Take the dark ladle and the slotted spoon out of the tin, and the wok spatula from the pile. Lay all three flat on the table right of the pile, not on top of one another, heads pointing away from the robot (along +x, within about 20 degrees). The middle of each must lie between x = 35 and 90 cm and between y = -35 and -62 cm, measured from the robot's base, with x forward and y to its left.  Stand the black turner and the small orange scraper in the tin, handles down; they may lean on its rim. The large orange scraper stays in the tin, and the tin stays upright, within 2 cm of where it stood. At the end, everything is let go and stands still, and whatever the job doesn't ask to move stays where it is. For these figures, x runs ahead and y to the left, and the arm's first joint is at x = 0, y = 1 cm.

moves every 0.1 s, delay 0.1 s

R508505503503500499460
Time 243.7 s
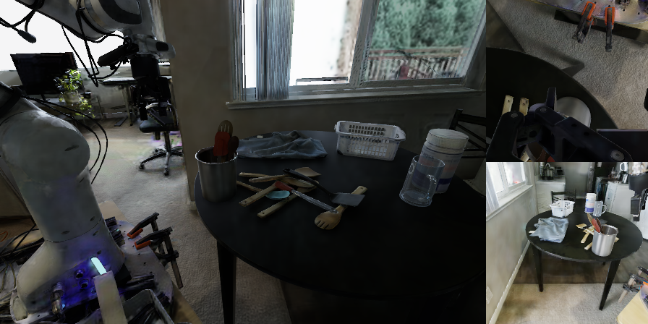C527 R438550421509594467418526551088e383461337

R517510506506500498460
R529517510510500497460
R538523511513500496460
R544526511514500495460
R546527511515499495463
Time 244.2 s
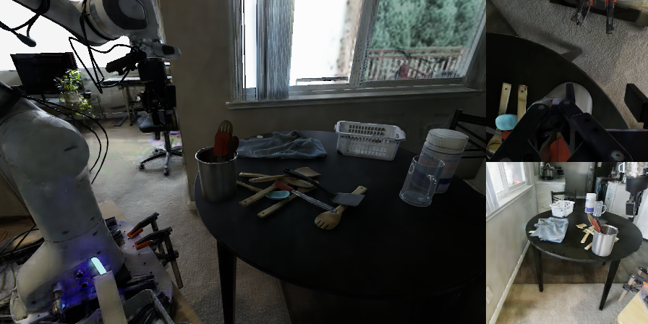C527 R444554425511597476419523554051e384461337

R546527511515499495473
R546526511515499495482
R545526511515499494492
R545526511515499494500
R545526511515498494500
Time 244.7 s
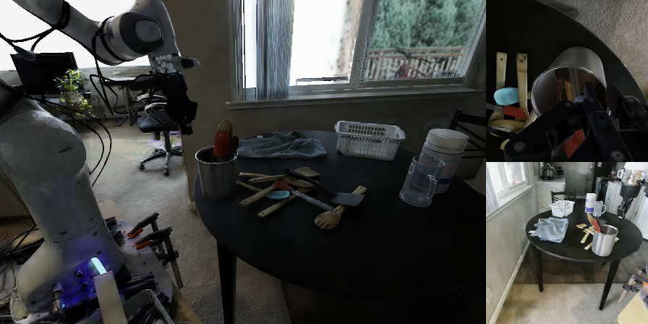C527 R460564431517598496420516558018e386460340

R544525510514498495500
R533519506510499496500
R529517506508499496500
R526515506508499496500
R526514506508498496500
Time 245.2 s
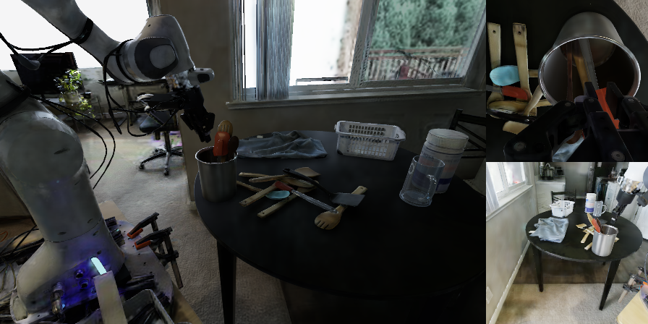C527 R472571435522597512421511560018e392457345

R523513503506499497500
R520511502505499497500
R517509502504499498500
R515508501504499498500
R514507500504499498500
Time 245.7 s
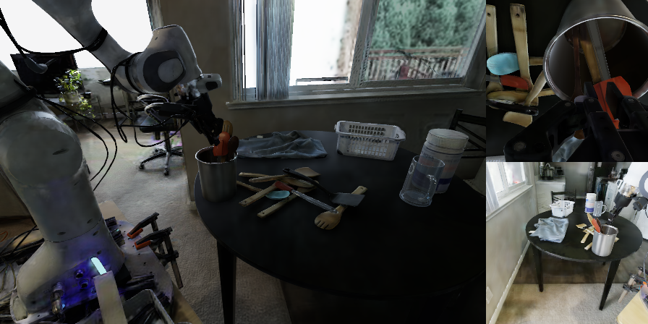C527 R479575438525595519421509561018e397456349

R513506500504499498500
R512506500504499498500
R511506500503499498500
R508505499
R505503499
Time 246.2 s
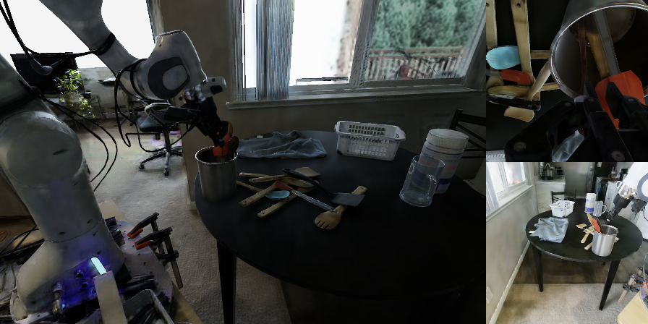C527 R482577439526594522421508561018e400455352

R504502498
R504500497
R504500497
R504500497
R503500497
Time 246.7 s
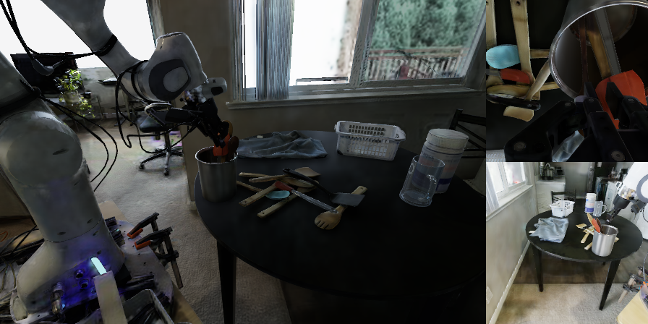C527 R483577439527594523421508560018e401455353

R502501498
hold
hold
hold
hold
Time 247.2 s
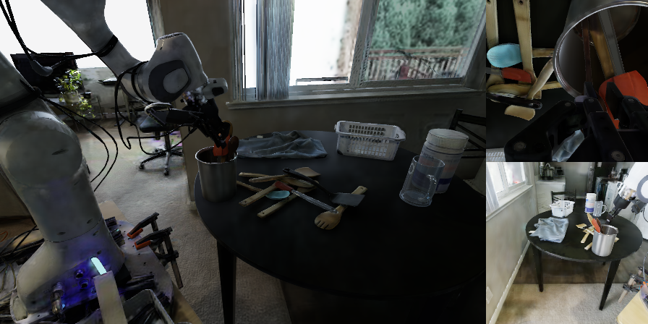C527 R484578438527593524420508560018e402455353

R501505502
R503511504
R506520506
R508527508
R508530509
R508531510
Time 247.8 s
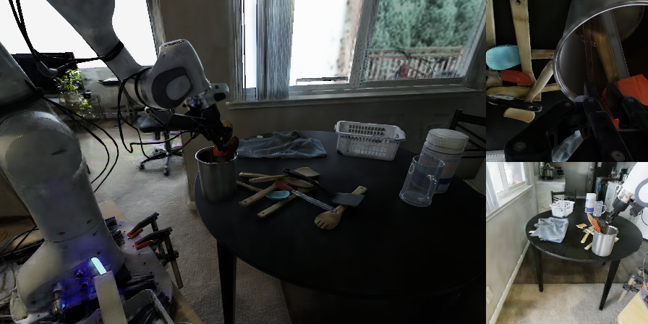C527 R485582439527593524421507561018e406455357

R508526511
R508521512
R507518513
R506516514
R506516513
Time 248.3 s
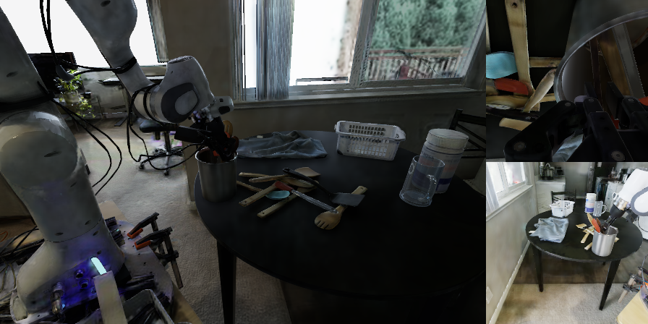C527 R487591440527593524420508560018e414456365

R505516513
R505513512
R504509511
R503505510
R501502509
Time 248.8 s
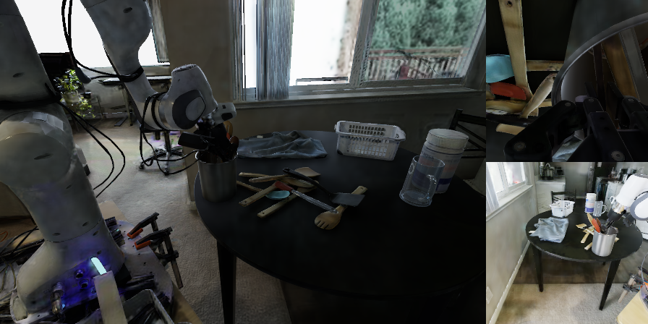C527 R489596441527593524420508559018e420457369

R500500508
R501499507
R501499507
R501499506
R500500503500501501482
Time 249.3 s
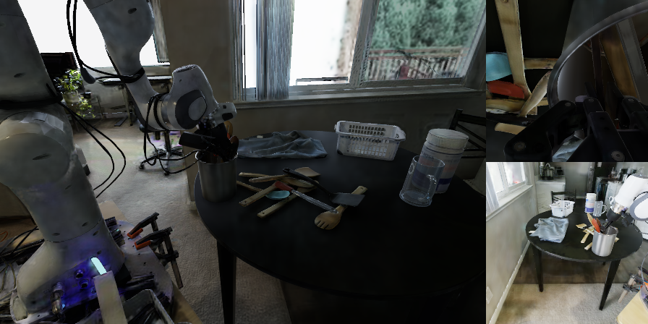C527 R489596443527593524420508560018e421457370

R500501501500501501482
R499501499500501501486
R499501499499501501490
R499501499499500500490
R499501499499500500490
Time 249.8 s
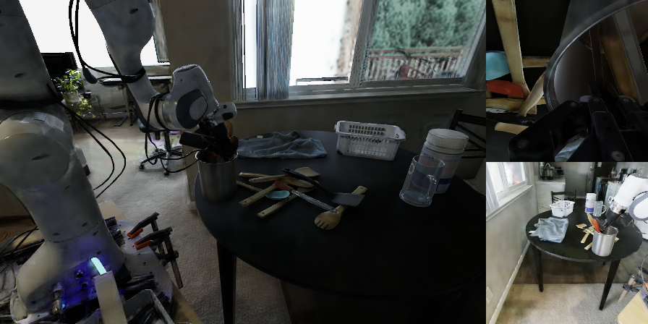C527 R489596444527593524421507561011e422457370

hold
hold
hold
hold
R498495497502500499490
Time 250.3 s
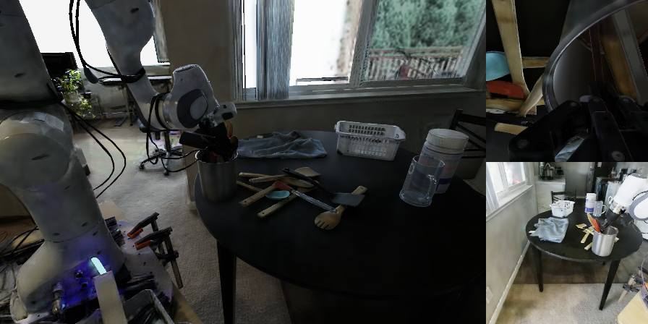C527 R489596444527593524421507561011e422457370

R497489495504500498490
R494478494507500496490
R492467492510499494490
R492450495510499493490
R493436498508499494490
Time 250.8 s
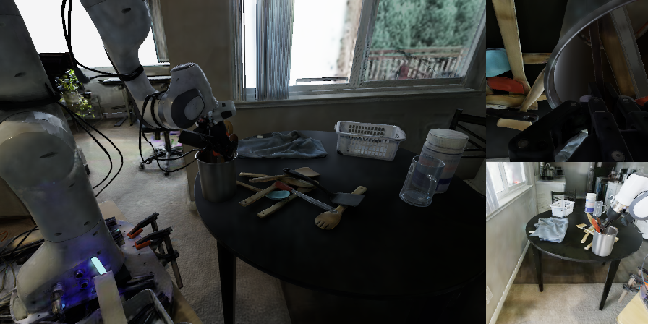C527 R489593444529592527422506562011e418457367

R495424503506499495490
R496417504504499497490
R497414507503499498490
R498413509503498499490
R498425509503498500491e475506456
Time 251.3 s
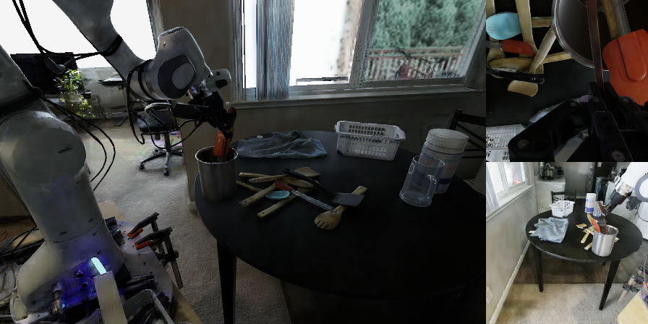C527 R490568446534589531423508563011e404455352

R498438508503498501490
R497461505502498501491
R496480503502498501491
R496492502502497502490
R495497502502497502491
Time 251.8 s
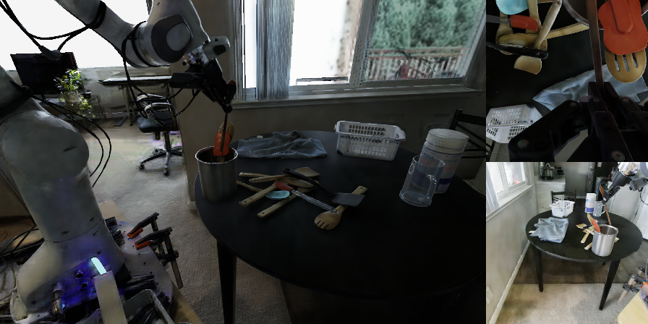C527 R490550448535589531423508563011e398457343

R496497502502497502491
R496496502502497501491
R497496502
R497496501
R498497500
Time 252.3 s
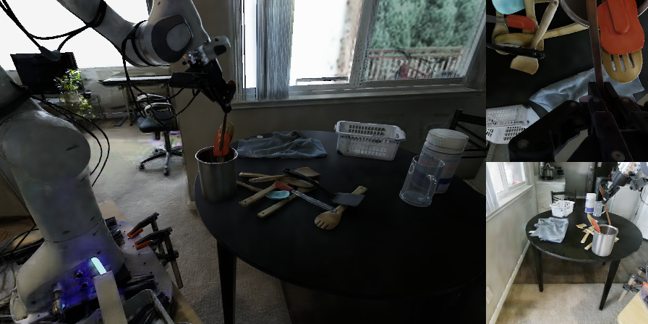C527 R490550449533589533421506562011e398457342

R499499500
R499500499
hold
R499502499
R499502499
R499502499
R499502499
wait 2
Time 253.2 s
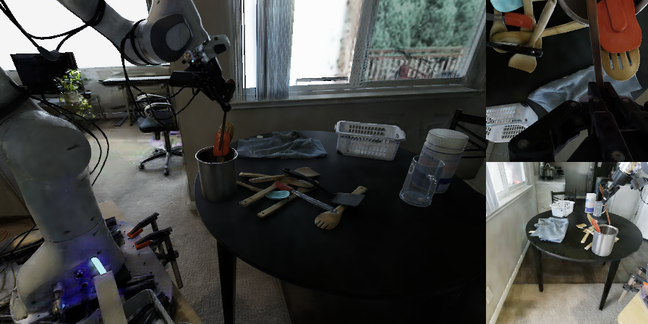C527 R489550449532588534421506561010e398457342

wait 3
R506499492499501501491
R513499484498502502491
R522499473496503503491
R529498465494504504491
R533497461494504505491
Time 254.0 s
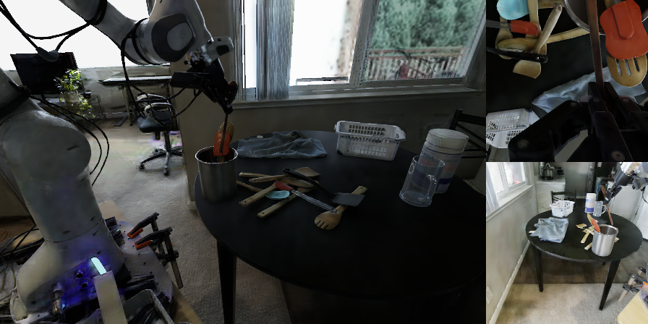C527 R492551444531590531422505563010e398457341

R536496461493504505491
R537497462493503505491
R538499464493503505491
R539503466493503505491
R542507467492504505491
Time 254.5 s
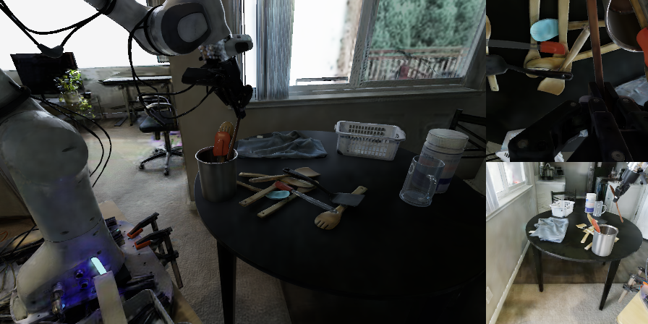C527 R502550429526594523425505566010e399457340

R544511469492504505491
R546514470492504505491
R547517471491504505491
R548519472491503505491
R549521474491503505491
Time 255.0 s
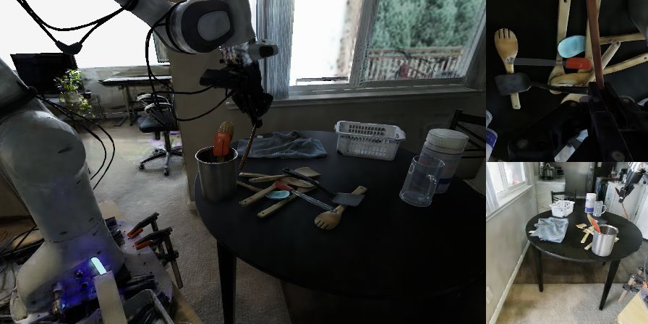C527 R514554417521596516428505569010e405456345

R549523475492503505491
R550524475492504505491
R550524475492504505491
R550524475492504506491
R550525475492504506491
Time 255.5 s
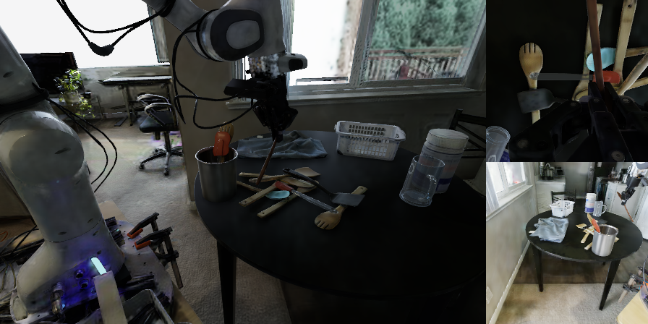C527 R527561406516598508431506572010e416456354

R550525475491503506491
R550526475491503505491
R550526475491503505491
R550526475492504505491
R550526474492504505491
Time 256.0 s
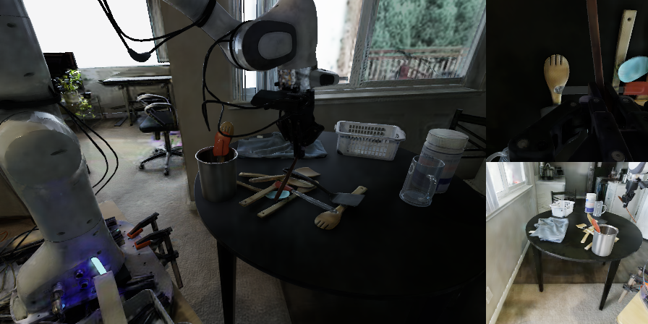C527 R541569397510600500433507574010e429458364

R550526474492503506491
R550527474492503506491
R551527474492503506491
R551528474491503505491
R551528474491503505491
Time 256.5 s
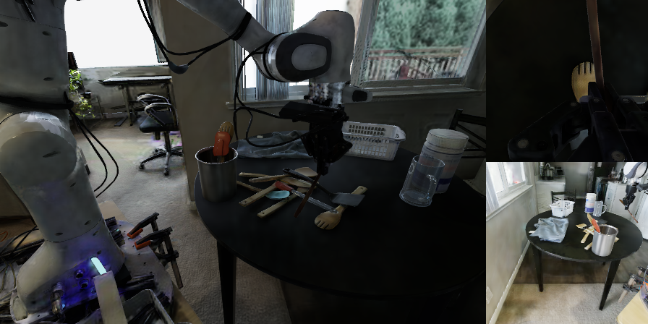C527 R554577387503600492436508577010e443465372

R550529474492503505491
R550529474492503506491
R550529474492504506491
R550530474492504506491
R550532475492503505491
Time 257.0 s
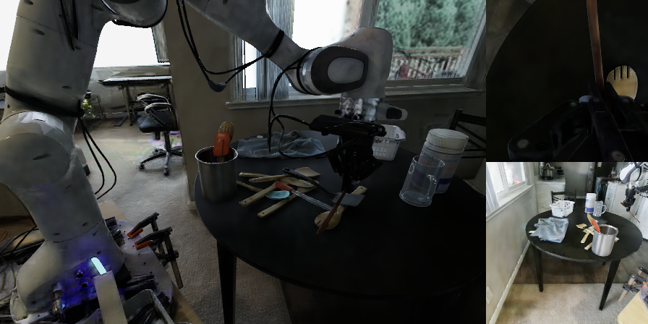C527 R568584377496599484439510579010e458477378

R549534475492503505491
R547537477493502505491
R546539478494502505491
R544543480494502505491
R541546482495502504491
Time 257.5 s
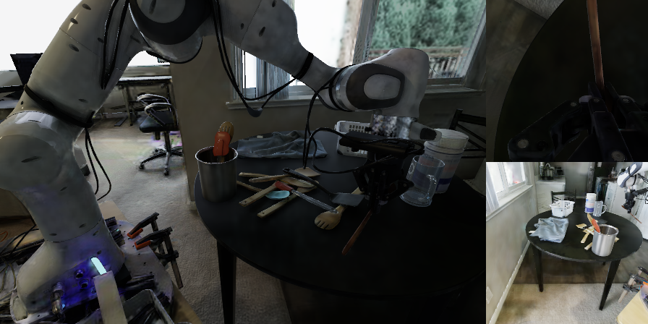C527 R581593367490597477442513580010e472493379

R535549487496501503491
R528551491497501502491
R522551496
R517547498
R513537500
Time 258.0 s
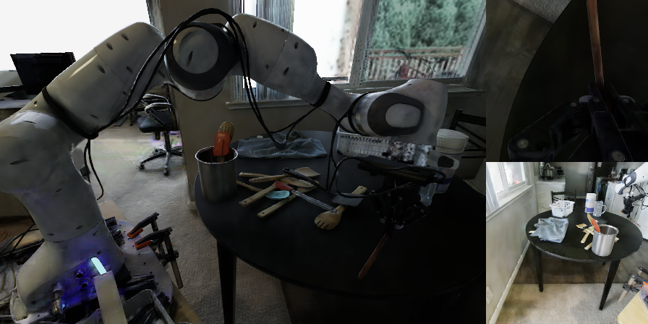C527 R589607362487595473442514580010e482510376

R510532500
R508529500
R507527500
R506526500
R505525500
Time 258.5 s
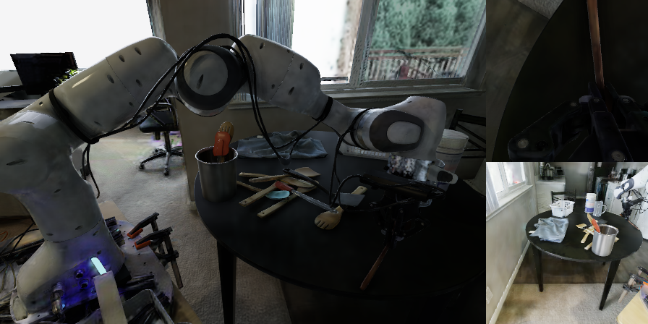C527 R592615362487595473441515580010e485518375

R504525501
R503525501
R502525501
R502524501
R502523501
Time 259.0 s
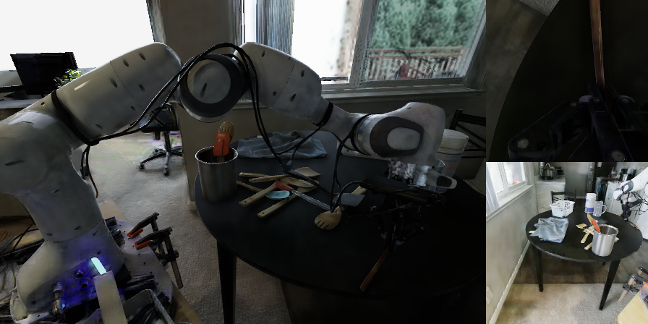C527 R592618362487595472441515579010e486521375

R502521501
R502519501
R502517501
R503516501
R503516501501503500517
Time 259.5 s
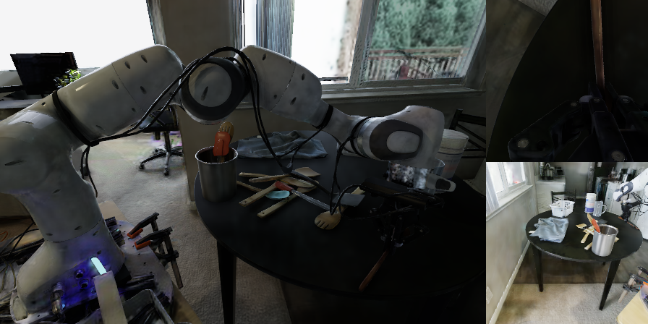C527 R592620362486595472441515579010e486522375

R502515501501502500517
R501511500500502500516
R501504500500501500507
R502498501
R500497500
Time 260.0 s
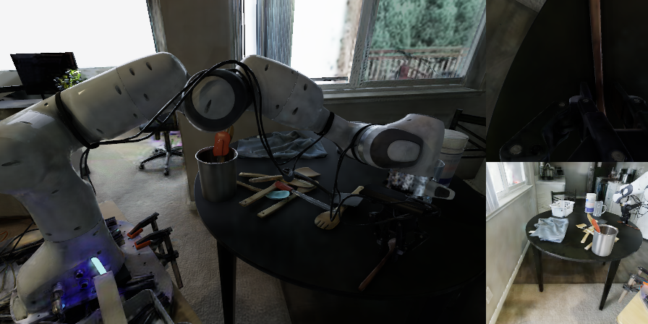C527 R593624362486595474443514581027e487527373

R499497500
R498497499
R498498499
R498499499
R498499499
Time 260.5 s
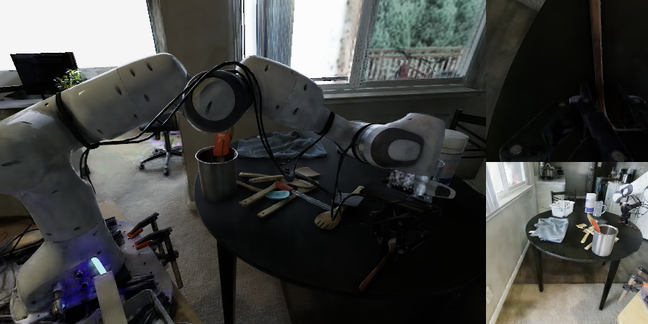C527 R593624362486595474443514581027e487527373

R498499500
R499499500
R499499500
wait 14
R498488500
R498476501
R490461507501498499540
R483452512502497499540
R472457519504495498540
R464466523505494497540
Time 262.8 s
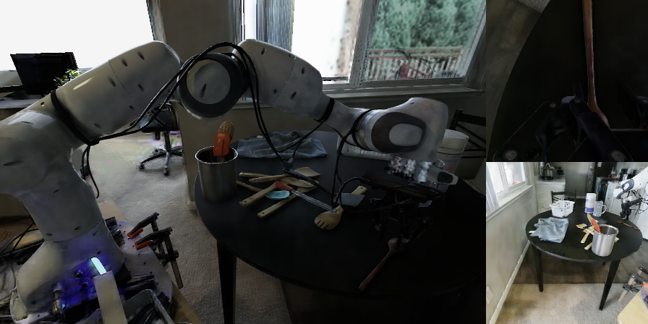C527 R592614365487596476442512581044e485518375

R458476525506493496539
R454483525506493496531
R452485526507493496521
R453484526508493496512
R454483526508493495500
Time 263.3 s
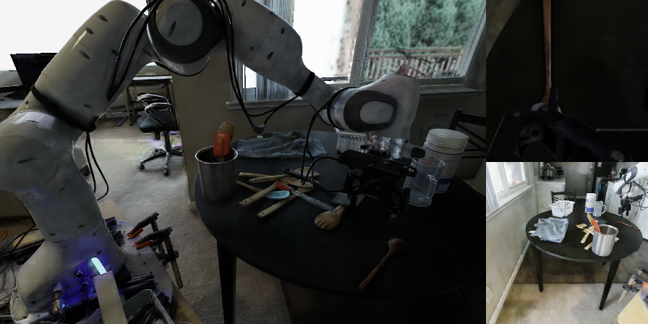C527 R580605376492598482436509577087e474496380

R457481526508493495500
R458481526508493494500
R460480526509493494500
R461480526509493493500
R462480526509493493500
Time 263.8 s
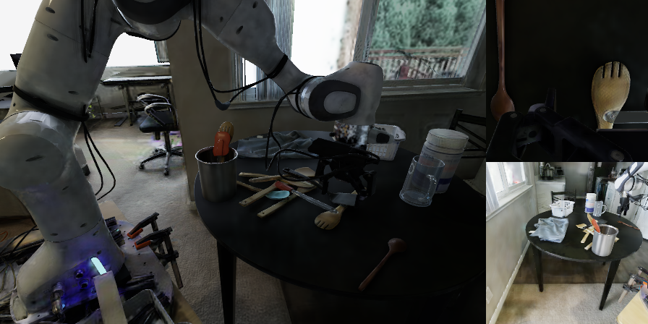C527 R565599387496599490430504571089e462480379

R463480526509493493500
R464479527509494494500
R465479527510494494500
R466479527510494493500
R467479526510494493500
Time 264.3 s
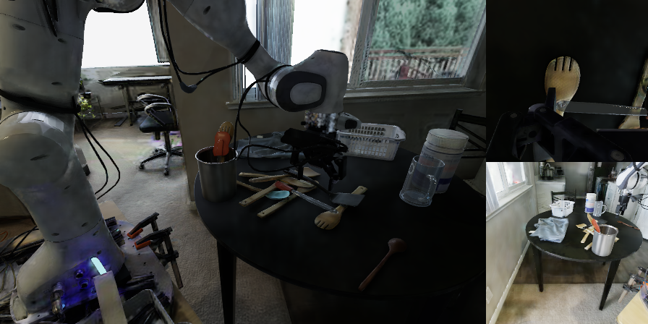C527 R551593399501600500423501564089e449469376

R467478526509495493500
R468478526509495493500
R469478527510495493500
R470478527510495493500
R470478526510495493500
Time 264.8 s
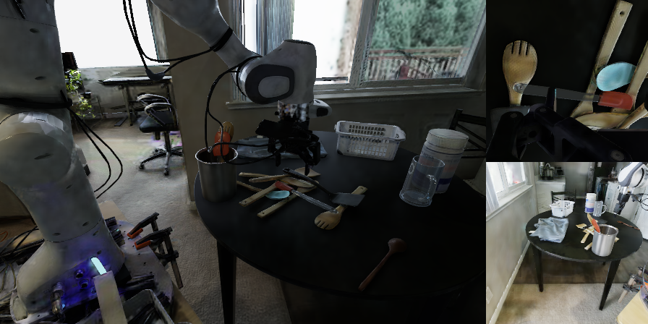C527 R536587410504599510418498557089e437462371

R471477526509495493500
R471477526509495493500
R472476527510495493500
R472476527510495493500
R473476527510495493500
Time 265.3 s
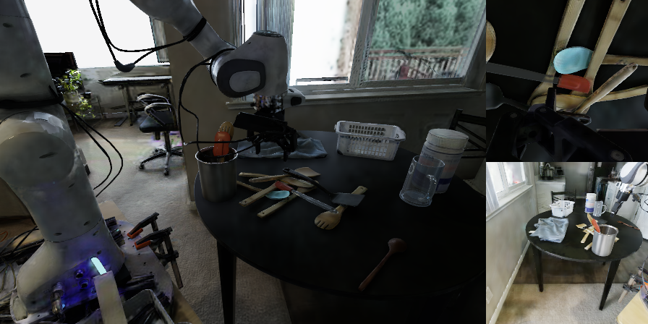C527 R522581422507598521413496549089e426458366

R473476527509495492500
R473476527510495492500
R473476527510495493500
R473476527510495493500
R474475527510496493500
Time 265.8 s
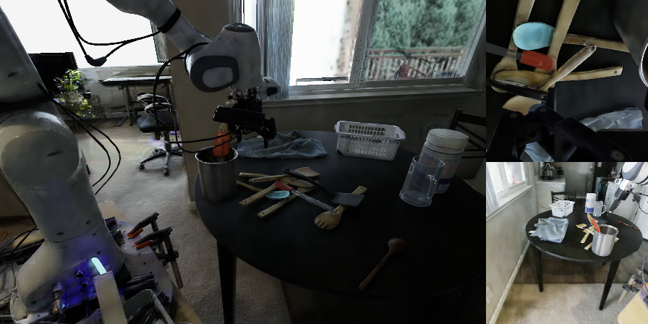C527 R508575433509595531409496541089e416456360

R475475528510496493500
R475475528510496493500
R475475529510496493500
R475475528509496493500
R485480520507497494500
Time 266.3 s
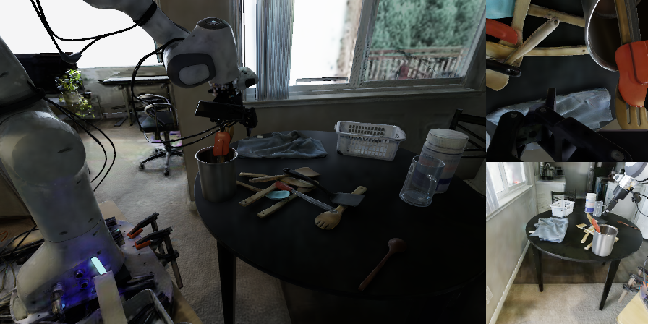C527 R495569444511591541405496532089e409455354

R488481518507498495500
R492482517507499495500
R493482517507499495500
R496484515506499495500
R498485513505500496500
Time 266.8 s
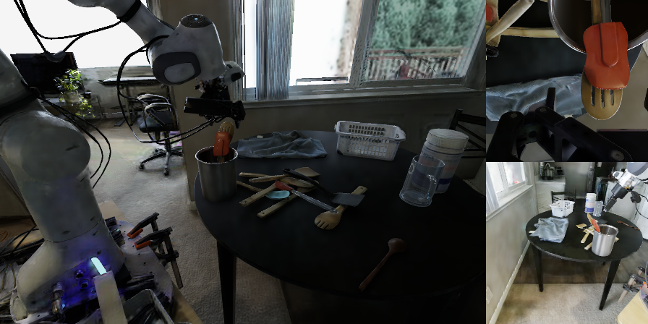C527 R486565451511588547404497527089e405455350

R500486511505500496500
R501487511505501496500
R502487510505501496500
R503487510504501497500
R503487509504501497500
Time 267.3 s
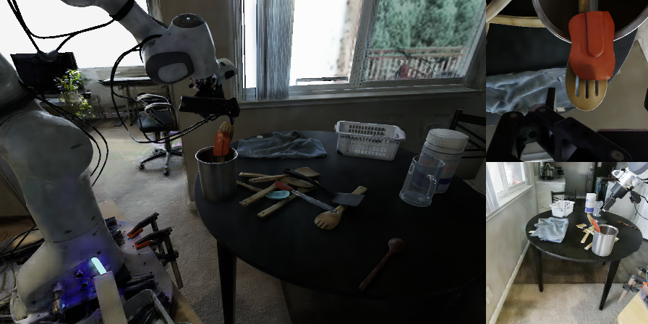C527 R482563454511586550403498524089e404455349

R504487509504501497500
R505488509504501497500
R507489507504502497500
R509490505503502497500
R510491504503502497500
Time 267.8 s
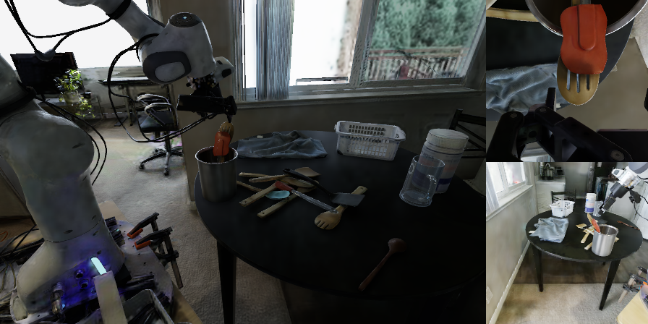C527 R480562455510585552403498523089e403455348

R510491504503502497500
R510491504503502497500e497500504
R509492504502502498500e497500504
R507495503
R506496502
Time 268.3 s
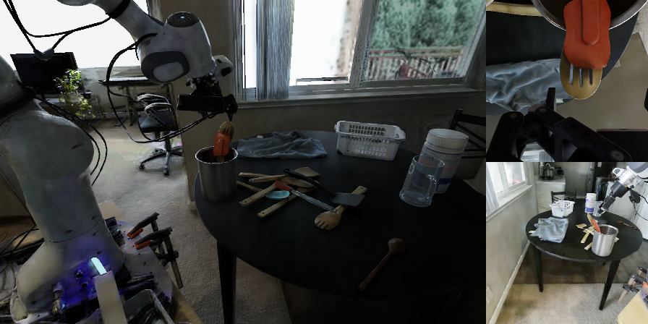C527 R481561456513584553403500524089e403456348

R505498502
R503499502
R502500502
hold
R500502501
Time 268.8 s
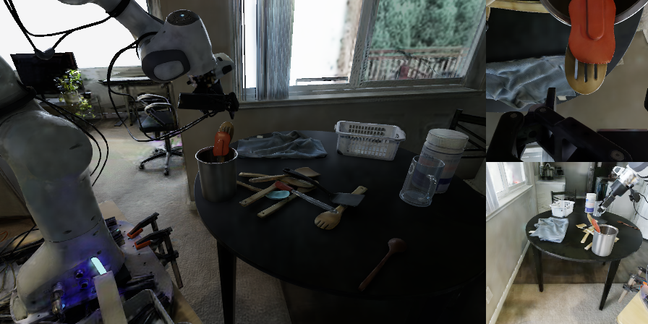C527 R483560456514583554403501525089e402456348

R500502501
R499503501
R499502501
hold
hold
hold
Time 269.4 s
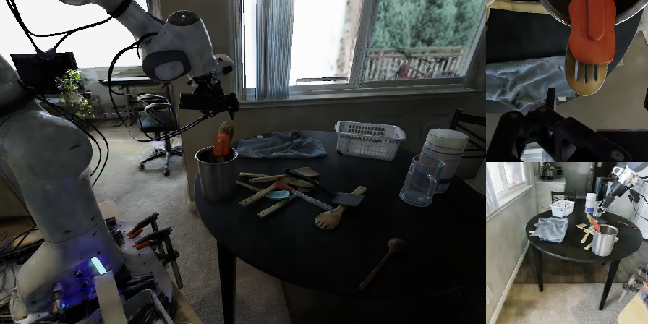C527 R483560457514583553403500525089e403455349

hold
hold
hold
R501507502500501500500
R503514506500502500500
R505524511500503500500
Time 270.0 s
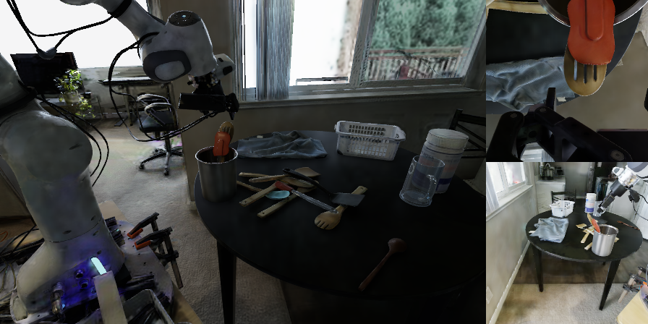C527 R483561457513584553403499525089e403455350

R507532517500504499500
R509536520500504498500
R511536521499503498500
R512530517499502497500
R513524514499501497500
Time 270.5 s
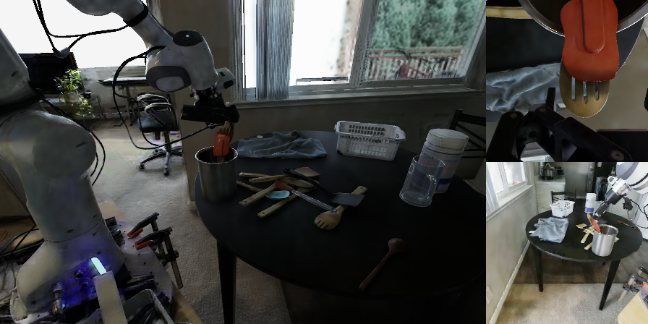C527 R483571462514583553404497528089e410455359

R511514509499501497500
R510508505499501497500
R508502502500501497500
R506500500500501497500
R505499499500501497500
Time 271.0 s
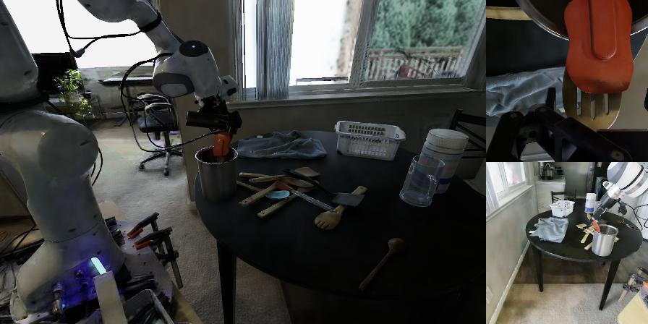C527 R484576465514584553404498528089e414456366

R504500499499501497500
R503500499
R501501499
R501501498500500499460
R500501498500500500460
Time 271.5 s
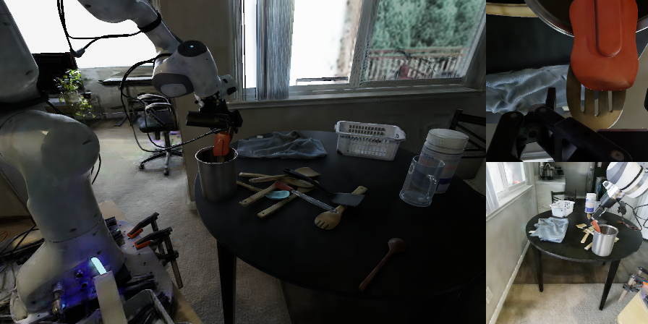C527 R486576465516583553404500529087e415456366

R500501498500500500460
R499500499500500500460
R499500499500500500460
R499500499500500500460
R499500499500500500460
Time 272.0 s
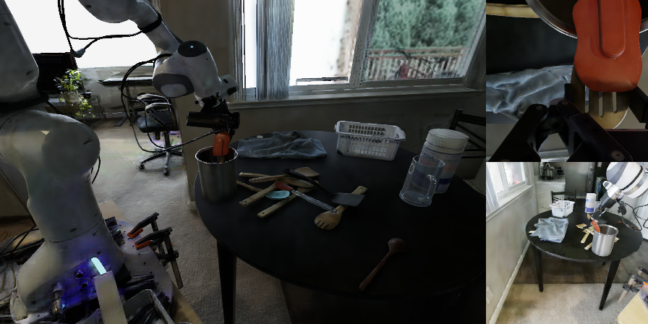C527 R486576465516583553404500529059e415456366

R499500499500500500460
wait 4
R499493501501499500490
R500485502502499500490
R500471503504498499490
R500458505506497498490
R498446502510497499490
R495439498512497499490
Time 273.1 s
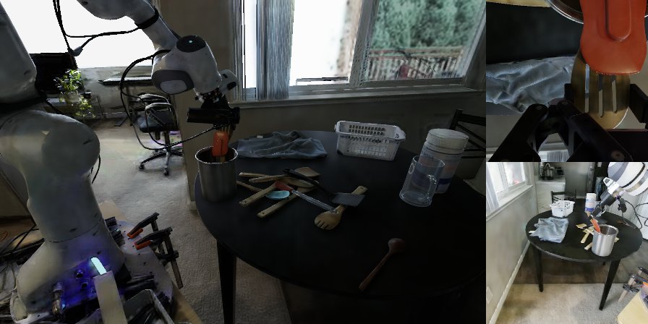C527 R487570466518581555404502528059e413456363

R491433493514496499490
R488430488515495499490
R490427488513496499490
R493426489512498499490
R500426492507501500490
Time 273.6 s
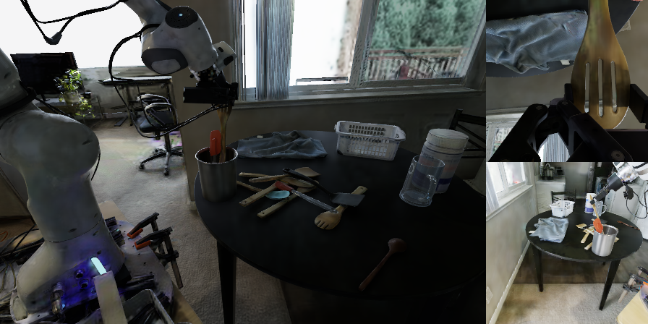C527 R487547466519571568403502526059e405456348

R504427496503504501490
R504443499500504502490
R504458501500503502490
R503478501499502503490
R502490501498501503490
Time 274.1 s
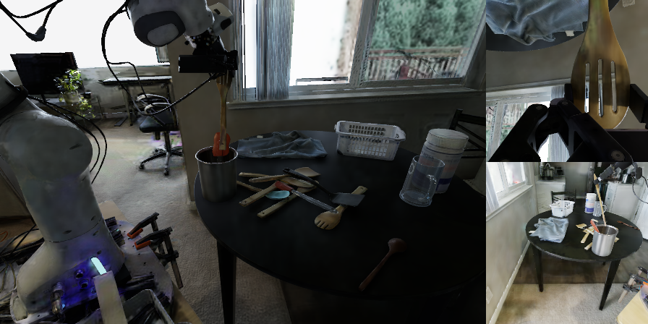C527 R488525465523566572404502528059e396458339

R502496501498501503490
R501497501
R501497502
R501497502
R501496502
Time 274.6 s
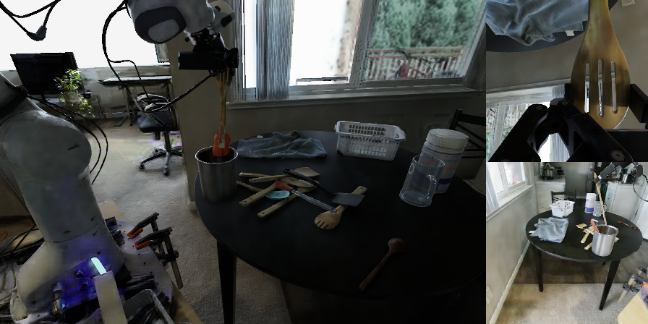C527 R488524465522567571404501529059e395458339

R501497502
R501499501
hold
R501502501
hold
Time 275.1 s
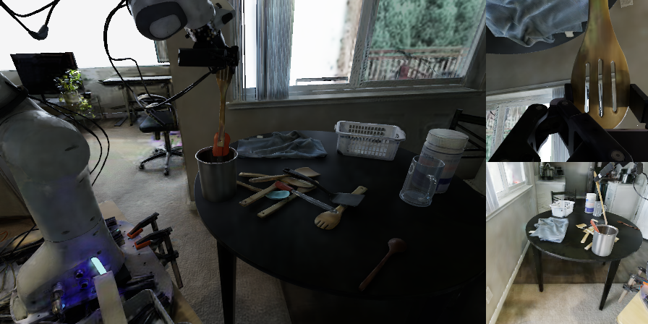C527 R488523465521568570404500529059e394458340

hold
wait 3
R504500491
R509501482499501500490
R515502468498501501490
R518502458497501502490
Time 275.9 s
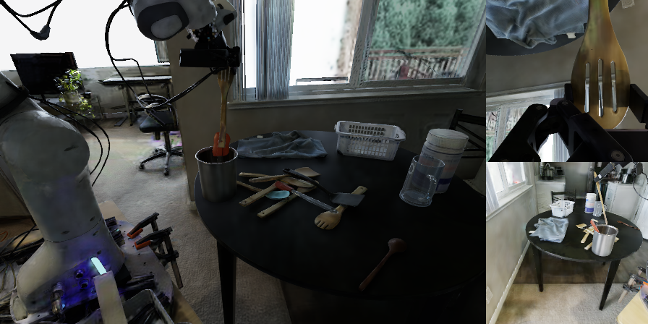C527 R490523464522569569405500530059e394458340

R519501451497501502490
R517501449498501502490
R516503450497500502490
R515506451497500502490
R517510453496500502490
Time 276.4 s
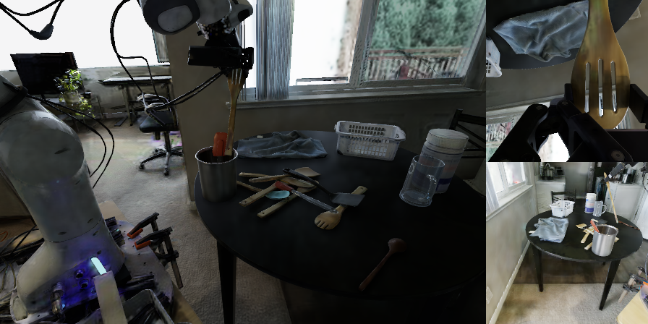C527 R500524448522573565406498534059e392458338

R518513455496501502490
R521517459495501503490
R523520463494502503490
R527525468493502504490
R530527473493502505490
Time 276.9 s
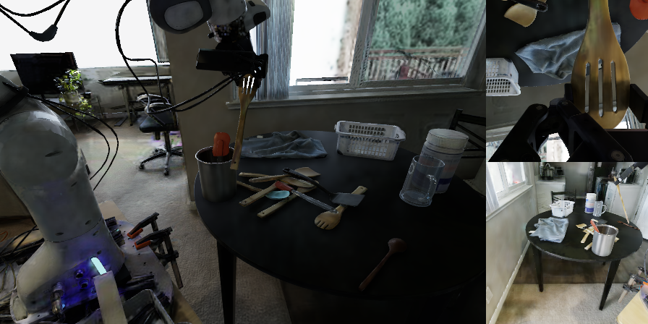C527 R508529432522578559408497538059e392458339

R533530478492503506490
R536532481492503506490
R537534483491503506490
R537534484491504507490
R537534485491504507490
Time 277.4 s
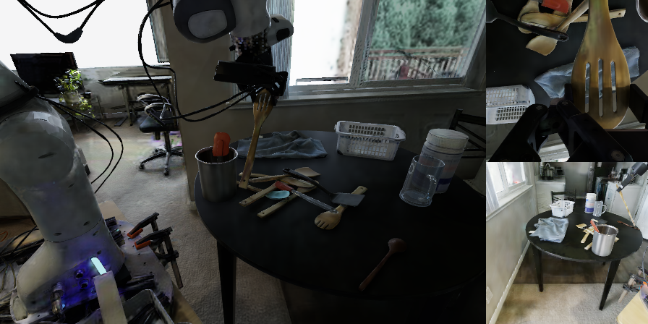C527 R519540423520585550410495544059e401456346

R537533485491505507490
R537533485491505507490
R537533485491505507490
R537533485491505507490
R537533485491506507490
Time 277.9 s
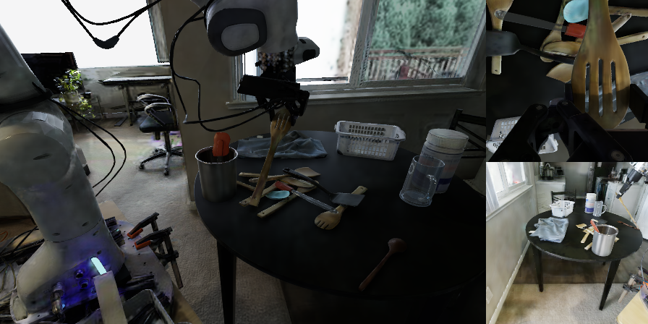C527 R532553417515591538414494550059e415455355

R537533485491506507490
R537533485491506507490
R538533485491505507490
R538533485491505507490
R538533485491505507490
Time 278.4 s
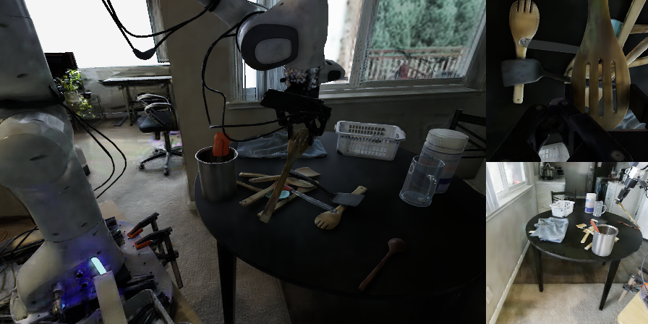C527 R544565410510596527418493557059e430459364

R538533485491506506490
R539533485491506506490
R539533485491506506490
R539533485490505507490
R539533485490505507490
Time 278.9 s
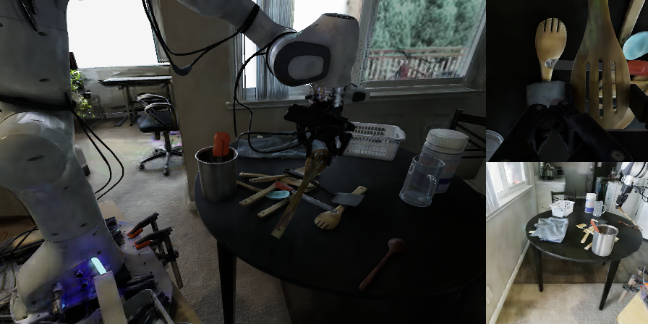C527 R556577403504599516423493564059e446466372

R539533486490505506490
R540533486490505506490
R540533486490505506490
R540532486490505506490
R541532486490505506490
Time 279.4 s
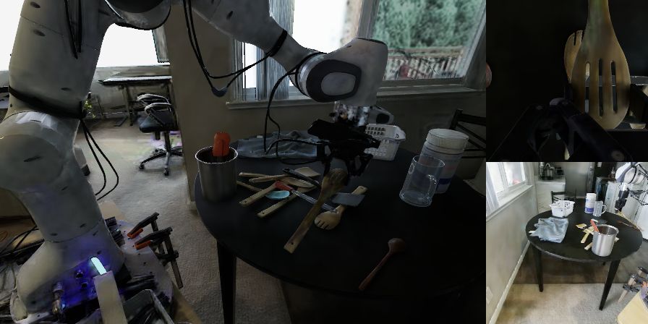C527 R568590397496600504428494569059e461479378

R541532486490505506490
R542533487490505505490
R542534487490505505490
R540536489491504504490
R538538490491504504490
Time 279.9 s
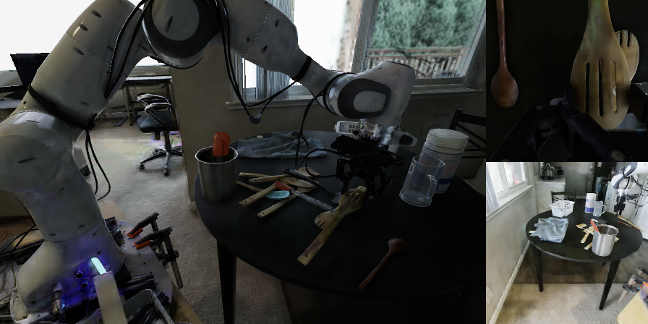C527 R580602390488599494434496575059e475497380

R533540493493502502490
R527538496495501501490
R522533500496500500490
R516526503
R513520505
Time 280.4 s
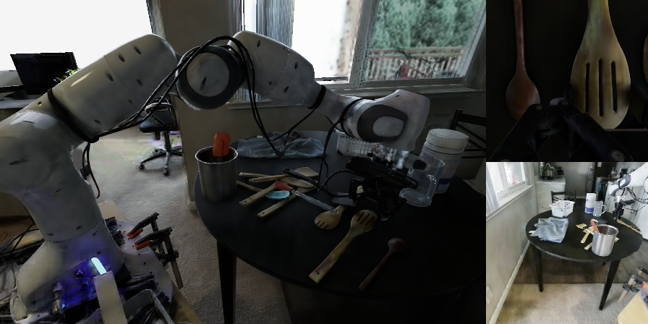C527 R588616385483598488437499578059e484518378

R510515506
R509512506
R508510506
R507509506
R505509506
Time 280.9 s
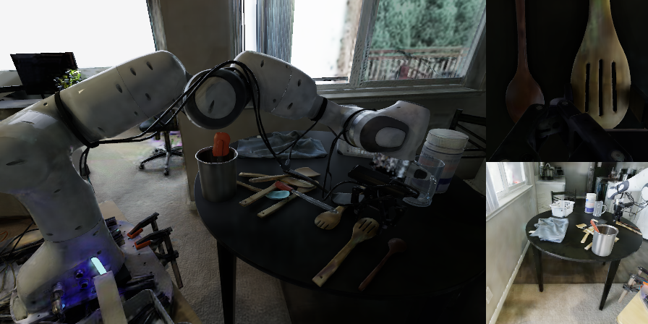C527 R590622385483598487437500578059e486527377

R504510507
R504509507
R504507508
R503505508
R503502508
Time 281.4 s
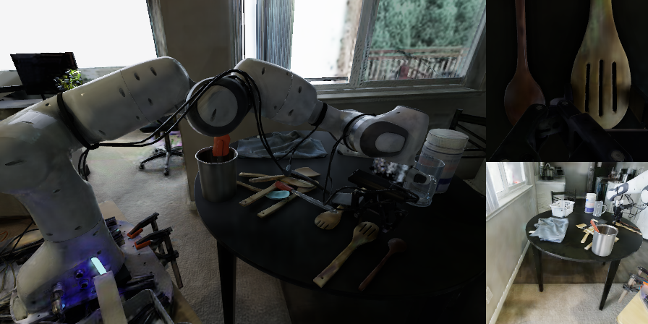C527 R590625385483598486437500578059e487530377

R503501508
R503500508
R502500508
R502500507501499499514
R501500506501499500515
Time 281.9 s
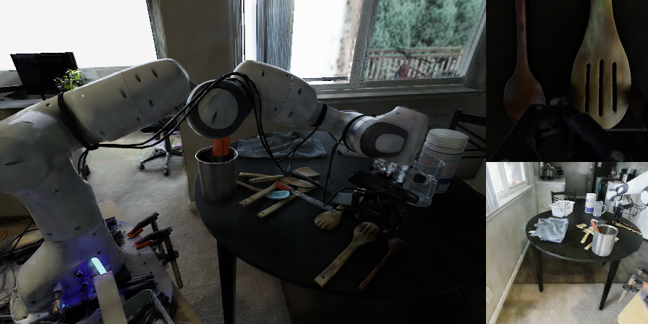C527 R591626385484598486437501578059e487531377

R500500505501499500514
R499500504501499500507
R498500502
hold
hold
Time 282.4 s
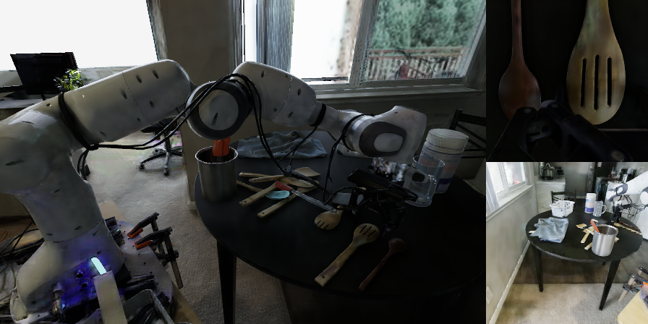C527 R591626387485598487436500577073e487532377

hold
R499500498
R499500498
R499500498
R499500498
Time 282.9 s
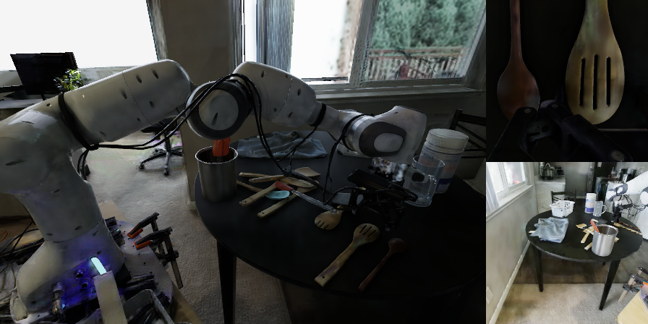C527 R591626387484598487436500577073e487532377

hold
R500499499
R501498499
R501498500
R500498500
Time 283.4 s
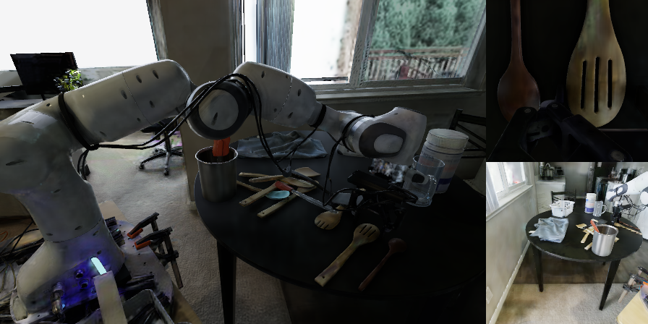C527 R591626386484598487436500577073e487532377

hold
hold
hold
hold
hold
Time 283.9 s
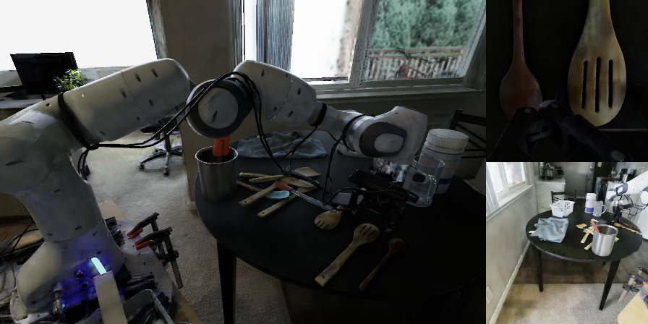C527 R591626386484598487436500577073e487531377

hold
hold
hold
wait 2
R500487500
R500475501
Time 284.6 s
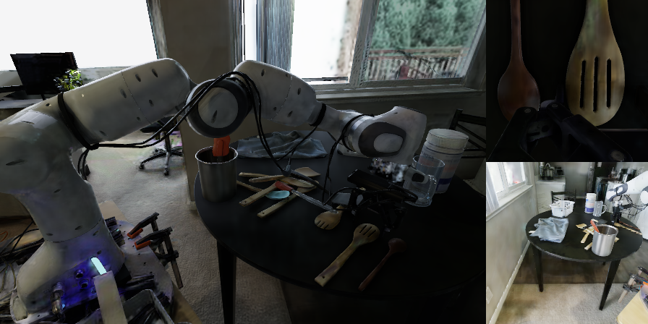C527 R591626387484598487436500577073e486530377

R496464504500503498472
R491457507500506497472
R482466513499512494476
R475478519499519491485
R468490522499523488495
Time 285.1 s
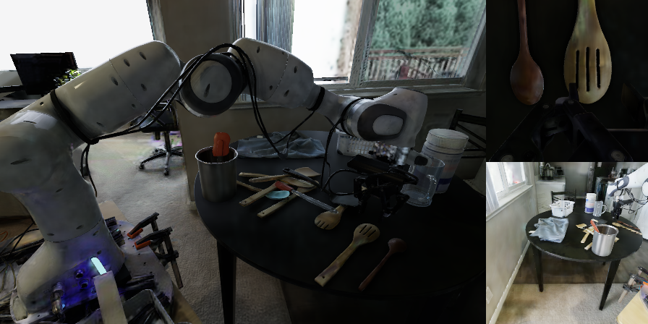C527 R592614389490599488440503580047e483519380

R463496523499525487500
R461497522499526487500
R460496522500526487500
R463495522500526486500
R465494522500526485500
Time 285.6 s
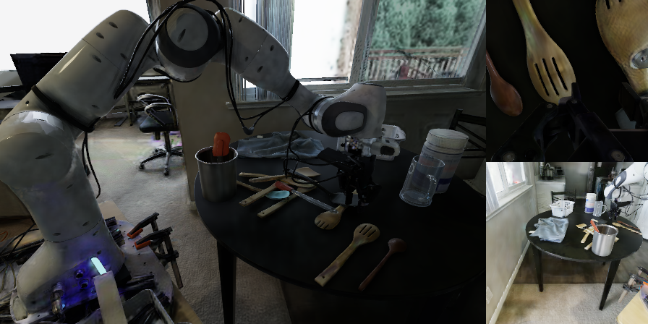C527 R584613398503599488464512593045e473502390

R467494523500526485500
R469493524500525485500
R471493525501525484500e465480521
R474493525501525484500e465485523
R475493525500525484500
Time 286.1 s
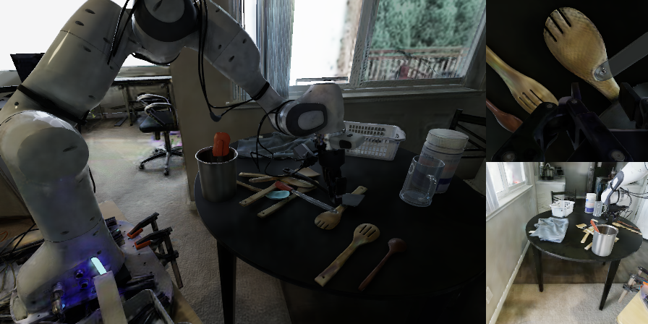C527 R572612407519597484502516599045e458491401

R477493525499524484500
R478492526498524484500
R480493527498524483500
R483493527498523483500
R487495526497522482500
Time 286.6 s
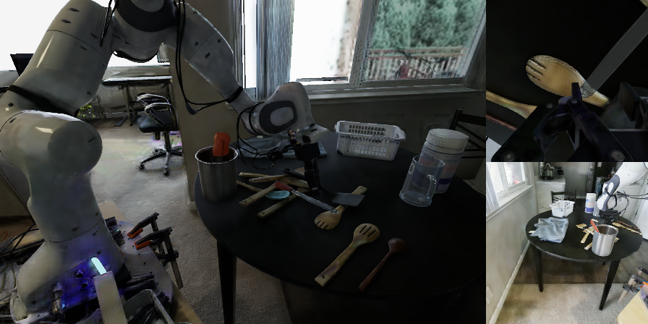C527 R560610416529593476536512593045e444489411

R495497520497516486500
R498498519496514487500
R501498518497512488500
R502497518497512489500
R501497518497510491500
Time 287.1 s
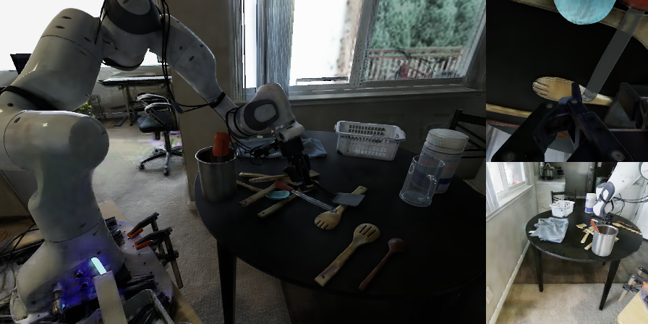C527 R554609421536587468557506582045e432493420

R501498518497509492500
R501498517497508493500
R501499517497507494500
R501499518497507494500
R501499519498507494500
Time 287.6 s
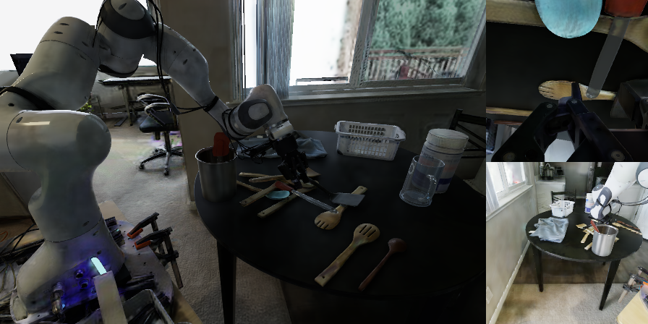C527 R551609424540584463566502575045e426497424

R503499518498505496500e495515509
R505499517498502497500
R507499515498501498500
R509498514
R509498514
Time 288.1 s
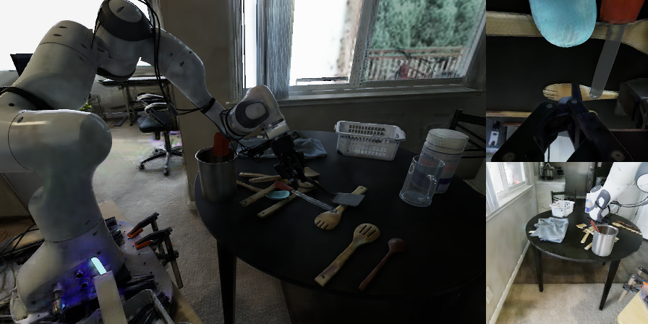C527 R550609425540583461570500571045e424499426

R508499514
R508499515
R508499513
R507498509
R505498505
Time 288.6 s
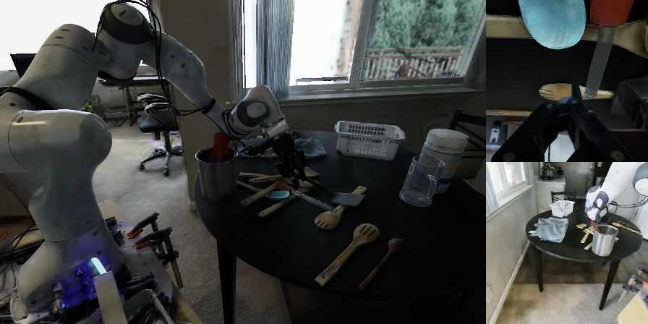C527 R551609427541582459570500571045e424501427

R503499501
hold
hold
hold
R497500501
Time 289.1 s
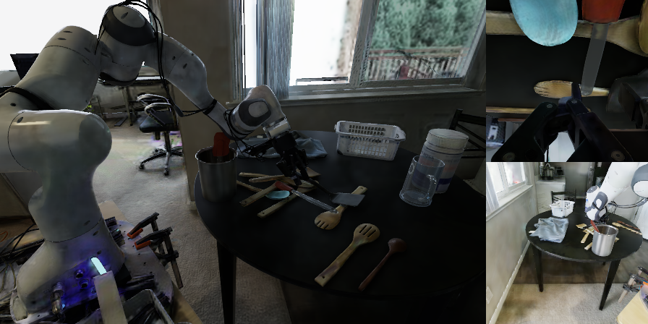C527 R552609428542581459570500571045e424502427

R497500502
R497500502
R497500502
R497500502
R497500502
R497500502
R497500501
R498500500
hold
R498501498
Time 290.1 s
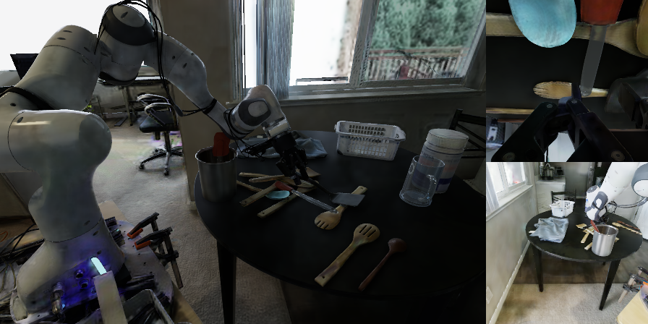C527 R552608429542581459570500571045e424501427

R499501498
R499501498
R499501498
hold
hold
hold
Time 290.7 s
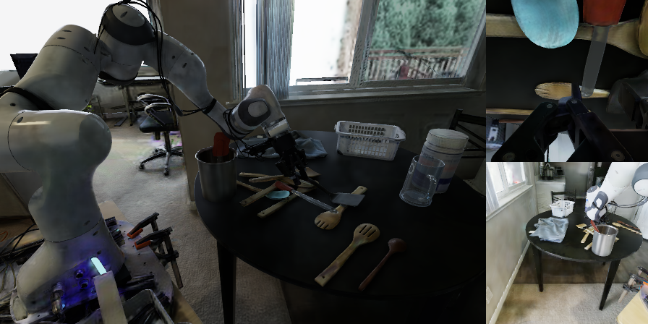C527 R552609428541581459570500571045e425501427

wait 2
R502507500503499504500
R503514499507499507500
R506522498511500511500
R509525499513500511500
R511523501513500510500
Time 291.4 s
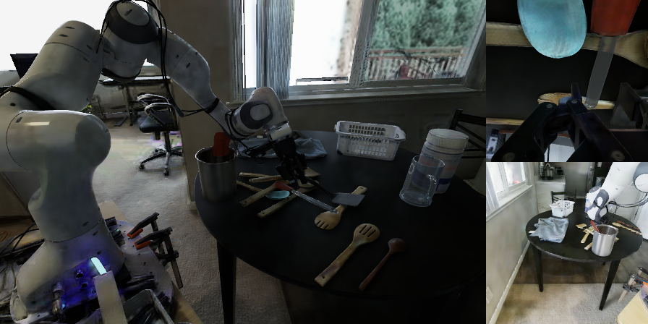C527 R551613427535586463570502571045e429499425

R510520503510500507500
R508518505506500504500
R506517505504500502500
R505517505
R505517503
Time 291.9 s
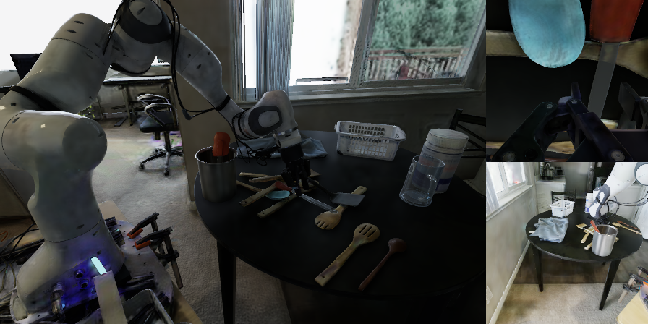C527 R552618426528591471570501572045e438497420

R507517501
R509518499
R510517498
R510515498
R510513498
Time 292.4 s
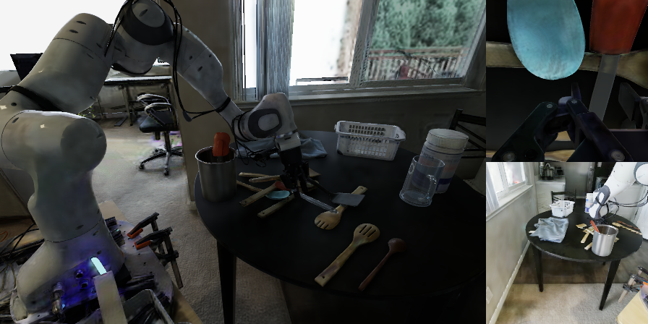C527 R552621427527592472570501572045e439497420

R510512498
R509512499
R509512498
R509511498
R507509498
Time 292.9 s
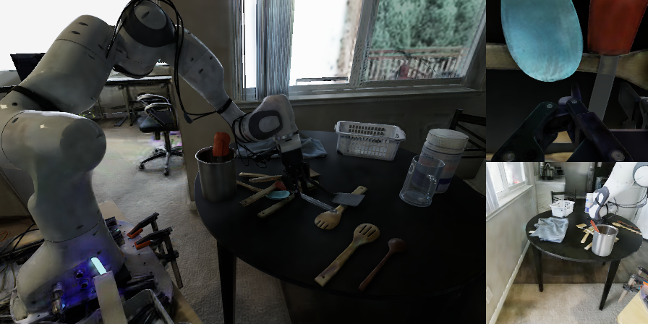C527 R553622427528592472570500572045e439499421

R504505499
R502501501
R500498501
R499496501
R498497500
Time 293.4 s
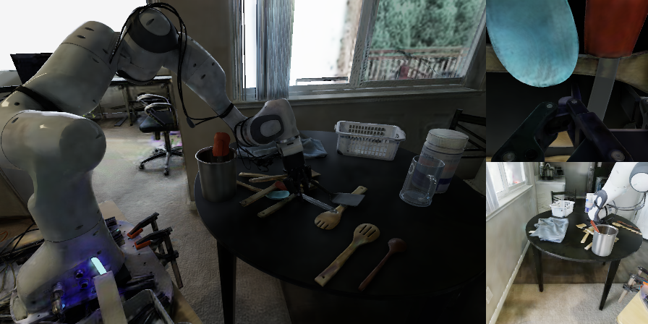C527 R555625427529591472570500572045e440502422

R498497500
R497497499
R497497499
R497497499
R497497499
R497498499
R497498498
R497499498
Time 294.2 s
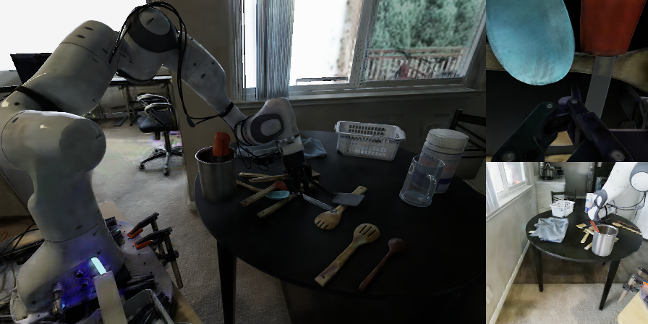C527 R555624427529592472570500572045e440502422

R497500497
R497500497
R498501498
hold
hold
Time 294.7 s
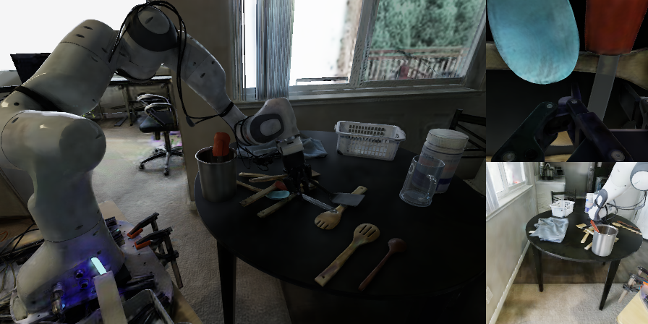C527 R554624427528592472570500571045e440501421

hold
hold
R499500501500500500460
R499500500500500500460
R500500500500500500460
R500500500500500500470
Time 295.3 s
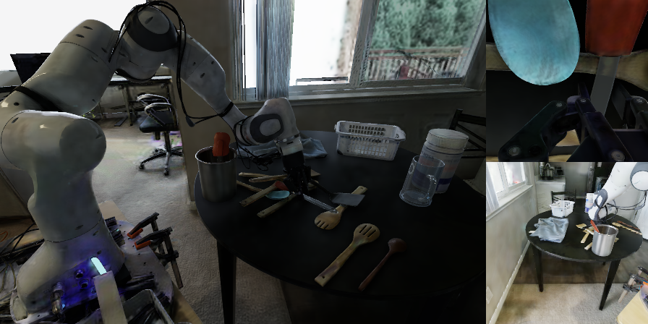C527 R554624427528592472570500572026e440501422

R500500500500500500480
R500500500500500500482
R500500500500500500482
R500500500500500500482
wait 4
R500494500
R500488500
R500473500
R499459499
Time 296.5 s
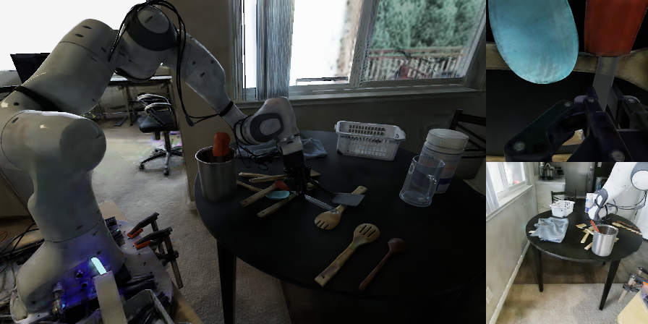C527 R554623427528592472570500571019e440500421

R489448502503500504490
R478443504507499509490
R463442508512499514490
R453441510516499518490
R447441512519499520490
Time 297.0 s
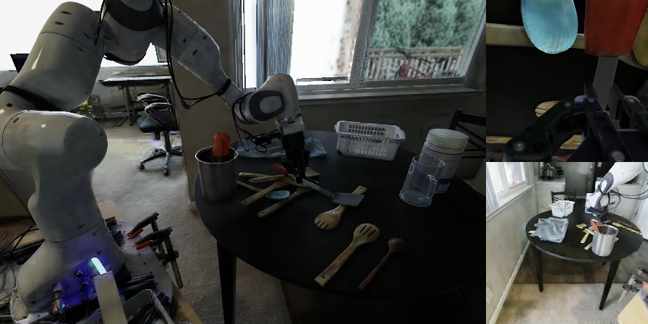C527 R549606429521595478570501571019e436488414

R444442513521499521490
R443442515522499522490
R444443515522499522490
R446443515522499521490
R448444516522500521490
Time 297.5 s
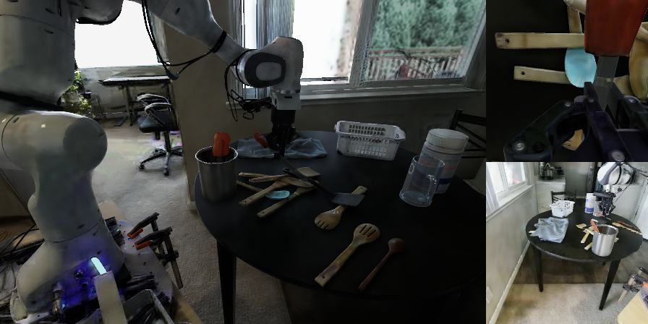C527 R529585434494600501568504573019e432469395

R449445516522501520490
R450445516521501520490
R449448516519501519490
R447452517518501517490
R450462517514502514490
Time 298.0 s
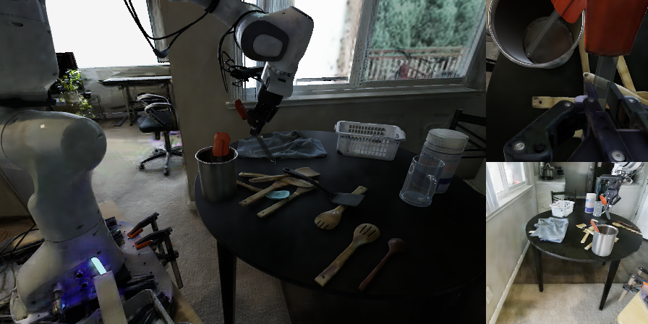C527 R509565439467591525566503575019e429461377

R452471516511502511490
R453480515508503508490
R454485516505504506490
R453490516503505504490
R455494516501505502490
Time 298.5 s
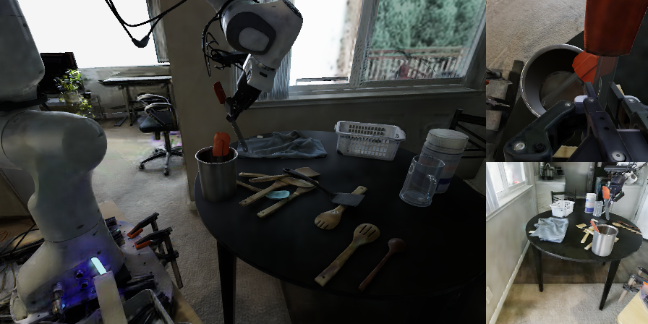C527 R490555444455582535563502578019e425457363

R458497514500506500490e484496466
R463499512499506499490
R474500508498506498490
R481501504498506498490
R488502502498506498490
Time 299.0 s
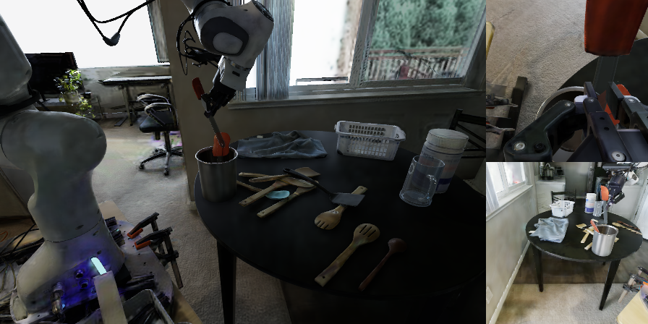C527 R474554450452580537563501578019e420456353

R491503502498506498490
R494503502498506498490
R497503502497506498490
R499502502497506498490
R503502502497507498490
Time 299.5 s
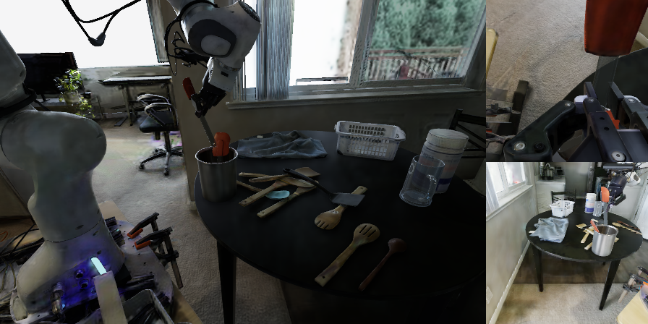C527 R465554451452580537562501578019e418456348

R504502503497507498490
R504503503497506498490
R502503503497506498490
R504503502497506498490
R507503502498506498490
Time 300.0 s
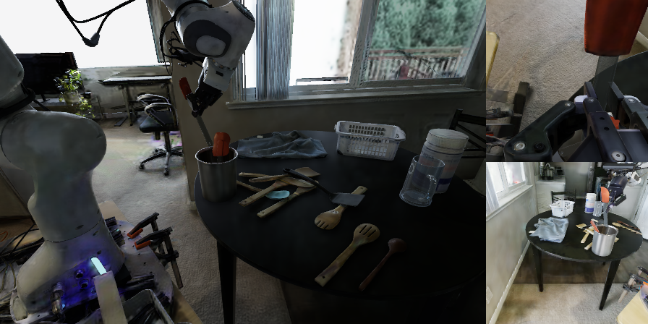C527 R462553452453580537563501578019e417456347

R509502501498506498490
R511502501498506498490
R511503501497506498490
R511503502497506498490
R509503501498505499490
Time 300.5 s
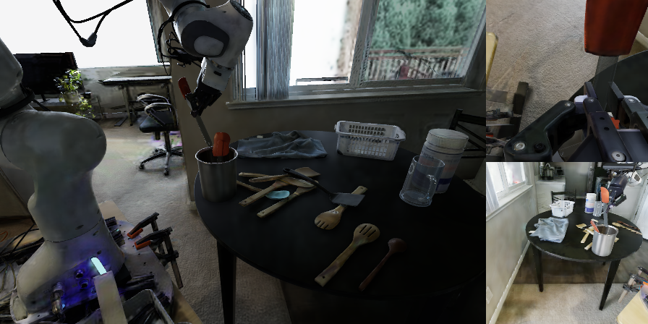C527 R463554452454580538564501577019e417456346

R506502501498503499490
R504502500
R502502500
R502501500
hold
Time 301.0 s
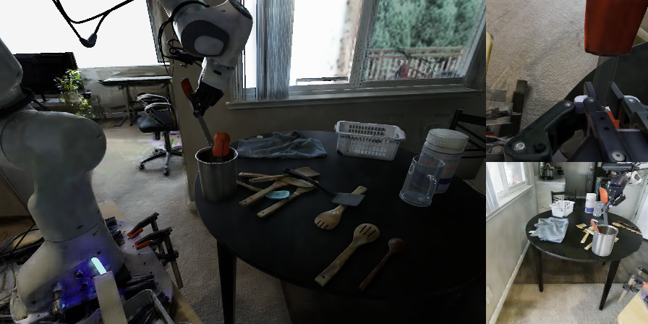C527 R464554452456581538567501574019e417456346

hold
hold
hold
hold
hold
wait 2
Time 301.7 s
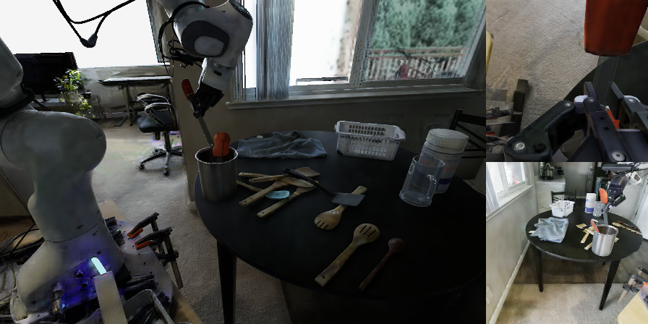C527 R464554452456582538567502574019e417456347

hold
R504508498
R507517495502499500490
R512530491
R514540488503499499490
R514546488503499500490
R512548488503500501490
R510548490503500501490
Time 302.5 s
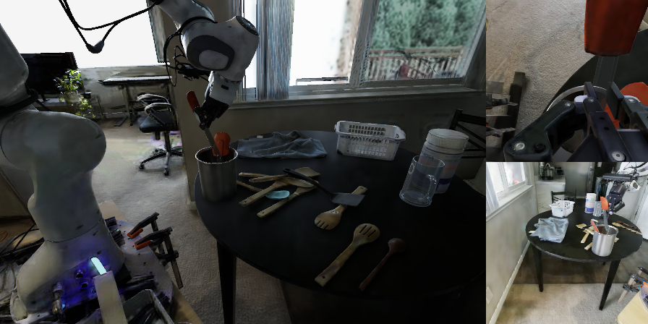C527 R469565448457582537566501575019e419456352

R510547491503500501490
R509545492
R508541493
R506531496
R505526497
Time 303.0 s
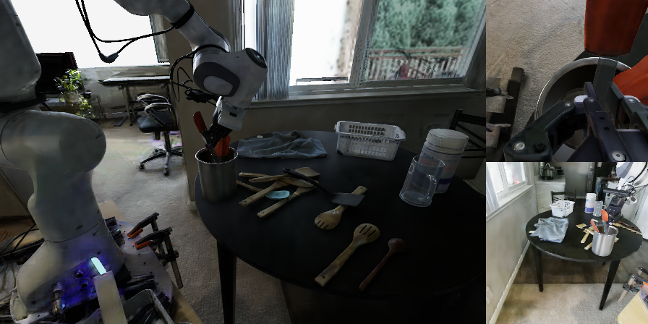C527 R473581444456582537565501576019e423457364

R505521498
R505514499
R505512500
R505510501
R505509501
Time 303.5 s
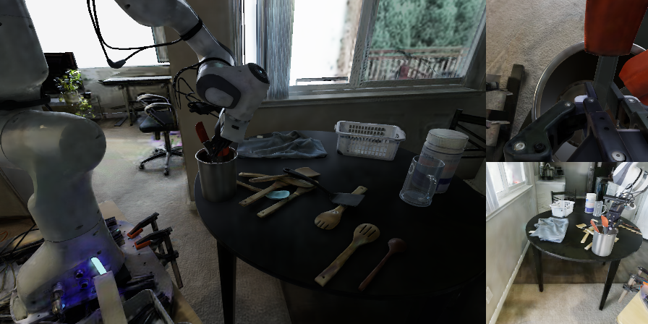C527 R474589442455582537565501576019e425458370

R505508501
R506507501
R506507501
R506508501
R506506501
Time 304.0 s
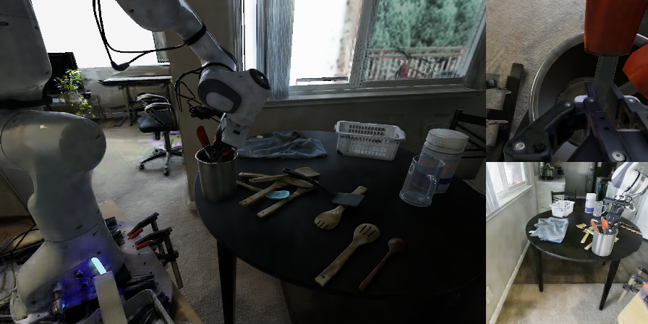C527 R475592442455582537565501576019e426459374

R505504501
R505501501
R504499502503501499490
R504498502503502499490
R503498502503502499514
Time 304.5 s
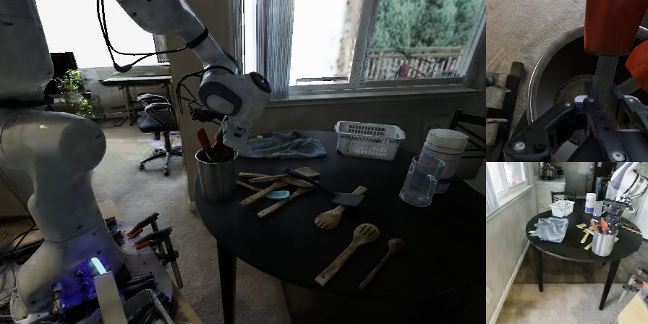C527 R475594442456582537565501576019e426460376

R502498501502501500510
R500499501501500500510
R498499501
R497499501
R497499501
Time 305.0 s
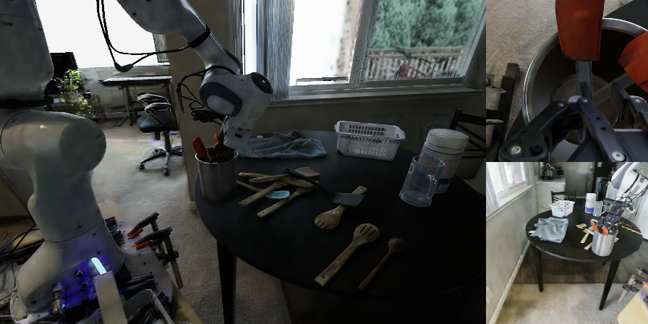C527 R476593442457581539566499575028e427460375

R498499501
hold
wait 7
R503491496
R507482493
R512467488
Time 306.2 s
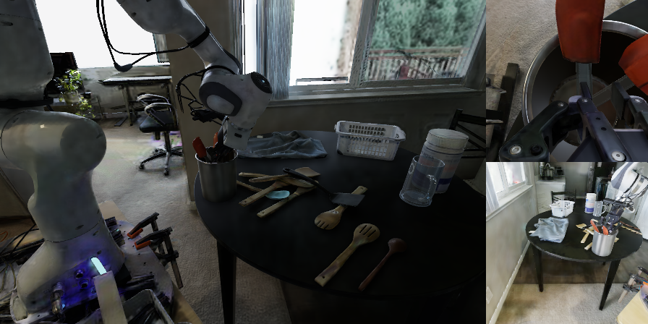C527 R476593442456581539565499576028e426460375

R516455484
R521449482
R523449481
R530460482499501499514
R536471483498501499514
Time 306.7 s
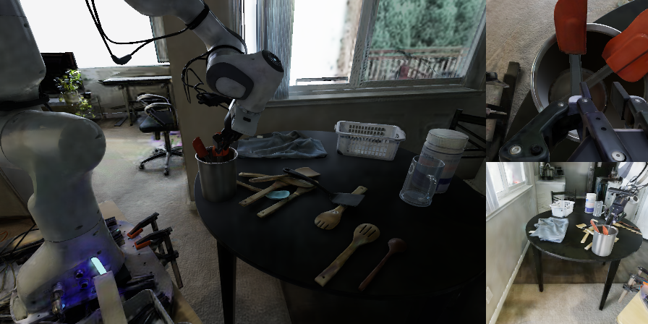C527 R484579437457581540566498575030e425458366

R542488487496500498511
R547500490494500498500
R550513493493499497500
R552523496492498497500
R552528500493498497500
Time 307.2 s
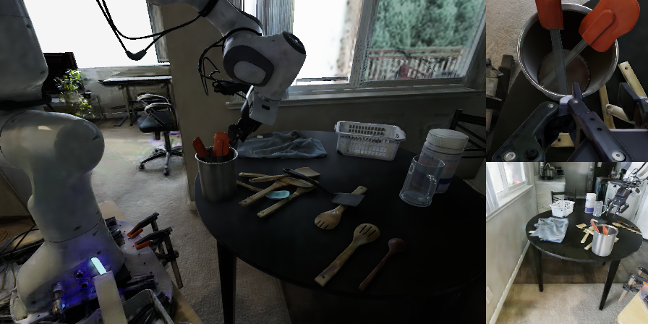C527 R498573434461583540568497573043e428459368

R553530501494498497500
R553531501494498497500
R553530501494498498500
R552530502495498498500
R552530504495498498500
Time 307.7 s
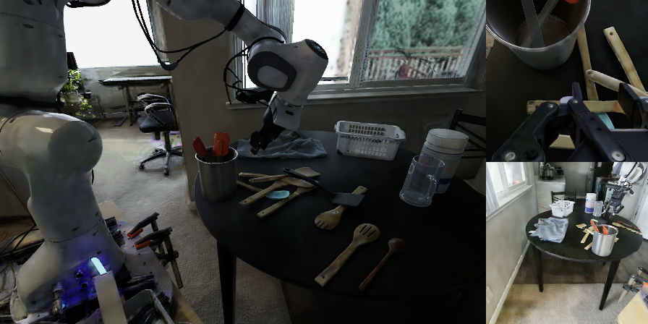C527 R515580433465587536569498572043e436466384

R551530504496497498500
R550530504496497498500e540538528
R550531504496498498500
R550531504496498499500
R550530504497498499500
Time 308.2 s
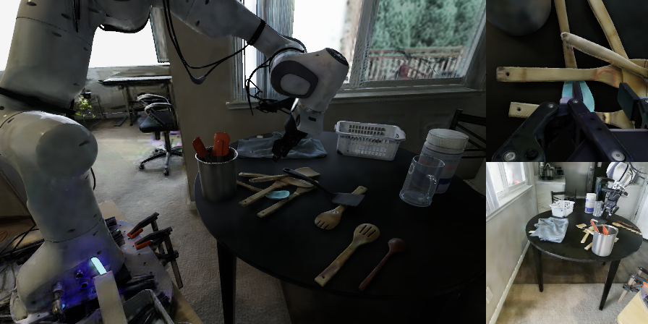C527 R533588433470590531569498572043e446476394

R550531505497498499500
R550532505497498499500
R550532505497498499500
R549533505497499499500
R549533505496499500500
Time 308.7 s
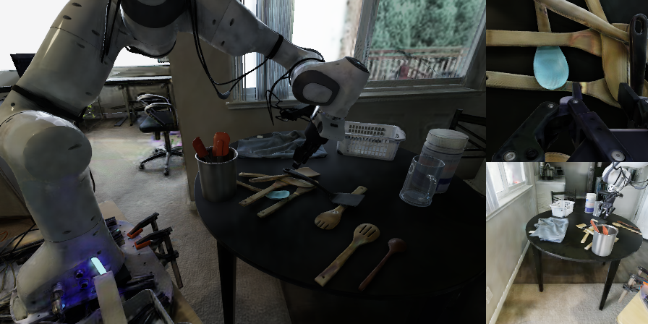C527 R550595433474592528569498572043e457488399

R548533505496500500500
R544531506497500500500
R536528506
R530525505498500501500
R525522505
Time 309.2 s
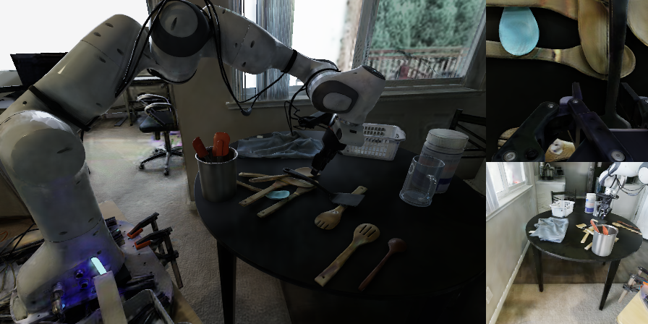C527 R565602433477594524569499572043e468502399

R521520505
R517519505
R514518504500500502500
R512517503
R509516503
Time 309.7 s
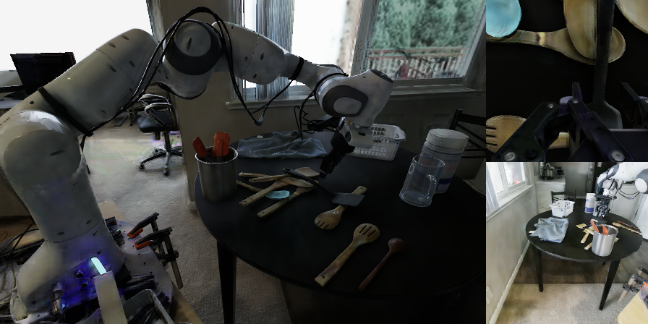C527 R572605434478595522569499572043e473510397

R508516503
R508516503500501502500
R506515503
R504514503
R501513502
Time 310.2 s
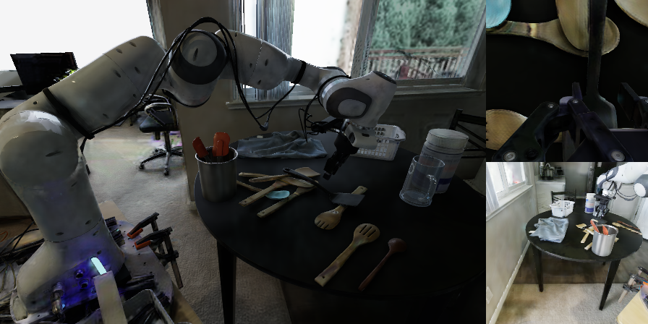C527 R576606434479596521569499572043e475515396

R499512502501500503500
R498512501501500503500
R498511501501500503500
R499510500
R500507500
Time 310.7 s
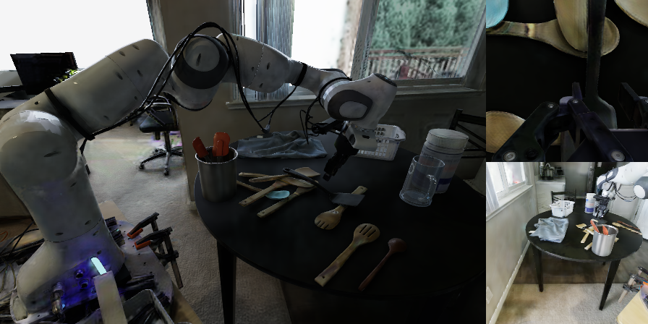C527 R576608435478595521569500572043e476517395

R500504500
hold
R499498501
R499498501
hold
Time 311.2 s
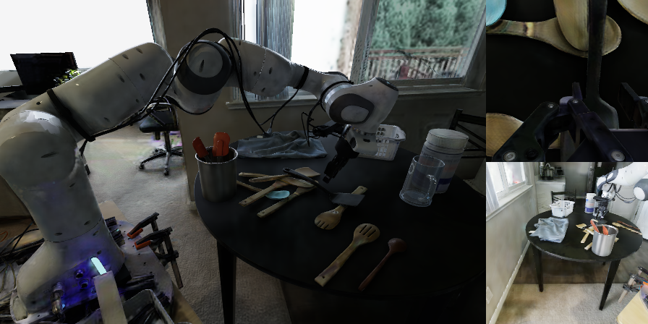C527 R576610435477595522569500572043e478519394

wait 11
R499500498
hold
R500499499
R500498499
R500498499
R500498499
hold
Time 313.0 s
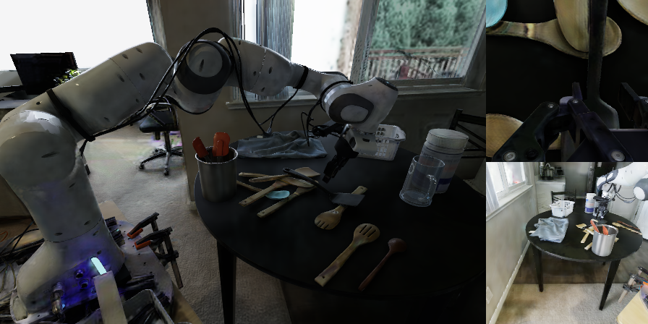C527 R576610435477595522569501572043e477519394

hold
hold
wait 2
R500508502
R500516504
R499524506
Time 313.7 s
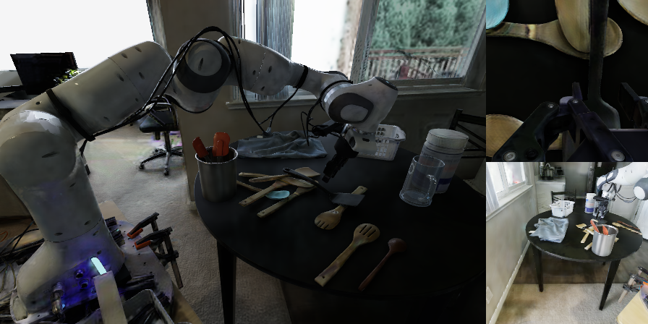C527 R575610435476595522570501572043e477518395

R499529508
R500530509501501499500
R501525509
R502521509
R502517509
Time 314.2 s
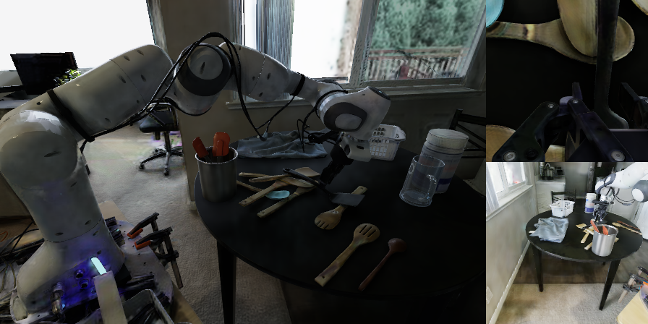C527 R573617435476595519569503572043e477520397

R503516509503501499500
R502516510503501499500
R502515510503501499500
R502515510503501499500
R502515510504501499500
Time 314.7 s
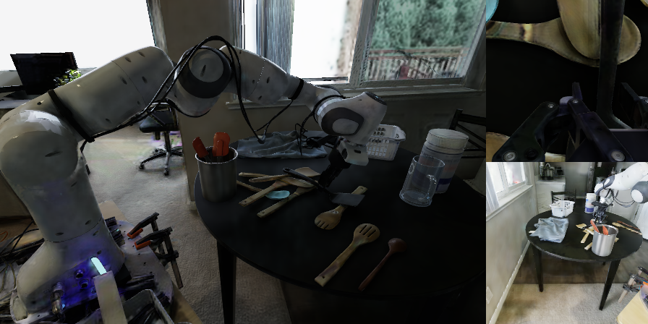C527 R572620436476595519570503572043e476522397

R503513509504501499500
R504511508504501500500
R504508508504500500500
R505507508504500499500
R505506508504500499500
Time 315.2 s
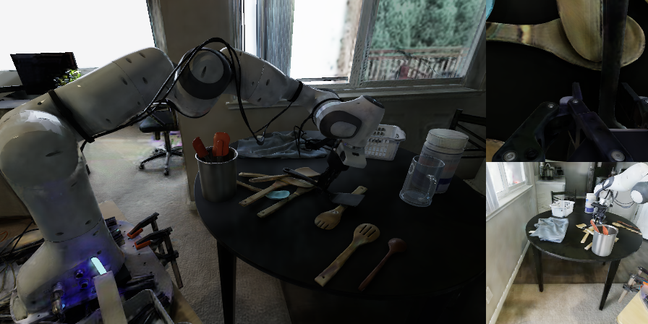C527 R572622436476595519570503572043e476522398

R505506508504500499500
R505506506503500500500
R504504504
R505502502
R504500501
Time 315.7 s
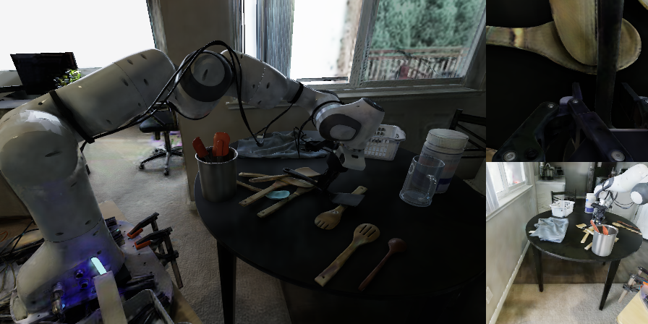C527 R572624438477595522570501571043e477524397

R502499501
hold
hold
R498499500
R497500499
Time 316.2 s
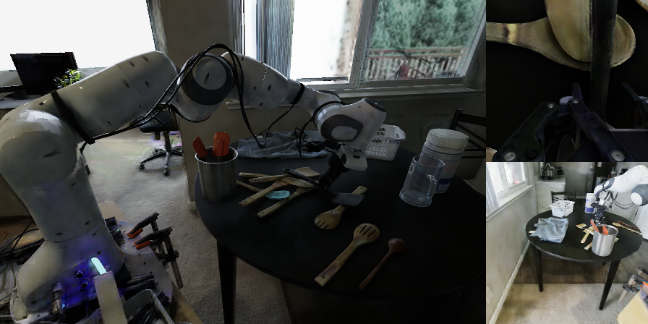C527 R574624439477595522570500571043e477525397

R497500499
R498500499
R498499499
hold
hold
hold
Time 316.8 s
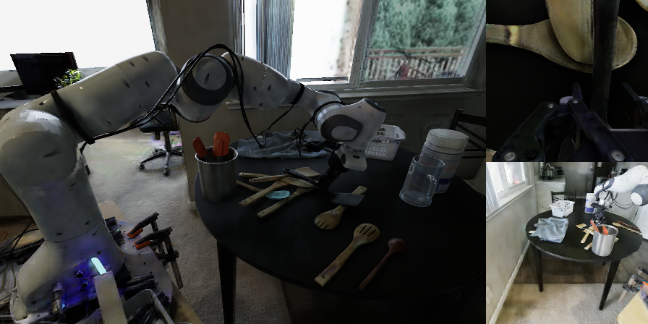C527 R573624439477595522570500572043e477525397

R500499499500500500460
R500499499500500500460
R500499499500500500462
R500499499500500500472
R500499499500500500481
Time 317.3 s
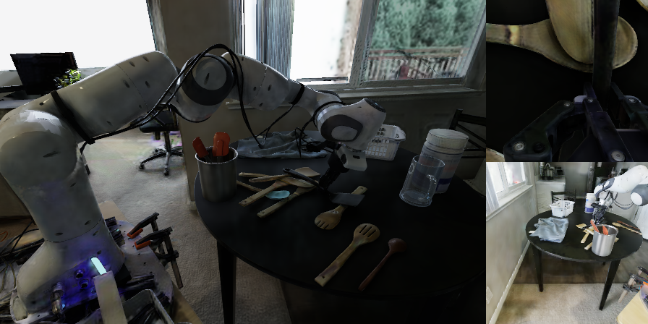C527 R573624438477595522570500572019e478525397

R500499500500500500483
R500499500500500500483
R500499500500500500483
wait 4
R500494500
R500488500
R499473500
R499459499
R493453499501496497490
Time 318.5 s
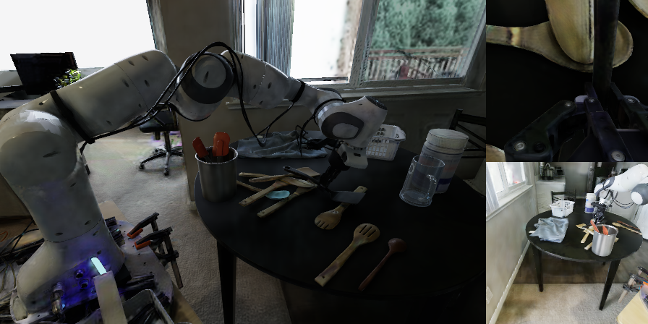C527 R574621439477594523570500572018e477523397

R487452500503492494490
R475458499505486490490
R467465499507482488490
R461470498508479486490
R457472497509478485490
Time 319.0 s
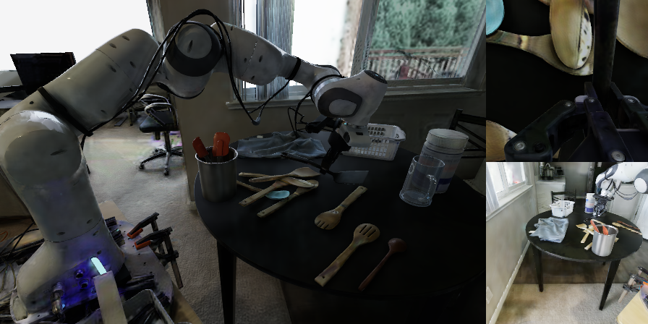C527 R573605441481595526561490578018e472510399

R455472495510478485490
R454471495511478485490
R455470495511478484490
R456469497512478484490e458438473
R456468498513478484490e460442468
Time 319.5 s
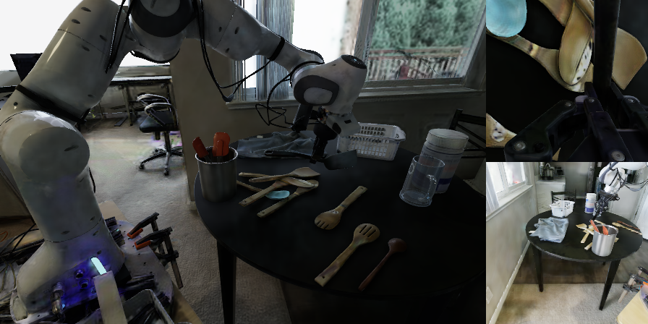C527 R561593442491594534530470591018e458489398

R456468500513478484490
R457468500513478484490
R458468501513478483490
R458468501512478483490
R459468501512479483490
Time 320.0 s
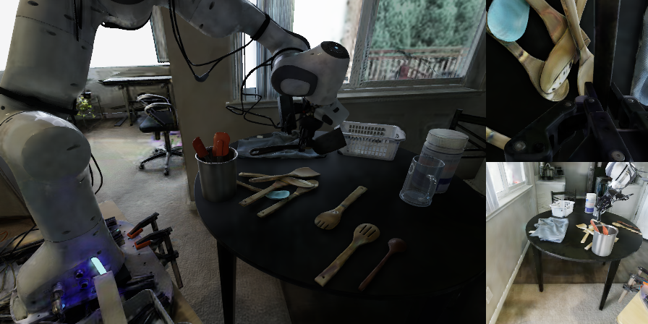C527 R550582443495589546498454589018e447474389

R460468501512479482490
R461468501512479482490
R462468500512479482490
R463469500512479482490
R463469500512479482490
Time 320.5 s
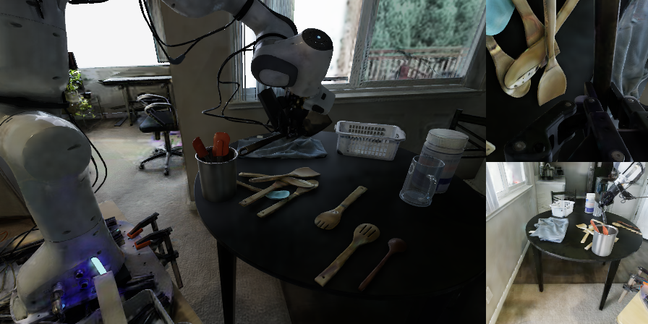C527 R538570444497582558465445576018e438464378

R464469500512479482490
R464469500512479482490
R464469500512479482490
R463469500512478483490
R462469500512478483490
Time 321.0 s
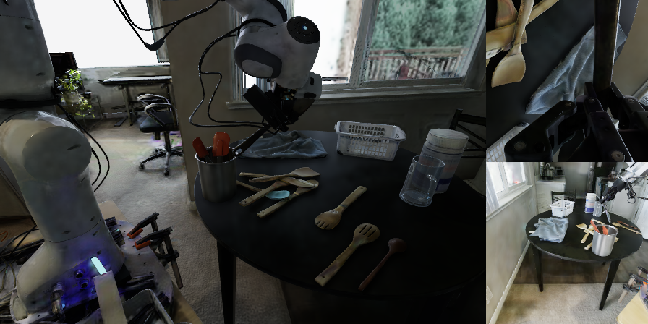C527 R528559446495573568436446554018e429459368

R463468500512478484490
R464469500512478484490
R464470500512479483490
R464472499512479483490
R462475499512479483490
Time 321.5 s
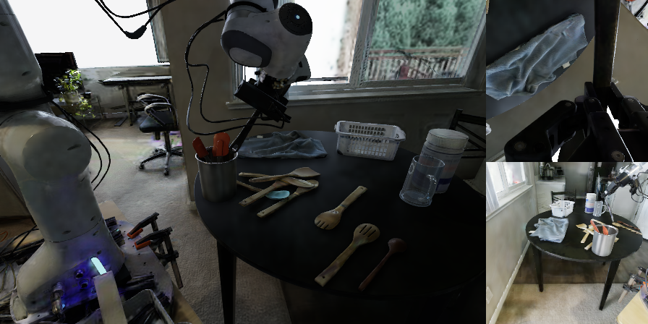C527 R516547447487565575415454525018e422456359

R460478500512478483490
R458483500512478483490
R456487501512478483490
R453492501512479484490
R452495502512479484490
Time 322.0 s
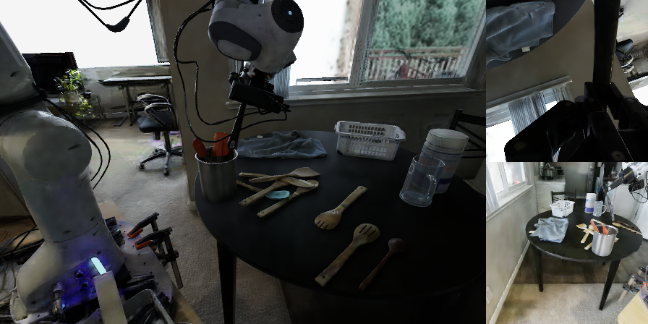C527 R503539448476557579405470493018e417456352

R450498502512479484490
R449499502512479483490
R450500501512479483490
R453501501511481485490
R462501499509485487490
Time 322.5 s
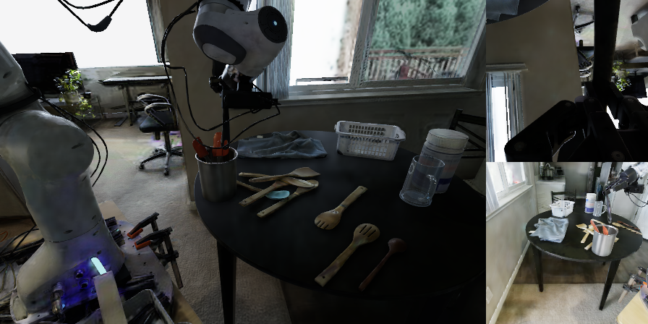C527 R486537451464551578407491464018e413456346

R468502499507488489490
R473502498506490490490e489501489
R476503498505491491490e490501491
R480503498504492492490
R484503497503494493490
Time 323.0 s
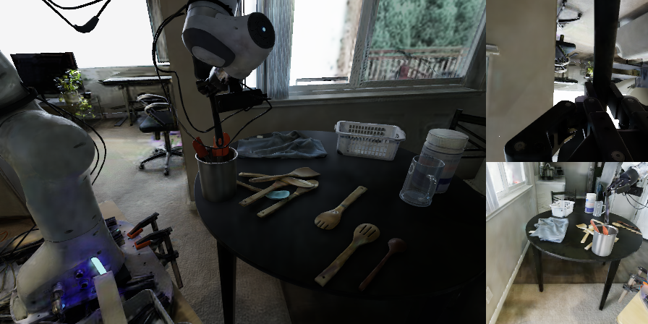C527 R475537452457548577414504450018e410456343

R487503496503495494490
R489503496502496495490
R489503496502496495490
R489504496502496495490
R490504496502496495490
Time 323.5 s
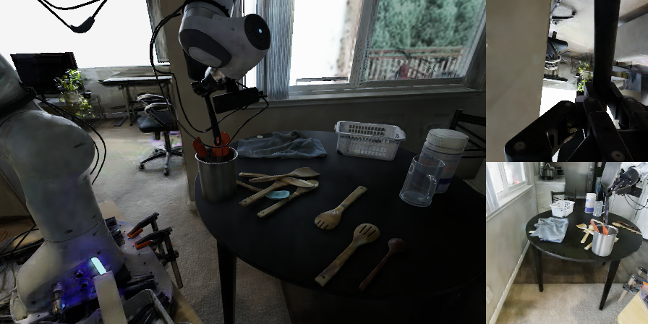C527 R471537452455547575417509445018e410456342

R492504496501498496490
R494504496501499496490
R496504496500499497490
R497504496500500497490
R498504497
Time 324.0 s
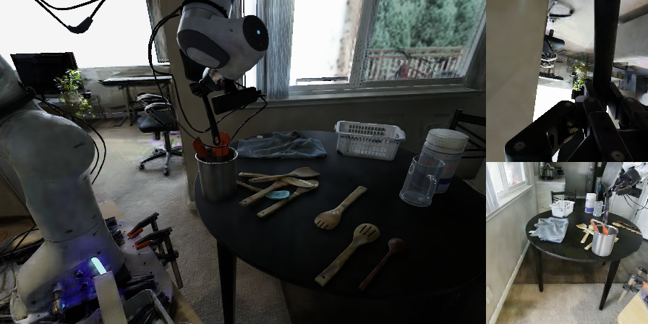C527 R469537452454547575419512443018e409456341

R498504497
R498504497
R500503498
R501502499
hold
hold
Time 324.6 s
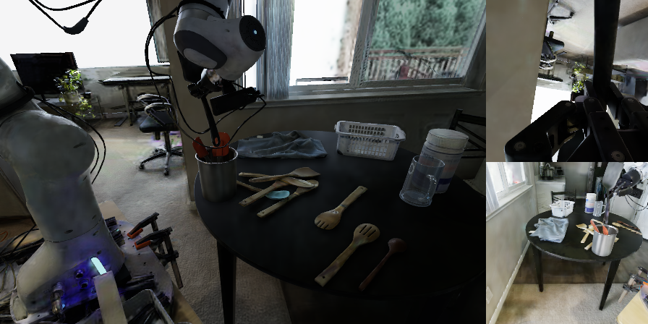C527 R469538451455548575419513443018e408456340

hold
hold
hold
R501511500500499499490
R501520500
R502535500500499497490
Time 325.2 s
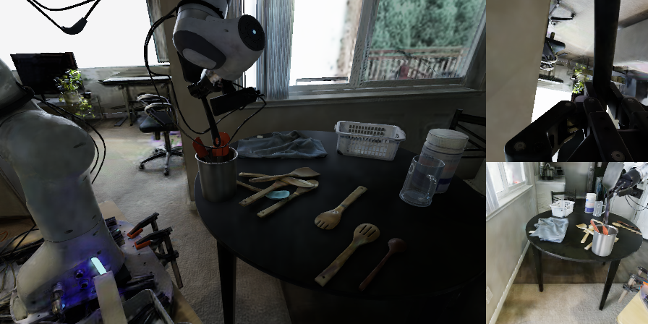C527 R469538451455548575419514443018e408456340

R504545501
R508550501500500498490
R510550502
R514549502
R515548502
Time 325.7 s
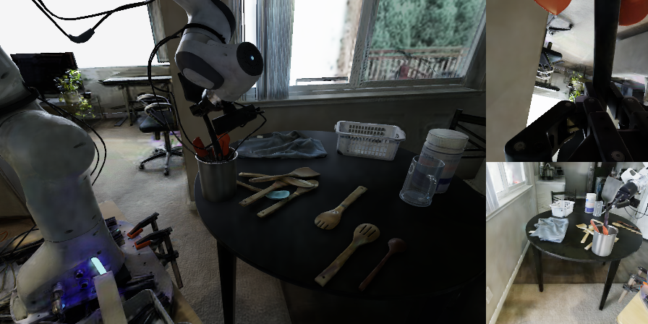C527 R469554449456552574421517441018e412456346

R516547502
R516545502
R514533503
R514527504
R514522505
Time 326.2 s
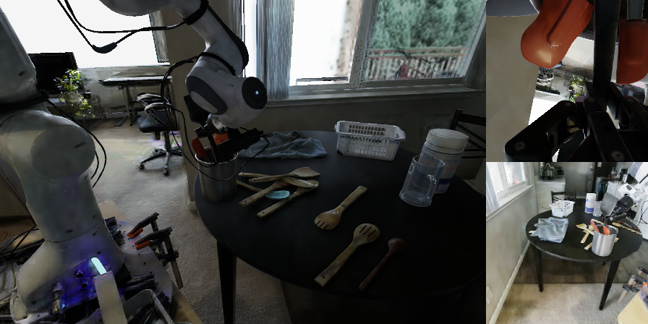C527 R471570448457552574421516441018e420456357

R513515506
R512514506
R511512506503500502490
R511510506503500502490
R511509506503500502490
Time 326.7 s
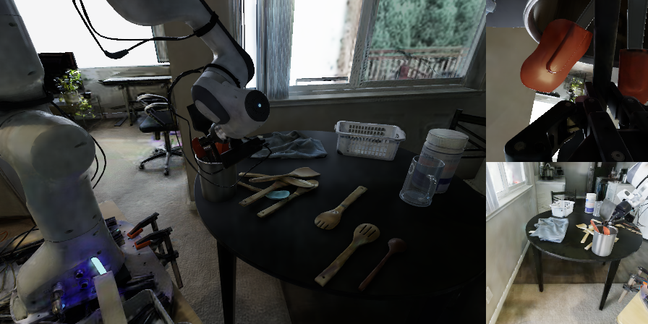C527 R473577447457553573421516441018e424457363

R511508506
R510507506
R510507506
R510506505
R510505505
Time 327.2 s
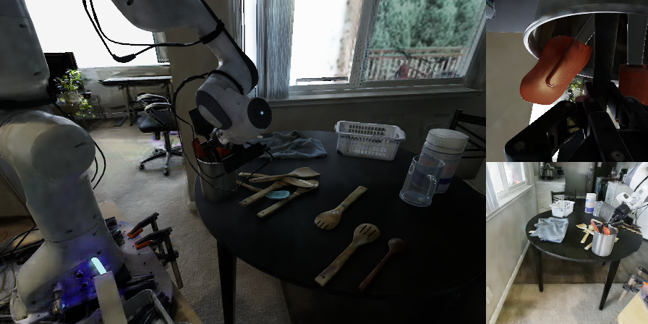C527 R474581447456552573421516441018e427458367

R510503505503501501490
R509500506503501501490
R509499506503501501490
R508498506503501501490
R508497506503501502519
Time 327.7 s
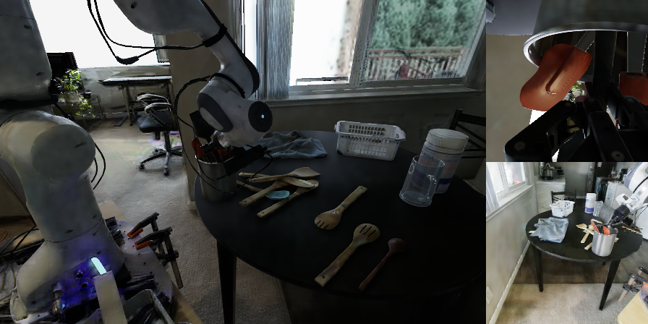C527 R474582447456553573421517441018e428459369

R508498506503501502519
R507499504502500501519
R505501503501500501510
R502502502
hold
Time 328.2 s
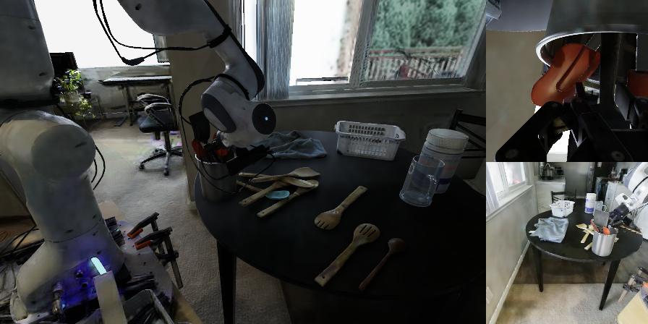C527 R476582448456550575420517442037e429459370

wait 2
R499498499
R499498499
R499498499
R499498499
R499498499
R499498499
R499498499
R499498499
R499498499
R499498499
R499499499
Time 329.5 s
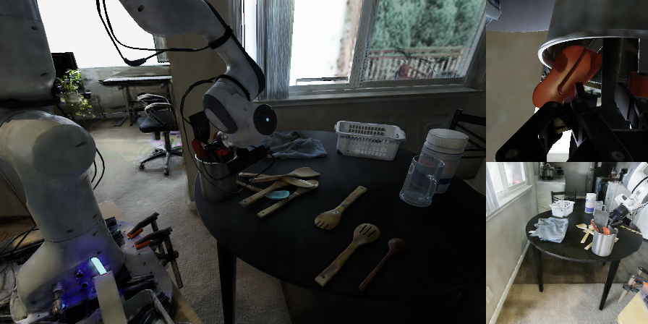C527 R477582449456550575420517442037e430460371

R498500499
R498500499
R498501499
R498500499
R499500499
hold
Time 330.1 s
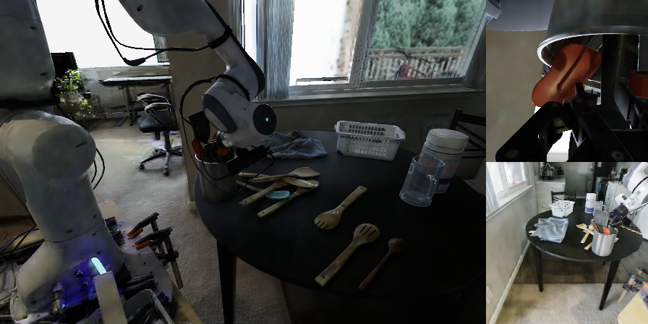C527 R476582448456550575420517442037e430459371

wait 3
R504493494
R507485488
R513473479
R517463474
R519462475498504501510
R520464479496506502510
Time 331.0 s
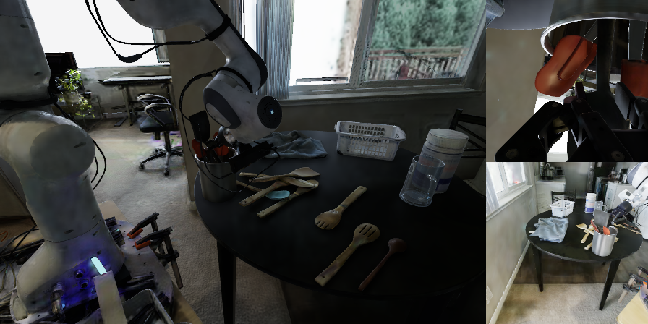C527 R479577444456551574421517442037e428458366

R518475487492510503507
R518486494489513504500
R518497500485517505500
R517505504483520506500
R516509507482521506500
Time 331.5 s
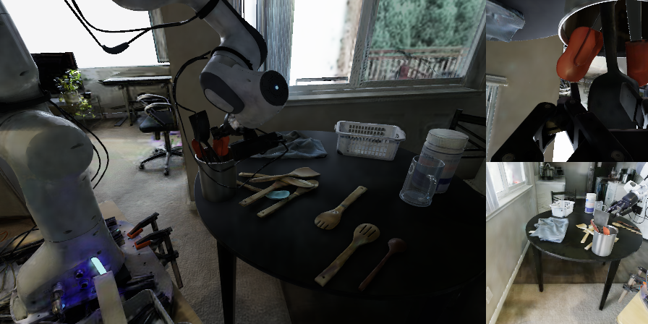C527 R487568438464555575413509452047e422456356

R515510509482521506500
R516510509482522506500
R517510509482522506500
R517511508481522506500
R517512508481522506500
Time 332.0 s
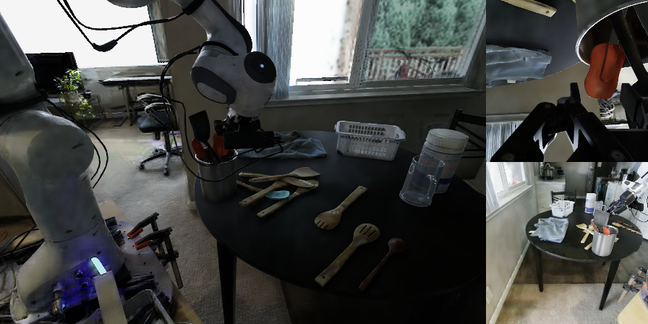C527 R494571440480570569402492480047e419456355

R518513509482522506500
R519514510482522506500
R521517510482522506500
R523520511481522506500
R524524512481522506500
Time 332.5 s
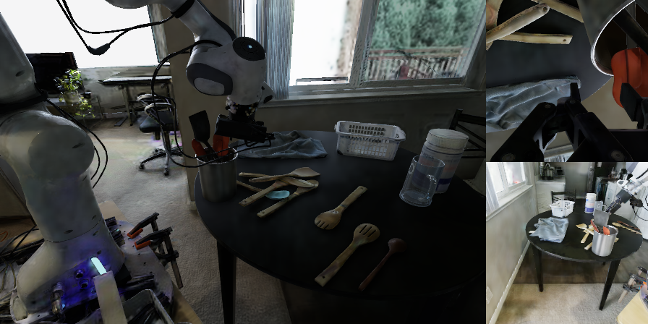C527 R499574441492582557402482511047e418456357

R525527513481522506500
R526530514481522506500
R526532515480522506500
R527534515480522506500
R527536516481523506500
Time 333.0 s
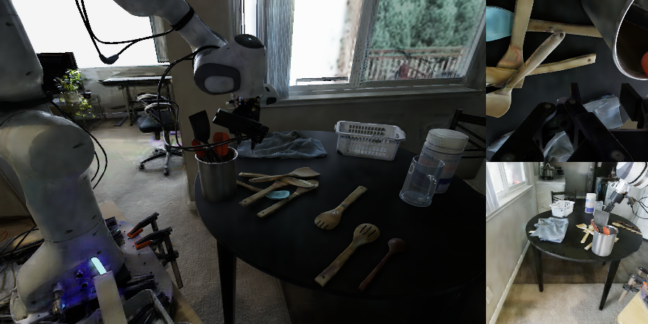C527 R505580442497592539411480542047e423457366

R527538516481523506500
R526540516481522506500
R525541515481522507500
R524540514481521508500
R520532511485515506500
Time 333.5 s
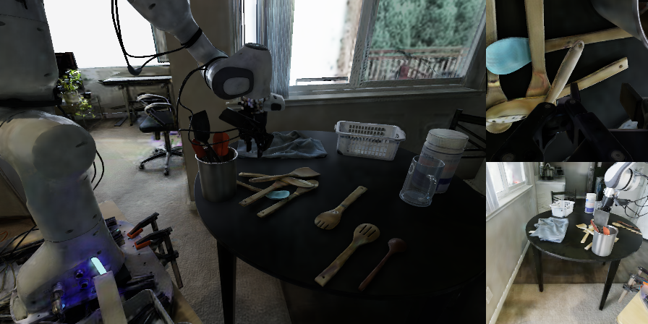C527 R512590445498598520429485569047e430462379

R519529509486514505500
R517527508487513505500
R515525507487512505500
R513523508488509504500
R511522507489507503500
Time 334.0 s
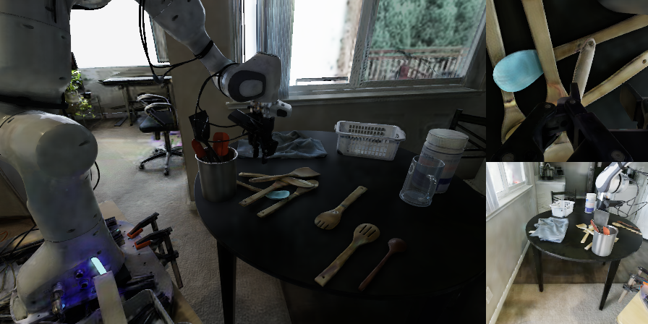C527 R517597447494600507444491582047e435468389

R509520507490507503500
R508520506491506503500
R508519506491506503500
R508519505491506503500
R507517505492505502500
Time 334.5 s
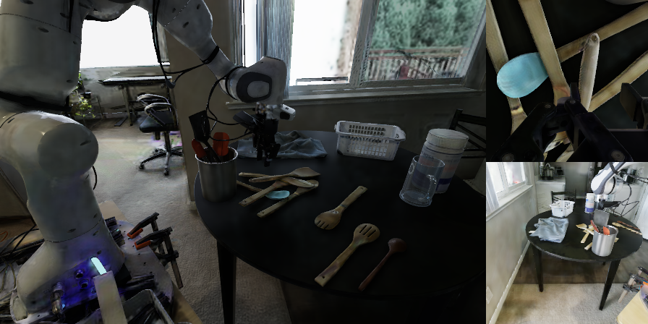C527 R519600448492600500452496588047e438472395

R505515505493503502500
R503513504495501501500
R501512503495500501500e507510509
R500511503496499501500
R499510503496499501500
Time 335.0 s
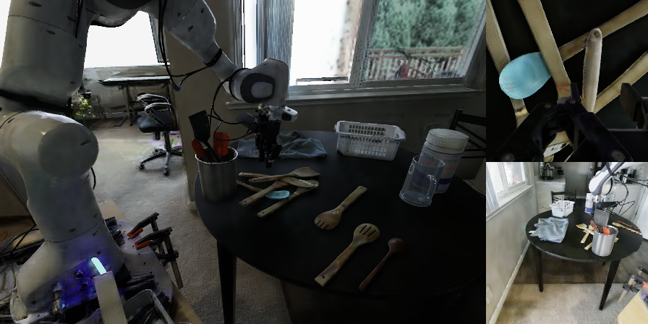C527 R521602448491600497455499589047e440474397

R499510504
R500508503
R501505502
hold
hold
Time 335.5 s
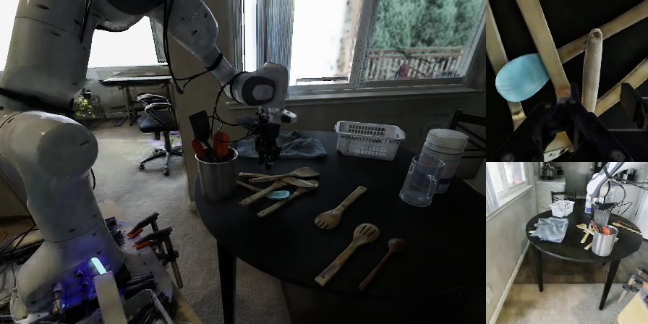C527 R521605449490599494454501589047e441476399

R500497500
R499497500
R498498500
R497498499
R497498499
R498498499
R498498499
R498498499
R498499499
R498499499
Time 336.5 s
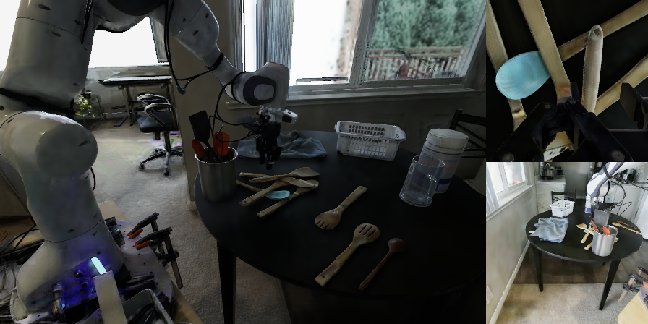C527 R521604450490599494454501589047e442477399

R498500498
R498500498
R498501498
hold
hold
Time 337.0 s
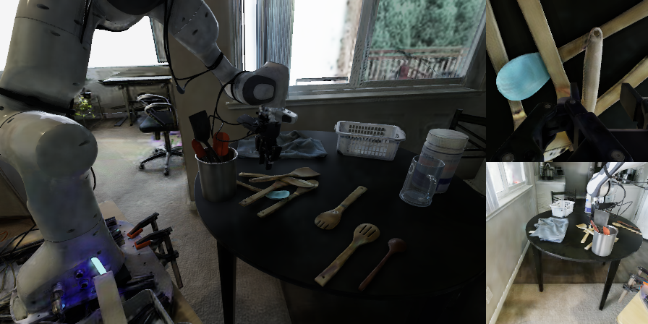C527 R521604449490599494455501589047e441476399

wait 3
R500508501
R500516501501501500500
R500527501
R501537501501502499500
R502541502
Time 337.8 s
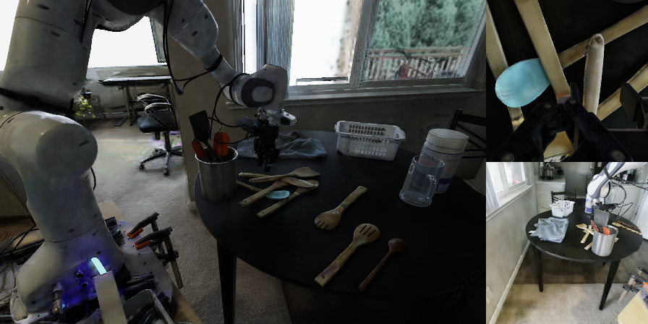C527 R519607448490599493455501589047e441477399

R503541503
R504533504
R505525504
R506516504
R506511505
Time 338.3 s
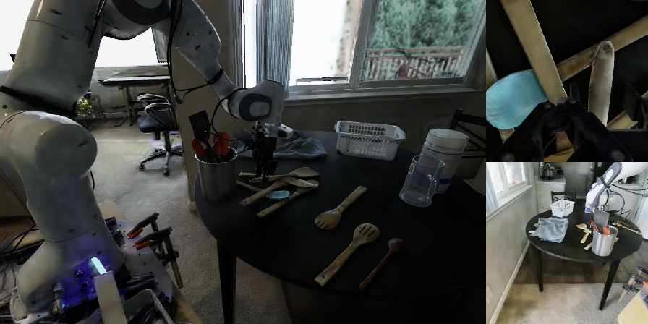C527 R518617448490599493456502590047e444480403

R506508505
R506507505
R506507505
R506507505
R506507504502500500460
R505506503501500500460
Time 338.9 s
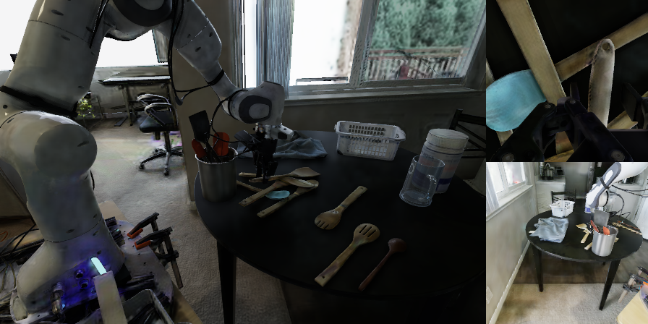C527 R518618448490599494456501590045e444481403

R504503503500500500460
R503501503500500500468
R502500503500500500477
R500499501500500501477
R500499500500500501477
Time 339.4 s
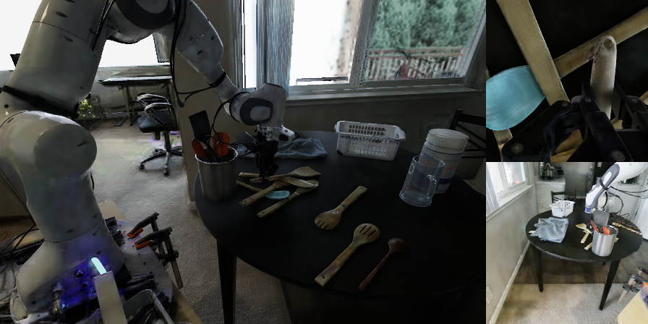C527 R520620449490599495457500590023e445482404

R499499499
R498498499
R498498499
R498498499
R498492499
R498486499
R499469496
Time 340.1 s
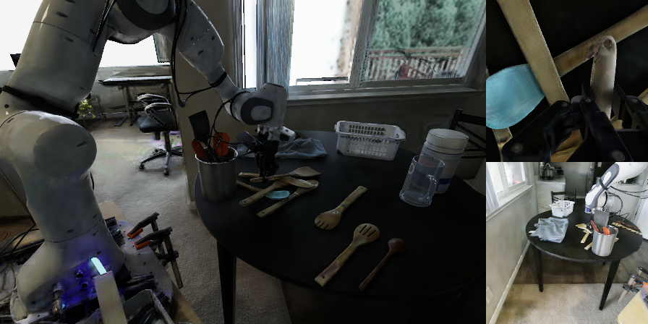C527 R520620449490599495456500590023e445482404

R500452493
R501446490
R501447487
R498463488
R496479489
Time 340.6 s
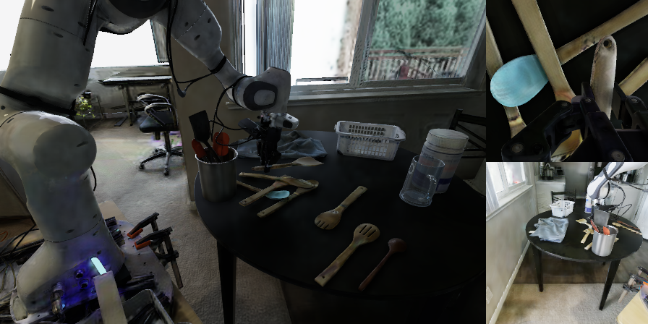C527 R521606449488599497456498590023e443477399

R495492490497500498490
R494498490497500498490
R494499490497501498490
R496498493498501498490
R498496496
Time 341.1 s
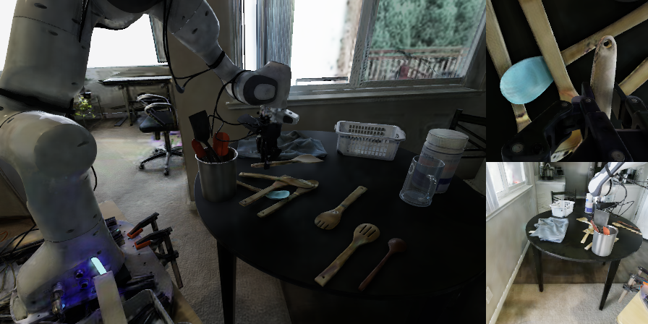C527 R520604447488599495456499590023e441475398

R500496499
R501497500
hold
R502501501
R502502501
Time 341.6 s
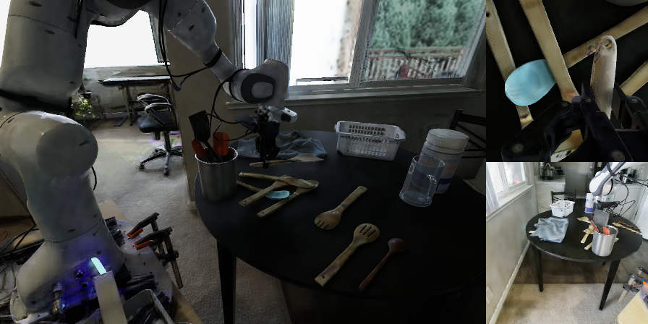C527 R520602446490599495456500590023e440474397

R501502501
R501502501
R501502501
R501501501
R501501501
R501501501
R501501501
R501501501
R501501501
R501501501
R501501501
R501501501
R501501501
R501501501
R501500501
R501500502
R501500502
R508500494
R514501486
R522501474500499500490
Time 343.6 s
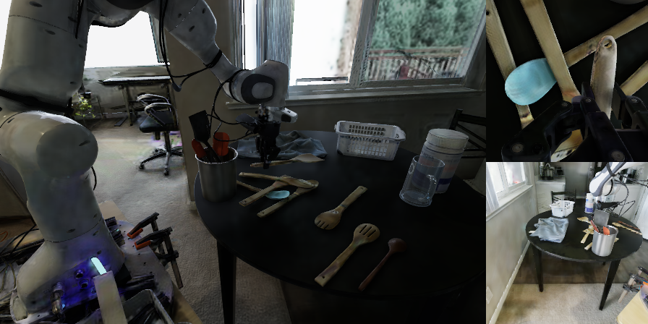C527 R520603446490599495457500590023e441474397

R530501465500498500490
R533501459501497499490
R534501458501496499490
R533501460501496499490
R532501461501496500490
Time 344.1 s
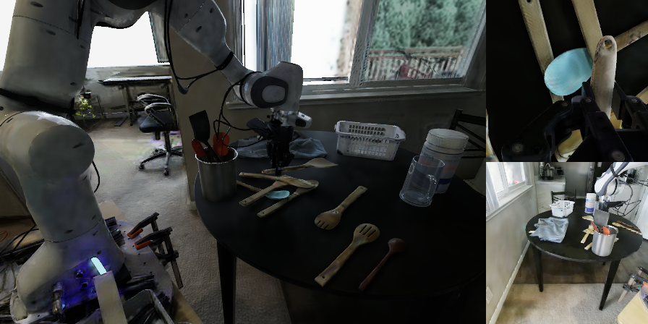C527 R531603434491599495456501590023e444475394

R532501462501496500490
R533502462501497500490
R533502462501497500490
R532502463501497500490
R532502464501497500490
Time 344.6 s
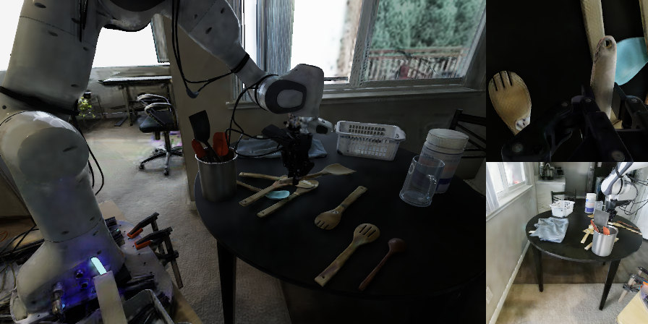C527 R543603419493600495453501588023e450477391

R532502464502497500490
R532502464502497500490
R532502464502497500490
R532502464502497501490
R532502465502497501490e522512487
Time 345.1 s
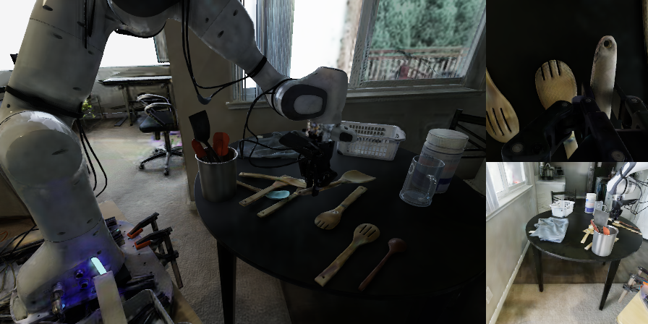C527 R554604404495600494451502587023e456479388

R532502465503497501490e523513486
R531502465503497501490
R530502466503497502490
R529502467503497502490
R530502469503496502490
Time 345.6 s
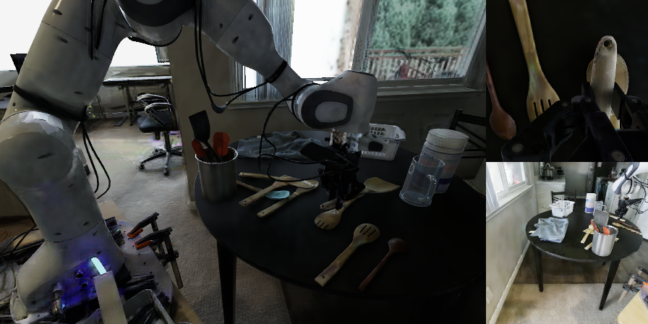C527 R567605389497600494449503586023e463484384

R530502469503496502490
R531503469504497502490
R532503469504497502490
R532503469504497502490
R533503469504497501490
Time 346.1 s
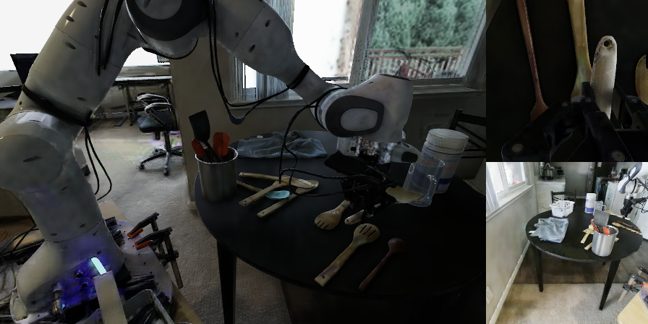C527 R578605374498600494446504584023e471490379

R533503469504497501490
R533503469504496501490
R533504469504496501490
R534505469504496501490
R534512471504497501490
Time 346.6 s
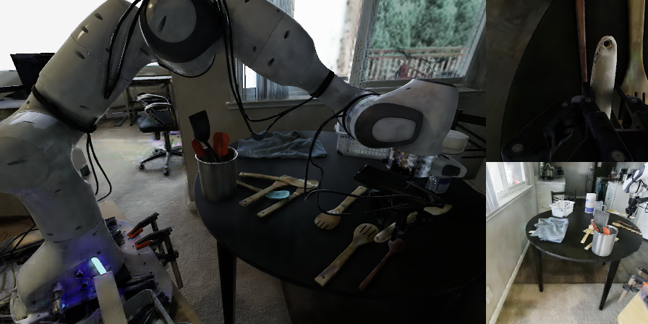C527 R589606360499600495444504583023e478499372

R534518473504497501490
R529527481504497501490
R523532489504497501490
R517531496504498501490
R513527501503498501490
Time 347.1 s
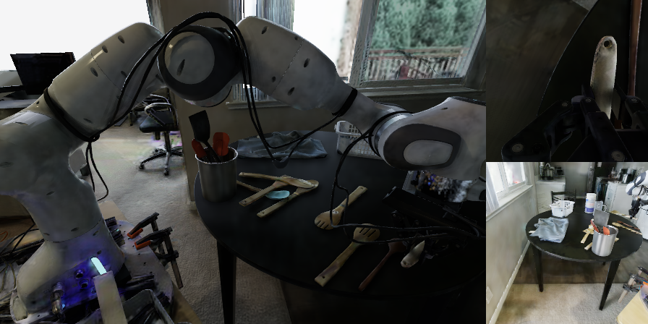C527 R599613349499600495443503582023e485512365

R509521504503498501490
R507516504504498501490
R505512504504499501490
R504509503504499501490
R502508503504500501490
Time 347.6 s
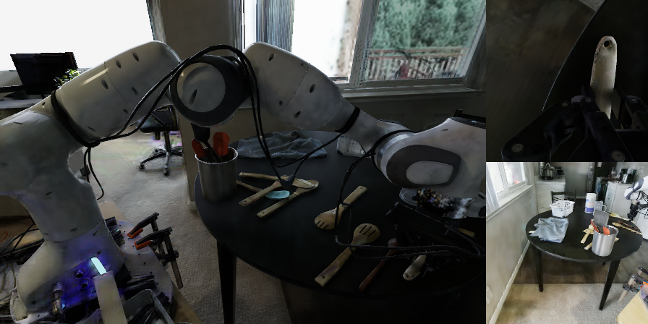C527 R601621349499600495442504581023e488521364

R501508503504500501490
R500508504504500501490
R500507504504500501490
R500504504504500501490
R501502504504500501490
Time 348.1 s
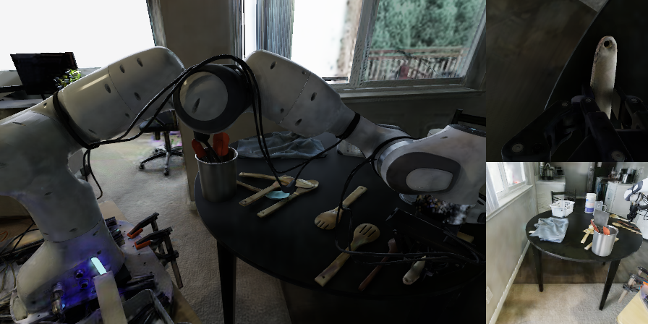C527 R602624348499600495442503581023e488523363

R500500503503500501490
R500500504503500501490
R499500504503500501520
R499500503503500501520
R499500503503500501520
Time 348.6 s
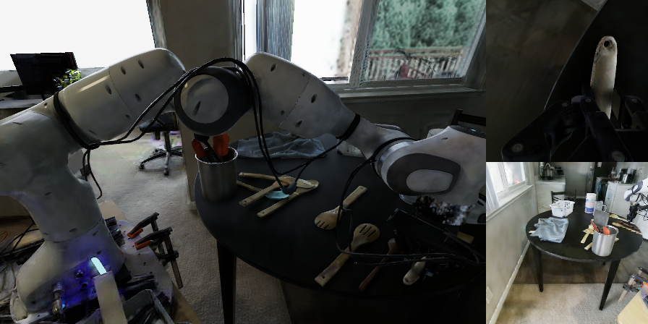C527 R602625349499600496442503581028e488524363

R499500501503499501511
hold
hold
hold
hold
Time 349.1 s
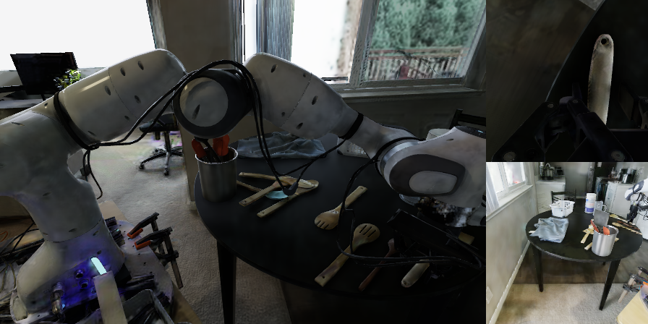C527 R602624349498600499442500581043e489525361

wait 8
R499487500
R499475500
R494455500
R489437499
R477424497
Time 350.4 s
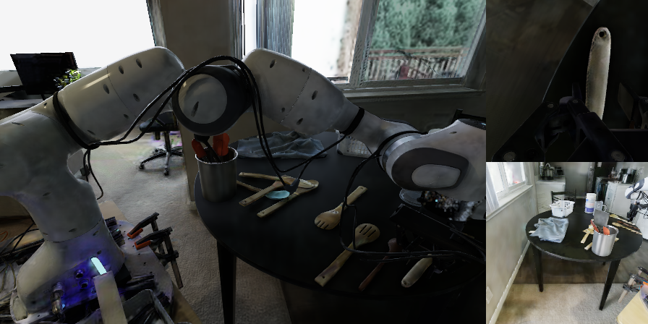C527 R603619350499600499441500581043e488522362

R466418496
R463435495498501503500
R463453496498501503500
R469477496498501503500
R476493495498500503500
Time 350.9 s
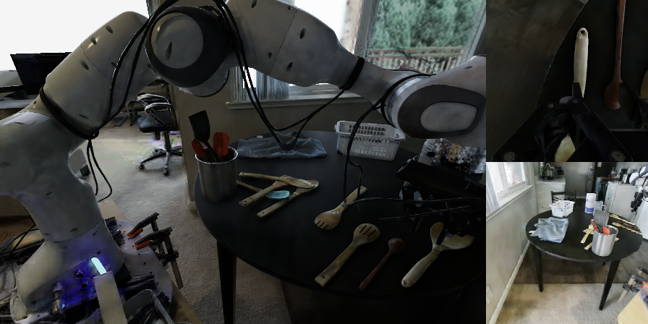C527 R599594350500600500442500581043e483505364

R481500494498500502500
R485501494497500502500
R488499494
R490497495
R492497496
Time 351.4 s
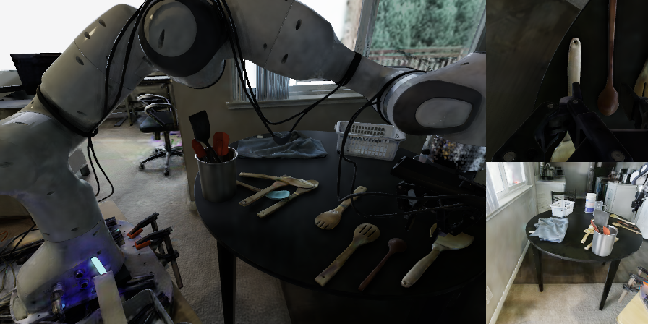C527 R596594350498600500441499581043e481501364

R493499497
R495502497
R498504498
R500504498
R501503499
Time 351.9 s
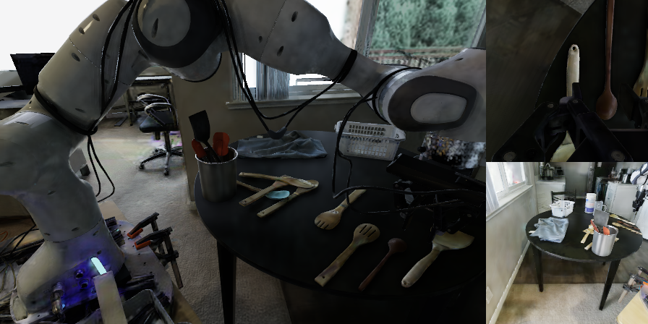C527 R594593349497600498441500581043e479498365

R502501500
R503500501
R503500501
R503500501
R502500500
R502500500
R502500500
R502500500
R502500500
R502500500
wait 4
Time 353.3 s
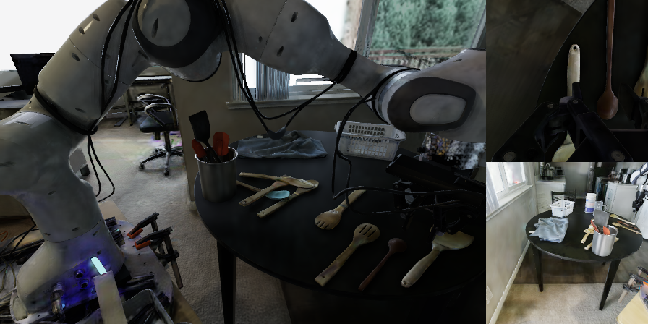C527 R594593349498600498442500581043e479498365

hold
hold
hold
hold
hold
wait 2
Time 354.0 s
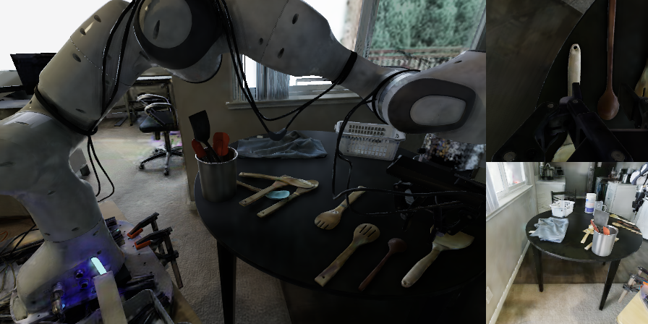C527 R594593349498600498442501581043e480499365

hold
hold
hold
hold
hold
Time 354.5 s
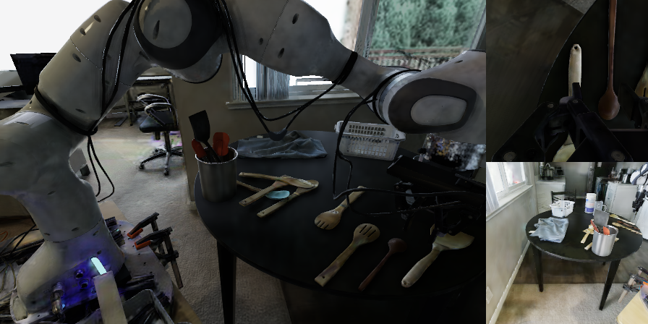C527 R594593349498600498442501581043e480499365

done
